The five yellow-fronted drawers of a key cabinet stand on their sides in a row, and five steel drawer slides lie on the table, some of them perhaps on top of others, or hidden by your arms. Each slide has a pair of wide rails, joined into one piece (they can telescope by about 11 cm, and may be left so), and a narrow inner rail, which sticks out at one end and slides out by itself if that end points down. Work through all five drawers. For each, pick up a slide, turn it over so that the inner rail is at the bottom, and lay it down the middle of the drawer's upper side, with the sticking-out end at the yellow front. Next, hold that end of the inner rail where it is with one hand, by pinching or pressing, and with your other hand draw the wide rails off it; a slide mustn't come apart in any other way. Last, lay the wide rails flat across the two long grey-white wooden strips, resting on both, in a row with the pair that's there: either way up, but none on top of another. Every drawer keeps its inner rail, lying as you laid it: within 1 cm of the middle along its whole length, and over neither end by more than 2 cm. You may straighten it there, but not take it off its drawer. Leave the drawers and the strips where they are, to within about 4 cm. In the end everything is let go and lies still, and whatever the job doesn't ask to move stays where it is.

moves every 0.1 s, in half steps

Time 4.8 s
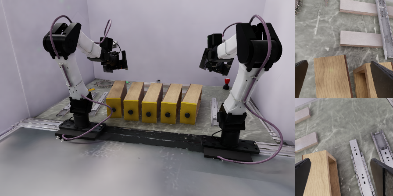C522 R587561504540532586586519453092 L461571540523532592596480483091

R515506487494496500500
R532512472489494499500
R547528456480490499500
R559536446476486497500
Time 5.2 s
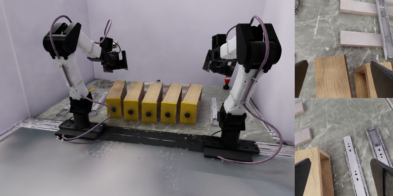C522 R593564501539537584586517453092 L461571540523532592596480483091

R555544444473482497500
R532538458479482497500
R522548465479480497491
R519556467479478497491
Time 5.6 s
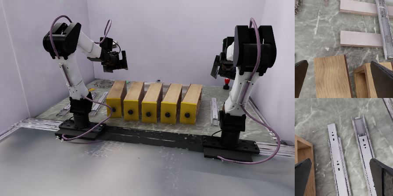C522 R600571494535547581589512455086 L461571540523532592596480483091

R534566463477480499493
R527550471482484497500
R521556476482482497488
R517564480479478497488
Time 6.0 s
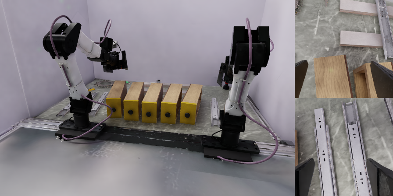C522 R605580489530555578591507459076 L461571540523532592596480483091

R524576476476480497492
R524562482482482497500
R515550490486482496495
R512536495490484495495
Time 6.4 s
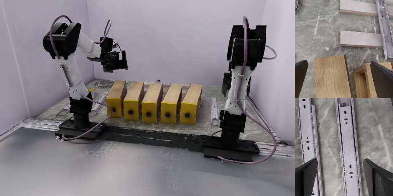C522 R608591485525565572593504464069 L461571540523532592596480483091

R513532499493486495500
R513528499493488495500
R513522502496490495500
R511514504499492496500
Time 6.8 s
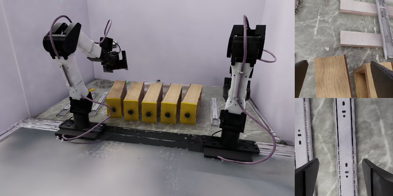C522 R609597484522569569595501468067 L461571540523532592596480483091

R511512504499492496500
R511508504500494497500
R511510504500496497500
R510510505
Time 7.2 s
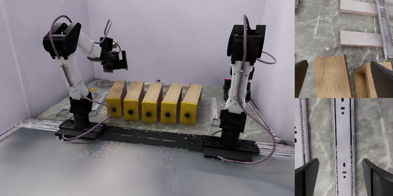C522 R610599484521571567595500470067 L461571540523532592596480483091

R508508506502496496500
R508504506
R508498506
R508494506505498496500
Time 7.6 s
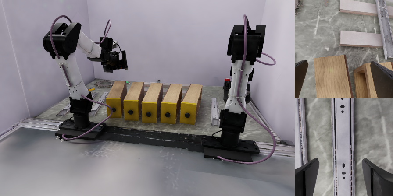C522 R610600484521571567596500471067 L461571540523532592596480483091

R508494506
R505494506
R504496505
hold
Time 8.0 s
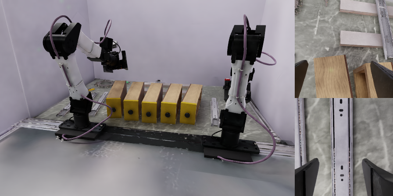C522 R611600484521570568596499472067 L461571540523532592596480483091

hold
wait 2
R500510500
R501520502
R501532502
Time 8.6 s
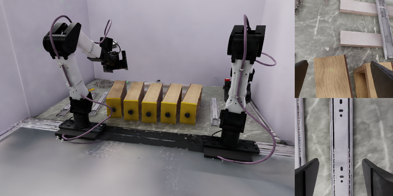C522 R611601484521570568596499472067 L461571540523532592596480483091

R501536502
R503532503
R505518506
R507512508
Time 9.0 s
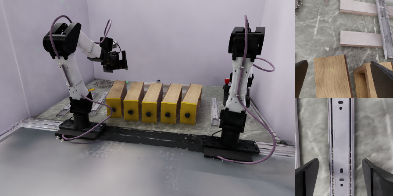C522 R610607484520571567596499472067 L461571540523532592596480483091

R505508509
R504512507
R501514504
R501514504
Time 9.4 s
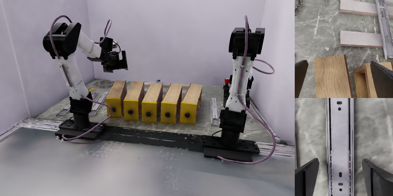C522 R611610484521571568596499472067 L461571540523532592596480483091

R501512504
R501508504
R501502504
hold
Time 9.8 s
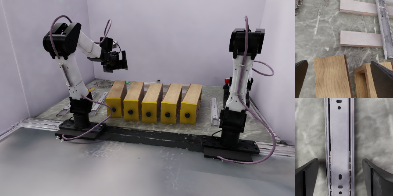C522 R611611484521570568596499472067 L461571540523532592596480483091

hold
hold
hold
R500500500500500500460 L501496492499500493500
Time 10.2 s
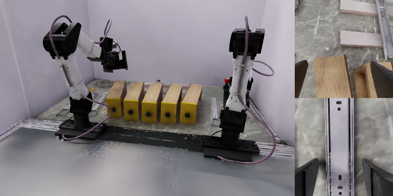C522 R611611485521570568596499472062 L461571540523532592596480483091

R500500500500500500460 L502492485498502489500
R500500500500500500460 L507488472495504473500
R502500499500500500461 L514480461496506459500
R502500499500500500461 L521476455494506447500
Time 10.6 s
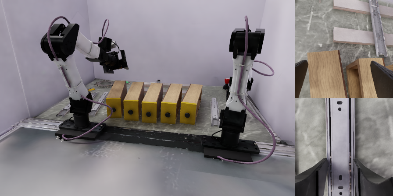C522 R611611485521570568596499472041 L462570536528532591593469482091

R502500499500500500461 L527478455492506443500
R500488500 L540478454493506440500
R500474500 L545478455491508438500
R497446503501498504490 L552472457494506439500
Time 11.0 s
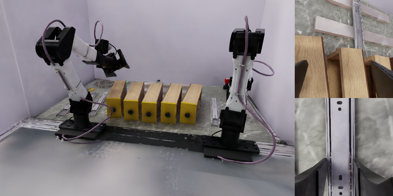C522 R611611484520570568596500472041 L466569529537530588582446484091

R494416505502494509490 L559464459497506439500
R496412511504494507490 L550462469500506452500
R490394528509490513490 L547462472502506453500
R484376546517486517490 L544462477501504456500
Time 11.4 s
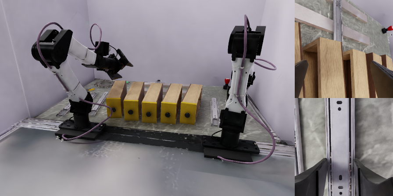C522 R608606481514577562596505473041 L472567524544524586568428485091

R478356557523484523490 L548466473501504456500
R486368557527486516490 L538468480502502466500
R494388553531490508490 L519468491506500476500
R482386553532490512490 L519464494506498473500
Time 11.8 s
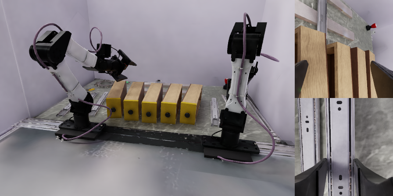C522 R606599483503578562596514477041 L478566520550520584557419485091

R470374553530488519490 L531466486505498469500
R459352563532486525490 L541468477504498462500
R470358566537488518490 L531470484505498469500
R458360564537486521490 L528464489505496466500
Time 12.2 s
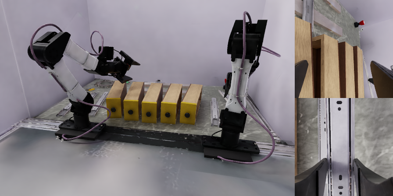C522 R603590485494577563595524479041 L484565516554516582547413486091

R441366554534486526490 L530460492502494463500
R427360551530484535490 L542464487501496459500
R440370553531486526490 L533474489501496467500
R430368554534484529490 L530474495501494467500
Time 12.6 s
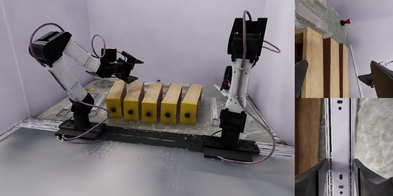C522 R597583487484575564591536481041 L491563513557510582534407487091

R422370550533484532490 L530466495501492465500
R409366548530484537490 L543464489501494459500
R422376545532484530490 L532470491501496467500
R418372546532484533490 L529468496501494465500
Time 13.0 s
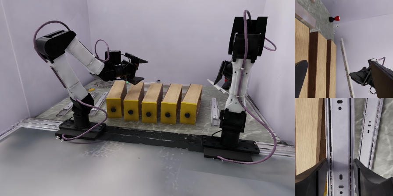C522 R589577490473571565587547484041 L497562510559504581521403490091

R412372542532486536490 L528460499501494462500
R425382539531488529490 L524466500502494469500
R415372540532484533490 L532468494501496467500
R433380535532486528490 L516464500502494472500
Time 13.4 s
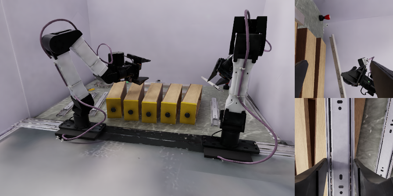C522 R581573492465568564581557484041 L502561509559499581510401492091

R421372537533486532490 L526462499502494466495
R407368539533484535490 L534460497500496463495
R417376536535486531490 L527462500502496469500
R410366537537484534490 L533454501502496463500
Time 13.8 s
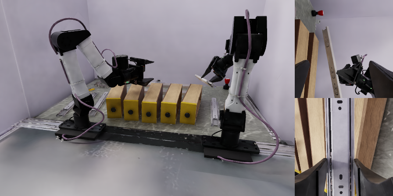C522 R573570493457565562574565483041 L507562507559497580501400496086

R435372535538486528490 L517444507506494468500
R447376533538488522490 L517444507507494472500
R429372531539486527490 L524446503505496469500
R409364532539484532490 L535442504502496463500
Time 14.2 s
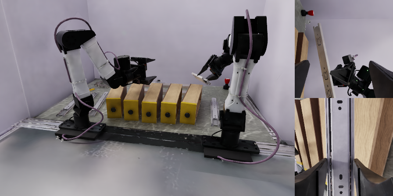C522 R568568495453562563569570482041 L510559507558491581491400496086

R414368530539484529490 L532452504502498469500
R406364527539484535490 L535452504501498465500
R432374520538486528490 L517452507503496470500
R444380518538488525490 L514456507504496475500
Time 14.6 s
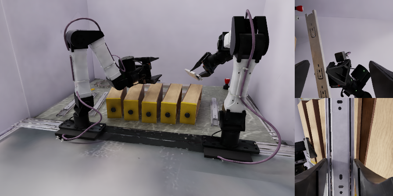C522 R560563498447556564562577484041 L515557506557487581481402497086

R428380515536486529490 L522456504503498473500
R411378514535484533490 L531452505502498469500
R400378513534482536490 L541454504501498467500
R403378511534482536490 L535458504499498469500
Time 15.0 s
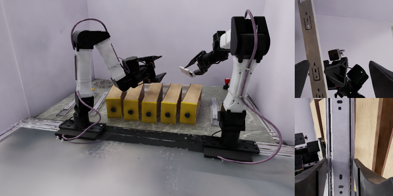C522 R551560499442551563555582485041 L520554506556483581473404498086

R429384510535486531490 L520460504500498473500
R440388510535488528490 L514460507501496477500
R447390509535488525490 L514462507503496482500
R446392508537488524490 L518466505502498485500
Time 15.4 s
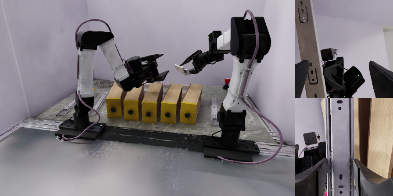C522 R545558500438546564548586485041 L523552507555479581466406499086

R450394507535486522490 L517470504502498487500
R453396507536488519490 L514474504501498489500
R457396506536488519490 L514476504502498490500
R458398507534488518490 L515478502502498490500
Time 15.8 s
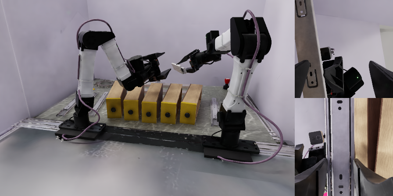C522 R542557501435543563544589485041 L525550507554477581463407499086

R464402505534488515490 L517482504502498493500
R470406505534490515490 L514482504502498493500
R476408505535490512490 L511480504502500493500
R477408507535490512490 L508482503502500493500
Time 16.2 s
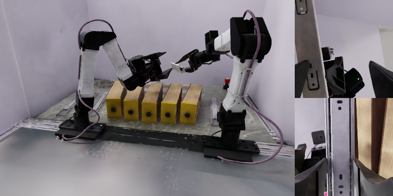C522 R541556501435542563542589485041 L526549507553477581462407498086

R477408504536490511490 L505484503
R477408504536490511490 L505486503
R478412506535490509490 L505486503
R481418503534490508490 L504486505
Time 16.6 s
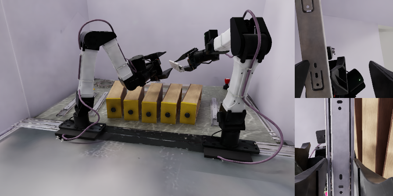C522 R539553501433538563540591489041 L526549507553476581462408498086

R490426504529492506490 L503488503
R495440507524496503490 L501492502
R499456511520498501490
R502476511511502501490
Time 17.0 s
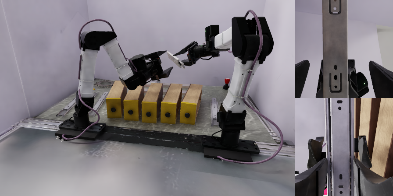C522 R537545501429528564538593501041 L527548507553476581461408498086

R504496510
R505508506
R505510506496504498490
R505512503496504498490
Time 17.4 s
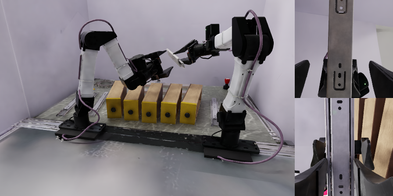C522 R537544501429527565537593503041 L527547507553475581460408498086

R505510503
R504512505
R504510505 L503498503
R504510505 L507496508503504500500
R504510502 L515494511504506502500
R503510500 L521496511504506502500
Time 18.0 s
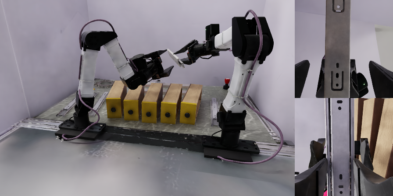C522 R538544501430527566538593502041 L528546508553474581459409497086

R500508500 L522494507504506502500
R500508500 L518496508503506503500
R500506500 L515498505501504504500
R500504500 L515500505501504504500
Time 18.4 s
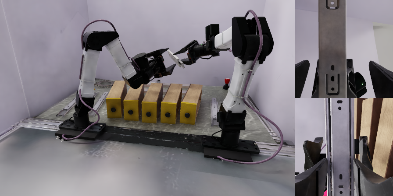C522 R538544501430528566538592501041 L530544508554471579457410496086

R500504500 L519504507501504507500
L518510505499504508500
L515514502498504510500
L511516501498504510500
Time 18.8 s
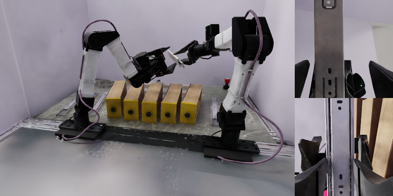C522 R538544501430528566538592501041 L532543509553471579457410496086

L511516501498504510500
L508514501499504508500
L508512501499504508500
L507512499501502507500
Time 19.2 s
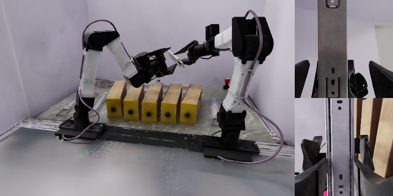C522 R538544501430528566538592501041 L533544509555472579458409497086

L504508502500502506460
L501504502500500503460
L500502503501500502460
L497498503501498502460
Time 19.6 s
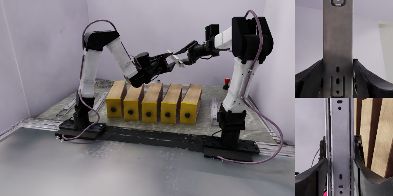C522 R538545501430528566538592501041 L534546509557475578461408498043

L495496504502498499460
L494492502503498497460
L494492502503498497460
L494492502503498497460
L494492502
L494492502
L496492501
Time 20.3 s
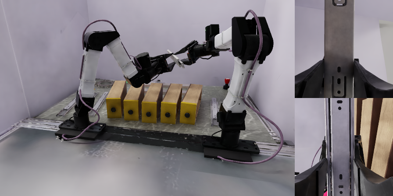C522 R538545501430528566538593501041 L534546509557474578461408498041

L496494501
L496494501
L496496501
L497496503
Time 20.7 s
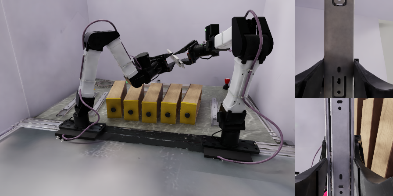C522 R537544501430528565538592502041 L534545509557474578461408497041

L497496503
R500504500 L497496503
L497496503
R500504500497500500531 L497496503
R500504500497500500531 L497496503
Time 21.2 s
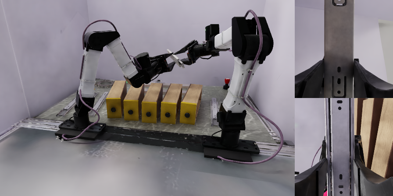C522 R537544501429526566538593503054 L534546509557475578462407497041

R500504500497500500529 L497496503
R503514497493502498500 L498482494501500492490
R502514496493502498500 L498478489501502492490
R502514496493502498500 L498478489501502492490
R502514496493502498500 L499478487502502493490
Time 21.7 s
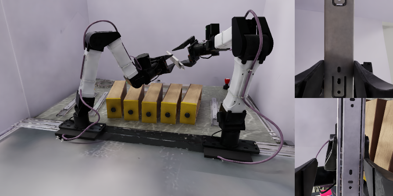C522 R537543502429526566537593504071 L533548510556476579464407497041

R520508498493502498500 L499478490502502493490
R537500500493502498500 L498478491502502493490
R559484501498498494500 L498476491503502492490
R578472504504496489500 L496476490503504492490
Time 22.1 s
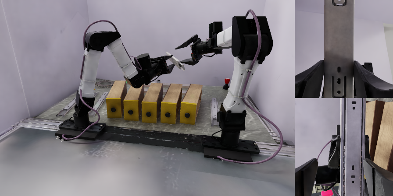C522 R543539502430525567538593504071 L533549511556478580465406498041

R564484500502494487500 L495474491503504492490
R545500490506486479500 L481480493504504502490
R530516482506480471500 L468482494502504511490
R519518476512476463500 L451492498502506527490
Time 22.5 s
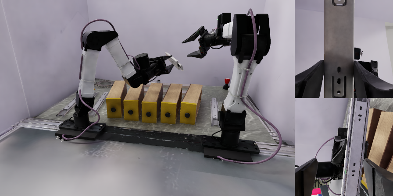C522 R550532502429526566546588515071 L531548509557479579467406499041

R515516471517476459500 L441502506502508541490
R498526459520474456500 L435522520502506554490
R487536452520474456500 L436544524499506562490
R471542443521474455500 L443564523498508568490
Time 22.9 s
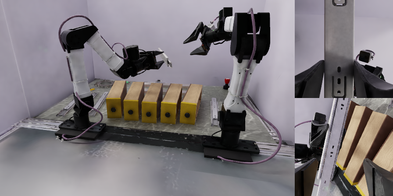C522 R550532498428531562559575531071 L519545511560488579484401497041

R460536436524474455500 L449578521495512573490
R446538433529474454500 L451582519494512575490
R445548434529478454500 L449580518494512575490
R443568438524482455500 L454568517496510568490
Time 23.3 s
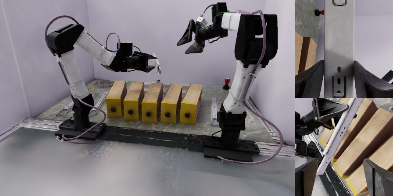C522 R539530487425533557564555553071 L510555515563510577516401500041

R444580443520486456500 L456552517499510562490
R463574464512492463500 L472526517503510548490
R462570469514494464500 L473510518506508543490
R461570473516496464500 L472500519507508542490
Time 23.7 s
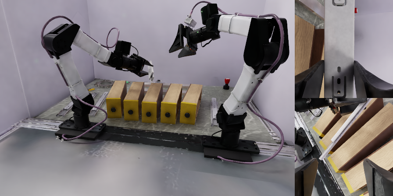C522 R530535478425538554566539565071 L505564516560528575540408502041

R459572472515496466500 L473494521508506536490
R454568469518494466488 L470496521507506539490
R456562477522496465488 L470502521507504542490
R456564480521496466491 L472504519506506540490
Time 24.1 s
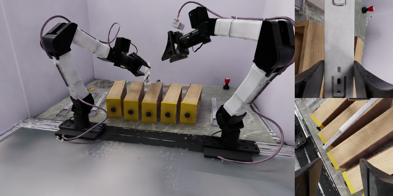C522 R519541470425543551563524573059 L501566517556537574556417499041

R453568480522496465489 L469506519506504540490
R453568483524498463489 L466508519506502543490
R458566486523500466492 L467506521507502542490
R453568488525498465489 L468508518507500544490
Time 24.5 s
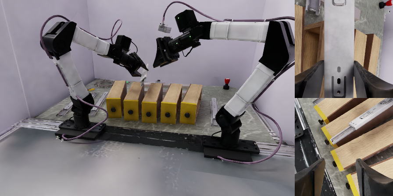C522 R509546463426546549559508581047 L497569517552546572569428496041

R451576493525498462490 L466512519507500547490
R454574496524498463493 L469512519504498544490
R452578494527498461489 L469518516505498549490
R452576497529498461490 L469524514504498553490
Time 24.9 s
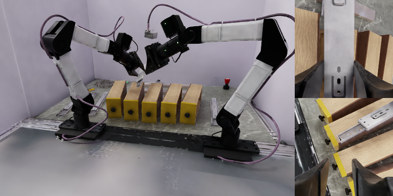C522 R499552458429550549553492584033 L493570517544551574580440494041

R460568500526498463492 L475528511503500548490
R456572501529496461489 L474536507501500552490
R454568506534494460490 L469540504500498558490
R466550506528496468493 L473532505501496550490
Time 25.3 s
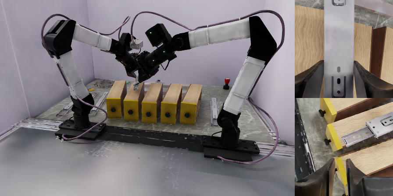C522 R490562455434556550544475586019 L491573516535557574589456492041

R461546510532492467490 L473530502502496554490
R463536519535492467491 L470532502503494558490
R469522519531494475493 L470526505502494551490
R469532519532490469491 L469534495503494555490
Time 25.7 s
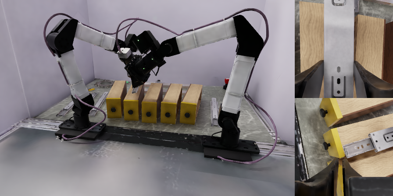C522 R483567454437558552534460585007 L491576514527561575595471489041

R477534525532490467491 L463536488502492557490
R481526527530490471500 L461532492502492554490
R486528526527490473500 L463534488500492545490
R497524527526492475500 L459530493500490537490
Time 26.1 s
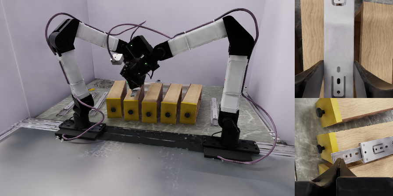C522 R480571457440559554523449583000 L491580510520563575598484487041

R497520530523494477500 L459526493502490533490
R498520528521496479500 L457528493501488531490
R500520527520496480500 L457534487499490530490
R503516524517498483500 L455536489499490530490
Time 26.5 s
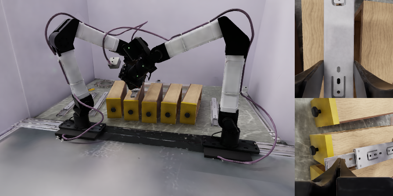C522 R478572459441560555515442580000 L491580509519562576598486487041

R504516526517498483500 L452534491498488528490
R504518526515498481500 L453526498500488527490
R507518526514500482500 L456520501501488526490
R506516522512502487500 L456520504501488526490
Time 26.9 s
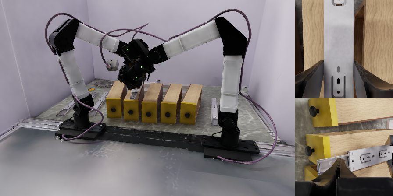C522 R477573460442560555509438578000 L491582508517563576598488488041

R509514519511504488500 L457520503501490526490
R510512518508504491500 L459520502500490524490
R510512518508506491500 L463518500499492523490
R510514515506506492500 L473518500497494518490
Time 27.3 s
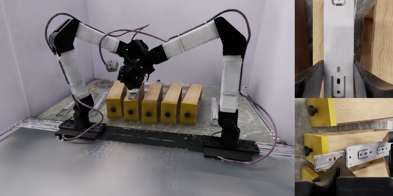C522 R478573460443560556508436576000 L487583508511563577599494491041

R510512515505506493500 L482514500498496513490
R509508511503504495500 L493510501498500507490
R507504508
R504502505
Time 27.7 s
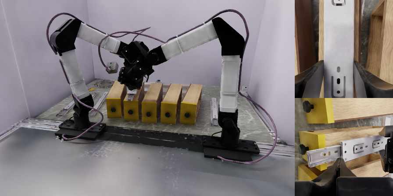C522 R478574462445560559508434575000 L485584508507564576600498492041

hold
hold
L504498502
L504498502
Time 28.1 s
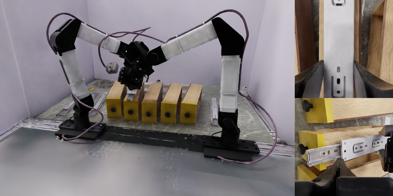C522 R479575462446560559508434575000 L485584508507564576600499492041

R497508500 L502498506
R495514504 L504498510499500498490
R494524505 L505504514496500498490
R494530505500500500500 L505510517
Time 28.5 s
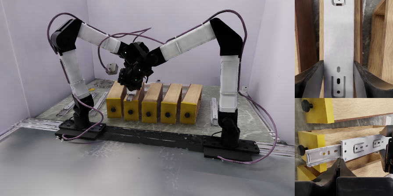C522 R478576463446560559508434575000 L485586508506565576600501492041

R494530502 L506508519
R497532500 L512502516498500494490
R503530497 L515496511498502491490
R506532495 L517500507498502491490
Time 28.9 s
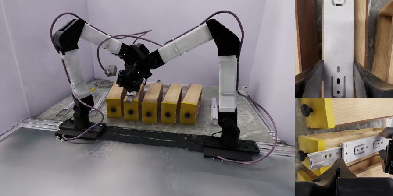C522 R476578464445559560509433574000 L484588510503566575600503493041

R506534495 L517500507498502491490
R507538496500498497500 L517504507498502491490
R509538495 L515506505498502491490
R509532495 L512504505498502491490
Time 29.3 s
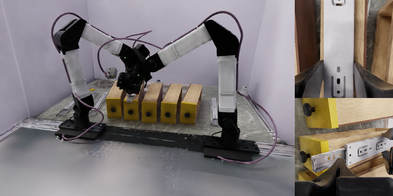C522 R477581464445559560509433574000 L484588510504566575600502493041

R506522495 L511502504498502491490
R506518495 L510504502498502491490
R508518493 L510504502496502493490
R509520495 L508504501496502493490
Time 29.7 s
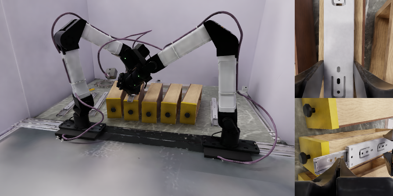C522 R477581464445558560509433574000 L485588511505566575600501493041

R509518495 L507504499496502495490
R505512496 L506504498
R500506497 L504504499
hold
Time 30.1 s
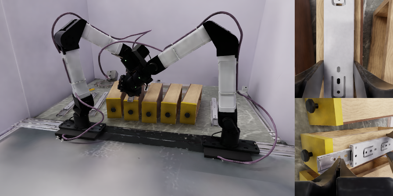C522 R477583463446559559508433574000 L486588511506567574600499492041

hold
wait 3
R500504497
R500506497 L498500504
R500512497 L498502504
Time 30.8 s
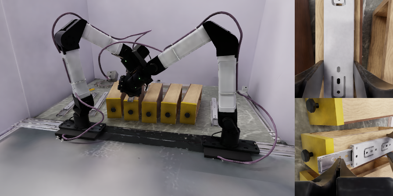C522 R478584463446560559508433574000 L486589511507567574600499492041

R497516497 L500502506
R497514497
R497514500
R500520497
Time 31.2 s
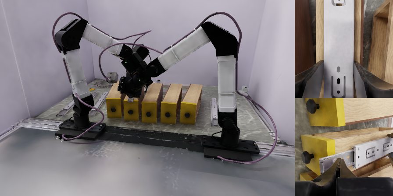C522 R477585464445558560509433573000 L486589511506567574600499493041

R502522499 L501500502500500500506
R503522495496500495500
R506522495496500493500
R508522493495500491500
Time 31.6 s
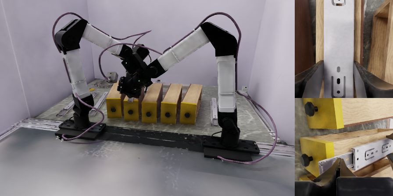C522 R477585464444557561510432573000 L486589511506567574600499493041

R508522493495500491500
R509522495495500491500
R508522493493500492500
R509522495495500491500
R508520493493500492500
R508520493493500492500
R508522493493500492500 L501496502502500499500
R508520493493500492500 L501494504504500499500
R508520493493500492500 L502490514
R506520492493500492500 L503488524507500499500
R506520492493500492500 L502488536507500499500
R506520492493500492500 L503486546506500498500
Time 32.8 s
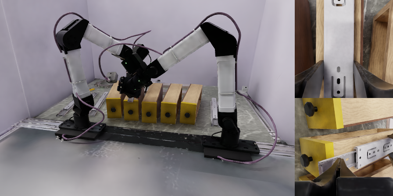C522 R477585464445557561510432572000 L486589514506565575600499493041

R508520493493500492500 L505486551
R508520493493500492500 L506486553
R508520493493500492500 L509486550
R509522492493498492500 L511486549
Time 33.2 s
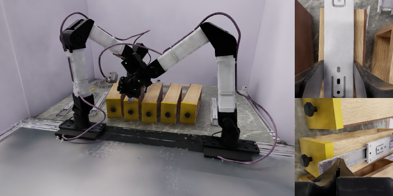C522 R476585464445557561510432572000 L486589522505565576600499495041

R509520492493498492500 L513486548
R509520492493498492500 L513486548
R508520491495498491500 L513486548
R508520491495498491500 L513486548499506498500
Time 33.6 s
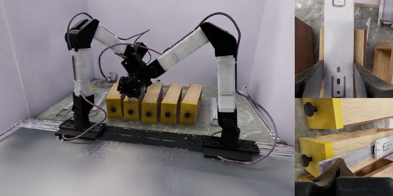C522 R477585464445557561510432572000 L486589530504565576600499495041

R508520491493498492500 L513486545499506498500
R509520492493500492500 L513486539499506498500
R509520492493500492500 L511486530
R509520492493498492500 L513486523500506497500
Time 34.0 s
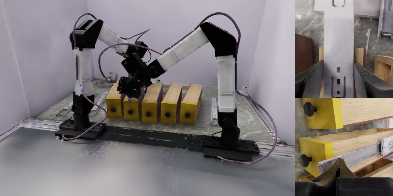C522 R477585464445557561510432572000 L487589536504565576600500495041

R509520492493498492500 L512486519500506497500
R509520492493498492500 L512486519500506497500
R508520491493498492500 L512486519
R508520491493498492500 L509486516
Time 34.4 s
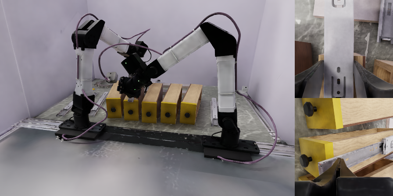C522 R477585464445557561510432572000 L487589539504565576600500494041

R508520491493498492500 L509486513
R508520491493498492500 L509486511
R508520491493498492500 L509486508
R508520491493498492500 L508486506
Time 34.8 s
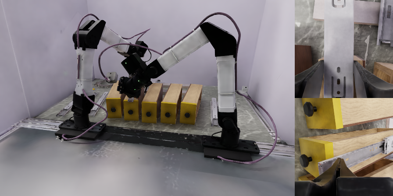C522 R477585464445557561510432572000 L487589541505565576600500494041

R508520491493498492500 L507486502
R508520491493498492500 L507486502
R508520491493498492500 L507486502
R508520491493498492500 L507486502
R508520491493498492500 L507486502
R508520491493498492500 L507486502
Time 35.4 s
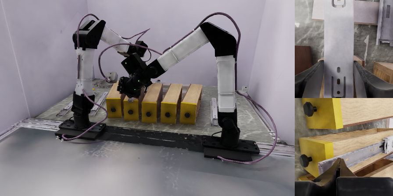C522 R477585464445557561510432572000 L487589541506566575600499493041

R508520491493498492500 L506486500
R508520491493498492500 L506488500
R509520492493498492500 L503488500
R509520492493498492500 L503490500
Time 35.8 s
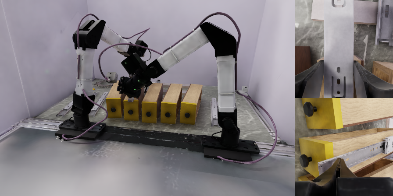C522 R477585464445557561510432572000 L488588541506566575600499492041

R508520491493498492500 L503490500
R508520491493498492500 L503490500
R508520491493498492500 L504488502
R508520491493498492500 L506486500505500496500
R508520491493498492500 L508484506505502496500
R508520491493498492500 L509482511506502495500
R508520491493498492500 L511482525506502495500
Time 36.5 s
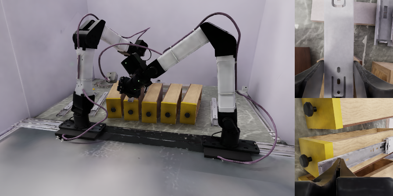C522 R476585464445557561510431572000 L488587541507566575600499491041

R508520491493498492500 L512482538506502495500
R508520491493498492500 L509486550
R508522491493498492500 L505498554
R509522489493498492500 L502508538
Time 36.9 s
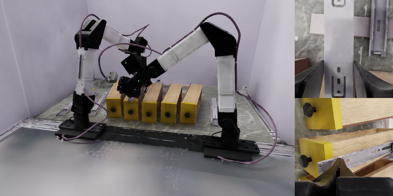C522 R476585464445556561510431572000 L490583548509563577600497491041

R509522489493498492500 L501514531
R511522491493498492500 L503512524
R509522492493498492500 L504508526
R509522492493498492500 L501508526
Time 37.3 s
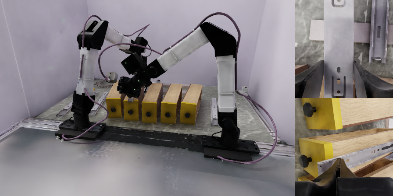C522 R476585464445556561510431572000 L490584552509563577600497491041

R509522489493498492500 L500510524
R509522489493498492500 L500510521
R509522489493498492500 L500510521
R509522492493498492500 L499510517
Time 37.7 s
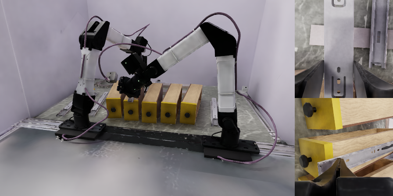C522 R476585464445556561510431572000 L491584555509563577600497491041

R509522489493498492500 L499510511
R509522489493498492500 L498510507
R509522489493498492500 L498512504
R511522491493498492500 L498512504
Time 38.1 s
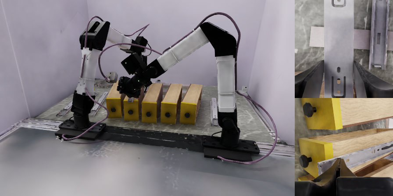C522 R476585464445556561510431572000 L490584555509563577599497491041

R509522492493498492500 L498510504
R509520492493498492500 L500508503
R509520489493498492500
R509520489493498492500
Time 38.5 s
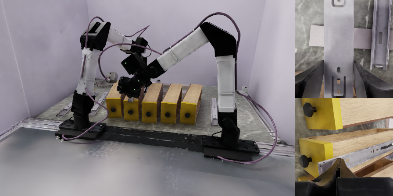C522 R476585464445556561510431572000 L490585555509564576600497491041

R509520489493498492500 L500496503
R511520491493498492500
R511520491493498492500 L500496506498498501500
R511520491493498492500 L499496508496496501500
R509520489493498492500 L500496521
R509520489493498492500 L498500528496496501500
R509522489493498492500 L496504532496498501500
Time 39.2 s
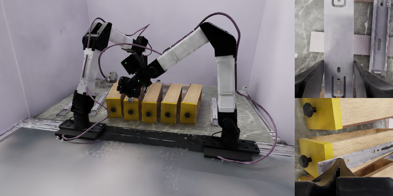C522 R476585464445556561510431572000 L491584560508564576600497492041

R511522491493498492500 L496508535493498501500
R511522491493498492500 L499510535493500501500
R511520491493498492500 L499508535494502502500
R509522489493498492500 L502508533494502502490
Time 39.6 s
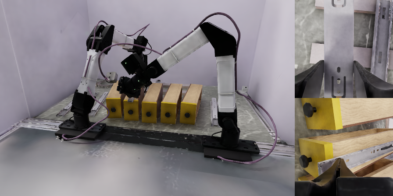C522 R476585464445556561510431572000 L491584568507564576600496494041

R508520491493498492500 L501506528494502502490
R508520491495498494500 L500506518494502502490
R508518491495498494500 L501506513494502502490
R508518491495498494500 L498508507493502504490
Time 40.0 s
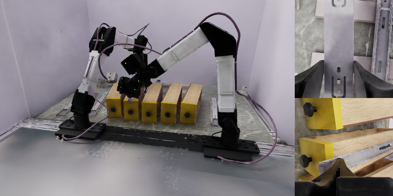C522 R476585464445557561510431572000 L491583573507564577600496494041

R509520492495498494500 L500512506493502504490
R509520492495498494500 L500514506493502504490
R509520492495498494500 L498514501493502504490
R509520492495498494500 L497512503493502504490
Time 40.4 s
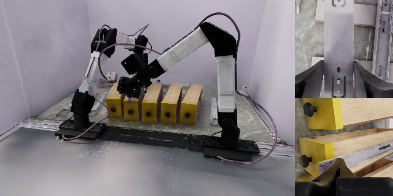C522 R476585464445557561510431572000 L491584576507564576600497494041

R509520492495498494500 L498510504494502502490
R509520492495498494500 L500508500494502502490
R509520492495498494500 L499508496494502502490
R509520492495498494500 L499508490493502501490
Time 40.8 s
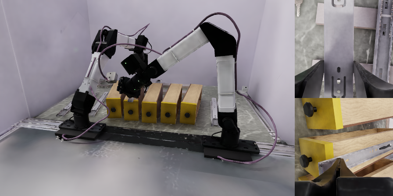C522 R476585464445557561510431572000 L491584577507564576600497494041

R509520492495498494500 L499508487493502501490
R508520491495498494500 L499508490493502501490
R508520491495498494500 L499508490
R508520491495498494500 L499506493
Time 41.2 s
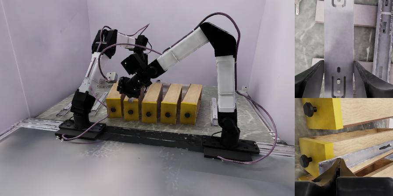C522 R476585464445557561510431572000 L491584577507566575600497493041

R509520492495498494500 L499506493
R509520492495498494500 L499504496
R509520492495498494500
R509520492495498494500
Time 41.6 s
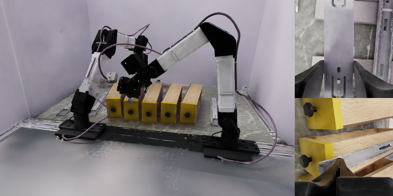C522 R476585464445557561510431572000 L491585576507567574600497493041

R509520492495498494500
R509520492495498494500
R505510493497498497500 L509500508500502500490
R503500495497500500500 L519500513
R499478498501500507500 L537500524500506500490
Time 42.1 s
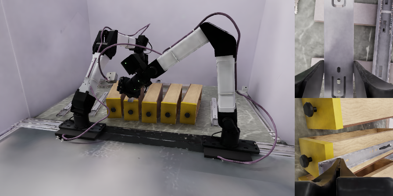C522 R476585464445557561510431572000 L492585578507567574600497493041

R494456502505500514500 L550504530498510501490
R496434501506500519500 L558518526496514501490
R496414501508500525500 L554532519494516502490
R505408503508506527500 L541556501493514504490
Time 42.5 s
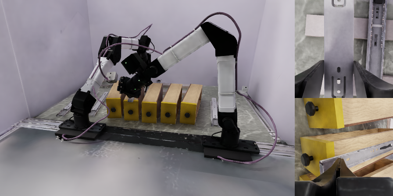C522 R477584464445557560509432573000 L498586585510566575599496490041

R512400508508512533500 L529572488493512504490
R534402518505526539500 L522580483495510504490
R555406526502538541500 L519582488500508503490
R577410536500548540500 L519570494503506500490
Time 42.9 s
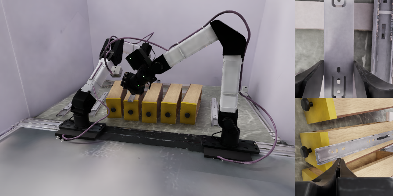C522 R482580463445555563520436574000 L498599583510571570599498487041

R591412543500554540500 L523552501506506498490
R577418539502546536500 L524534506507504496490
R581424538503544534500 L524522503507504496490
R584428538503544534500 L520518498504504499490
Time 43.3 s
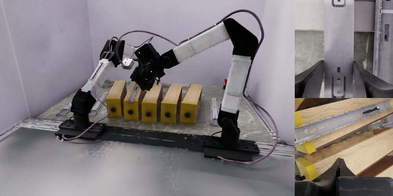C522 R493575467454554570539442571000 L499603584511569572599497487041

R587432538505542533500 L517518493
R590430538505544533500 L516516491
R590432538505542533500 L516516491
R594436537505542533500 L515518490
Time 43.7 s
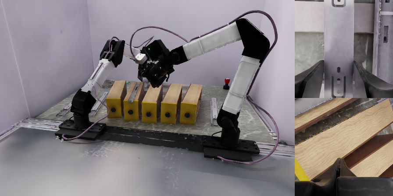C522 R506573471463554575556449565000 L499603584511568572599497487041

R598440539505542530514 L515518490
R597442535505540530508 L515516490
R594444534505538530508 L510508494
R568450526508528525500 L506498500
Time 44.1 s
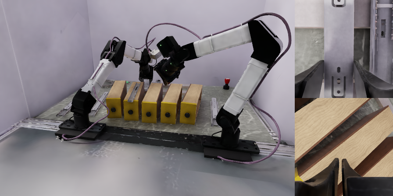C522 R521570475474555579571455554008 L501606583512569571599498485041

R566454524508526525509 L498496504
R568458526508526525509 L494496505
R584458532507532526507 L494498502
R566454527508526525500 L494500500
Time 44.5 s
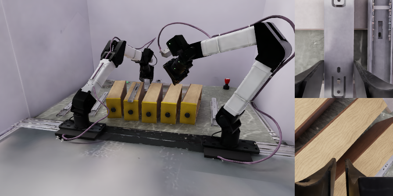C522 R533570478483557581581461545016 L502606583513568572599497485041

R562456525508524525510
R564462524508524525510
R582464529508528525507
R562462525510522520500
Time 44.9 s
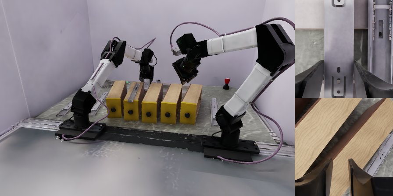C522 R545570481490559580588468534026 L502606583513568572599497485041

R558464526513522521510
R559468528510522520510
R577470533511528522508
R587474535511532522511
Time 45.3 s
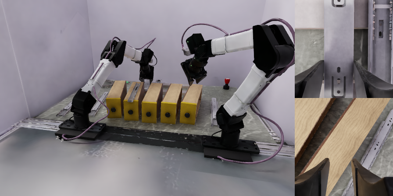C522 R556572484498563578594475523037 L502606583513568572599498485041

R581478535511532522510
R572480533513530521508 L500496500
R571486536513530521511
R573496537510532520510 L500496500
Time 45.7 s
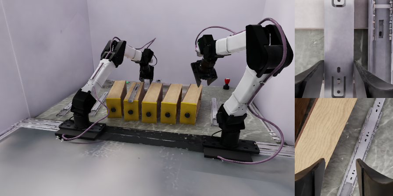C522 R569576486506566575598484507052 L502606583513568572599498485041

R566496538510530518507
R564500542513532518511
R561504545515532517510
R554498546519530513508
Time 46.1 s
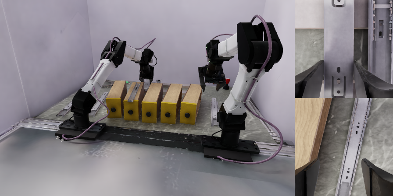C522 R579583487513573567599491490065 L502606583513568572599498485041

R552508547519530513500
R548514548521528511500
R545514548522528510500
R538512546524520506500
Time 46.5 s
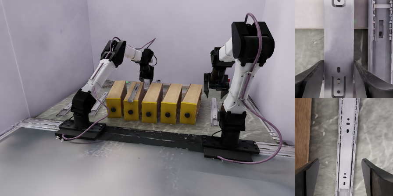C522 R585593488517577561597497477065 L502606583513568572599498485041

R528502547527512500500
R524494548530508498500
R522488550530506495500
R522482550530504495500 L498496501
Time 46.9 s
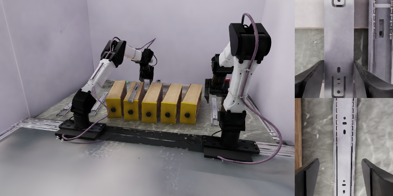C522 R587600488518578560596499473065 L502606582513569572599498485041

R522476550530504495500 L500496500
R521472548530504495500 L501496502
R518468545527502495500 L500496503
R517468544526502493500 L500496503
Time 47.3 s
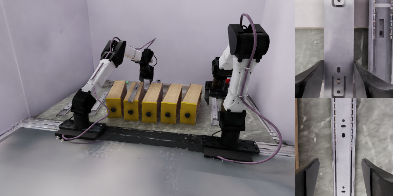C522 R588603489518577561596499473065 L502606582513569572599498485041

R519470542526502493500 L500496503
R517472541526502493500 L501496502
R517468538524502495500 L501496502
R517462541526502493500 L501496502
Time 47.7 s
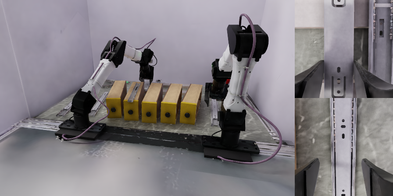C522 R588605489518577561596500473065 L501606582513569572599498485041

R517456541526502493500 L501496502
R517456541525502492500 L500496503
R517458538523502493500 L500496503
R516458536523502493500 L500496503
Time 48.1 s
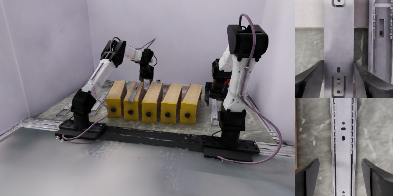C522 R588604490518576563596500472065 L502606582513569572599498485041

R515460535522502494500 L501496502
R512464529519502494500 L501496502
R510468523516500494500
R507474517512500495500
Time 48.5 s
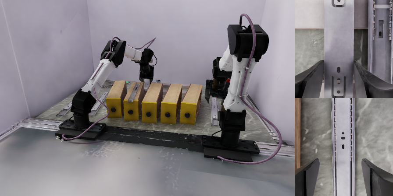C522 R589601493519571568596501472065 L502606583513568572599498485041

R506484510507500496500
R503496503
hold
hold
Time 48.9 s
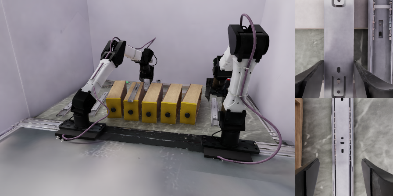C522 R590599495520569570596500472065 L502606583513568572599498485041

R500504497
R499504498
R499502498
R499504498
hold
R499504498
hold
R499504498
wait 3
R500512497 L499504498
R502520499 L499506498
R502534499 L497512497
R502542499 L497518497
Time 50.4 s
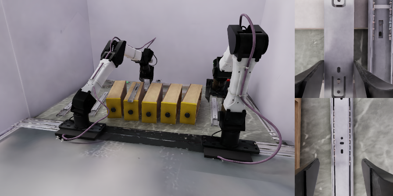C522 R590602494520570569596500472065 L502606583513568572599498485041

R502542499 L497522497
R503528503 L497522497
R502520506 L497526497
R502516506 L497528497
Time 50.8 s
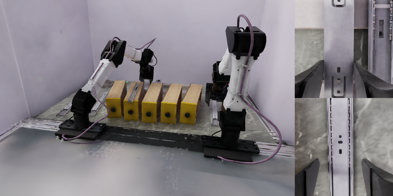C522 R590607494520570568596500471065 L502606583513568572599498485041

R501520504 L497530497
R501522502 L497532497
R500520500 L497534497
R500520500 L497532497
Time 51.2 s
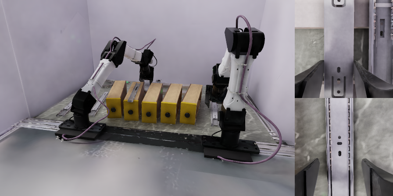C522 R590609494521570568596500471065 L502607583513568572599497485041

R498514501 L497530497
R498510501 L497530497
R500506500 L496528495
R499504498 L496528495
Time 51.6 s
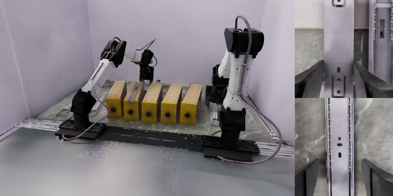C522 R590610495521569569596500471065 L502608583513568572599497485041

R499506498 L496528495
R497506497 L496524495
R499504498 L499514498
L501506502
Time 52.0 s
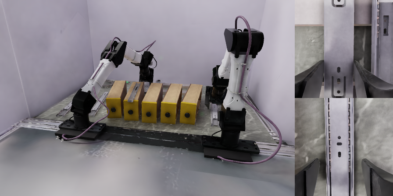C522 R590611494520569569596500472065 L501610582513568572599497485041

L500506500
L499508498
L499508498
L499506498
L499506498
L499506498
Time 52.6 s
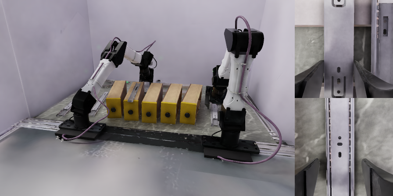C522 R590611495520569569596500472065 L501610582513568572599497485041

R500500500499502498460 L499506498500500500515
R500500500499502498460 L499506498500500500515
R500500500499502498460 L499506498498500501513
R502500499499502498461 L491522481488502505500
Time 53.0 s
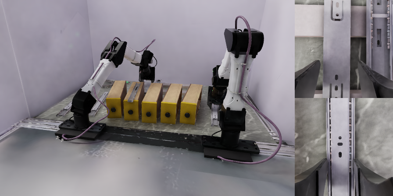C522 R590611495520569569596501472041 L503607586514563577599495485054

R502500499499502498461 L489528475485502508500
R502500499499502498461 L489528475485502508500
L490528477485502508500
L491524478487502506500
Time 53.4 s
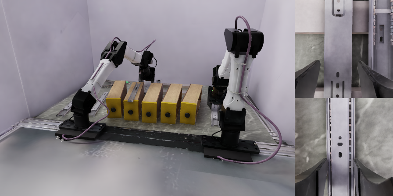C522 R590611495520569569596501472041 L502609584513565575599497485054

L494520484490502504500
R504500499 L496498490494502502500
R504500499 L500480494
R504488499 L502448493
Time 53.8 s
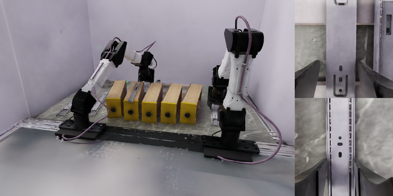C522 R590611495520569569596501472041 L500611581511569571599499485054

R504476499 L503416495
R506444498498498494490 L505390485503504492500
R506412498498492491490 L505374472502506487500
R508380501500478482490 L506378458498512480500
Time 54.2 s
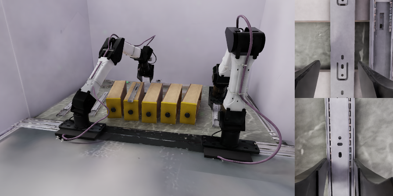C522 R591609490522575563596496471041 L500599579513569571599497484054

R510350515507466472490 L505396448491516478500
R509334532516456464490 L504428441482518476500
R507358542523464472490 L501466456483514483500
R506364540522460470490 L500476455480514483500
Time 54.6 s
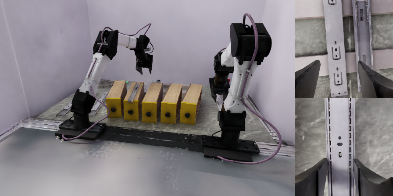C522 R592596488522575563598483485041 L500585573524570567597488477054

R503370534520458469490 L505472451480514480500
R499356533521452463490 L509456441479518476500
R495338539529446461490 L511438440481518472500
R493356546535456470490 L511448455485514476500
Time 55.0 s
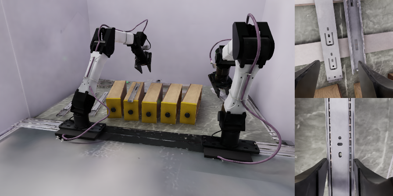C522 R594587486522574563595470503041 L500580565534573559594479472054

R490358546535456470490 L513452457485514476500
R484364543533452468490 L516458454482516476506
R479354543534446463490 L519452449479518473506
R481362546537456470490 L515448463487514477507
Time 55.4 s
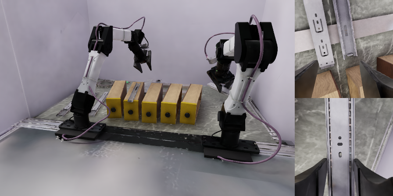C522 R593580486519572566589460519041 L501577559543576549590469469060

R478354548543454470490 L519434464489514475500
R476352548545452469490 L522430462489516472500
R467350545546446465490 L524430455485518471500
R470358548546454470490 L519446464487514477500
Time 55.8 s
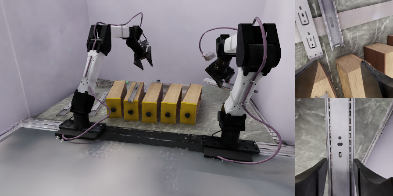C522 R591574485514569571580450533041 L503570554553574541584459465062

R467352547549452471490 L518446460486514475500
R476366548547464478490 L516456473490510480506
R468360549550458475490 L519452464487512477506
R460352548556452472490 L522444462488514474505
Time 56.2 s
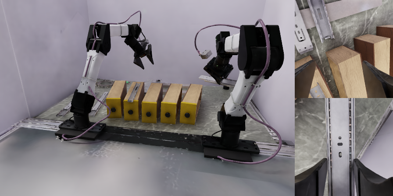C522 R589570485509566575570443542041 L504567549559573534580452464068

R464356547554458477490 L520448469490512477500
R471364546552466484490 L516454478494510481500
R466364546554464482490 L516452476493510480500
R456358547558456478490 L519448467489514475500
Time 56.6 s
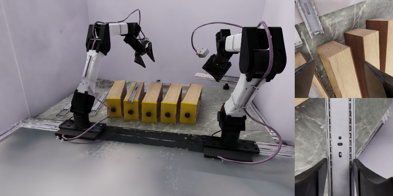C522 R586567486503563578561437548041 L506563546565571528575445463068

R460360546558460478490 L516456470489512478505
R466364543558466484490 L513460478493510483505
R460364546559462483490 L517458474491512481500
R450362546564454479490 L521454466489514475500
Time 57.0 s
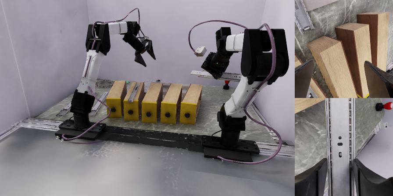C522 R583563486497559580552432552041 L507560543570568522570440463073

R453366547564458481490 L519460470489512478500
R442362546568452480490 L521462466486514475500
R453370544563462484490 L516468473488512481500
R443366542566456482490 L519462467487514477500
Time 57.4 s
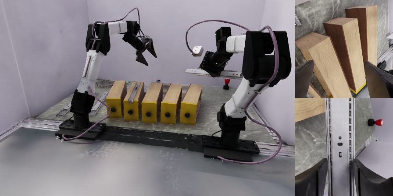C522 R579561487488555583541427554041 L509557539575564515564433463073

R433362542572450482490 L521458463485516473506
R439364540571456483490 L519462470487514477506
R451364538567464489490 L514468477490510482505
R444358539572460488490 L516466473487512479500
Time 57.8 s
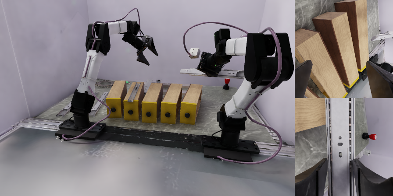C522 R574561487479551584531422555041 L511555536579560509559428463078

R452358537569466490490 L514470480490510482500
R458362534566470490490 L511472482491510484500
R465362530561476494490 L509476489494506487500
R448358532570466492490 L514474480490510482500
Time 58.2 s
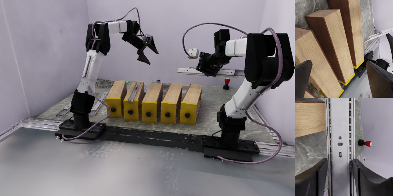C522 R572561488475548584527420554041 L512553534582557505555425464079

R451360529567468492490 L514480482491510484500
R454362530566470493490 L511482485492508485500
R463360527563474496490 L509486489494506490500
R470358526563478496490 L508488491494506490500
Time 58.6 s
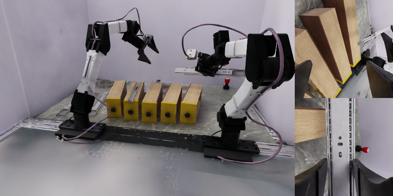C522 R570561489470546584523418553041 L512552533583555503552423464079

R450358528570468492490 L513484481490510485500
R452360527568468493490 L513484481490510485505
R432362528576458492490 L519482473486514481505
R419372529576452492490 L522482467482516479500
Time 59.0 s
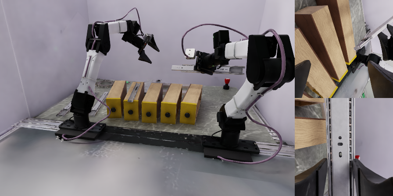C522 R566558490462539584517413547041 L513549531586551498547419464083

R403380529580446494490 L524484460478520474500
R418380524573454495490 L522490467482516479500
R413376526575452498490 L523494466480518477500
R408376525579450499490 L525494465480518477500
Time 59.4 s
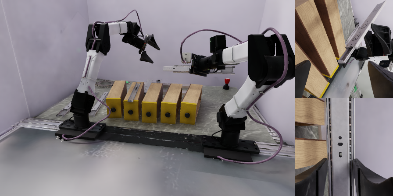C522 R556559492448531580508409541041 L515548527590543490538413469083

R422374523577458499490 L522492473486516481500
R411380520578452501490 L523490469486518478500
R404378515581450504490 L526490466485520476500
R420374512579458505490 L523496469484518479500
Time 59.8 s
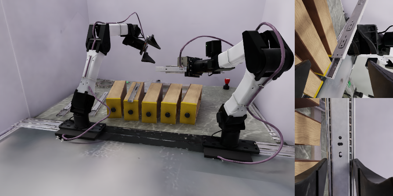C522 R547561495436523573503406533041 L516547524592536482530409472083

R409378508580454507490 L523494466483518478500
R431372500575462506490 L519494476488516481500
R418372503580458509490 L519496473487516479500
R406380500580456512490 L520490469487518477500
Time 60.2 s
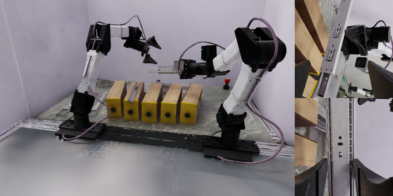C522 R539562497426516565501403525041 L518547521593528476523406476083

R412382497580458512490 L519494470486518478500
R414388490576458513490 L518490469488518481500
R427380487577462515490 L515482471491516481500
R436372487577466515490 L513488473493514483500
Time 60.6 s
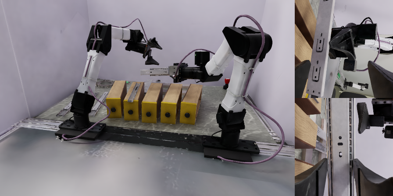C522 R528566500417509555501402518041 L519547519593521470516403480083

R440374486575470516490 L512494471491512487500
R449370484571472517490 L510490472494512487500
R460362485570478516490 L509480476497510487500
R471358485567482516490 L507476481499508487500
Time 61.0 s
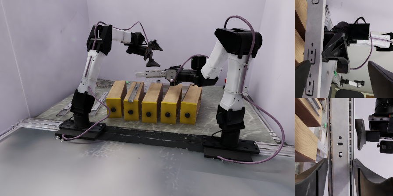C522 R523568500413505548501401513041 L520548517593518468513402484083

R478356484564486516490 L504478483499508490500
R475360487564484516490 L506484479501508492500
R471368488561484515490 L507486475501508492500
R467376489560482514490 L509490471499506493500
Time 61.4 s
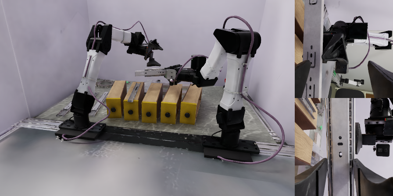C522 R522567500412503547502401510041 L521548516593516466511402484083

R467376489559482515490 L509492471499506493500
R468374488560482517490 L509490476500504494500
R474368488560484517490 L508490482500504494500
R478366487560486517490 L507494486
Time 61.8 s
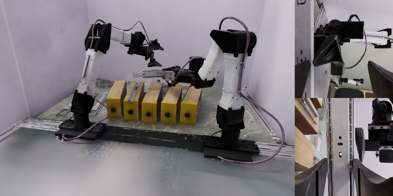C522 R519568500410502544502400509041 L522547513593515466510402484083

R482366486559488515490 L504496489
R484366485559488515490 L503496492
R485370486556488515490 L502496490
R485372486556488515490 L502496490
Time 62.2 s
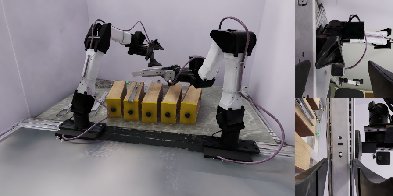C522 R519565500409499542503400506041 L522547513593514466509402484083

R488378486554490513490 L502496490
R492396485547494512490 L501496492
R500422484538498510490 L500496494
R504442486529500509490
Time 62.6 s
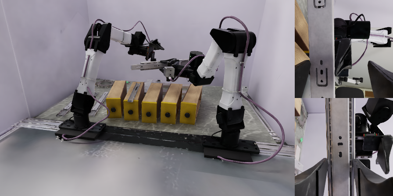C522 R516557500407491537507400493041 L522546512592513464508402484083

R508452491522502507490
R508460493519504507490
R507470496514504504490
R506480498508504503490
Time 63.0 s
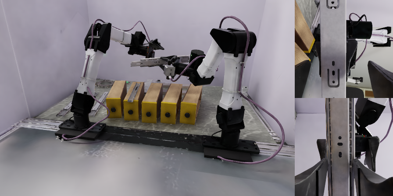C522 R517552499408486536509402485041 L522546512592513464508402484083

R506490500
R504500502
R504510505
R502514506494504500490
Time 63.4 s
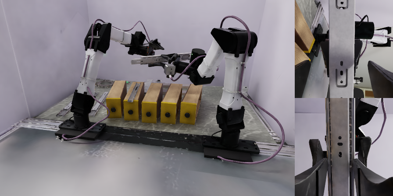C522 R517550498408484536510402482041 L522546512592513464508402484083

R502514506494502500490
R502514506494502500490
R501514502494500500490
R501514502
R501514502 L506500498
R501514502 L509498495500498500500
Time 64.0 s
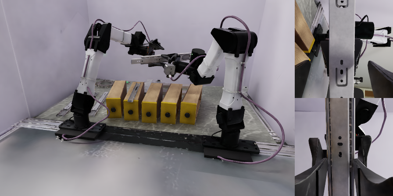C522 R517550499408484537510402482041 L522546511592513464508401485083

R501514502 L514500488
R498512501 L517498485
R498510501 L518496487506496498500
R498508501 L517496493507494499500
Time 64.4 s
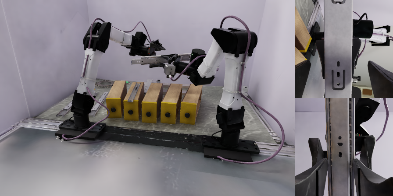C522 R517550499408484537510402483041 L524546507592512462507401486083

R498508501 L514500495507494499500
R498508501 L514500498506492500500
R497506500 L514504501506492500500
L512504505504492502500
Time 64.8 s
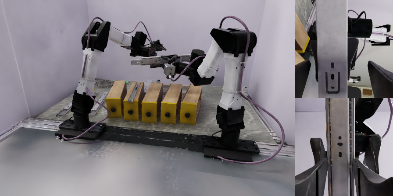C522 R517552499408485537510402484041 L525546505592511463506401486083

L511502509507494502500
L508502512507494502500
L508504512507494502500
L508502512505494503500
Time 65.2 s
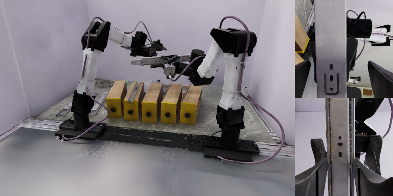C522 R517552499408485537510402484041 L525546505592511463507401486083

L508504512505494503500
L506502510504494502460
L505500509506496500460
L502500506504498499460
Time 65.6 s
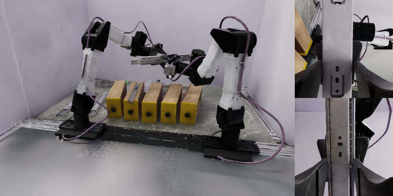C522 R517551499408483537511402482041 L526547506593514466509402485044

R500504500 L503496503503500497460
R498508501 L501494502500502497460
R498508501 L501494502500502497460
R497508500 L501494502500502497460
R497508500 L501494502500502497460
R497508500 L501494502
R498508501 L501494502
R500508500 L501494502
R500508500 L501494502
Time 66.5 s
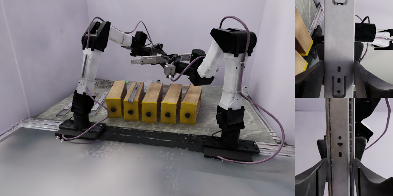C522 R517550499409483537511402482041 L526547506593514466509402485041

R497508500 L500494500
R497508500 L500496500
R497508500 L497496500
R497508500 L497496500
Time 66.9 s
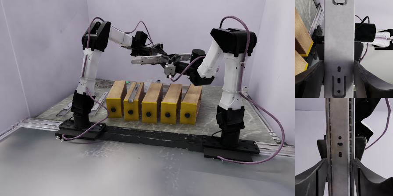C522 R518550499409483537510402481041 L526547506593513466508402484041

R497506500 L497496500
R497506500 L499496498
R497506500 L499496498
R497506500 L499496498
R497506500 L499496498
R497506500 L499494496
R497506500 L499494496
R497506500 L497496497
R497506500 L499496498
R497506500 L499496498
R497506500 L499496496
R497506500 L497496497
R497506500 L499496498
R497506500 L499496498
R497504500 L500496497
R499504498 L500496497
R500504500 L499496498
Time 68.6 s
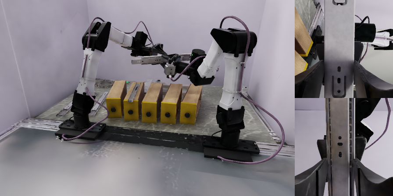C522 R518550499409484537510402482041 L526547506593513466508402485041

R497504500 L499496498
R497506500 L499496498
R499504498499500498531 L500496497
R500506500499500498531 L499496498
R500504500499500498529 L499496498
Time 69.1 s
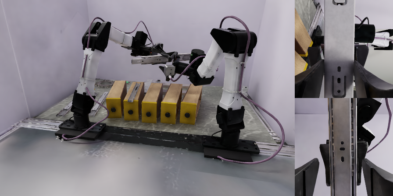C522 R516551498407485535510402483069 L526547507593513466508402484041

R508500506
R512498511501508502500 L499502496
R512496511501508502500
R512496511501506502500
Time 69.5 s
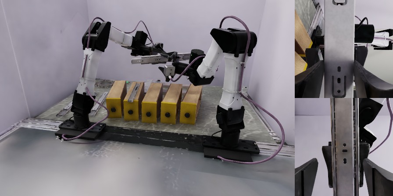C522 R516552498407485534510402484070 L526547507593513465508402484041

R516500491501506502500
R522504473
R531508444 L499502498
R537516424 L499502498501498502490
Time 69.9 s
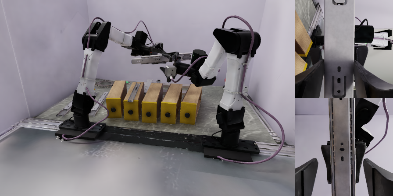C522 R518551493408485535510402483070 L526547506593513465508402484041

R534516433
R528510438494506500500 L491502502508492503490
R522510443489506496500 L487504506515486508490
R514518443479508494500 L475506511526476514490
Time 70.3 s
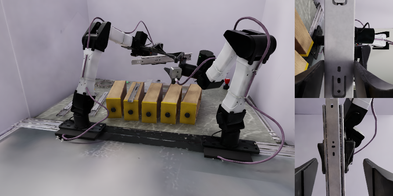C522 R522548482408483537510402481070 L526547506593514466508402483041

R506526447475508493500 L465504515536466519490
R492548454465508491500 L450506522542458524490
R484566461458510489500 L440510529545454527490
R475574463454512487500 L433520535546452531490
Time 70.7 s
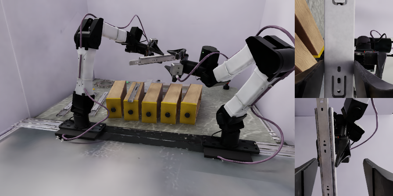C522 R521545472409485538510402486070 L520547506595525482518407469041

R470576463453514486500 L429532541543452534490
R463578466454516484500 L422542542541452538490
R459580475453518483500 L416546544540452539490
R452574481454520484500 L411548547541452541490
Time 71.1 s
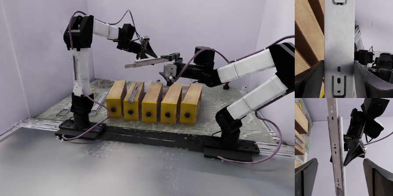C522 R513550463409496541505400502070 L511551508592539504537416460041

R448560487458522486500 L405546546541452541490
R438544488461522489492 L402544549541452544490
R433538490465522491492 L399544549541452544490
R455534500472520493494 L423532546533462535490
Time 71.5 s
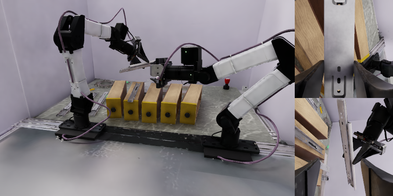C522 R502555457411509544499402518063 L499557510582551525557429458041

R452532503473520494488 L420534546532462536490
R448526501473520497489 L417536548531462539490
R448514501479516500492 L428530545529466533490
R435520493476512500488 L418532546530462537490
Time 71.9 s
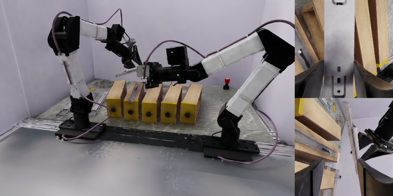C522 R494559456414518548496404528051 L491562511572559537570440461041

R436526497475514498489 L413530547531460539490
R442520498479512500492 L423524546530464535490
R432526496475510498489 L416526547529462539490
R431532500473512497489 L412526551530458540490
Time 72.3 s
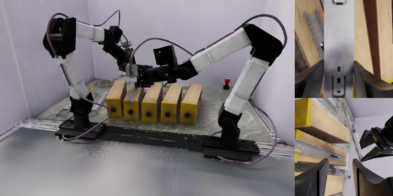C522 R485562455417525550495407537035 L484567512559565548580451466041

R439524500477510499492 L422520550527462537490
R431532500475510498488 L418524546528460542490
R432540501472510495489 L415522545528458544490
R439532503476508497491 L425516545529462539490
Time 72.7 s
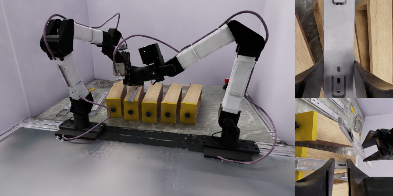C522 R474564456420532551495412547020 L475573513543570556590464476041

R433538506472508495489 L424520540528460544490
R436546509469510495490 L425518539530458546490
R443538508473508497493 L434510540527462540490
R448544511472508495491 L431512537527460540490
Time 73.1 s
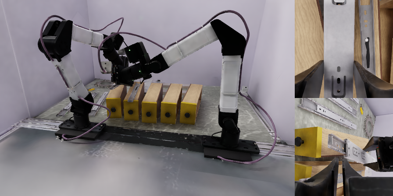C522 R465567458423539550495417556007 L470579512528574561596478482041

R462548512472508493491 L432508538527458537490
R458540516473508494500 L433510535527458537490
R465536509478504496500 L442502535525464531490
R479540513479504494500 L447496536527468527490
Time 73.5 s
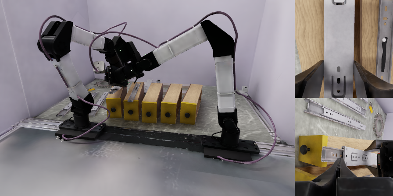C522 R459570460426545549495423563000 L466584511516576563599487490041

R488538516479504494500 L451490541527472522490
R486534520480504496500 L452492537527474522490
R485532519482502497500 L455490534526476520490
R485534516482502497500 L455488534526476520490
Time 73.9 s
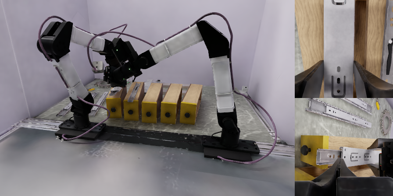C522 R458572462428550548495427568000 L465586511513575564599489492041

R486532512485502498500 L455488534524478521490
R486530512485502498500 L457488535523478520490
R489530512485502498500 L457486535523478520490
R491526511487500501500 L457486535523478520490
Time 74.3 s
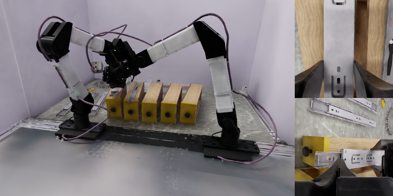C522 R457573464429553547495430571000 L465586511513575565599489492041

R491524508490500501500 L458486534521478521490
R493522504492500499500 L458486534521478521490
R491520502493500501500 L460484533520480520490
R491520502493500501500 L461484531519480518490
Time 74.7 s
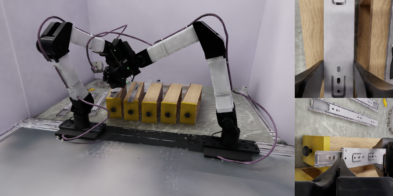C522 R457574465429554546495431572000 L464586512510573568599492495041

R490518501493500501500 L466486528516482515490
R491516502 L469490522513486515490
R494508502 L472494514509488513490
R497500503 L475498508505490512490
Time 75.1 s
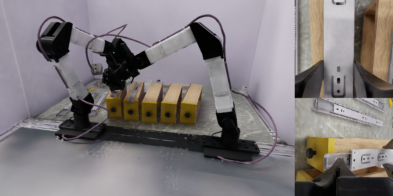C522 R457577465430555545495433574000 L462584515505569572600494499041

R498494501 L480500504504492510490
R497494500 L486500502501496507490
R498494501 L492502499
R498496501 L496502498
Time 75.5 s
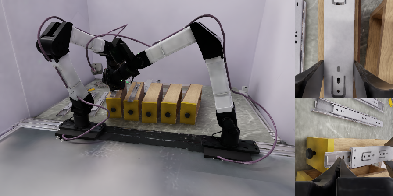C522 R456576465429555544495434575000 L460584515501568573600498501041

hold
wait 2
R500504506 L500506500
R501510510 L498510501497500503490
R502518514 L500516503
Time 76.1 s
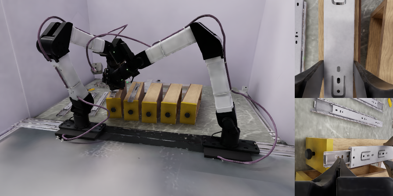C522 R456576465429555545496433575000 L460584515500568573600498501041

R502526514 L500520503
R502532511 L500518503
R504538507502496496500 L501514504
R507540505502496496500 L502510506
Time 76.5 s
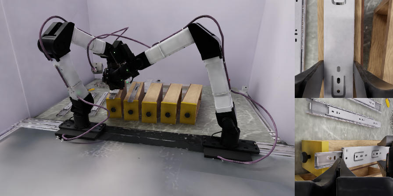C522 R455576468428553545498433574000 L460587515500570572600500501041

R510544502500496494500 L504506507
R511548501502498493500 L502506506
R510544499501498492500 L502504506
R509538498501498492500 L502504506
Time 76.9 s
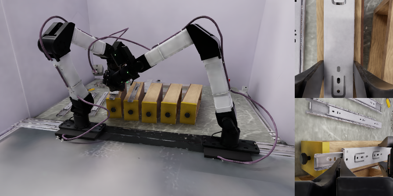C522 R455579468428552545498433574000 L460588515500569572600500501041

R510532496499498493500 L502502506
R510528496500498494500 L502502506
R510528496500498494500 L501502504
R510528496500498494500 L501500504
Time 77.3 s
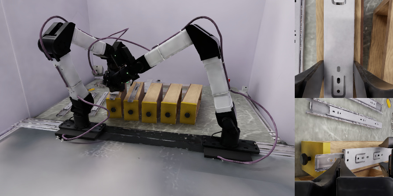C522 R456580468428552545498433574000 L460588515500569572600500500041

R512528495499498493500 L501500504
R507518496
R502508499
hold
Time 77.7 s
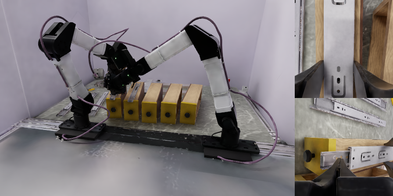C522 R457582468429554545495433574000 L460588516500569572600499500041

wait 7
R500502500
R500506500
R501514502
R503520500
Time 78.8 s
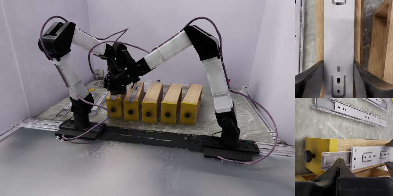C522 R457583468429555544495433574000 L460588516500569572600499501041

R503524500
R504526499
R503520500 L502500499500500500506
R504520499
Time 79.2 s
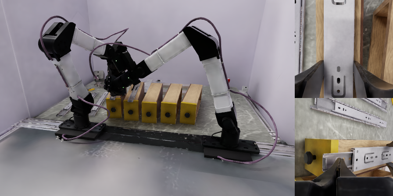C522 R456585468428553545496432573000 L460588516500569572600499501041

R506520498 L500500500
R507520496 L498498501
R507520496498500494500 L499496511
R507520496499500493500 L499494523502498499500
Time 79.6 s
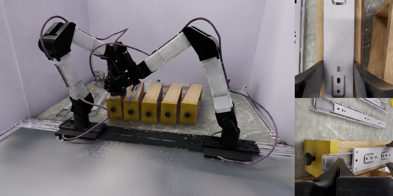C522 R456585469427552545497432573000 L459589516499569572600500501041

R510520496499500493500 L500490537
R510520496498500494500 L505484549
R509518495498500494500 L508482554
R509518495496500493500 L510480557
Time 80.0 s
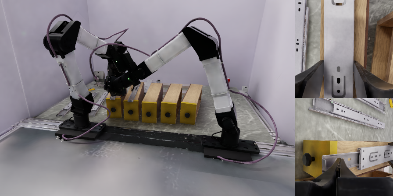C522 R456585469427551545497431572000 L458589522497569572600501504041

R509518495496500493500 L512478559505504496500
R509518495496500493500 L512478562505506496500
R509518495496500493500 L513478563505506496500
R509518495496500493500 L514476568505506496500
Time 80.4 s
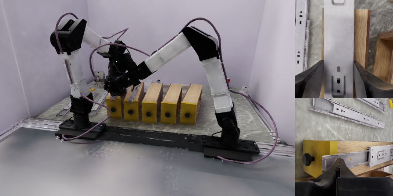C522 R456585469427551546497431572000 L458589530496570572600502504041

R509518495496500493500 L514476568503506495500
R509518495496500493500 L514476568505506493500
R509518495496500493500 L514476568505506493500
R509516495496500493500 L514476568506506495500
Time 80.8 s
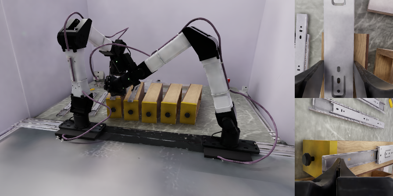C522 R456585469427551546497431572000 L458588539496570571600501504041

R507514496496500495500 L514476568506506495500
R507514496496500495500 L514476568506506495500
R506514495496500495500 L511476567506506495500
R506514495496500495500 L511476567506506495500
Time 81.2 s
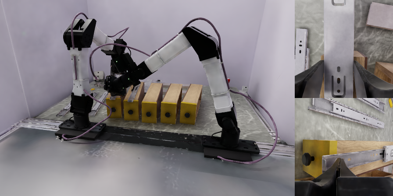C522 R456585469427551546497431572000 L458588548496570571600502504041

R506514495496500495500 L511476565506504495500
R506514495496500495500 L513476558505506496500
R506514495496500495500 L514476549503506495500
R506514495496500495500 L512476540503506495500
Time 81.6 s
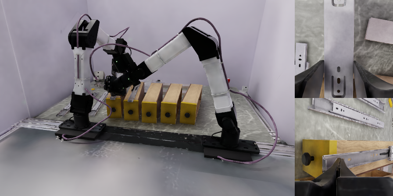C522 R456585469427551546497431572000 L458588555497570572600502503041

R506514495496500495500 L509478532503504495500
R506514495496500495500 L508478527503504495500
R506514495496500495500 L508478525503504495500
R506514495496500495500 L511478525502506496500
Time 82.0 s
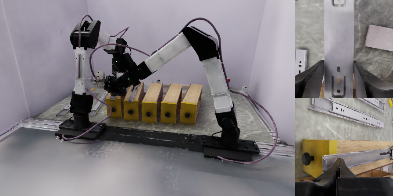C522 R456585469427551546497431572000 L458588559496569572600501504041

R506514495496500495500 L510476520502506496500
R506514495496500495500 L512476519502506496500
R506514495496500495500 L511476512502506496500
R505514493496500495500 L509478508502504496500
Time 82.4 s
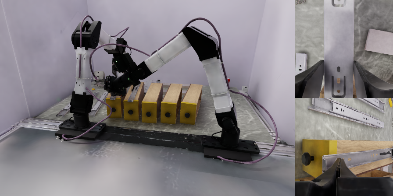C522 R456585469428551546497431572000 L458588561496569572600501504041

R506514495496500495500 L511476506502504496500
R506514495496500495500 L510476505502504496500
R506514495496500495500 L510476505502504496500
R506514495496500495500 L510476505503504495500
R506514495496500495500 L510478505503504495500
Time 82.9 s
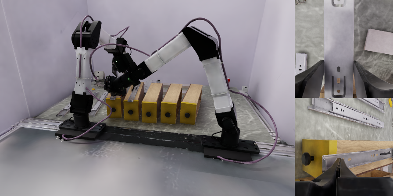C522 R456585469427551546497431572000 L458588561497570572600501503041

R506514495496500495500 L510482505503504495500
R506514495496500495500 L507484505
R506514495496500495500 L504486505
R506514495496500495500 L503488503
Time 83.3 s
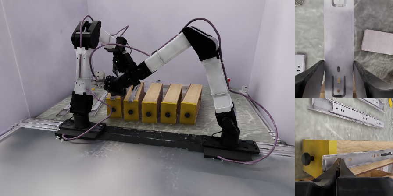C522 R456585469427551546497431572000 L459587562499570572600500501041

R506514495496500495500 L501492502
R506514495496500495500 L500492500
R506514495496500495500 L500494500
R506514495496500495500 L501494504
R506514495496500495500 L501494507
R506514495496500495500 L500494521503500500500
R505514493496500495500 L501494534
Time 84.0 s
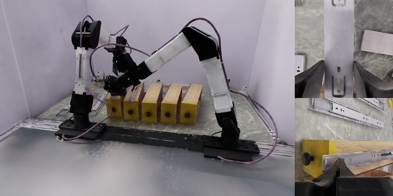C522 R456585469427551546497431572000 L459585562500569572600499501041

R506514495496500495500 L500496551
R506516495496500495500 L498508558
R506516495495500494500 L498524555495500504500
R506516495495500494500 L498534547491500505500
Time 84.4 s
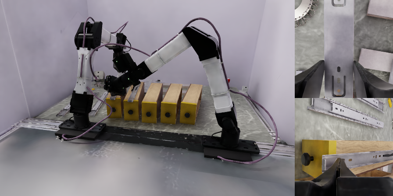C522 R456584469427551546497431572000 L459581572500565576600498502041

R506516495495500494500 L500536527488502505500
R506516495496500495500 L500532524490502504490
R505516493496500495500 L499528520490502504490
R506516495496500495500 L497526521493502504490
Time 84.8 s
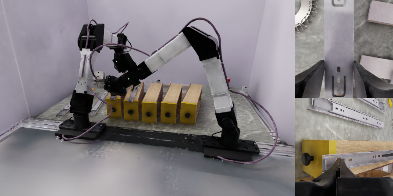C522 R456585469428551546497431572000 L460582577500566575600498502041

R506516495496500495500 L497526521493502504490
R505514493496500495500 L498528515493502504490
R506514495496500495500 L498532513491500505490
R506514495496500495500 L498534513491500505490
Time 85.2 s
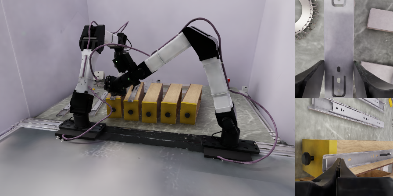C522 R456585469428551546497431572000 L460581581500566575600498502041

R505514493496500495500 L499534511490500504490
R506514495496500495500 L498534507490500504490
R506514495496500495500 L497532503491500502490
R505514493496500495500 L496532498493502504490
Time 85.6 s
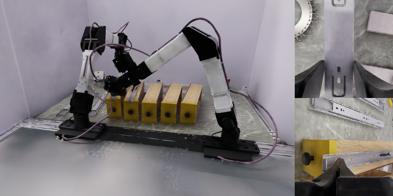C522 R456585469428551546497431572000 L460582583500566575600498502041

R505514496496500495500 L497532497493502504490
R505514493496500495500 L499532496493502504490
R506514495496500495500 L499530496493500504490
R505514493496500495500 L500530497493500504490
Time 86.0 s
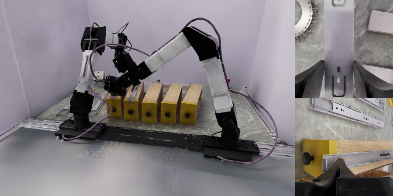C522 R456585469428551546497431572000 L459583583500567574600499502041

R506514495496500495500 L500526497494500502490
R505514493496500495500 L499516496
R505514493496500495500 L499504496
R506514495496500495500 L500494497
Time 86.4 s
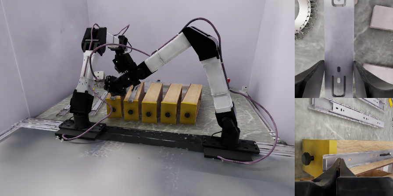C522 R456585469428551546497431572000 L459586582499569573600500501041

R506514495496500495500 L500494497
R502504496497500500500 L508490503500502500490
R500494497498500501500 L518486511
R497470500502500509500 L540482518500508500490
R494448502506500513500 L562480528500514500490
R496428501507500517500 L581490522500518500490
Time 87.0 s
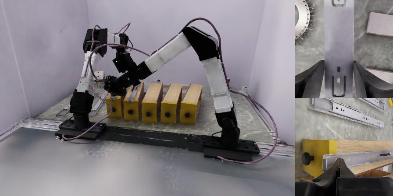C522 R456585469428551546497431572000 L462583586500568574600500500041

R497410500507500520500 L596502509497520500490
R499402498505502527500 L601516494494522500490
R496394498502504536500 L600524489492522499490
R496382501497508551500 L586536491493518501490
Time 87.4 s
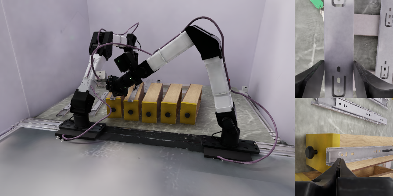C522 R459585467429553545497433574000 L476584587507568573599500490041

R496372501492510563500 L571542493494514500490
R498360507489514576500 L547556496497508500490
R484354512497510572500 L528542499
R469348516506508564500 L515526502
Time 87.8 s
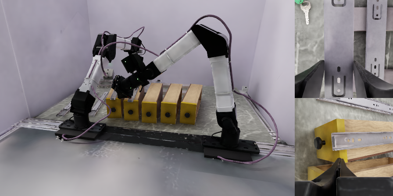C522 R464585466426551544509443582000 L483590585510571570599501485041

R459350517515504556500 L511516504
R462360515517502549500 L511512504
R475354514512506559500 L512534505
R478356514512504556500 L513536502
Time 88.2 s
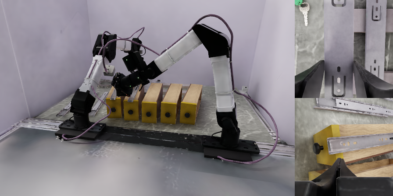C522 R464582466424546545516445582000 L483592586510570571599500485041

R492356515504508565500 L508556501
R503364519498512571500 L507566502
R519376518492514576500 L507572505
R526372517489516579500 L508576506
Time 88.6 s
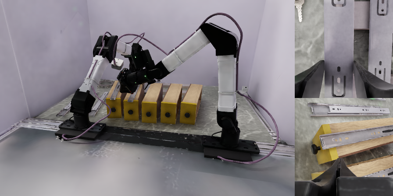C522 R469578467420537547530456585000 L483600585510571570599501485041

R524364519492514582500 L508562506
R521360518493512580500 L508544506
R515366517500510572500 L508526506
R510374515501508565514 L508514509505500496490
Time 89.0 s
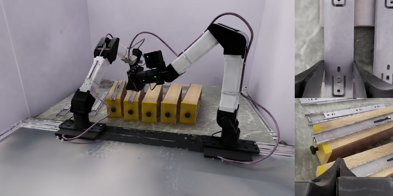C522 R475574468418525551545473585000 L483607585510571570599501485041

R506380513506506559507 L509510508
R506386513508506554506 L507514505
R506388513509506550500 L508520501
R505390512513504548500 L504522499
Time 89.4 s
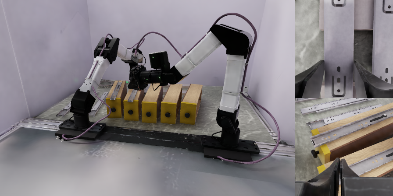C522 R478572469418519553551484585004 L484607586511570571599500485041

R504390510513504545500 L506522498
R506392510514504543500 L505522496
R506394510513504542500 L506520498
R504396510516502539500 L506518498
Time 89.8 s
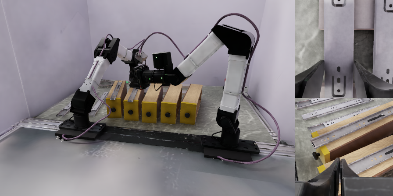C522 R480570470418515555554490584004 L484608586510570571599500485041

R498398510518502535500 L506518498
R494402508519500531500 L506516498
R492404507521500530500 L506516498
R494404508521500527500 L503514497
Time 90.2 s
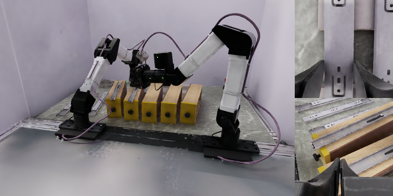C522 R480569470417513555554492584004 L484609586511570571599500485041

R494406508521502527500 L503512497
R494410508520502525500 L503506497
R494424508517502522500
R494444508513500518500
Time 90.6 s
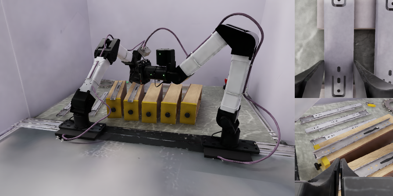C522 R480562470417504555555492583004 L484610586511570571599500485041

R494462505511500512500
R494474505507500508500
R495484504
R497494503
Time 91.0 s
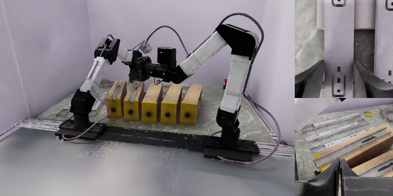C522 R480558471417498555555492583004 L484610586511570571599500485041

hold
R500506500
R500508500
R500508500
R500508500
R500506500
R500506500
R500506500
R500506500
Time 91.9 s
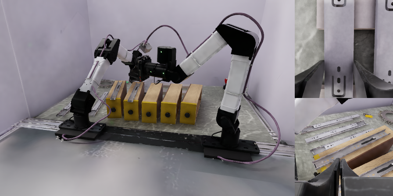C522 R480558471417498555555492583004 L484610586511570571599500485041

R500506500
R500506500
hold
hold
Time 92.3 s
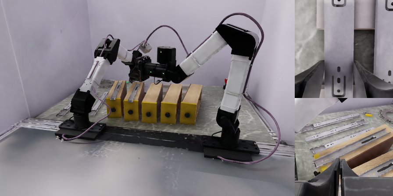C522 R480558471417498555555492583004 L484610586511570571599500485041

hold
R510500502497502505506
R521496506492504512506
R543492510486506526513 L502502499500500500515
R563488511479508540509 L500504500500500500515
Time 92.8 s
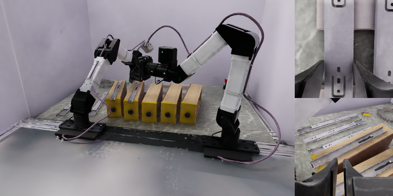C522 R483558473419497558558497581014 L485609587512568572599499485047

R579486508474510549515 L502498499500500500513
R579474505474508555509 L491502487493500504500
R578466504475508559515 L483480478488500508500
R578466504473506561509 L479454473487500506500
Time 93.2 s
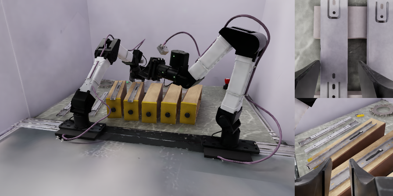C522 R495557477425488566563519575031 L486607589513565575599498485055

R571470502475506556515 L466432461487500506500
R564474500477504552509 L451418447487498506500
R554476495480502547507 L440424438485498508500
R551482495482500543510 L427450423482496510500
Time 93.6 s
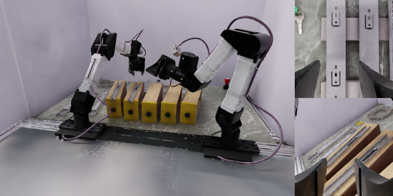C522 R505555480433480571561541568044 L486589587515560579599496484055

R549486495483500541509 L415482412477496513500
R549488495483502539507 L403506407471496515500
R536490492488500532500 L414520424472496514500
R536492492487500530509 L416512425474496512500
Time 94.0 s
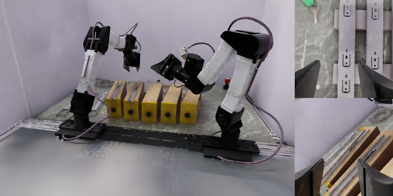C522 R511553481438476575555555563053 L477582579513561578599495487055

R541492496487502533509 L414510421477498513500
R547496499482504534506 L408510408475498514500
R539498495485502529500 L416512419477498513500
R536496495487502530509 L417510421477498513500
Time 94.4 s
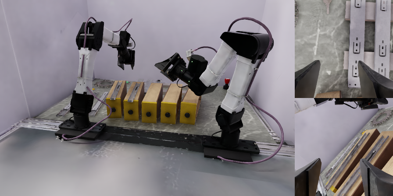C522 R516553483443473578549565558061 L469576572512561579599495489055

R538496498487504530509 L417516418477500513500
R545498500484506533507 L408526405472500514500
R538502501485506529500 L419532414474500512500
R537502500484506530509 L419526417475500511500
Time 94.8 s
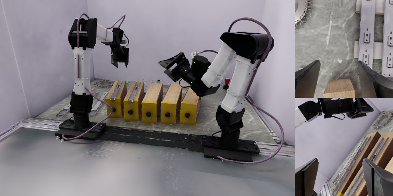C522 R521552484448471581541574553070 L460571564510561579599495490055

R537502500484506530509 L421530413475500511500
R544504504481506533507 L413536404474500512500
R537506502484506527500 L425538414474500512500
R535504501485506529509 L425538414474502512505
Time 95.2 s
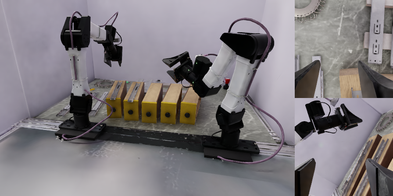C522 R525551486454471584533582546079 L451568557509560580600496492055

R533504501484506530509 L425542412472502511505
R537506502482508534506 L416554398470502511500
R533508501484508527500 L428552409471500509500
R530508501483508529500 L431552409473502508500
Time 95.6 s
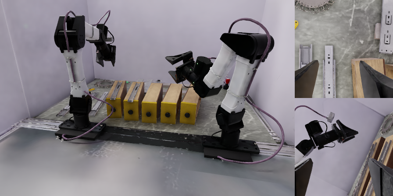C522 R528550488460471587524588540086 L442566549507560580600497493059

R531508502481508530500 L434558409471502507500
R534508505481508533500 L422570399468502506500
R530512503483508526500 L435566411470502508500
R525516504481508527500 L441568411471504507505
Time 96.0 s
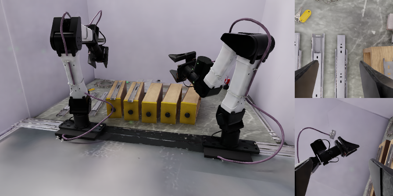C522 R531549489466471590513593535086 L432567541505560580600498495060

R522518504480508528500 L445578410471504504505
R524518506477508531500 L433590402469504504500
R518518503480506526500 L446580417471502504500
R514516504478506527500 L455582425474504501500
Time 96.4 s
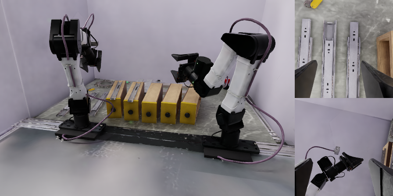C522 R534550491473475593503596527086 L423571533502562579600500497063

R510510502480506528500 L462596427474506501500
R508510503478508533500 L454612420473504500500
R504506502484506527500 L462596432476504500500
R500502503484506527500 L474594446480506499500
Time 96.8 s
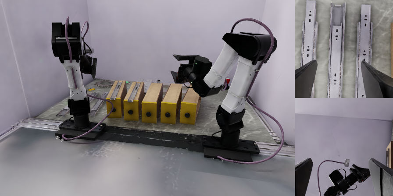C522 R535551492479480596492598519086 L416581525501565576600500499063

R501498504487506525500 L484592455483508499500
R497498503487504525500 L486602457483506499500
R498498501489504523500 L486596457482504497500
R497500500490504519500 L490580464483504499500
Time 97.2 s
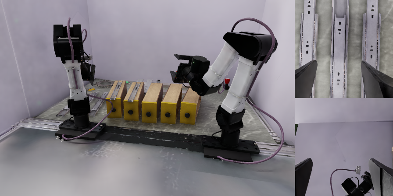C522 R535551493483483597483598514086 L414590523501564577600501498063

R497498497493502514500 L494572468483504496500
R497496497495502510500 L498572470480504496500
R499496496497500508500 L499576466479504494500
R496496495498500507500 L501576465478504496500
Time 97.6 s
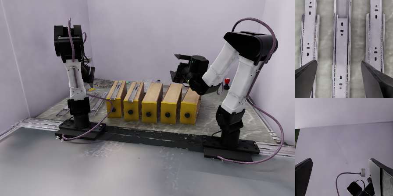C522 R535551493485485598480597512086 L413593523501562578600502497063

R495496494498500507500 L501574462476504494500
R496498495 L501572465476502494500
L501574462476502494500
L503572460476502494500
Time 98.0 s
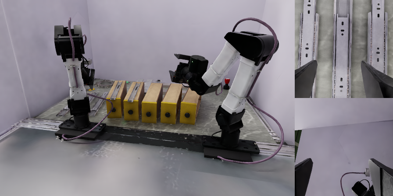C522 R535551493486485598477597511086 L413595523501562578600502497063

L501566459476502494500
L501558462476502494500
L501556462476502494500
L504558459475502493500
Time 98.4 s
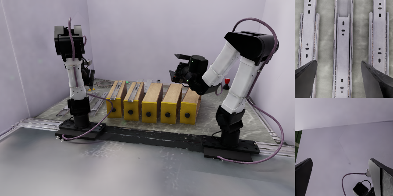C522 R535551493486485598477597511086 L412596524500562579600503497063

L504558459473502494500
L505554461475502493500
L508540466479502494500
L509526474486502496500
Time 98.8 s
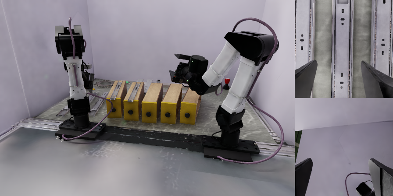C522 R535551493486485598477597511086 L412602520502568574600501497063

L508514482492502497500
L505508490
hold
L498496501
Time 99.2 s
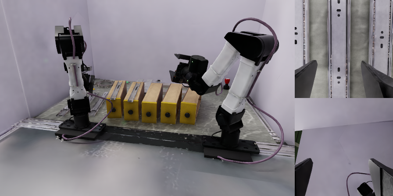C522 R535551493486485598477597511086 L413604518504570571600499496063

L500496503
L498494504
L498494504
L498494504
L498494504
L498494504
L498494504
L498496504
L498496504
L498494504
L500496503
L498496504
L498496504
L498504501
L497512500
L497528497
L498542491
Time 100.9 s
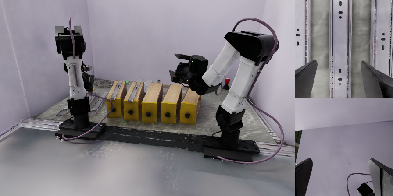C522 R535551493486485598477597511086 L413604518503569572600500496063

L499550490
L499540493
L499532498
L500528500
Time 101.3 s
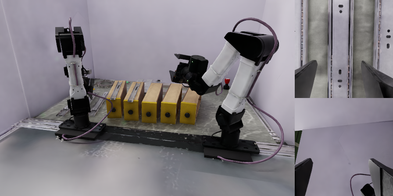C522 R535551493486485598477597511086 L412608518503569572600499497063

L500532497
L502536493
L502530493
L502528496
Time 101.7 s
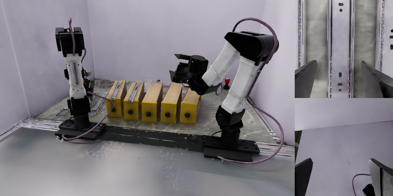C522 R535551493486485598477597511086 L412611518503569573600499497063

L502528496
L503526495
L503524492
L503518492
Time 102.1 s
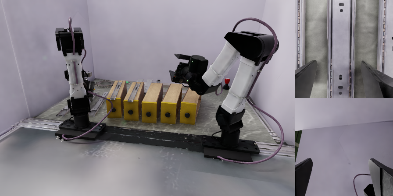C522 R535551493486485598477597511086 L412612519503568573600500497063

L503518492
L505520490494502500500
L504520489494502500500
L504518489494500500500
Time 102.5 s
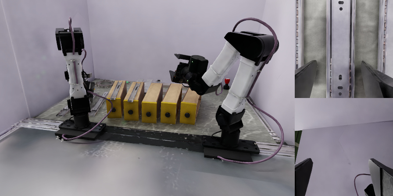C522 R535551493486485598477597511086 L412614518503569572600500496063

L503510492
hold
hold
hold
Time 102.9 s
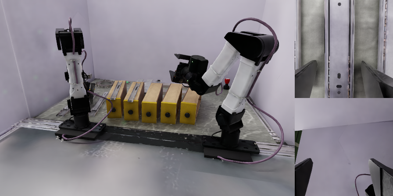C522 R535551493486485598477597511086 L412615517503570572600499496063

L500500500500500500460
R498500501 L500500500498500501460
R498500501 L500500500498500501460
R496498501 L498500501498500501460
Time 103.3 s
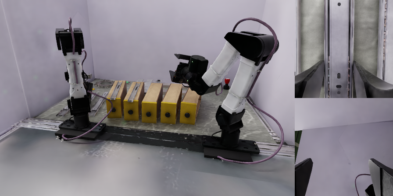C522 R535551493486485598477597511086 L412615517503570572600499496041

R494498502 L497500500498498501460
R493498504 L497500500498498501460
R495500504 L497488500
R497504505 L497474500
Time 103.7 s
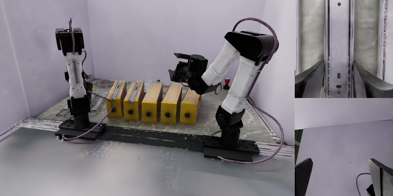C522 R534550493485484598477597512086 L412615517503570572600499496041

R497506505 L500444503499500498490
R495506507 L500416506499500496490
R497504505 L498412513
R497504505 L503394524508504488490
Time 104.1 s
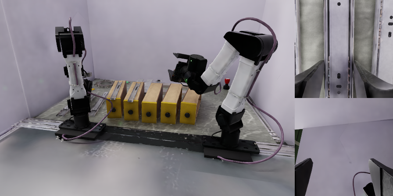C522 R533550493485484598477597512086 L413611513505576565600496497041

R498504504 L506376540514508480490
R498506504 L505374549520508477490
R497504505 L516360555525510468490
R498504507 L531356550525514459490
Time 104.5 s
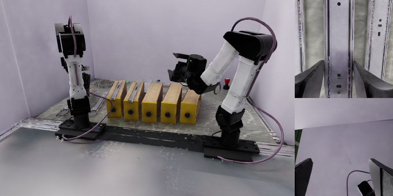C522 R533550493485485598477597512086 L413601514512578561599487497041

R497502505 L535374543522514462490
R498502504 L547372541521516455490
R498502504 L557376535519516452490
R498502504 L556390528517514453490
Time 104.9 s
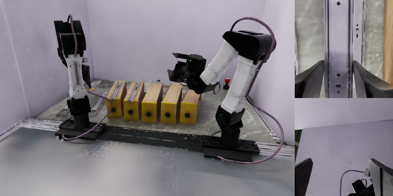C522 R533550494485485598477597512086 L417590516525576560596472494041

R497502503 L566384527517516450490
R497502503 L576378523518516447490
R497502503 L572384522517516450490
R497500503 L584380520518518447490
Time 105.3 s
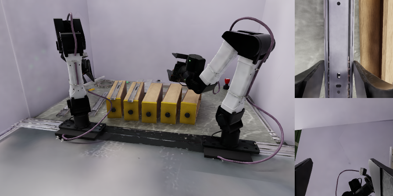C522 R532550494486485598477597511086 L423582516538572558590458494041

L595380515516518446490
R497500503 L601384512513520446490
L613382507515520444490
R497502503 L616382502514520443490
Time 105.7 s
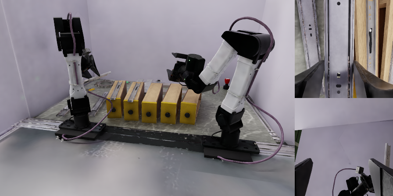C522 R532550494486485598477597511086 L432575516550567554583444492041

L619380499512520441490
L595388499516518451490
L571394505520514459490
R498502501 L575390501523514459490
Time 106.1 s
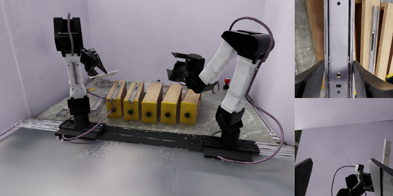C522 R532550494486485598477597512086 L442572515560563549575434493041

R497502503 L592384496520516456490
R497500503 L614376490520520450490
R497500503 L600382492524520455490
L576394492523518459490
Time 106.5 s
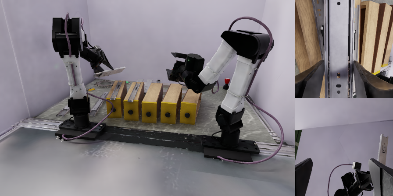C522 R531549495486485598477597512086 L452566514567558547568427492041

L576402489520516459490
R498504501 L590406485516518457490
R497504503 L613400478514520453490
R497502503 L601400478517522456490
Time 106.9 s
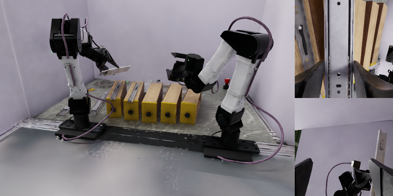C522 R531550495486485598477597511086 L461564512572553544562422494041

L598396478519520454490
R497498500 L598396481519520454490
L608396477519520454490
L592398478520520459490
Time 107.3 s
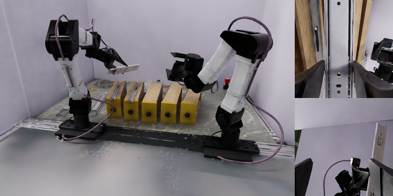C522 R531549495486485598477597512086 L474562509579547539553415495041

R498500501 L591398479519518462490
L589398483519516462490
R497500503 L600398481519518462490
L585402481522516465490
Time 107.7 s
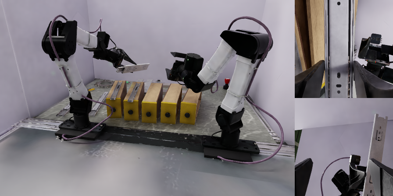C522 R530549495486485598477597512086 L486559505585541533545411496041

R497502503 L582402484521514463490
R497502503 L581404490521512463490
R497502503 L591404489521510463490
L581406490521512466490
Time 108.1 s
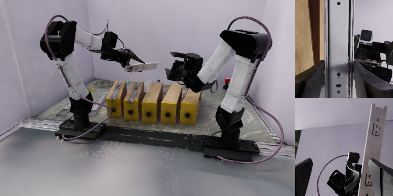C522 R530549496486485598477597512086 L497557502589536529539408497041

R494502502 L576410492521512466490
R493500504 L562410498522508467490
R490498506 L558412502523506469490
R491498505 L554410501523506469490
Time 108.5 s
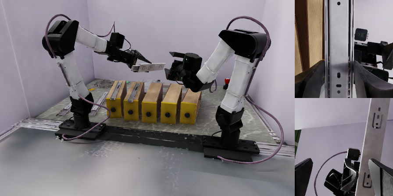C522 R529549496486485598477597512086 L505557500590534526536407499041

R493498504 L550408499525508468490
R494502502 L543406500525506468490
R495502504 L537404502526506469490
R497502503 L530404503527506471490
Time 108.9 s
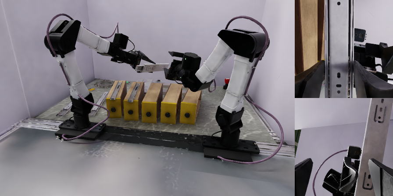C522 R528549497486485598477597512086 L509557499591533525534406501041

R493500504 L527404503527506471490
R490498506 L527404503527506471490
R485498508 L531400502528508468490
R487498509 L530398501529508469490
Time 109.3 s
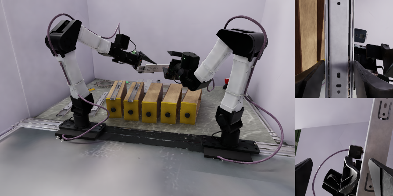C522 R526548498486485598477597512086 L511558499591534524534406502041

R493500504 L525398502529508469490
R497502503 L520398504529506469490
R500504500 L518396505530506468490
L518396505530506468490
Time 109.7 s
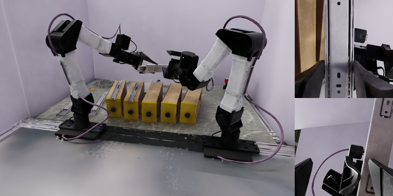C522 R526548498486485598477597512086 L512558499591533524534406502041

R500504500 L518398505532506469490
L517402504530508471490
L514408501529508475490
L511416501527508476490
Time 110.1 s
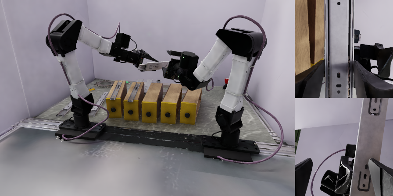C522 R526548498486485598477597512086 L513554499593528524529404499041

L508426501524506479490
L506442500521504484490
L501462502515502490490
L501480504509498495490
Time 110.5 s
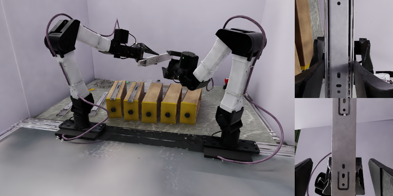C522 R526548498486485598477597512086 L514545498596518523521403490041

L501496507
L499508508
L498512507
L498512507
R497500505 L498512507
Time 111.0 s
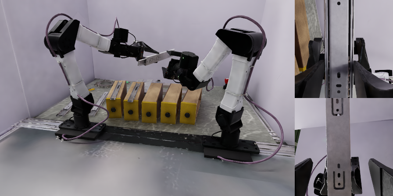C522 R526548498486485598477597512086 L514544498596516523519403488041

R492498509500498500500 L498512507
R486494515 L500512506
R483486517 L500512503
R483482515 L498510501
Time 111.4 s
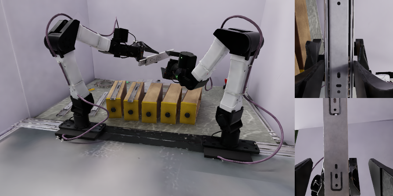C522 R524548500486486598478597511086 L514544499595517525520403488041

R484484512 L500510500
R485488510 L500510497
R484488512 L500510497
R484486512 L500510497
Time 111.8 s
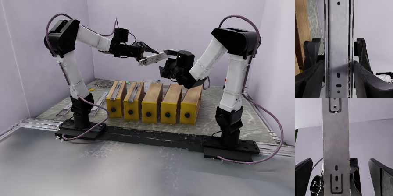C522 R522548502485486598478597511086 L514544499595517525520403488041

R488488508 L499510498
R494488505 L499508498
R500490503 L499508498
R500492503 L499508498
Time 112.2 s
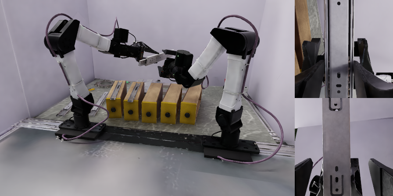C522 R521547502484486598478597510086 L514545499595517525521403489041

R500490503 L500506500
R500490503 L500506500
R500490503503500500460 L500504500
R500494500503500500460
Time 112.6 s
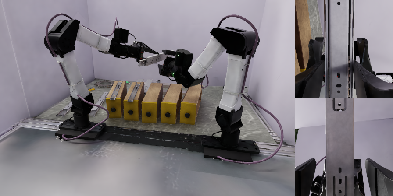C522 R521546502485485598478597511062 L514545499595518525521403489041

R500498500503500500460
R500498500501500502460
R502496499501500502460
R502498499501500502460
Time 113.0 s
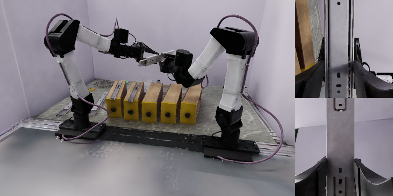C522 R521546503485485598478597511041 L514545499595518525521403489041

R502498499501500502460
R502498499501500502460
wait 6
L500500500500502500530
L500500500500502500530
L502500499500502500529
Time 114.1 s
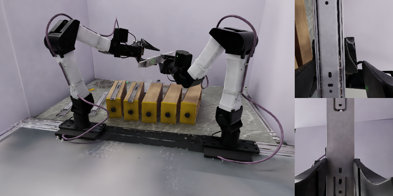C522 R520548503485487598479597510041 L514544499596515525519403486068

R503486497 L499512498
R503482495504498505490 L500512500495500504500
R503482495504498505490 L498512501495500504500
R505482496 L500512500495500504500
R505484496 L484508509495500504500
R503484495 L469502516495500504500
R502482496 L444494530500502506500
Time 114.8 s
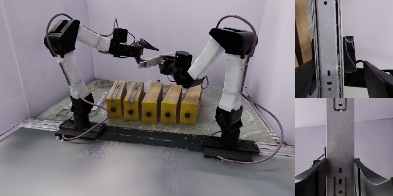C522 R520549503484488598480598509041 L512543500596515524519403487071

R502480496505500503490 L428486542507502508500
R502476496507500505490 L435490535506502510500
R503460495511500509490 L444514515512510519500
R508454493512500511490 L452530500517516528500
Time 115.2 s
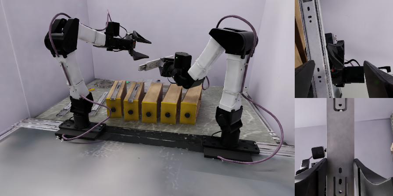C522 R520552503484492598483598506041 L503535506596512524518405475071

R527462492507498502490 L457536490526520533500
R542476490501494492490 L463542485530520535500
R557498495490490474490 L475556469530520537500
R568522504481490461490 L481566458529520539500
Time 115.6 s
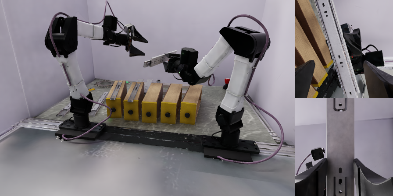C522 R527546501482490598486599508041 L500534505597517519524415453071

R566546514474490449490 L491570444530518537500
R557566516467486444490 L496564432533518538500
R550576517464484441490 L508560418537518536500
R548570519464484441490 L512566417537514536500
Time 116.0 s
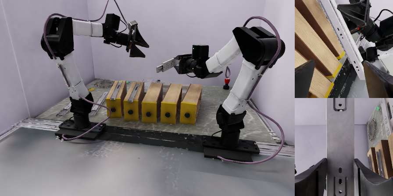C522 R540553503480508598510599493041 L502536495597523512525431432071

R546548519470484444490 L518578420536512538500
R544524520477484446490 L518592423533508540500
R527500516487486461490 L507592451522500537500
R526498514490488464490 L509594455519498537500
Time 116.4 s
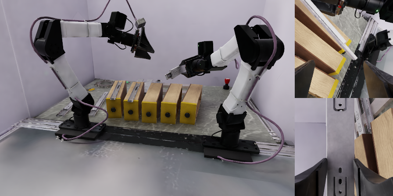C522 R547560505480527594533592480041 L507539481596528508521450416071

R529504515488488462490 L511594455522496537500
R527504516489490467490 L510590460520496535500
R534506518490492464490 L515590450523500536489
R534510521487494461490 L516586457528498534489
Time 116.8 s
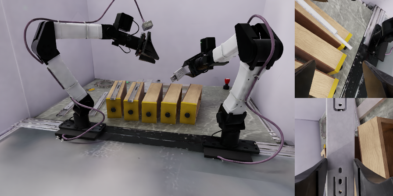C522 R552561506481535592548585477041 L513544472594534506520463409064

R527516519487494464490 L514586464525496534491
R530522519483494462490 L520588459530498535489
R533528516483496459490 L522588467533496535489
R533528516483498462490 L521588476532494533492
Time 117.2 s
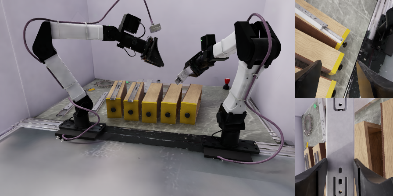C522 R554563506484544589562574475041 L519548461592539505515477404050

R534528515483498459490 L527594473534496536489
R537530515480500456490 L528594478539496535490
R534526515483500459490 L522586486536494532493
R535528512483500456490 L530580482541498531489
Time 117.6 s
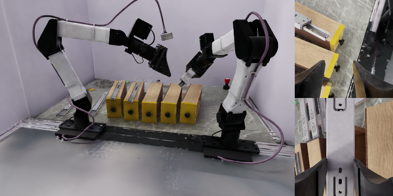C522 R558566507491551585574561471041 L526557451588546505510492401039

R532530506480500453490 L533574487545498530490
R525528504483500459490 L527562495539496527492
R524530503480502453490 L533560492545500527489
R519532497479500449490 L534556497548502527490
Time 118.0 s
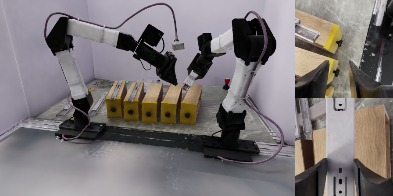C522 R560570506500557582584545468041 L533563446585552509505508400024

R517536493477500443490 L544558499555504529483
R519538488476500439490 L547566499560508532489
R521542476474504437490 L539568514562508534482
R520544469476506439490 L531562529563508532489
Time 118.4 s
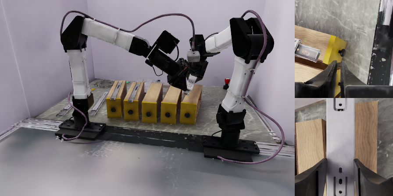C522 R559574504511562578592523469041 L543570442581557514495530405003

R524534473479506449490 L513546536549504526495
R526532472484508461490 L504540541545504524500
R529532472486510469490 L499536544541502523500
R528536468488510474490 L500536543540502524500
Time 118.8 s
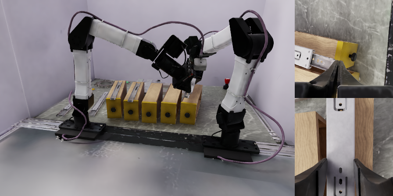C522 R558575502517562577594512469041 L547573444579558519488545412000

R522542462486508475490 L499540541537502524500
R524538463486508478490 L492538536530500522500
R527526473488508481490 L486534536526498520500
R530514482493510483490 L486530536524498519500
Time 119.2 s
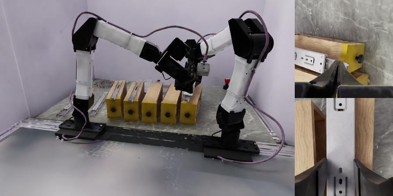C522 R557579499518563575595508470041 L549575446578559521483553417000

R531512484493510483490 L487532540526496520500
R529514485493510483490 L487534543526496520500
R528514483493510483490 L484536543523494520500
R525516483491508484490 L480534541519494518500
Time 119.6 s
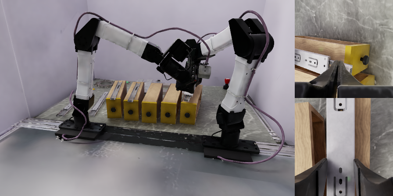C522 R558579499521562575595506468041 L550576447577559522479557421000

R521516484491506487490 L479530537515492517500
R516514488492504491490 L478528533513490515500
R511512491495502494490 L478530530512490516500
R505508496 L478530530512490516500
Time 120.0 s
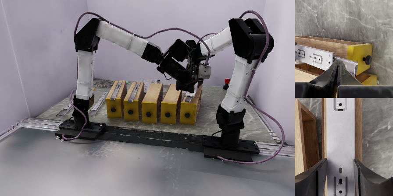C522 R560580497526563573594502465041 L551575448577559523479558422000

R502506499 L477530528512490516500
L477530525510492515500
L477524520508494515500
L482518513505496512500
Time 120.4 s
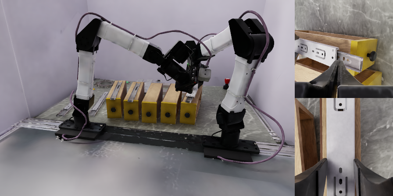C522 R560580497526564572594501465041 L549577451574561528479561423000

L486516505502498509500
L493510501
L497506497
L500504497
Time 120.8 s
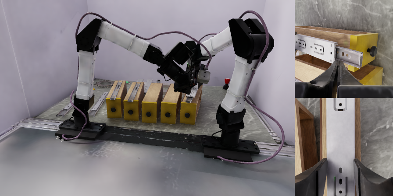C522 R561580497526564572594501466041 L548579452572563530478561424000

L502502496
L500502497
hold
L500502497
L502502496
L500502497
L500502497
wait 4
L503498497
L503498497
R501500507 L504504502
R504502510 L505512506
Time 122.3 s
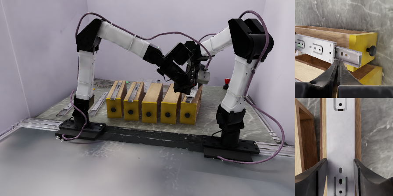C522 R560581497526564572594500466041 L547579452572563529478561424000

R505506512 L506520510
R502506511 L506524513
R502506509501498502490 L508522515
R504506507 L508516512
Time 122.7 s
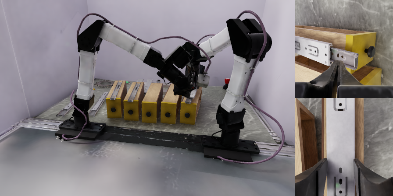C522 R560581499526563573594500467041 L547583453571564529477560424000

R505508506 L509512511
R507512505 L508512509
R508516501 L506514510497498497500
R509516498 L505512509
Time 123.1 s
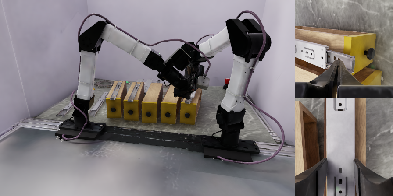C522 R560582500525563574594501467041 L548586454572564529477560424000

R507514496 L504506507
R509510498 L504502505
R509510498 L504500505
R507510496 L504500505
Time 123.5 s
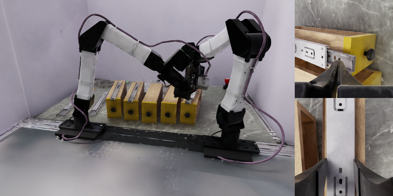C522 R560583500525563573594501467041 L548586454572563529478560423000

R505508496 L504500505
L501500504
hold
hold
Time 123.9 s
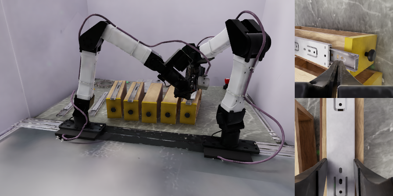C522 R561583499525564573594501467041 L548586455572563529478560423000

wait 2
L500502500
L500506503501500502500
L500514503
L500522506
L497526505
L497526505
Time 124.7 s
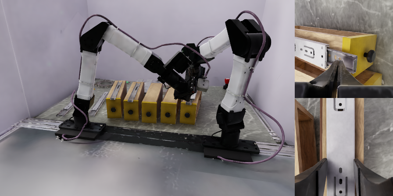C522 R561584499525564573594501467041 L549588455572563529479560423000

R500498500502500499506 L498522504
L494524502
L490524501504500507500
L490524501502500509500
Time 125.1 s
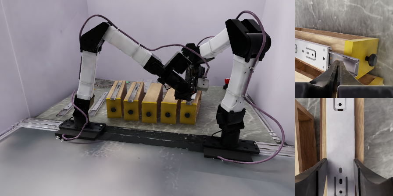C522 R561583499525564573594501467041 L550588456574560529481561423000

R505496506 L487524501504500510500
R508494512 L487524501504500510500
R512492526502502499500 L487524501502500511500
R516490539 L487524501502500511500
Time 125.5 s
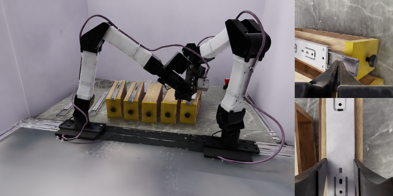C522 R562584500526563573594501466041 L550588456574560530481561423000

R516486552 L486524499502500511500
R516478561504498499500 L486524499502500511500
R514478562 L486524499501500510500
R513478560 L486522499501500510500
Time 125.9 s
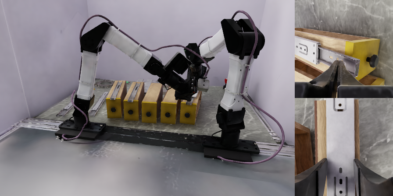C522 R565584507527563572594500465041 L550588456574560530481562424000

R511476565 L486522499499500511500
R513476566 L486522499499500511500
R510476566 L487522498498500510500
R509476564504496502500 L489520496499502508500
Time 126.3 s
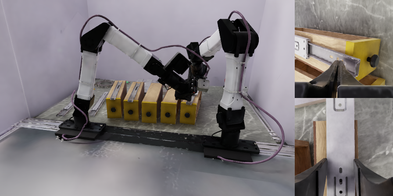C522 R568584514528564572593499464041 L550588456574560531481563424000

R502476551504496502500 L489520496499502508500
R503476548504494502500 L489520496498502510500
R500476543505494503500 L489520496497502508500
R501476544504496505500 L489520496497500508500
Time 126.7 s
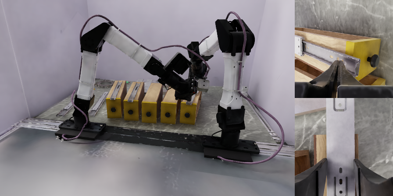C522 R570584519528564572594498465041 L550588456574560531481563424000

R500476540505496503500 L489520496497502508500
R499476538505496503500 L489520496497500508500
R499476533505496503500 L489520496497502508500
R498476534505496503500 L489520496497502508500
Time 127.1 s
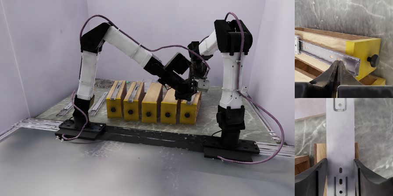C522 R571584522528564572594498465041 L550588456574560531481563424000

R499474535505496503500 L489520496497502508500
R498476531505496503500 L489520496497500508500
R495474528504496505500 L489520496497500508500
R494476524504496505500 L489520496497500508500
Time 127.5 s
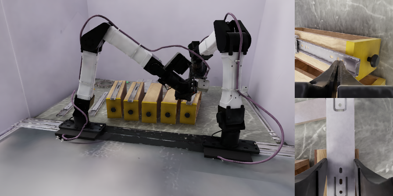C522 R571584524528564572594498465041 L550588456574560531481563424000

R494476521504496505500 L489520496497502508500
R495476518504496505500 L489520496497502508500
R495476515504498505500 L489520496497502508500
R495476515504498505500 L489520496497502508500
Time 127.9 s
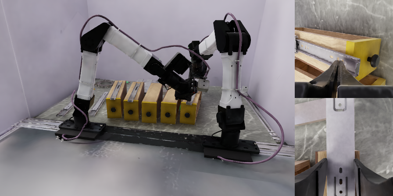C522 R571583525527564572594499465041 L550588456574560531481563425000

R495478515505498503500 L489520496497500508500
R495482510 L489520496497500508500
R497492505 L489520496497500508500
R498496501 L488520495497502508500
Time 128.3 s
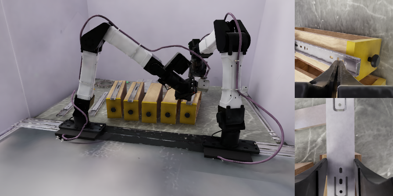C522 R571581527526563573594500466041 L550588456574559531481563425000

L488520495497502508500
R500498503 L488520495497502508500
R501498507 L488520495497502508500
R505498517 L488520495497502508500
R507500526500498500500 L488520495497502508500
R513502536 L488520495497502508500
R516504539 L488520495497502508500
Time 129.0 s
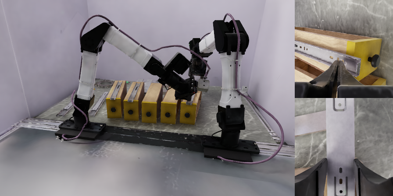C522 R572580531525562574594501467041 L550588456574559532482563425000

R517506541 L488520495497502508500
R517506544 L488520495497502508500
R517508544 L488520495497502508500
R517506544 L488520495497502508500
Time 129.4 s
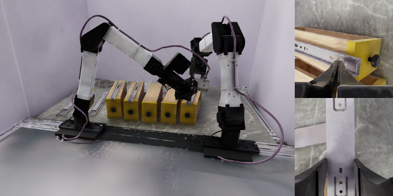C522 R574580539526562574594501467041 L550588456574559532482563425000

R517506544 L488520495497502508500
R517506541 L488520495497502508500
R516506542 L489520496497502508500
R516504542 L489520496497502508500
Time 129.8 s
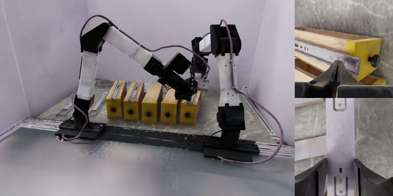C522 R577581546526562574594501466041 L550588456574559532482563425000

R517504544 L489520496497502508500
R517504544 L489520496497502508500
R517504541496500498490 L489520496497502508500
R516504536 L488520495497502508500
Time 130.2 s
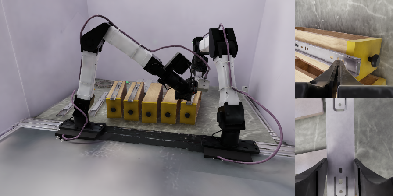C522 R580581555526562574594501466041 L550588456574559532481563425000

R511506525 L489520496497502508500
R507506517 L489520496497502508500
R506508513 L488520495497502508500
R506510513 L489518496497502508500
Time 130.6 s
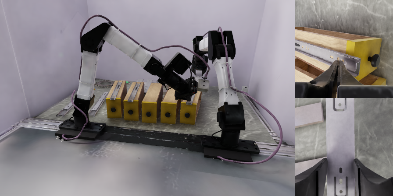C522 R581580559526562574594501466041 L550588456574559532481563425000

R508512512 L489518496497502508500
R507512508 L490520495497502508500
R507510508 L489518496497502508500
R505508509 L489518496497502508500
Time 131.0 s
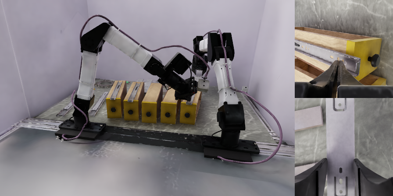C522 R582580562526562574594500466041 L550588456574559532481563425000

R505508509 L489518496497502508500
R503508503 L489518496497502508500
R503510497 L489518496497502508500
R500510494 L490518495497502508500
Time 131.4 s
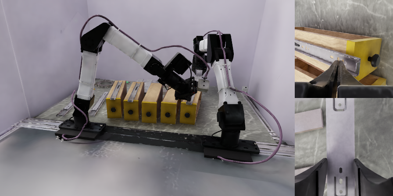C522 R583580563526563573594500466041 L550588456574559532481563425000

R500508494 L490518495497502508500
R500506497 L490518495497502508500
R500506497 L489518496497502508500
R500506497 L489520496497502508500
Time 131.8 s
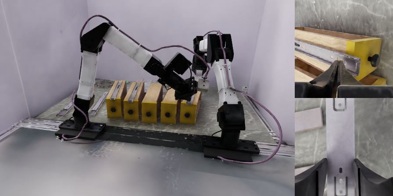C522 R583581563526563573594500466041 L550588456574559532481563425000

R500506497 L489518496497502508500
R502504499 L489518496497502508500
L489520496497502508500
L490518495497502508500
L489518496497502508500
L489518496497502508500
L489518496497502508500
R491500505498496501490 L493508495498500504500
R481496512498494501490 L497498497497500500500
R460494522498488501490 L502476499499500493500
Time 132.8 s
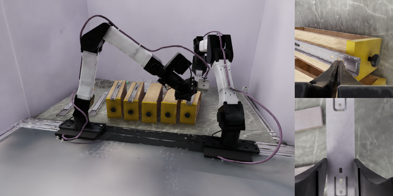C522 R582581563525564573595500467041 L550588456574559532481563425000

R442490527498484501490 L507452499500500484500
R423492528497480500490 L506432500498500480500
R409496524496478501490 L504414499500500476500
R397508516494476500490 L494406505496494474500
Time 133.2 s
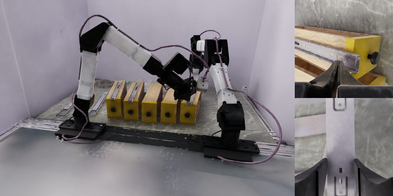C522 R576580569521563575596500473041 L548588456573560532480563425000

R396518512493476501490 L488398511495486470500
R418534503493482501490 L473386524488474462500
R442544500493488501490 L461374537487462455500
R466536498494492500490 L468372539489462454500
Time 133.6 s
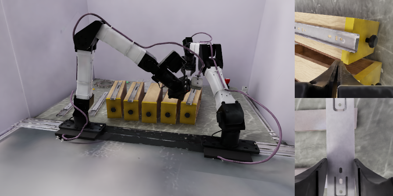C522 R564584571514565574598500482041 L540587458570563534486559421000

R477540499 L463372549490458453500
R486550499 L458382553492458454500
R486556499 L451394554491458457500
R486554499 L445394556491458457500
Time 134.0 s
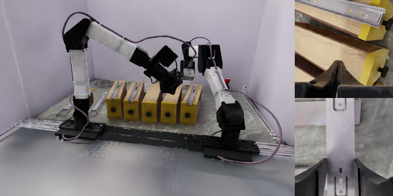C522 R564592570513568572598499483041 L531582463567561543503556417000

R486540502 L444392557492458454500
R484530509510498502490 L440394558492456454500
R485516510510498502490 L460402546496466459500
R485508508508498501490 L460406546497466460500
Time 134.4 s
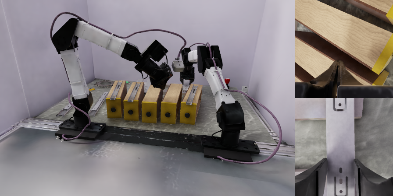C522 R564600569514569571599498483041 L521577469563559551520551416000

R487500509510498502490 L456414547495468461500
R484506509510498502490 L437418555495464461500
R486510502506498500490 L452414548498468462500
R486504499 L453412547500468460514
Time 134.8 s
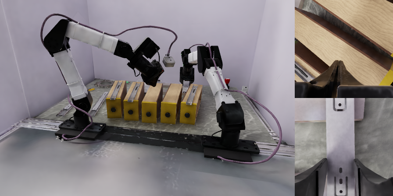C522 R564602570513568572599499483041 L510575475557560556532547418000

R486496502 L453418547500468460507
R487494503 L437426555498466462506
R487494501 L450426546501470465500
R487496501 L452426545502472463509
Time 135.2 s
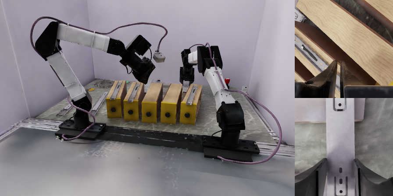C522 R564602570513567573599499483041 L500574481551560562546542422005

R492496499 L453432544501474465510
R493494498 L439438551500470463508
R494488500 L455434542501476465500
R493484501 L459436538502478463510
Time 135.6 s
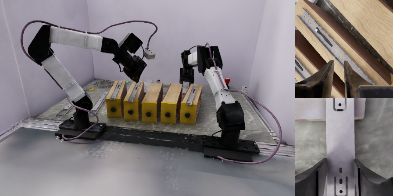C522 R564603570513567573599499483041 L488573487544560567558538428015

R494482502 L459440541504478465510
R496482501 L444446549502474466508
R497484500 L461442540505480466500
R500484500 L462442539507480465510
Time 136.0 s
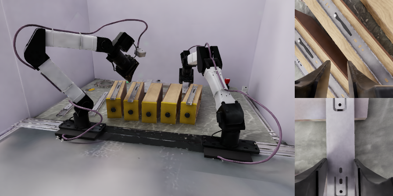C522 R563603570513567573599499483041 L478574492537562569569532435025

R503484500 L462448541506480468510
R503482500 L446452550506474468507
R503482500 L462448544510480470500
R501484502 L466450543510482470510
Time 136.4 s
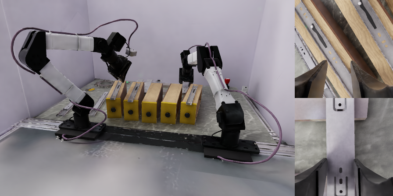C522 R563602570513567573599499483041 L467575497529565570579526444034

R503488500 L463452546513482470510
R503496500 L448458556512476471508
L463452549516484473500
R502506499 L470452550517486474510
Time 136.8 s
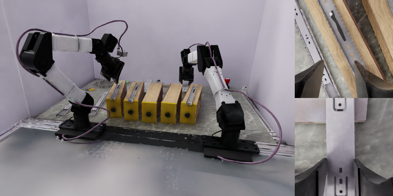C522 R563601570513566574599500483041 L457579501522568570588518455044

R502506499 L467458553519484476510
R502506499 L452464563517478477508
R502506499 L447474570518474479511
R502506499 L451476575520474480510
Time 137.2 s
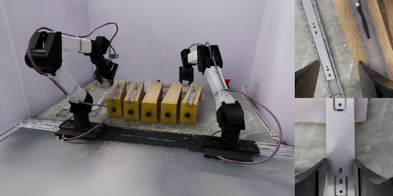C522 R563601570513566574599500483041 L446584505514573567595510469058

R502506499 L460474575524478482507
R502504499 L462478578525474480507
R502506499 L461482582527472482506
R502504499 L466480580528472483505
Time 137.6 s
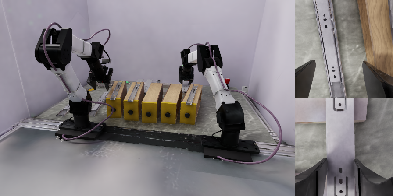C522 R563601570513566574599500483041 L438592508507578562599504483068

R502504499 L469488580531476486500
R502504499 L476488579535482488500
R502504499 L481490578536486490500
R502504499 L485480580537488491500
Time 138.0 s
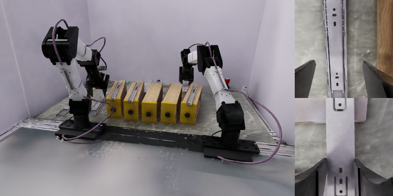C522 R563601570513566574599500483041 L433602509503581559600501494068

R502504499 L491468580540494494500
L493460580541496496500
L495456576543498497500
L498454574541500498500
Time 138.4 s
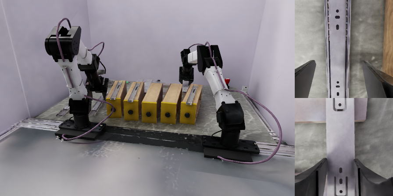C522 R563601570513566574599499483041 L432607511503581559600499496068

L497452572541500498500
L497450572540500500500
L495450571540500500500
L495450571538500498500
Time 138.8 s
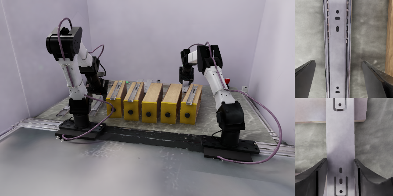C522 R563601570513566574599499483041 L432610511503580560600499497068

L497446569538500498500
L497442569537500500500
L498436568538502501500
L498436568538502501500
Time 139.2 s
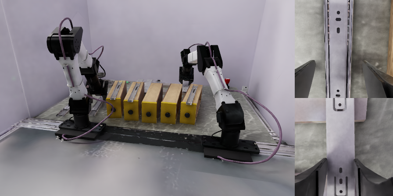C522 R563601570513566574599499483041 L432611512503580561600499497068

L499436565537502500500
L499436565535502501500
L497438561534500499500
L498442555530500501500
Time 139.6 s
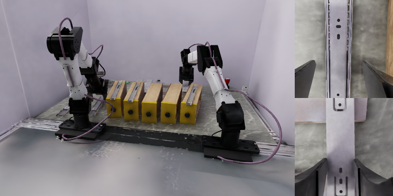C522 R563601570513566574599499483041 L432609514503576565600498497068

L498448547525500502500
L499460538520502501500
L500478524511502501500
L499494508
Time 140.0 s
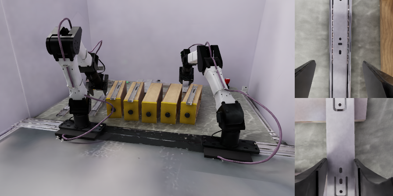C522 R563601570513566574599499483041 L432603520504569573600499496068

hold
L500504497
L500506497
L500506497
L502506496
L499506496
L499506496
L500504497
L502506496
L502504496
L502504496
L502504496
L502504496
L500504497
R498504501 L500512497
R498508501 L500520497
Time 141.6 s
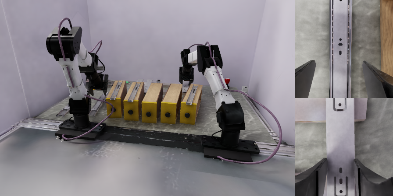C522 R563601570513566574599499483041 L432604520504569572600499496068

R498514501 L502534499
R498518501 L500540500
R498520504 L502542499
R498514507 L500532500
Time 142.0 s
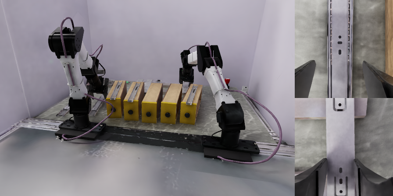C522 R563603569513567573599499483041 L432609520504571570600499496068

R498514510 L500520503507500502500
R498516510 L500516506508500501500
R497522508504500502490 L500520500506500500500
R498526507 L499524498
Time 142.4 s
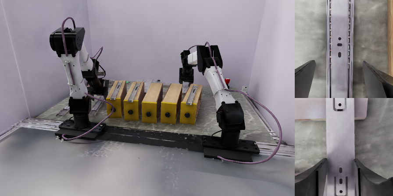C522 R563603570513567574599499483041 L432612520504570571600499496068

R498526507 L500522497
R498522507 L500520500
R496516511 L500514500
R495514510 L499510498
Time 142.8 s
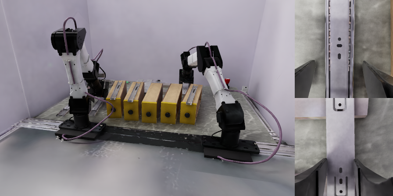C522 R563605570513566574599499483041 L432614521504570571600499496068

R497514508 L500506497
R498516507 L500506494
R498516507 L500508494
R497516505 L499508493
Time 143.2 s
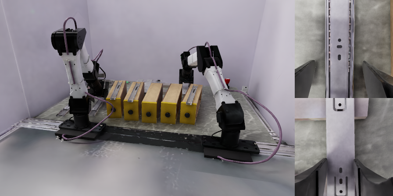C522 R563604570513566574599500483041 L432614521504570572600499496068

R497516505 L500506494
R498518504
R498520501
R499518498
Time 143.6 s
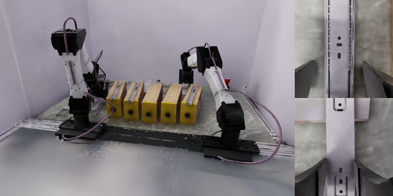C522 R563606571513565575599500483041 L432615520504569572600499496068

R500510497
R499506496
R500506497
R499506496499500498516 L499500498500500500460
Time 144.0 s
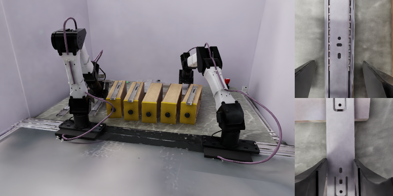C522 R563606571513565575599500483041 L432615520504569572600499496063

R499506496499500498515 L499500498500500500460
R499508496497500500514 L499500498500500500460
R500524479487500498500 L499500498500500500460
R500530473483500499500 L499500498500500500460
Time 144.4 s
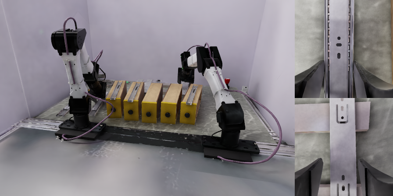C522 R563603574513560579599502483055 L432615520504569572600499496041

R500530473483500499500 L499500498500500500460
R500528473485500498500
R500524479487500498500
R500518484490500498500
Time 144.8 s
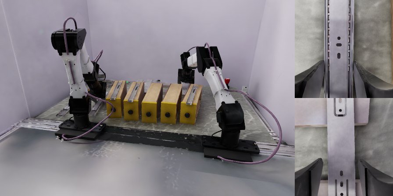C522 R563605572513563576599500483055 L432615520504569572600499496041

R499500487494500500500
R499482493
R499450493 L499488498
R498418491 L499476498
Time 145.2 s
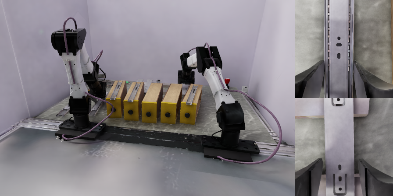C522 R563607569514568572599498483055 L432615520504569572600499496041

R491394484504496505500 L497442497
R487370479508494509500 L496408501
R482368479509492516500 L492378512507504505490
R478388474507488520500 L489354533515508511490
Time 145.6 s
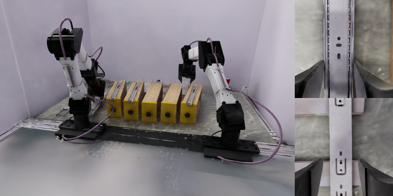C522 R562593566511567573599501484055 L431610514503575566600500495041

R479428470500488521500 L491352545522512513490
R477454462494484524500 L492356542523522523490
R476458457491482526500 L492360534522528531490
R472448453491480529500 L494362527523534538490
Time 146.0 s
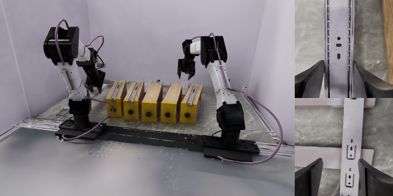C522 R558587560500570571599510491055 L429597514503574567599509485041

R475430456494482532500 L497354530528538542490
R476422457495482534500 L502352533533540543490
R477426456495482534500 L503350534535542543490
R472430456492482534505 L505352533538542544490
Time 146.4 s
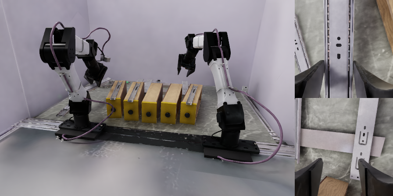C522 R554579554486573567597522497056 L430586513505573569591525466041

R469432455492482534505 L506354532541542544490
R466430458495480534506 L511354530545542543490
R466422461496480535500 L516354531548542540490
R467412465499480535505 L521352533550542539490
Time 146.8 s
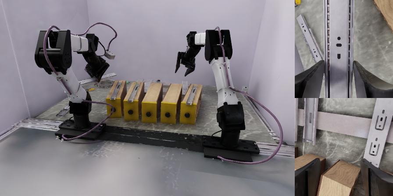C522 R550575547471575560594534502062 L432578512509569572576542450041

R465408467500482537500 L523350533553542536490
R464410465500482537505 L529350533556544533490
R461414462499480535500 L535350531559544531490
R461414465499480535500 L542350530562546528490
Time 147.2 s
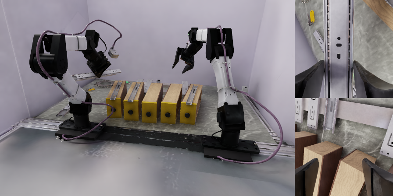C522 R545568542457572554588547506067 L434571511516563576557557441041

R461416465499480535500 L549350529565548525490
R461420465499480535505 L553354528565548523490
R461424462498480537505 L558358526568548520490
R463422464498480537506 L563362527568550517490
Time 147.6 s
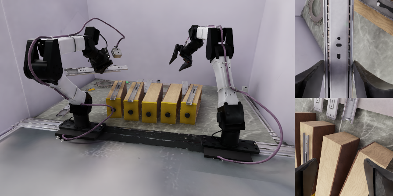C522 R539563538445568547580559509072 L440565510527556578536569438041

R461420465499480538500 L568366526571550515490
R461420465500480537505 L574368523573550510490
R461424465499480538500 L579366524576552508490
R471434473502484530505 L562368525568540502490
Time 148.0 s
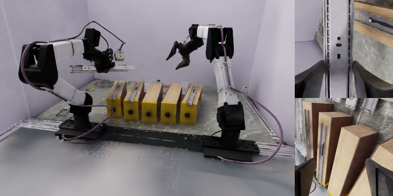C522 R534558534433562541571569511077 L448563509542550576517578440041

R471434473502482530500 L565362525571540499490
R479440479504486523500 L549364526564528494490
R472438474502484527500 L562362522570534495490
R479444479504486523500 L551364519564528491490
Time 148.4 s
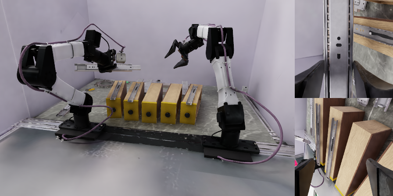C522 R532555532427558536565575512080 L454563509551545573508582444041

R473442476502484527500 L566362517570534492490
R480446480506486522500 L553362518565528489490
R485450483506488519500 L543362518562520488490
R480450480506486522500 L553358515566528487490
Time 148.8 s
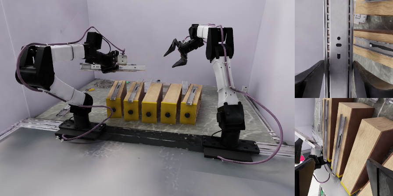C522 R530554531423554533560579512080 L459562509559541570502586448041

R483452483507488520505 L544360517563522487490
R476448479504484526505 L566362511570534486490
R480454480506486522500 L557364511565528486490
R483458483506488519500 L547362514563522484490
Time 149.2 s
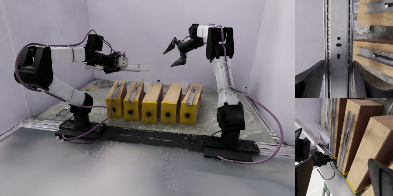C522 R529551529419550531555582512084 L464562508566536566498589454041

R479460479504486523500 L559360509565530483490
R480462480504486520500 L549360513564524481490
R473458476504482526500 L573364508568534480490
R477458480506484522500 L561366505564528481490
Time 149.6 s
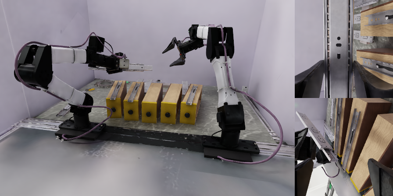C522 R527550528416546528550586512084 L469562508572532561495591459041

R480462483507486520500 L549364507561522481490
R487466485508488515500 L532358509558514481490
R491470487508490512500 L521356511558510481490
R483464480506486519500 L546360507562522480490
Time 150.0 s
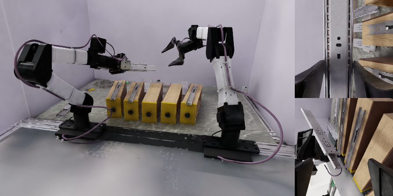C522 R526550527414543526547587512084 L473562508576528558494593463041

R475460474502482527500 L575368501568536477490
R468462470499480533500 L601378494573548474490
R467464468498478534500 L616392486571554472490
R469466471498478534500 L615392482570554468490
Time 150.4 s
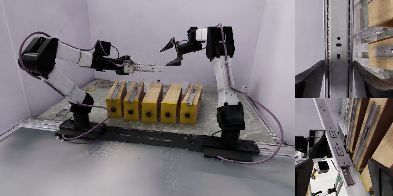C522 R522549525408534519537592512084 L485563508587521545491596473041

R479466479502482527500 L582376487566538469490
R488466484504486520500 L550360491563524469490
R494468487506490513500 L520352493560512468490
R497470487506492510500 L514360495556508470490
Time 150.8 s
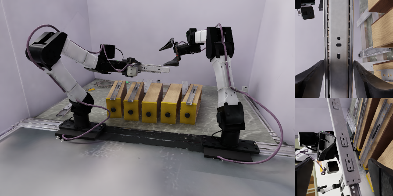C522 R520547524405528516530595512084 L493562507592514535492598481041

R493474483505488514500 L542380490556520470490
R489476478502486520500 L569396485557530468490
R487482479500486518500 L572406485553532469490
R487486482499488517500 L574408478552534468490
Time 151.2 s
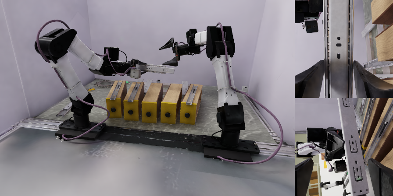C522 R519546522403522512523597512084 L500564506596510526493599485041

R488484486502490514500 L560390477555530465490
R490486485502490511500 L555376481558526460490
R492486485504492510500 L549376481556524461490
R494486487504492510500 L542374484554520461490
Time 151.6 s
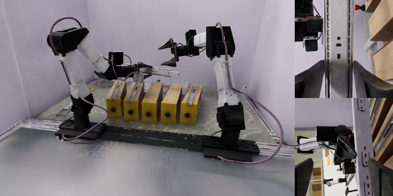C522 R518546521402517509518598512084 L508567504599506515496599490041

R495488488502494509500 L532370488551514464490
R494490490502496506500 L527366492551512464490
R491490487504496505500 L527366495548510463490
R488492484 L529372496546510465490
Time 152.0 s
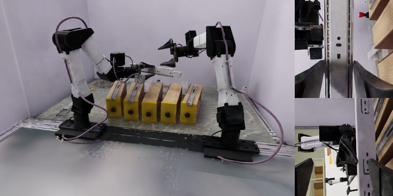C522 R517546519402515508516598511084 L511566503599502510499600494041

R487492482 L527380495545510466490
R488494484 L526384493543510467490
R492496488 L519384494542508469490
R496498493 L514382495540506467490
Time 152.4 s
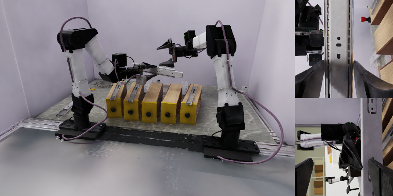C522 R515546517401514507515598512084 L513566503600500507500600496041

R497498497 L510380496539504469490
L509382498539502469490
L510386499537502470490
L508386501536502471490
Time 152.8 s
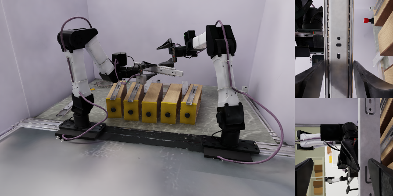C522 R515546517401514507515598512084 L514563503600498506502600498041

L507392499534502472490
L500410497530500476490
L495438494522500483490
L493460492515500487490
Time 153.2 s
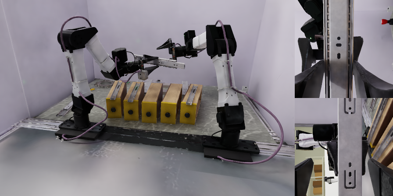C522 R515545517401514507515598513084 L516554503599490503510599508041

L495470494511498491490
L495476497509498492490
L496486498505498496490
L496494501
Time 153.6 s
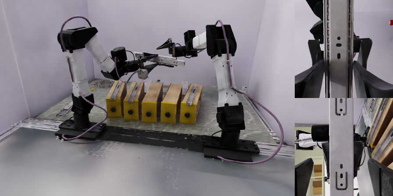C522 R515545517401514507515598513084 L516551503599486502514598512041

L497500503
L497502503
L497504503
L498504504
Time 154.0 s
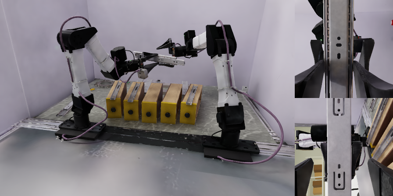C522 R515545517401514507515598513084 L515550502599485502514598513041

L498506504
L498508504
L498508504
L498508504
R496502498500502500500 L500508503
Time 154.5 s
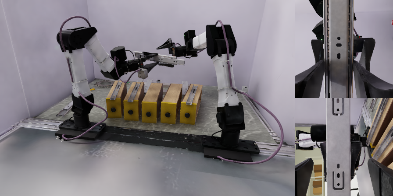C522 R515545517401514507515598513084 L515550502599485503514598513041

R492502497500504500500 L500508503
R486502491500506500500 L501508502
R482496492500508500500 L500508500
R483494493501508502500 L500508500
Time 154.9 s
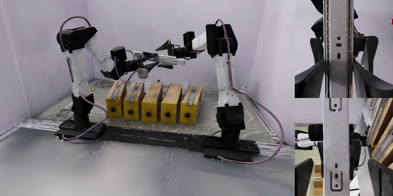C522 R513547514401514507515598512084 L515550503599486503514598513041

R486492499503508500500 L500506500
R487496501503508500500 L500504500
R487500501500506500500
R487502498
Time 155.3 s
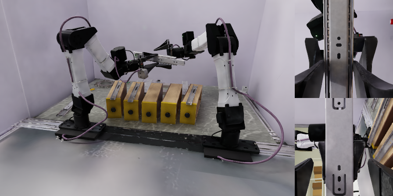C522 R511547512401514508515598513084 L515550503599486503513598512041

R490500501
R494498505
R499496508
R499496508
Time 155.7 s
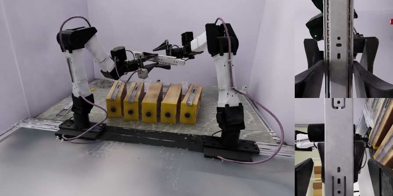C522 R510547511401513508514598513084 L515550503599486503513598512041

R499496508
R499496508
R501498507500504500460
R500498506500504500460
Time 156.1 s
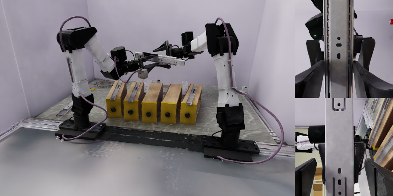C522 R510547512401514510515598512061 L515550503599486503513598512041

R500498503502502499460
R501498502502502499460
R500500500500500500460
R502500499500500500460
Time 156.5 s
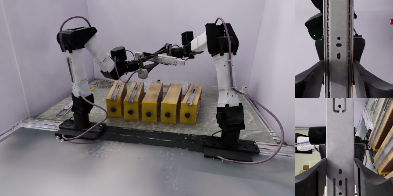C522 R510546513401514511515598512041 L515550503599486503513598512041

R502500499500500500460
R500500500500500500460
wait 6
L502502499500500500530
L502502499500500500530
L500500500500500500529
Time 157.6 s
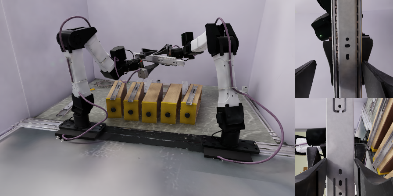C522 R510548513402515512516598511041 L515548502599484503516597516068

R500492497 L501516504493500504500
R500490497504496502490 L501518504491500505500
R500490497504496502490 L503518503493500504500
R500490497504496502490 L503518503493500504500
R500490497504496502490 L491520489493500504500
R500490497 L479524476493500504500
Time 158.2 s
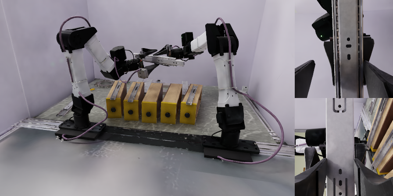C522 R510548513402515512516598511041 L515548502599484503516597516070

R500490497 L459528453493500504500
R502488499 L447528437491500505500
R503486500 L454528445491500505500
R505486503509504498490 L466540455482498513500
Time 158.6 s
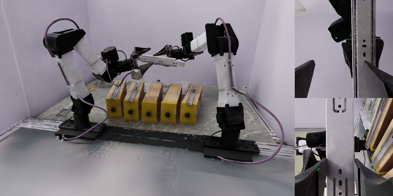C522 R510548512402515511517598512041 L506544492598479502521595522071

R510486505513510491490 L479558467472496519500
R517490507521520482490 L488570471461494526500
R522488510529528475490 L493580471456492528500
R530484510535536467490 L503592476450490534500
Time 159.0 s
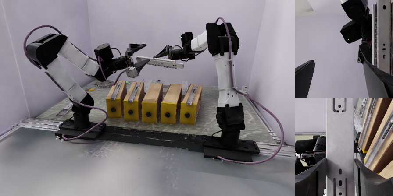C522 R511551513404522518525595516041 L502539484597477503522595522071

R535482507538538464490 L507608481445486538500
R541496504535538461490 L510618481441484541500
R542516503531540459490 L513624478440482544500
R545534506527542458490 L516630478440482547500
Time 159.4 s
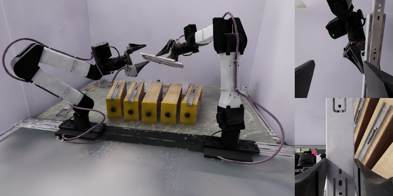C522 R516548513413533537544586525041 L502540475598481507518598511071

R548542509526542456490 L518632479439480548500
R546538507526542453490 L520626480442478549500
R543530507529540454490 L520614480447476546500
R545524506529540454490 L521602479450474544489
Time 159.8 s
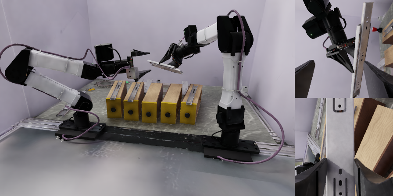C522 R521556511429548552565573521041 L505547466599494512507599492069

R546522507530542455490 L521598476453472541489
R550524509529544454490 L526598472455472542480
R553526512527544452490 L530600471456470544488
R554526513526546451490 L532598472456470544480
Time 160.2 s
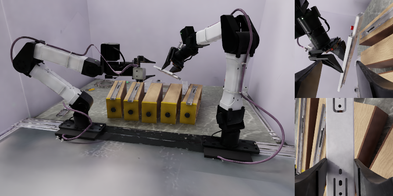C522 R524563508449559563582556514041 L510554458598508518497597475048

R556524515526546451490 L532594472456470541488
R556524512524548452490 L530592476458470540480
R557520511524548452490 L530592476459472538488
R557518511523550450490 L528590481461474537480
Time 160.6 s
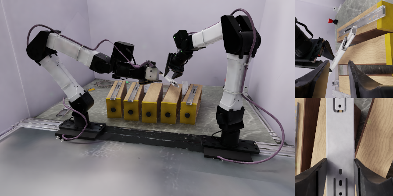C522 R527571505472566570594535504041 L517561452594524524488590457025

R558516508523550450490 L527590482461476537488
R559516507520552450490 L523592490462476539484
R559522504517554450490 L522592494462478539491
R556516509515548460490 L509580498472484532494
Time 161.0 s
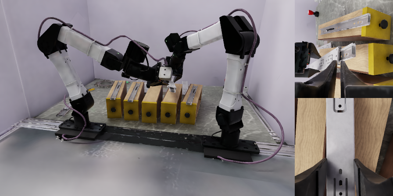C522 R529574501494567574598516493041 L524567449589537527484580442004

R553522509515542466490 L498578504475486532495
R549520510515536471490 L492572509478490530500
R545516509517534474490 L496568514478490530500
R541518507516530476490 L496566511480492528500
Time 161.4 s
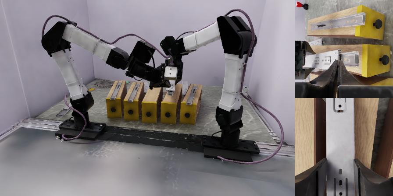C522 R530577500505567574598509485041 L526570451586543529484574435000

R539522505514528477490 L493566504483496529500
R540520510513526478490 L491564502484496527500
R542514511514524480490 L491562505484496527500
R540510513514522480490 L492562509483496529500
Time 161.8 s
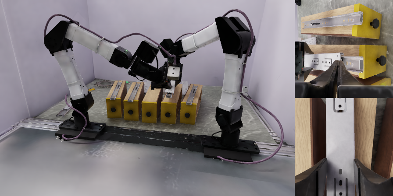C522 R530579499508567573598507482041 L527572452584547528483571431000

R540508513515520481490 L492562512483496529500
R537506512515520481490 L488560508486498526500
R539506514514520482490 L484556500487498525500
R536500516517520483490 L482554495490500522500
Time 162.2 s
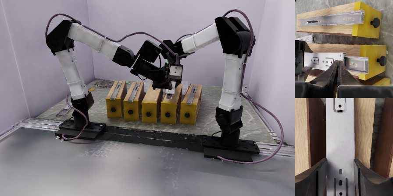C522 R531580498509568573598506482041 L528573453582550528483568428000

R537498518517520483490 L483552496491500524500
R537498518517520483490 L483550496493500522500
R536498516515518484490 L483550496493500522500
R531494518514516485490 L483546499493500519500
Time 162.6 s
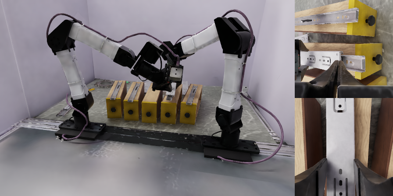C522 R532581498512566574598504480041 L527576453580554526480565427000

R527490516512514487490 L484534500495498515500
R525488513512512489490 L489518502498498510500
R522488510511510491490 L494508500
R517490507508508493490
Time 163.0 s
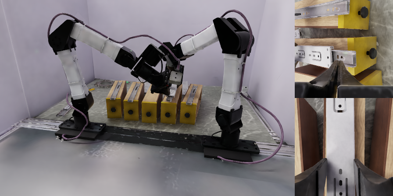C522 R534581500517563576597502476041 L525580453576559526476563426000

R513492502503506495490
R507494499 L502496499
R504496499 L502496499
hold
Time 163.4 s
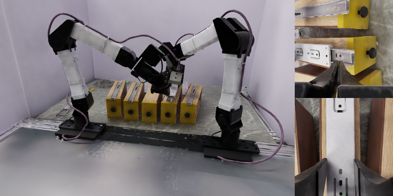C522 R535580501520561577596501474041 L525580453576560526476562426000

hold
hold
hold
L501496502
L501496502
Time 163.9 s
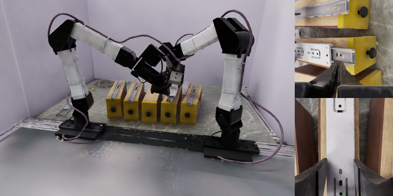C522 R535581500521561576596500474041 L525580453576560526476562426000

R497496500 L501496502
R496496501 L501498502
R496496501 L503498503
R497494503 L501498502
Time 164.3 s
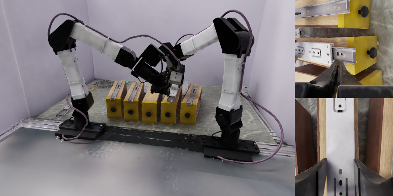C522 R535581500521562576596500474041 L525580453576559526477563426000

R495494504
R494500502 L502504506
R493504504503498500490 L504510510
R493508504 L502520511
R493512504 L499530511
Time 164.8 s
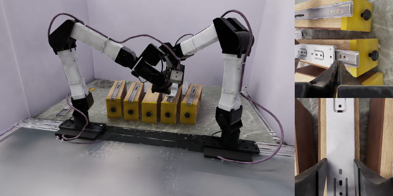C522 R535581500521562576597500474041 L526579453578557527479563426000

R495514504 L496538514
R498518504 L492544512501502507500
R500522503 L494542508499504508500
R501524502 L494542505498504507500
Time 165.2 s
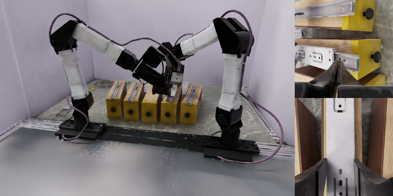C522 R534580501520561577597501474041 L527581455577557528480564426000

R503524500 L493542504498504507500
R503526497 L491540502498504507500
R503526497 L490536501498504507500
R505528496 L492530499498504507500
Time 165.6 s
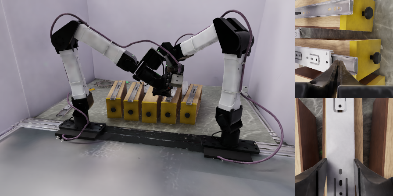C522 R534581501519560577597502474041 L527583456577557528480564426000

R505526496 L489528499498504507500
R505518496 L489528499498504507500
R503506500 L489528499498504507500
R500496503 L490524501498504507500
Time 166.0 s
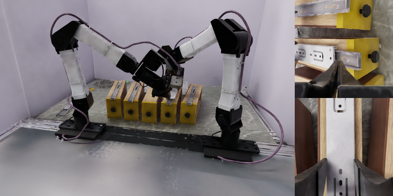C522 R534584500520561576597500474041 L526585456576558527478563426000

R500494503 L494514500
R501496502 L499506498
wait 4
L500504500
L500508500
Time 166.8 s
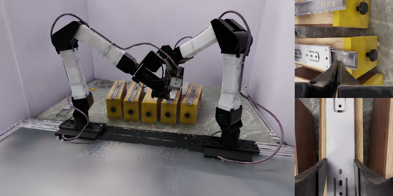C522 R534584500520561577597500474041 L525587456576560526476563426000

L498514501
L500518503
L501518502
L500520503
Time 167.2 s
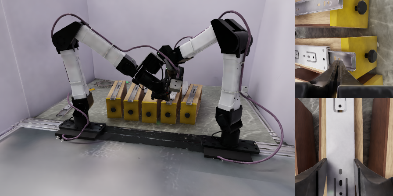C522 R534584500520561577597500474041 L526588456577559526477563426000

R502498499500500500506 L497522503
L493522501
R501498502 L490524501498500507500
R501496502 L489524502499500508500
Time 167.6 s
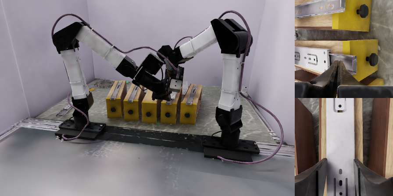C522 R534584500520561577597500474041 L527588456578556526478564427000

R503494513 L487524501499498508500
R507492526502500499500 L487524501499498508500
R509490540 L487524501498498510500
R508486552 L487524501498500510500
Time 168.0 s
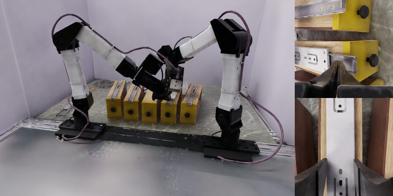C522 R535584502521561577597499475041 L527588456579556526479565427000

R511484565 L487522501498500510500
R508482570505498503500 L484522500498498510500
R504482571504496505500 L484522500498498510500
R500482572505494506500 L484522500498498510500
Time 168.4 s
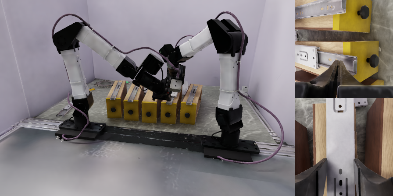C522 R538583509525560576596497472041 L527588456579556526479565427000

R498484574504492507500 L484522500498498510500
R497484575504492507500 L484522500498500510500
R496482578505492509500 L484522500498500510500
R498480579505492509500 L486520499498500510500
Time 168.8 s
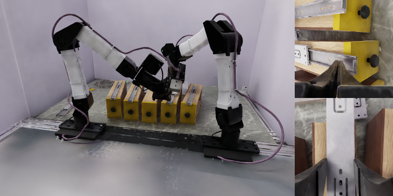C522 R541584517525561575596495472041 L527588456579556527479565427000

R496480578505492509500 L486520499498500510500
R498478579506492510500 L487520498498500510500
R496478581506492510500 L487520498498500510500
R496480578506492510500 L487520498498500510500
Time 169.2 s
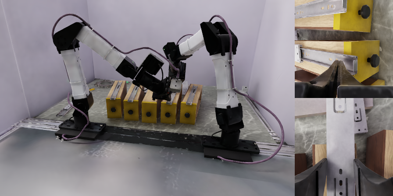C522 R543584526525561575596495472041 L527588457579556527479565427000

R496480578506494510500 L487520498498500510500
R498480576506492510500 L487520498498500510500
R499482575505492512500 L487520498498500510500
R499482575505492512500 L487520498498500510500
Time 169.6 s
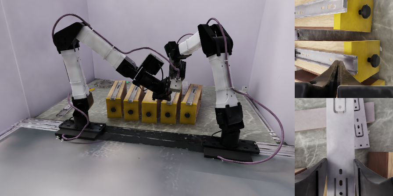C522 R544584535525561576596495472041 L527588457579555527479565427000

R501480574504494510500 L487520498498500510500
R501480574504494510500 L487520498497500508500
R500480572504492510500 L486520496497500508500
R502480572506492510500 L488520495497500508500
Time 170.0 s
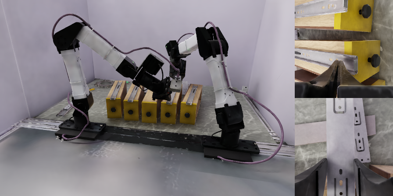C522 R546583543525561575596494472041 L527588457579555528480565427000

R505482573506494510500 L488520495497502508500
R508482573506494510500 L488520495498502510500
R508482573505494512500 L488520495498502510500
R505482570505492512500 L488520495497502508500
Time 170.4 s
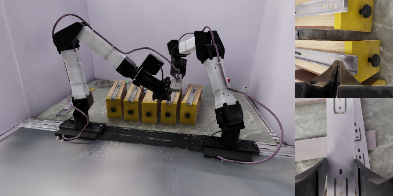C522 R549583552526560575596495471041 L527588457578555528480565427000

R500484551504492510500 L488520495497502508500
R497486545504490510490 L488520495497502508500
R495486539501490510490 L488520495497502508500
R493486543502490511490 L488518495497502508500
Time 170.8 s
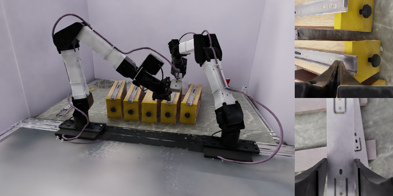C522 R550583558526561575596495471041 L527588457578555528480565427000

R495484539504490510490 L488520495497502508500
R496484532504492510490 L488520495498502510500
R495484528504492510490 L488520495497502508500
R494484532504492510490 L488520495497502508500
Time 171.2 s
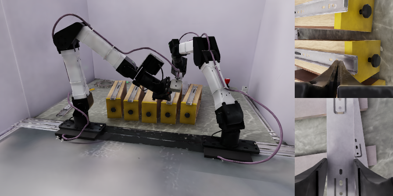C522 R551583561526561575596494471041 L527588457579555528480565427000

R495484534505492512490 L488518495497502508500
R495484531505492512490 L488520495497502508500
R496484525505490512490 L488520495497502508500
R494484521504490510490 L488518495497502508500
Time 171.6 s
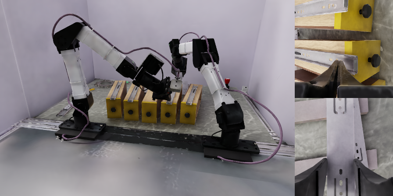C522 R551584563526561575596494471041 L527588457579555528480565427000

R493484519504490510490 L488520495497502508500
R490482519505492512490 L488520495497502508500
R489482518505492512490 L488520495498502510500
R490482516505492512490 L488520495497502508500
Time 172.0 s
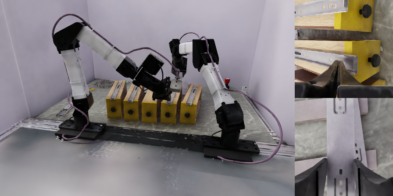C522 R551584563526561575596494472041 L527588457579555528480565427000

R490482516505492512490 L488518495497502508500
R490482516506492510490 L488518495497502508500
R491486511505494509490 L488520495497502508500
R492494507502496506490 L488520495498502510500
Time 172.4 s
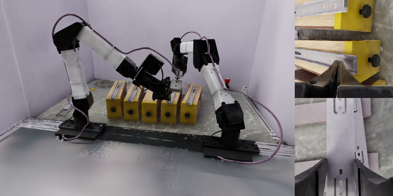C522 R551582565522561576596498474041 L527588457579555528480565427000

R491494505504496505490 L488520495497502508500
R493494504 L488520495497502508500
R495494504 L488520495497502508500
R498494504 L488520495497502508500
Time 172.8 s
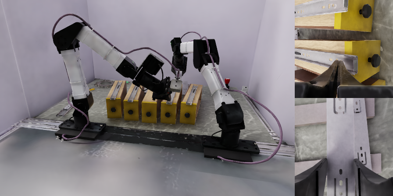C522 R550582565520561577597500475041 L527588457578555528480565427000

L488520495497502508500
L488520495498502510500
L488520495497502508500
R502502496 L488520495497502508500
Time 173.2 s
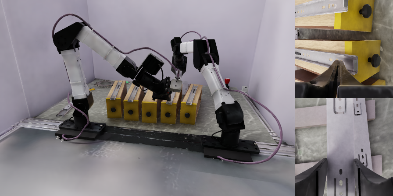C522 R550581566520560577597501475041 L527588457578555528480565427000

R502502496 L488520495497502508500
R503502495 L488520495497502508500
R502498496 L488520495497502508500
R502496496 L488520495497502508500
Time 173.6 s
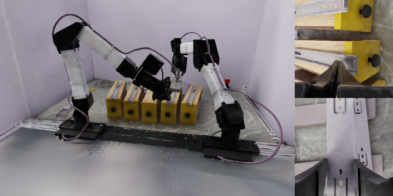C522 R550583566520561577597500475041 L527588457578555528480565427000

R500494497 L488520495497502508500
R502492499 L488520495498502510500
R502490499 L488520495497502508500
R502490499 L488520495497502508500
R499490508 L490510495497502505500
R496488517502496499490 L495500497498502501500
R491488532502492499490 L500478497499500493500
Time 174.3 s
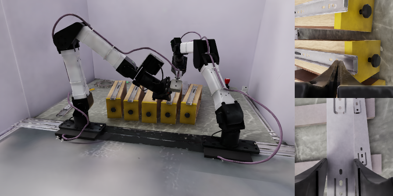C522 R550580566520560577597500476041 L527588457579555528480565427000

R484494546502488499490 L504456499500500484500
R482526543499486498490 L503436500500500479500
R481562524490484498490 L502416499499500472500
R487592506482486497490 L495404504498494470500
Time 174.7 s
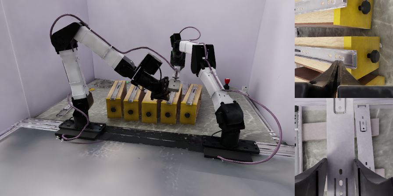C522 R548576572516555582598501480041 L525587457579555528480565427000

R488594508485490498490 L495392510495488464500
R491594511489492499490 L476388521491478465500
R492590509492494499490 L458392531488468465500
R494582511494496502490 L454400535489466470500
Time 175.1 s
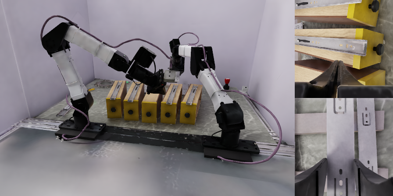C522 R548585572516559579598498482041 L520579458580551531490562422000

R494578511497496503490 L443408542489462470500
R492568512 L436418545488460474500
R492568515503496503490 L427422548488460474500
R494558511 L422424550488460474500
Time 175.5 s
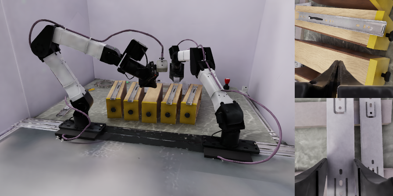C522 R548595572516562577598497482041 L510573463577550540506557418000

R493542514504496505490 L419428550490460474500
R493536517507496505490 L416434550490462477500
R492530515504496505490 L438444538493470480500
R494526511503496503490 L437448537493472480500
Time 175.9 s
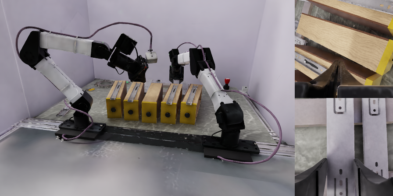C522 R547599572516561578598498482041 L498569470572550549521551417000

R495518510 L435448538494472478500
R495520510 L424446543495468476500
R495522507 L441444533497476476500
R495524507 L441452530497478479500
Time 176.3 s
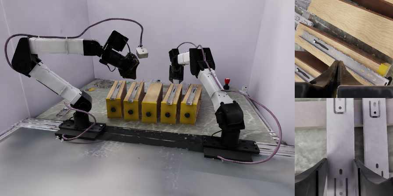C522 R547598573515559579598498482041 L487566475566549557535547419000

R495524504 L440458532496480480500
R497524503 L428456536494476478500
R498524501 L447456528497484479500
R502522499 L449454524499486477514
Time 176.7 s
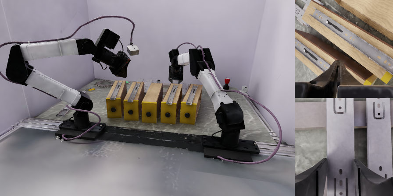C522 R546600573513559579599499484041 L475566481558551563548542423000

R503516497 L449456524498488480507
R504504499 L446458529500486482507
R503494500 L441454530503486479504
R502492499 L444450530506490479508
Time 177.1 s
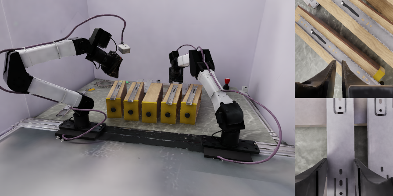C522 R547602573513560579599499484041 L463567486550554568561534428010

R500492500 L466446522510498481506
R499492498 L466448522512500484509
R500492500 L469446522514502485508
R499492498 L450444534514496485514
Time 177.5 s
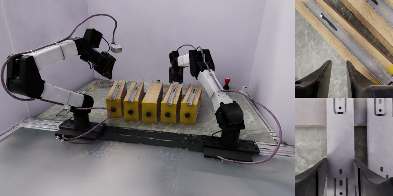C522 R547602573514560579599499484041 L453569490544557569570527434022

R500492500 L439444543515492487509
R500492500 L470440532519504491507
R500494500 L474444534520506493510
R500492500 L469446538520506496509
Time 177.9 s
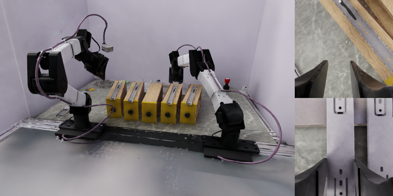C522 R547602573514560579599499484041 L443571493539559570578519440034

R500494500 L456444544520500496506
R500494500 L441450551519494497509
R500494500 L446454553518496500509
R500494500 L437458555518492500507
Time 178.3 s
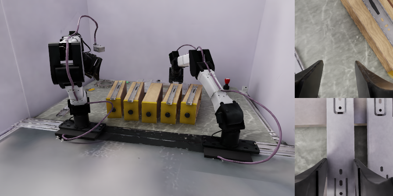C522 R547602573514561578599499484041 L433573498534562571585511449046

R500494500 L453450549522498504500
R500492500 L448450553524496506508
R498492501 L441452560525494507508
R498492501 L425456569524486509506
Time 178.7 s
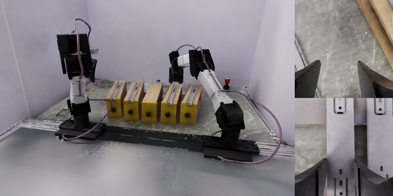C522 R547602573514561578599499484041 L425577501530566569590504457053

R498492501 L435450565525490510500
R498492501 L435458568523488511509
R498492501 L429462568523486511509
R498492501 L415466572522478513507
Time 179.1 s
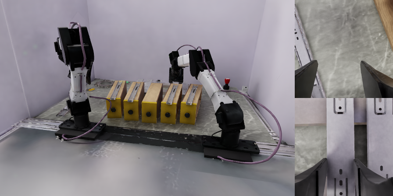C522 R547602573514561578599499484041 L417581505526568568594499465062

R498492501 L426462565522482513500
R500492503 L425470566519480513506
R500492503 L421474567518476514506
R498492501 L410484571515470514500
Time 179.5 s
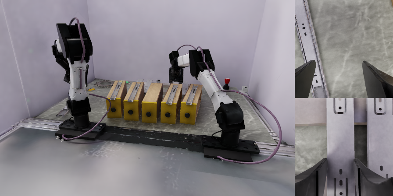C522 R547602573514561578599499484041 L410587509521571567597495475068

R500492503 L409498569512468514500
R498494501 L411504568513470515500
R498492501 L415502567516472515500
R498494501 L427506559519480518500
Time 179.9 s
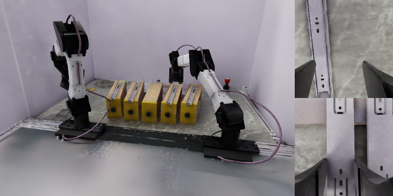C522 R547602573514561578599499484041 L402596514514575565599491489068

R500492503 L440504553521486518500
R500494503 L450500546521492518500
R500494503 L455492545523496520500
R500494503 L456484547523496520500
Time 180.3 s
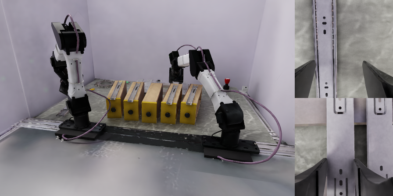C522 R547602573514561578599499484041 L399603515511575565599491493068

R500494503 L459480544523498520500
R500494503 L460476543521498518500
R498496501 L463472540521500518500
L465472539520500517500
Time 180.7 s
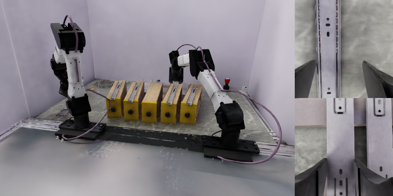C522 R547601573514560579599499484041 L397606516510575566600492494068

L466474537520500517500
L469476538519500518500
L471472536519500518500
L471466536519502518500
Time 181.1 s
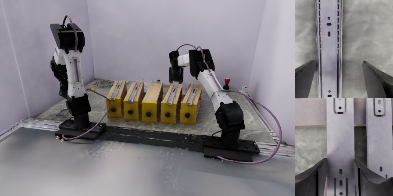C522 R547601573514560579599499484041 L397608516509575566600492495068

L472462538520502517500
L472460538520502517500
L474460537519502515500
L475460535519502515500
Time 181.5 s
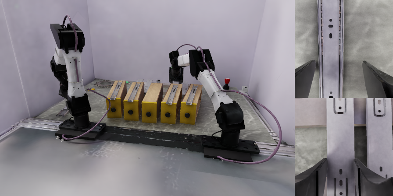C522 R547601573514560579599499484041 L396608517508574567600494495068

L475462532516502515500
L480466528515502514500
L483470523512502511500
L486474518509500508500
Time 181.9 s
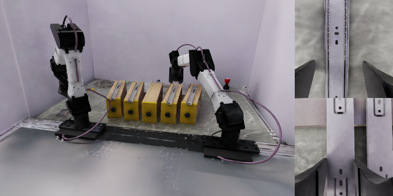C522 R547601573514560579599499484041 L394605519506571570600497494068

L491480511507500508500
L497488505
hold
L503504497
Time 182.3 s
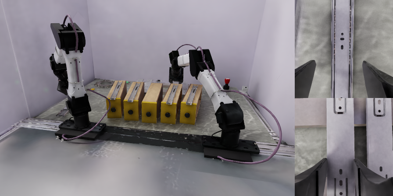C522 R547601573514560579599499484041 L393603521503569573600501495068

L502506496
L502506496
L503506497
L505506496
L505506496
L503506497
L503506497
L503506497
L503506497
L503506497
L503506497
R500504500 L503514497
R503508500 L505522496
R503514500 L506538498
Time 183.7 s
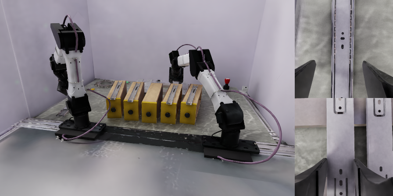C522 R547601573514560579599499484041 L393604521503569572600501495068

R501518502 L506546498
R501522502 L504548499
R503524500 L501530504503502500500
R502530499 L498520507
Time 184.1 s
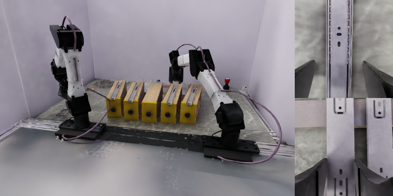C522 R547601574514559579599499484041 L394610520504571571600499495068

R503534497 L498516507
R503538497 L500520506
R503542495494498500490 L503526503
R503540495494500500490 L503520503
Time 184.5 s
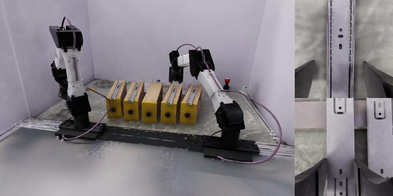C522 R547601574513559580599500484041 L393612520504570571600500495068

R503542495494498500490 L501518502
R503544495494498500490 L501516502
R503544495493498501490 L503514500
R503542495493498501490 L504512499
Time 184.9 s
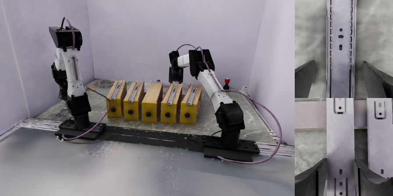C522 R547601574513559580599500484041 L393614521504570571600500495068

R503542495493498501490 L504508499
R503542495493498501490 L504506502
R503542495494498500490 L504506502
R503540495494498500490 L504506499
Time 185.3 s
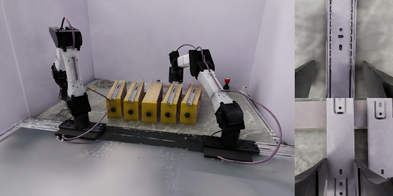C522 R547602574513559580599500484041 L393615521503570572600500495068

R503538495493500501490 L503504500
R503530495494500500490 L504502499
R504522499 L504502499
R503522497 L506502498
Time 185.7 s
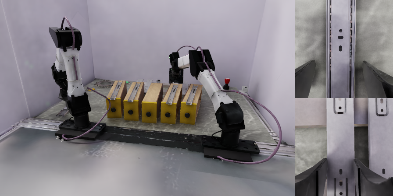C522 R547604574513560579599500484041 L393615521503569572600501494068

R502522499 L503502497
R500518497 L503502497
R499512498 L503502497
R499506498 L503502497
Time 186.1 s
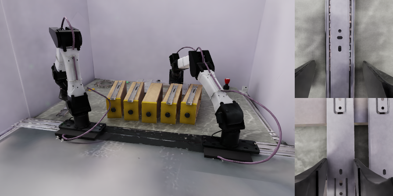C522 R547605574513560579599500484041 L393615521504569573600501494068

R499506498 L503502497
R499504498
R499506498
R499504498
R499504498
R499504498
R499504498
R499504498
R499504498
R500504500
hold
R500504500
R500504497
R500504497
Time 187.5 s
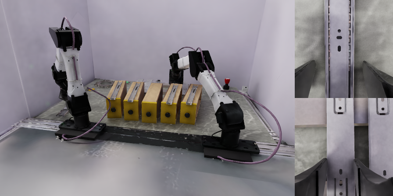C522 R547605574513560579599500484041 L393615521504569573600500494068

R500504497
R500504497497500500514 L500502497497500500460
R500504497497500500514 L500502497497498500460
R500504497497500500512 L499502498498498501460
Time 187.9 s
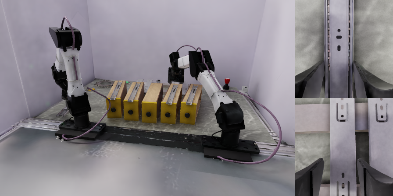C522 R547602576513556582599501484053 L394615521505569572600499493041

R504526483490500498500 L496502498498498501460
R504540475485500498500 L496502498498498501460
R504540475485500498500 L496502498498498501460
R506538476486500496500 L496502498
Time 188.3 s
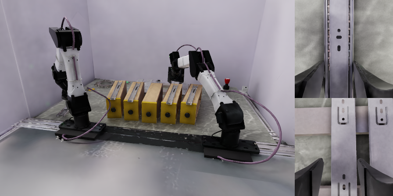C522 R547602576513557581599501484054 L394615521505569572600499493041

R504534478486498496500 L496502498
R502522485490498498500 L496502498
R502492493
R500472500
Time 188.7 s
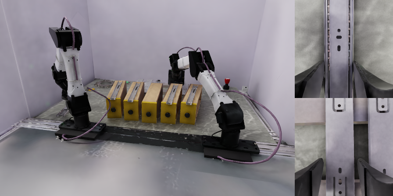C522 R547606573514561578599499484054 L394615521505569572600499493041

R499442498 L497488500
R496410498 L497476500
R491388489507496508500 L500448500500504506490
R487376479508494512500 L500420500501508510490
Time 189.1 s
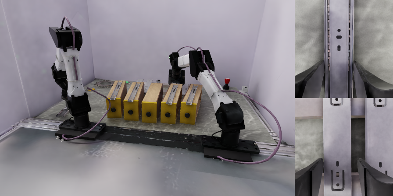C522 R548604571514565575599497484054 L394615519505572569600499494041

R479366467507488520500 L502400506506520522490
R476364460508486527500 L500380524516532534490
R473374460506482532500 L496364544531542545490
R474390459504482531500 L491352556539548551490
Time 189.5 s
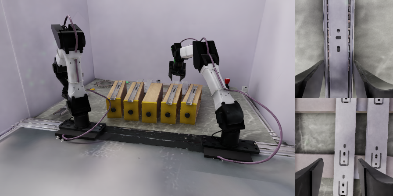C522 R545589565504566575599506489054 L399610512508578562599503483041

R482420473503486524500 L483366563541538544490
R482426470500486524500 L486366563544540544490
R478424466500484527500 L492364563547542544490
R476414457498482528500 L500356561551548549490
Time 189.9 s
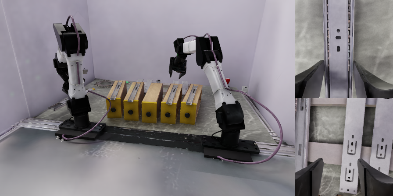C522 R543584560493568573599516494054 L400604511509577563594515468041

R482416468503486524500 L497364566550540541490
R479404470505486524500 L501360568553544542490
R477410467504484526505 L510360566554546540490
R479430470501486523505 L507368566552540535490
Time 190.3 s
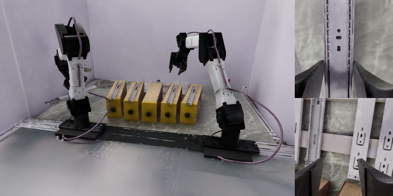C522 R541576556484568572597525499056 L402599510510576565585527455041

R487444479502490517500 L501372568552532529490
R485436476503490519500 L507368568555536532490
R479426470501486523500 L517362565559544536490
R482426473504488520500 L514364565559540534490
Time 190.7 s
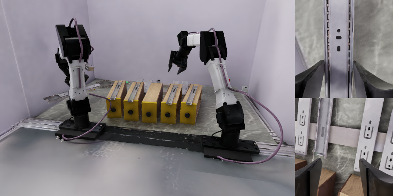C522 R540574553477569568595531501058 L404595510513573567578535447041

R487428482506490516500 L508370567556532528490
R484420479507488520500 L514372562558536529490
R479414473505486524506 L529370557559544534490
R474402467504484529506 L543356555566554538490
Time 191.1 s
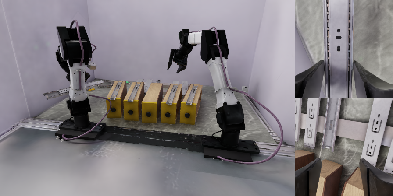C522 R538571549470570565593537503061 L407590511516569570569543442041

R479402473508486525507 L536362556563548532490
R475396471510484526500 L543364552565550531490
R472394471509482529500 L549370547565550531490
R468390467506482532500 L562364544570556534490
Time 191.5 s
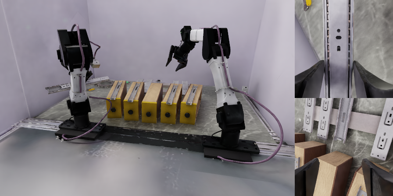C522 R535566546460568561588546507066 L412585511523564574555554436041

R476402476510484526500 L552368544568548528490
R473400473508484527500 L555362545570550529490
R471398470508482527506 L562362544573552529490
R476408476508486525506 L553372542568546526490
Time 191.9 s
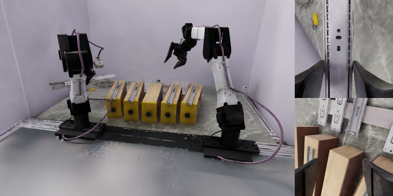C522 R533560543451565558583555510070 L419581511531558575542563435041

R473402473510484526505 L565362541573550526490
R482418476509488522500 L545366543569540522490
R479412473508486525500 L560360541574546523490
R484416479510488520500 L548364543571540520490
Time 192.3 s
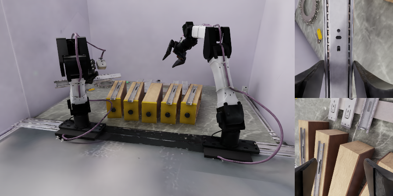C522 R530557540444563554579561511072 L425579510539554575532568434041

R488418484512490516500 L538366544568534520490
R484412479513488521500 L550356541575540519490
R486418481513488518506 L541360541572534519490
R488424484513490515506 L538362541571532517490
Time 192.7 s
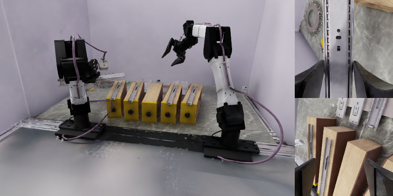C522 R529555539440560552575565512076 L429578510545550574526572435041

R484420479512488519500 L554354538578540516490
R487424482512488516500 L544358538575536516490
R490426482512490516500 L541360538573534516490
R494428487513492512500 L530360537569528514490
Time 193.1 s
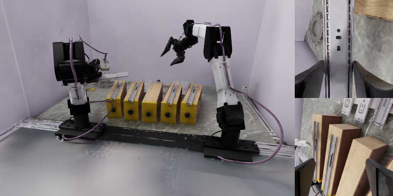C522 R527553538436559550572568513078 L433577510549547573522575437041

R488424481513488518500 L549352534578536516490
R488424481512490516500 L547354533575534516490
R490426482513490515500 L545356533574532515490
R494430487513492512500 L531358532570526513490
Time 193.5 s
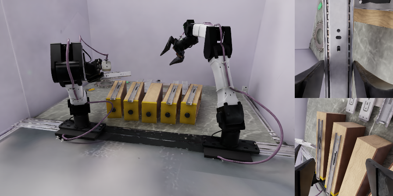C522 R526552537433557548570570513078 L437576511554544572517578440041

R487424479513488518500 L549352529578534514490
R488426481513490518500 L548356527577532512490
R490426482513490515500 L545356527574532512490
R494432487516492512500 L532356528572526512490
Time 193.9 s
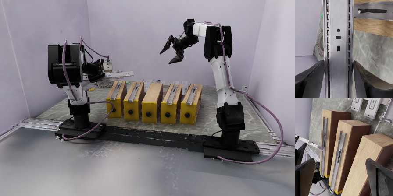C522 R525550536431555547567573514078 L440575510557541571514580442041

R496438490515492511500 L521356530569522512490
R498442491515494508500 L519358531569520512490
R498442491515494508500 L518360530567520510490
R490438485513490515500 L548352524576532511490
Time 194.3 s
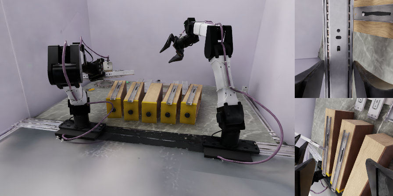C522 R525547535429552547565574516078 L441572511559538571512584446041

R489448488511492512500 L544364523569528509490
R491466492506494510500 L537380521560524508490
R486484491499492511505 L551394516558528505490
R481490487495490515505 L567402513561532503490
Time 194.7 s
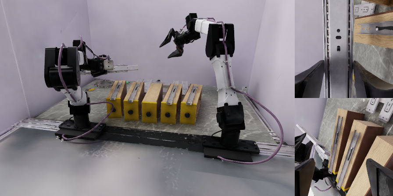C522 R524540533424546546560577522081 L447565512567528569505590458041

R482492486495490515500 L564406513559528504490
R480494483493488517500 L576412508561532500490
R477494480493488519500 L576418505558530497490
R481496482493488517500 L565422507554526495490
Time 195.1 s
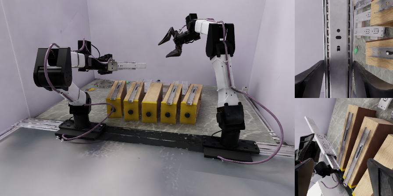C522 R522539531419541541552582522082 L459561511578520559499595470041

R480496480493488517500 L575420506554528492490
R479492482495486518500 L575418506556526488490
R480498483493488517500 L569418506556522488490
R479500482495488518500 L576418502556524485490
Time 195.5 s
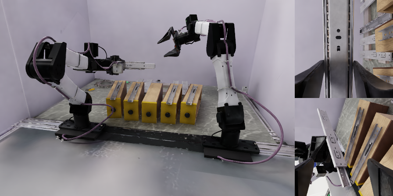C522 R520537529414535536544587523082 L472560509588513546496598479041

R477500480493488519500 L574412502558522481490
R477500480495488518500 L569410503558518481490
R476496481495486518500 L574410499557518477490
R474498480496486517500 L575408498557518474490
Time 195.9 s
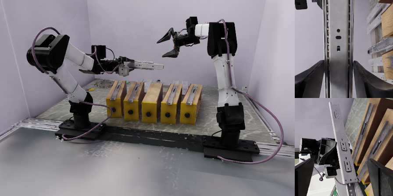C522 R518537526409528532536591523082 L485559508594506532497599489041

R474502480496486517500 L571406499557516471490
R474506480495486515500 L572406498556516470490
R476504481495488515500 L570396497558516465490
R477504483496488514500 L565386496558514463490
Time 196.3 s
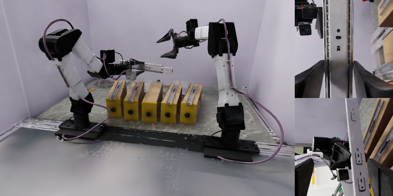C522 R517537525406522527528593522082 L499562506598502519499600495041

R478506484496490511500 L551378500555510462490
R476506481497492508500 L538370498554506461490
R474508480497494505500 L530372498552504462490
R473510478498494504500 L527382498548504463490
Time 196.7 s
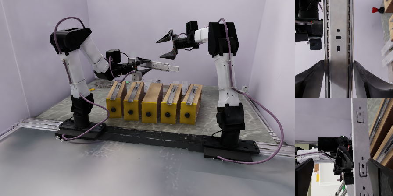C522 R516537523405518525523595522082 L507558506599495511505600503041

R474510480500494503500 L523394496542502466490
R477512486 L516404497539500469490
R478514487 L510406496536500468490
R479516489 L509406498536498468490
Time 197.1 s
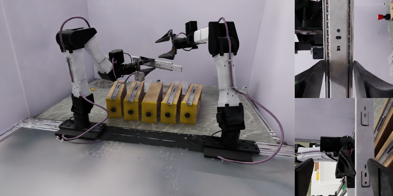C522 R515536522404516524522595524082 L511557505599492506508599507041

R481518487 L504406502535496470490
R480518486 L500408500533496471490
R478520484 L497408500532496472490
R478518487 L496410501530494471490
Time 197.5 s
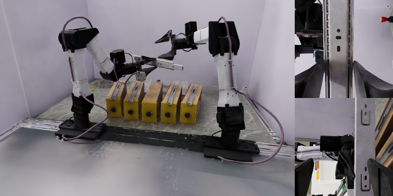C522 R514537520404516523521595524082 L513556505599490504510599509041

R479518492 L493414501529494472490
R483516496 L493418501527494473490
R486518496 L491418502527492473490
R486518496 L491418502527492473490
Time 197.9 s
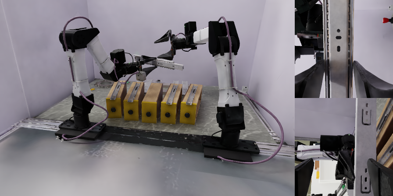C522 R513537520404515523521595524082 L514555505599489503511599510041

R486518496494500500500 L490420501527492476490
R487516498 L489430502526492478490
R491512502 L487442501521492482490
R497506505 L487454498518494484490
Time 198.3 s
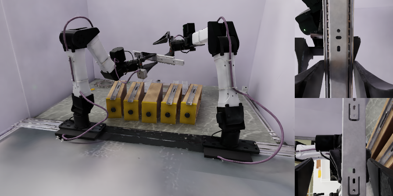C522 R511538519404516522521595522082 L513549506598483504516597516041

R500504506 L489462496515496487490
R501504504 L493472495512498489490
R501504504 L495480497508500493490
R501504502 L497490497
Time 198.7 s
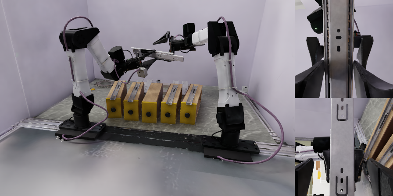C522 R511538519404516523521595522082 L513545505597478504521595522041

R501504502
R501504502 L500506500
R501504502 L501506502
R501504502 L501506502
R501504502 L501506502
R501504502 L501506502
L501506502
R501504502 L502506499
L502506499
L502506499
L500506500
L500504500
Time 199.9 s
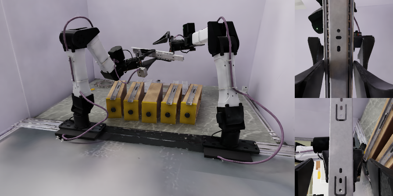C522 R511538519404516523521595522082 L513545505597478504521595522041

hold
hold
hold
hold
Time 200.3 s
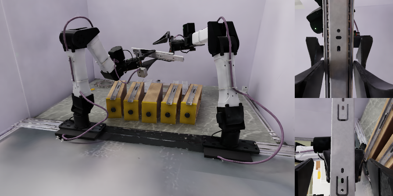C522 R511538519404516523521595522082 L513545506598478504520596521041

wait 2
R496504498500504500500
R492504497500508500500
R488504492500510500500
R485494489503510500500
R481476485508508503500
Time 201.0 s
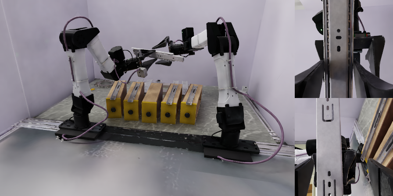C522 R510545519405518524523596516082 L513545505598478504520596521041

R481464482511508504500
R487456485514506504500
R488456484514506504500
R487460482513502502500
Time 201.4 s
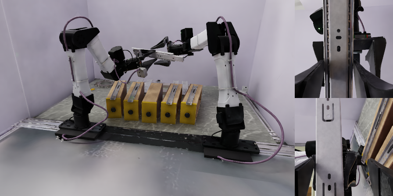C522 R508545518405518527523596517082 L513545505598478504520596521041

R491464484510504502500
R495462488510502502500
R498462491510504502500
R498462491510502502500
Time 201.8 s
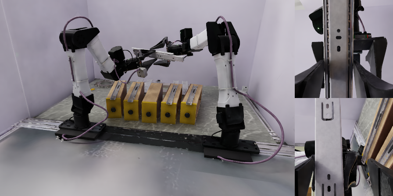C522 R508545517405518527523596517082 L513545505598478504520596521041

R498462491510502502500
R498462491510502502500
R498464491510502502460
R499472493507502502460
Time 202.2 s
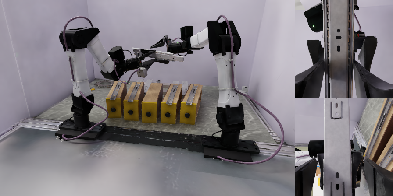C522 R508541516405516528522595520059 L513545505598478504520596521041

R499488498504500502460
R500502503500500500460
R500504503500500500460 L501504502
R500504503500500500461 L501506502
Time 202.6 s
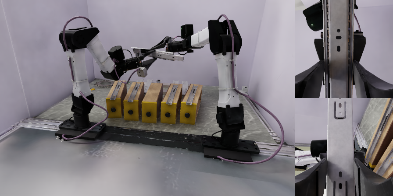C522 R508540516405516529522595521041 L513545505597478504521595522041

R500504503500500500460 L501506502
R500504503 L501506502
R498504501 L501504502
R500504503 L501504502
R500504503 L500504503
R498504501 L500504503
L500504503
L501504502
L501504502
L501504502
L501504502
L501504502
L500504503
L500504503
L500504503
L501504502
L501504502
L501504502
R500502500500500500514 L501504502
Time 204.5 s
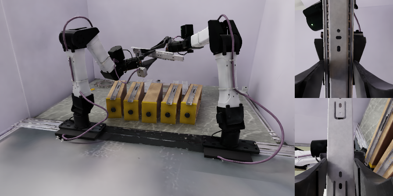C522 R508540516405516529522595521041 L513545505597478504521595522041

R500502500500500500510 L500504503
R500502500500500500510 L500504503
R503506500
R503508500494500500500
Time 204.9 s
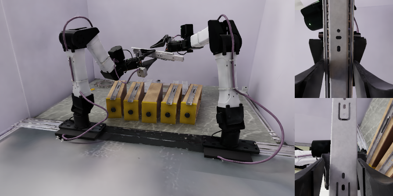C522 R507539516405514529521595524051 L513545505598478504521596521041

R503510500493500498500
R503508500494500500500
R503506497
R502506496
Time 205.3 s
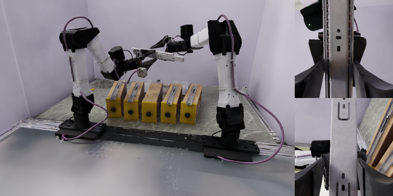C522 R507540516405515529522595523051 L513546505598478504520596521041

R499504493497504500500 L499496498
R498502494 L499496498
R499496496 L499496498
R498484494 L499496498
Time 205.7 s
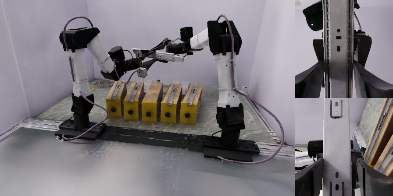C522 R507543516406516529522596519051 L513546505598479504520596520041

R498482494 L499494498
R498482494504500502460 L500494497
R498482494504500502460 L499494498
R498486494503500500460 L497490497
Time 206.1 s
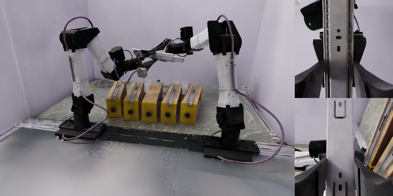C522 R507542516406516529522596520041 L513546506598479504520596519041

R499486496503500500460 L497490497506498498490
R499486496503500500460 L497490497
R499486496 L497490497
R499488496 L497492500
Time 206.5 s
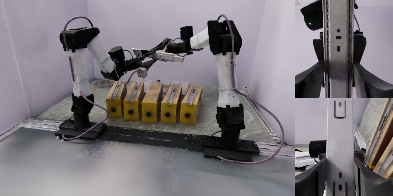C522 R507542516406515530522595520041 L513546505598479504520596520041

R499490496 L499492498
R499492496 L497496500
R500496497
hold
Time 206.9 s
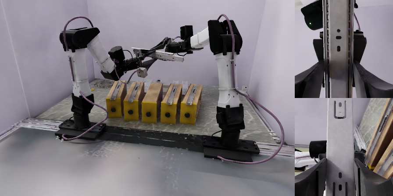C522 R507541515406515530522595522041 L513545505597478504521595521041

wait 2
L500500500500500500530
L500500500500500500530
L500500500500500500530
R500492500 L504518505488502505500
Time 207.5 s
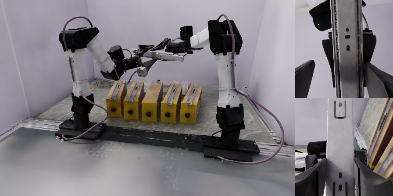C522 R507542515406517530523595519041 L512542505597475504523594527071

R500492500505498503490 L505520506488502505500
R500492500507498502490 L505522506487502506500
R500492500507498502490 L505520506487502506500
R500492500507498502490 L495526491487502506500
R500492500507498502490 L483532478488502505500
R500492500507500502490 L463538455487500506500
R504492505506500500490 L452544436485500508500
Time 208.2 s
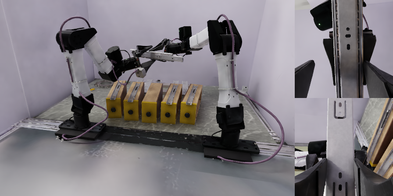C522 R505542513405517527522596519041 L509543501597475506523594526071

R508490509507504502490 L462540445487502509500
R513488515513512494490 L473534452481502512500
R513490515518516490490 L485556468467500521500
R512492514524524479490 L493586471451496529500
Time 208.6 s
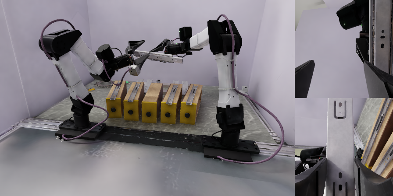C522 R506544516407518532526594521041 L500534492594468506528590533071

R514492507527530473490 L498598470445496535500
R514492501530534468490 L504612475441494539500
R513486497533534465490 L508632482435492544500
R506488495535534464490 L514648482430492548500
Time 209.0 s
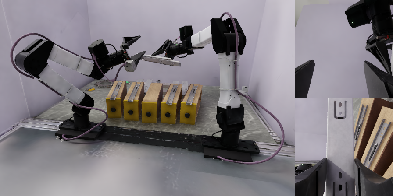C522 R510548517418529549545586524041 L496529482594467511529592526071

R498484494527522473490 L520652498437494547500
R497482497520514483490 L524652516447496546500
R500472500515508492490 L528648529453498544500
R498466501514504498490 L529640527459500541500
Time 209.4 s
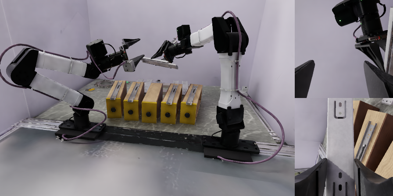C522 R510551516425536556556580524041 L496533480595473517524596517071

R499470498520510490490 L521628500456500538500
R497480497527518479490 L517624474451498538500
R499494496529526469490 L512620453446496539500
R499504496529530464490 L506608444448492535493
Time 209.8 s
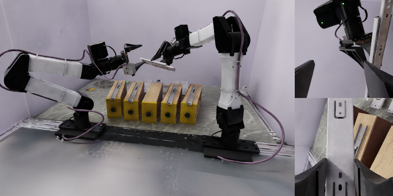C522 R509553515433540563566571525041 L497539474596482520518598505070

R504512502528534462490 L506612458448484538493
R511518506527538461490 L509618468448480543483
R516522510525542459490 L506612471452478542487
R518518511526542456490 L501598470454474538479
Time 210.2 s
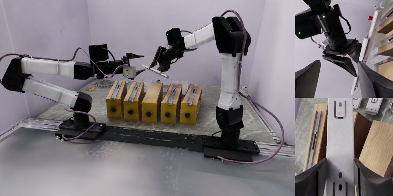C522 R508562513452548573582554519041 L498549465597496524508599486052

R518514511526542456490 L501592467455474537487
R518510511524542458490 L505598463454472538479
R521516511523544456490 L508604461454470538486
R524528509519546454490 L508606466454470538478
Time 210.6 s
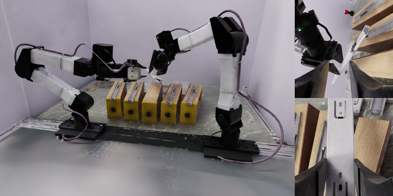C522 R507566510472550582593536510041 L500558456594513530498594467027

R525542507516548451490 L506602471455470537487
R527554503510548448490 L507594483455470534482
R528552502508548448490 L505588488455474531490
R529526506508540461490 L499576490464482526494
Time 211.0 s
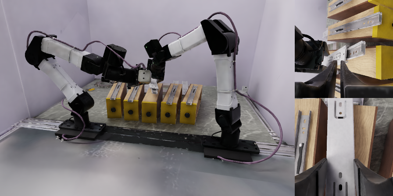C522 R507578507494555583599513498041 L503567453587531538493585449005

R525502510513536473490 L496572495469488525495
R522484510518530481490 L494560500473490524500
R519480510518528484490 L498558501476492524500
R514488507515524484490 L498558501477496525500
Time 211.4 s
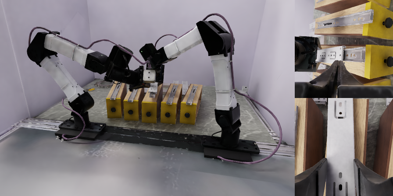C522 R507580505504554584599507491041 L504571453583538541494579439000

R514494507512522484490 L497556497479500524500
R515494508511520485490 L495554497480500523500
R518488511512518487490 L497552497480502523500
R518484514512518487490 L497552500481502524500
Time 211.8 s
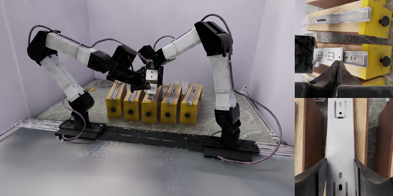C522 R507582504506554584599506489041 L504574455581543541494575434000

R518484514512516487490 L494550500481502524500
R516484512512516487490 L495544494484504522500
R516484512512516487490 L492542488487506519500
R516484512512516487490 L492540488490506519500
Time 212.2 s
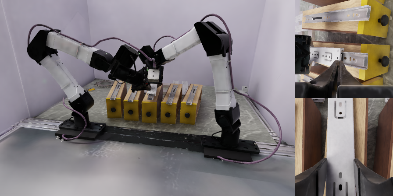C522 R507582505507553584599505488041 L505575456580546540493572431000

R516484512511514488490 L491538489492506518500
R518484511511514491490 L491538489493506519500
R521484508509512492490 L491538489493504519500
R521488506508510493490 L491534492493504517500
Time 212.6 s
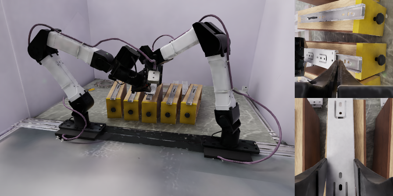C522 R507580506512550586599502485041 L505577455578549538490570430000

R517494504505508493490 L492524494495502512500
R511498501502504496490 L492512497498502507500
R506500500 L496504498
hold
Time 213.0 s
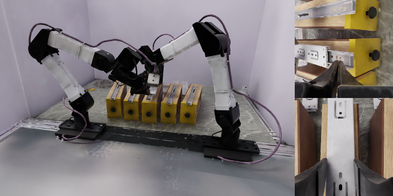C522 R509580506515548586598500482041 L503580454576554536486569429000

hold
L503496500
L503496500
L503496500
L503496500
L503496500
L503496500
L503496500
L503496500
L501496502
L501496502
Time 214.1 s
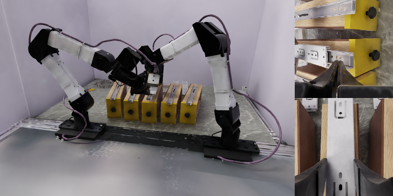C522 R509580506515548586598500482041 L503580454576554536486569429000

hold
hold
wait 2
R497504497500500500490 L498506507
R496508495502500499490 L496512511
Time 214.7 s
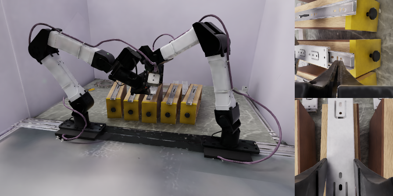C522 R509580506515548586598500482041 L504580454577553536486569429000

R496512495 L496520514
R496516495 L493530517
R497520497 L489538515
R497520497 L489540509498502507500
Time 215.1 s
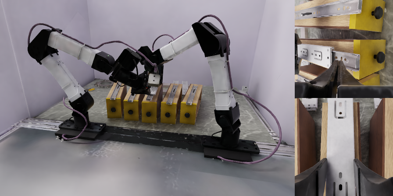C522 R509581506515548586598500483041 L504581457576552539488570429000

R497520497 L492536507497502505500
R499518496 L494536502497502505500
R500518494 L493542504497504505500
R500518494 L492544499498504507500
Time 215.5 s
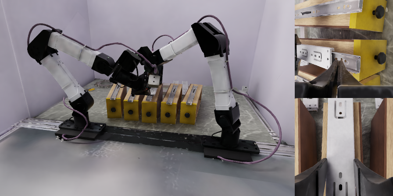C522 R508581506515548586598500483041 L504582458577551539489570429000

R503518495 L492538499498504507500
R503518495 L495532497498504507500
R503520495 L495528497498504507500
R505518493 L492530497497504508500
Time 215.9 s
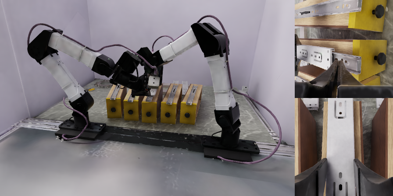C522 R508582506515548586599500483041 L504583458577551539489570430000

R503512495 L492530497497504508500
R504504499 L490526498497502508500
R503496503 L494518500497502505500
R504496502 L497510500
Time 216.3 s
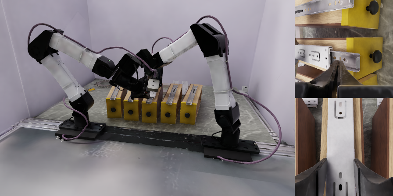C522 R508584505515548586599500483041 L503586458576553537486569429000

R504496502 L497506500
R504498502
hold
hold
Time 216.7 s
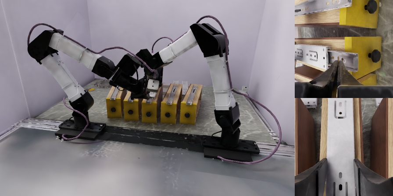C522 R508583506515548587598500483041 L503587458576554536486569429000

hold
L498502501
L498506501
L498514501
L498518501
L500520500
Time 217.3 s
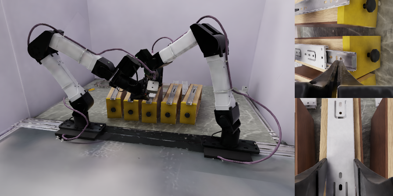C522 R508583506516547587598500482041 L503588458576554536486569429000

L497524500
R499500498502498499506 L496522501
R499498498 L493524501
R500498500 L492524499501498507500
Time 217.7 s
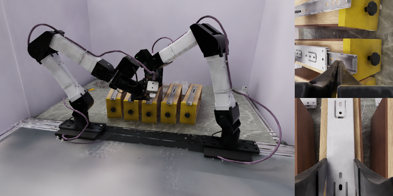C522 R508583506516547587598500482041 L504588458578551537488569429000

R500498503 L490524501499498508500
R503494516 L490524501499498508500
R504492529503500500500 L489524499499500511500
R503488543 L489524499498500510500
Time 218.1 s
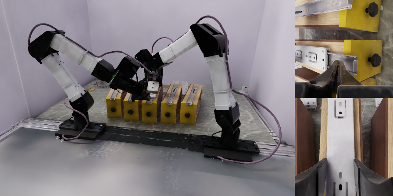C522 R508584506516547587598499483041 L504588458578550537489570429000

R505486557 L487522498498500510500
R504482568 L487522498498500510500
R501478574 L486522499499500511500
R497480572503494503500 L486522499498500510500
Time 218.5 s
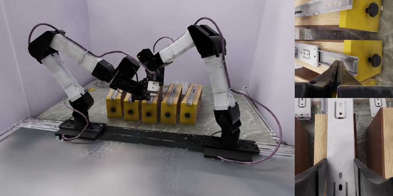C522 R512584514520546586598497479041 L504588458578550537489570429000

R490478570502492506500 L486522499499500508500
R488478569502490506500 L486522499499500508500
R487478570502490506500 L486522499501500510500
R488478572504490507500 L486522499499500511500
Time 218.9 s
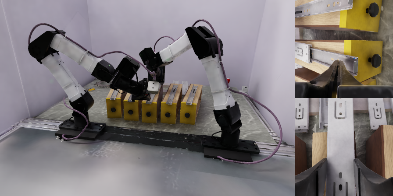C522 R513584522521546586598496479041 L504588458578550538489570429000

R485478571502490509500 L486522499499500511500
R485478571502490509500 L486522499499500511500
R485478571502490509500 L486520499499500511500
R487478570502490509500 L486520499499500511500
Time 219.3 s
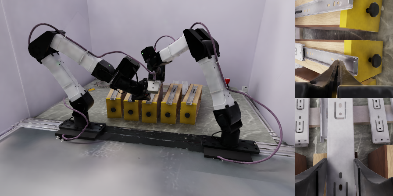C522 R514584531521546586598496479041 L504588458578550538489570429000

R490478570502490509500 L486520499499500511500
R490478570502490509500 L487520498498500510500
R493478570501490507500 L487520498498500510500
R494478569501490507500 L487520498498500510500
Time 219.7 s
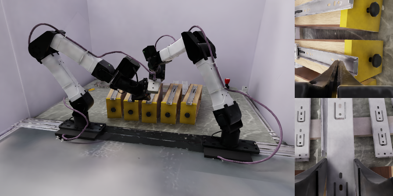C522 R515584539520546587598496479041 L504588459578550538490570429000

R494478569501492507500 L487520498498500510500
R496480568501492507500 L487520498498502510500
R496480568501490507500 L489518496499502508500
R498480568502490509500 L489518496499502508500
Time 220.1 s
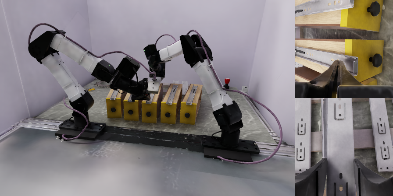C522 R516583548520546586598496479041 L504588459578550539490570430000

R500480569501490510500 L489520496498502510500
R500480569499490508500 L490520495498502510500
R500480567501490507500 L490520495497502508500
R497480551501490507500 L490518495497502508500
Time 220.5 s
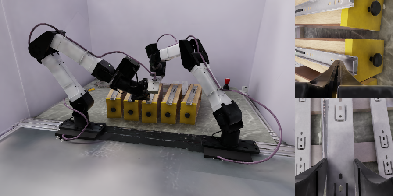C522 R517584557520546586598497479041 L504588459577550539490570430000

R499480544501490507490 L490516495498502507500
R495480539501490507490 L490516495498502507500
R493478541501488507490 L490518495497502508500
R492478536501490507490 L490518495497502508500
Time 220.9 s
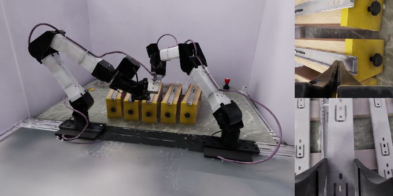C522 R518584561521547586598496478041 L504588459577550539490570430000

R494476532501488507490 L490518495497502508500
R494476529501490507490 L490518495497502508500
R494474529504488507490 L490518495497502508500
R494474532504488507490 L490518495497502508500
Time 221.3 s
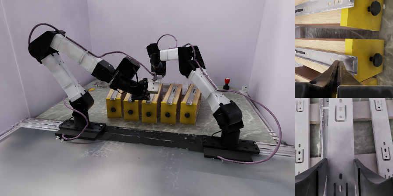C522 R519585564521547586598496478041 L504588459577550539490570430000

R494474529504488507490 L490518495497502508500
R493472525504490507490 L490518495498502507500
R493474519502490509490 L490518495497502508500
R491474514502488509490 L490518495497502508500
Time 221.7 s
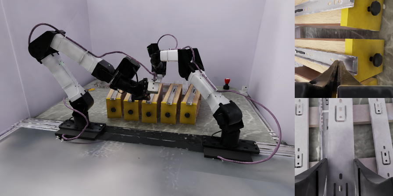C522 R519585566521547586597496478041 L504588459577550539490570430000

R489472512502488509490 L490518495497502508500
R488472513504488507490 L490518495497502508500
R489472512504488507490 L490518495498502507500
R489472512504490507490 L490518495498502507500
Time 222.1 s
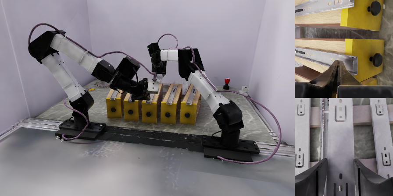C522 R519584567519548586598496480041 L504588459577550539490570430000

R489478509504492507490 L490518495497502508500
R490480506504494505490 L490518495497502508500
R490490504 L490518495497502508500
R492496499 L490518495497502508500
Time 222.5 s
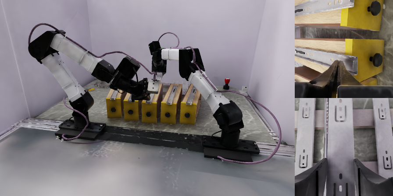C522 R519582568516548587599498483041 L504588459577550539490570430000

R494496500 L490518495498502507500
R496496501 L490518495497502508500
R496494501 L490518495497502508500
R504496505 L490518495497502508500
R511496509 L490518495497502508500
R526496517 L490518495498502507500
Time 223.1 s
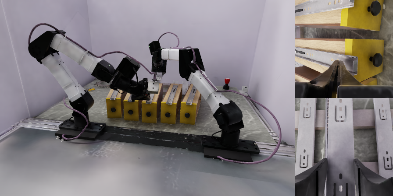C522 R518582568515547587599499484041 L504588459577550539490570430000

R539498527501500502490 L490518495497502508500
R553500533 L493508495497502503500
R563500538 L497498497499502498500
R560512535498500501490 L502476499498500489500
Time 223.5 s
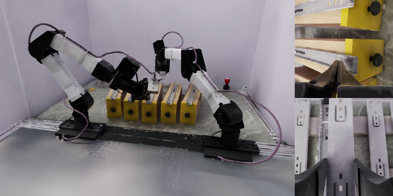C522 R525581572515547587599500483041 L504588459577550539490570430000

R552522532 L504454499497500479500
R530542525 L503438500498500473500
R514560519 L506418500497500466500
R500572518 L515400502498498464500
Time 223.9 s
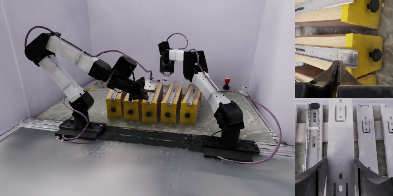C522 R532584576516547587598500482041 L501586458579548537491570429000

R495582518 L521388506498498464500
R499590514 L529374509499498472500
R502592509 L535358512499498472500
R505582506 L536352514501498470500
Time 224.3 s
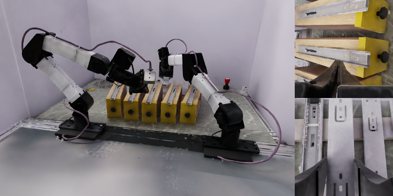C522 R531593577514547587599500484041 L503577459581546537493569428000

R505558506 L528382510502498475500
R505544509 L521400508503498479500
R507538508 L521408508504498480500
R507538505 L524402509503498479500
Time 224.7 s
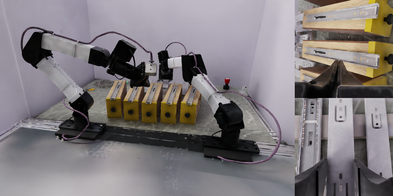C522 R530597578514547587599500484041 L504571459581546536493569428000

R508544503 L525402510503498476500
R510548499 L522412510503498476500
R510548499 L519422507503498476500
R510548499 L519428507503498476500
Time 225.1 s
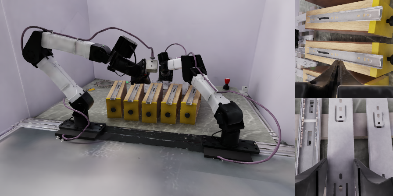C522 R530599578514546587599500484041 L504569460580547537493568427000

R510548499 L519426507504498475500
R508548501 L522424507503498473500
R508544501 L522422507503498473500
R510542499 L521428506503498473500
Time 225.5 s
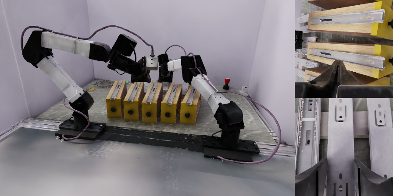C522 R530601578514546588599501484041 L505565460582545537495569427000

R510540496 L517444507503498479500
R510538496 L510464505502498485500
R510534496 L504478505502498490500
R510532499 L501488504502498493500
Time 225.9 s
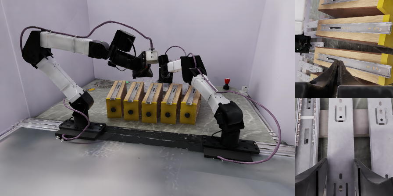C522 R530603578514546587599501484041 L507560460585538537500569428000

R509528498 L500494503
R507522499
R506516498 L498508501
R505514496 L497510500
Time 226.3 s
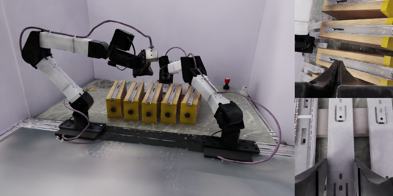C522 R531604579514546588599501484041 L507558460585536538503570428000

R503514495 L497510500
R503514495 L499510498
R503514495 L499510498
R503514495 L499510498
R503514495 L499510498
R503512495 L499510498
R503512495 L499510498
R503512495 L499508498
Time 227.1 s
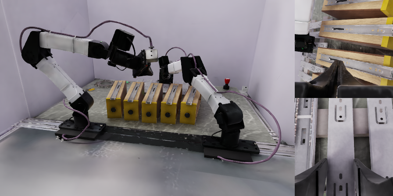C522 R531604579514546588599501484041 L507559461585536538502570428000

R503512495 L499506498
R502510496 L500504500
R502510496
R502508496 L500504500
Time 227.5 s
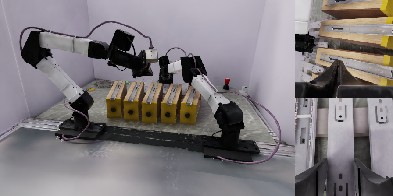C522 R531604579513546588599501484041 L507559461585536538502570428000

R502508496
R502506496
R502504496
R502504496
R502506496
R502504496
R502504496499500498514 L499502498498500501540
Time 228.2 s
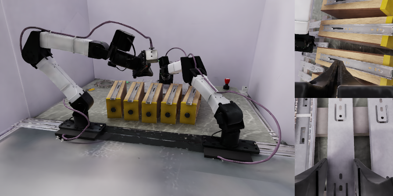C522 R531605579513546588599501484041 L507559461585536538502570428003

R502504496499500498514 L499502498498500501540
R502504496499500498512 L499500498498500501540
R499506496 L500500500500502500523
R496506495 L500498500500502500519
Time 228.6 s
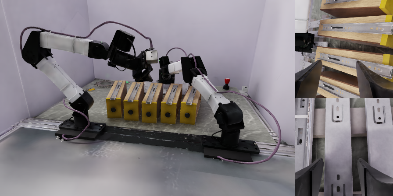C522 R532605579514546587599501484054 L507560461585537538501570428054

R496504495 L502498499500502500511
R495504497
R493498498
R494494500
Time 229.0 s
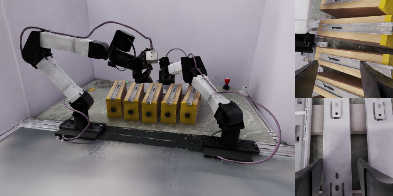C522 R532606578514547587599500484054 L507560460585537537501570428060

R494494500
R494494500
R493488501
R493474501
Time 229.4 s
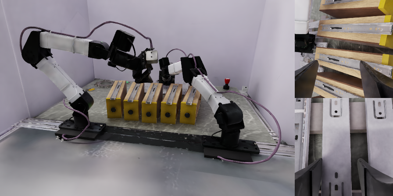C522 R532607578515548587599500484054 L507560460585538537501570428060

R496462498
R498434494
R498408489
R496390477
R496384471
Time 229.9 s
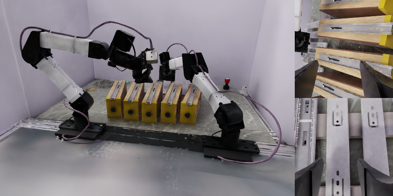C522 R532595577514546588599501484054 L507560460585538537501570428060

R495406470
R493422458494500500510
R491440450490500498510
R491454447489500496507
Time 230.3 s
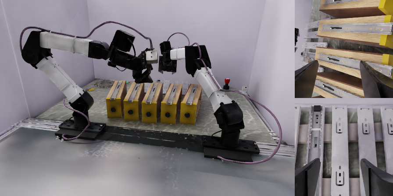C522 R532580573514544589599501484063 L507560460585538537501570428060

R491450447490502498508
R492454451493502498507
R494462454494502500506
R496474459494502500500
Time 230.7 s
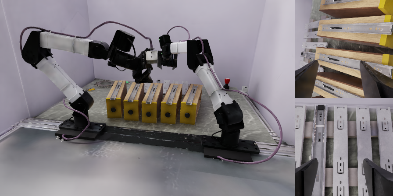C522 R531572567514545588599500485070 L507560460585538537501570428060

R497480463493502501500
R496490474494502502500
R496494477494502502500
R496498477494502500500
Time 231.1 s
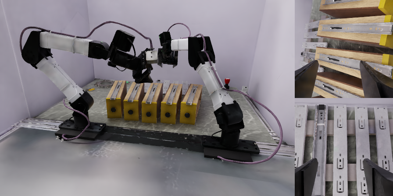C522 R531568565514545588599500485070 L507560460585538537501570428060

R495496476494502500500
R493492474
R493488474
R495488476
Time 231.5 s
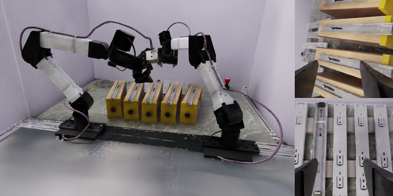C522 R531567563514546588599500485070 L507560460585537537501570428060

R497492481
R497498487
R498506489
R496508490
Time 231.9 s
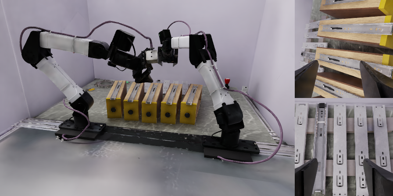C522 R531566562514545588599500485070 L507560460585537537501570428060

R496508490
R496508490
R495506491
R496504493
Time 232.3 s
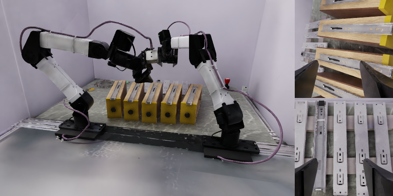C522 R530566561514547587599500484070 L507560460585537537501570428060

R499502496
hold
hold
hold
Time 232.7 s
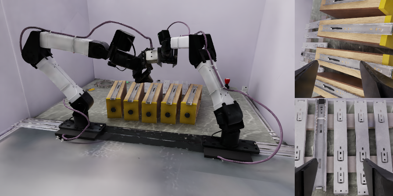C522 R530567560514547587599500484070 L507560460585537537501570428060

hold
hold
hold
hold
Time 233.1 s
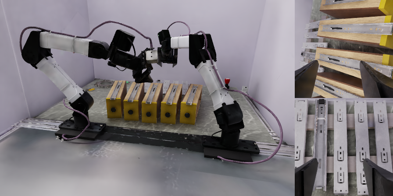C522 R530566560514547587599500484070 L507560460585537537501570428060

hold
hold
hold
hold
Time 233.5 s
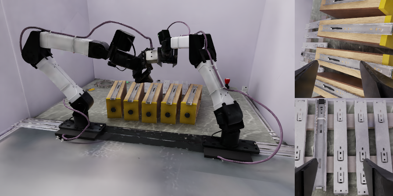C522 R530567560514547587599500484070 L507560460585537537501570428060

hold
hold
hold
hold
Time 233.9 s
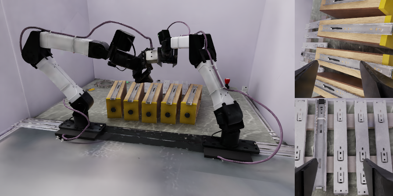C522 R530567560514547587599500484070 L507560460585537537501570428060

done
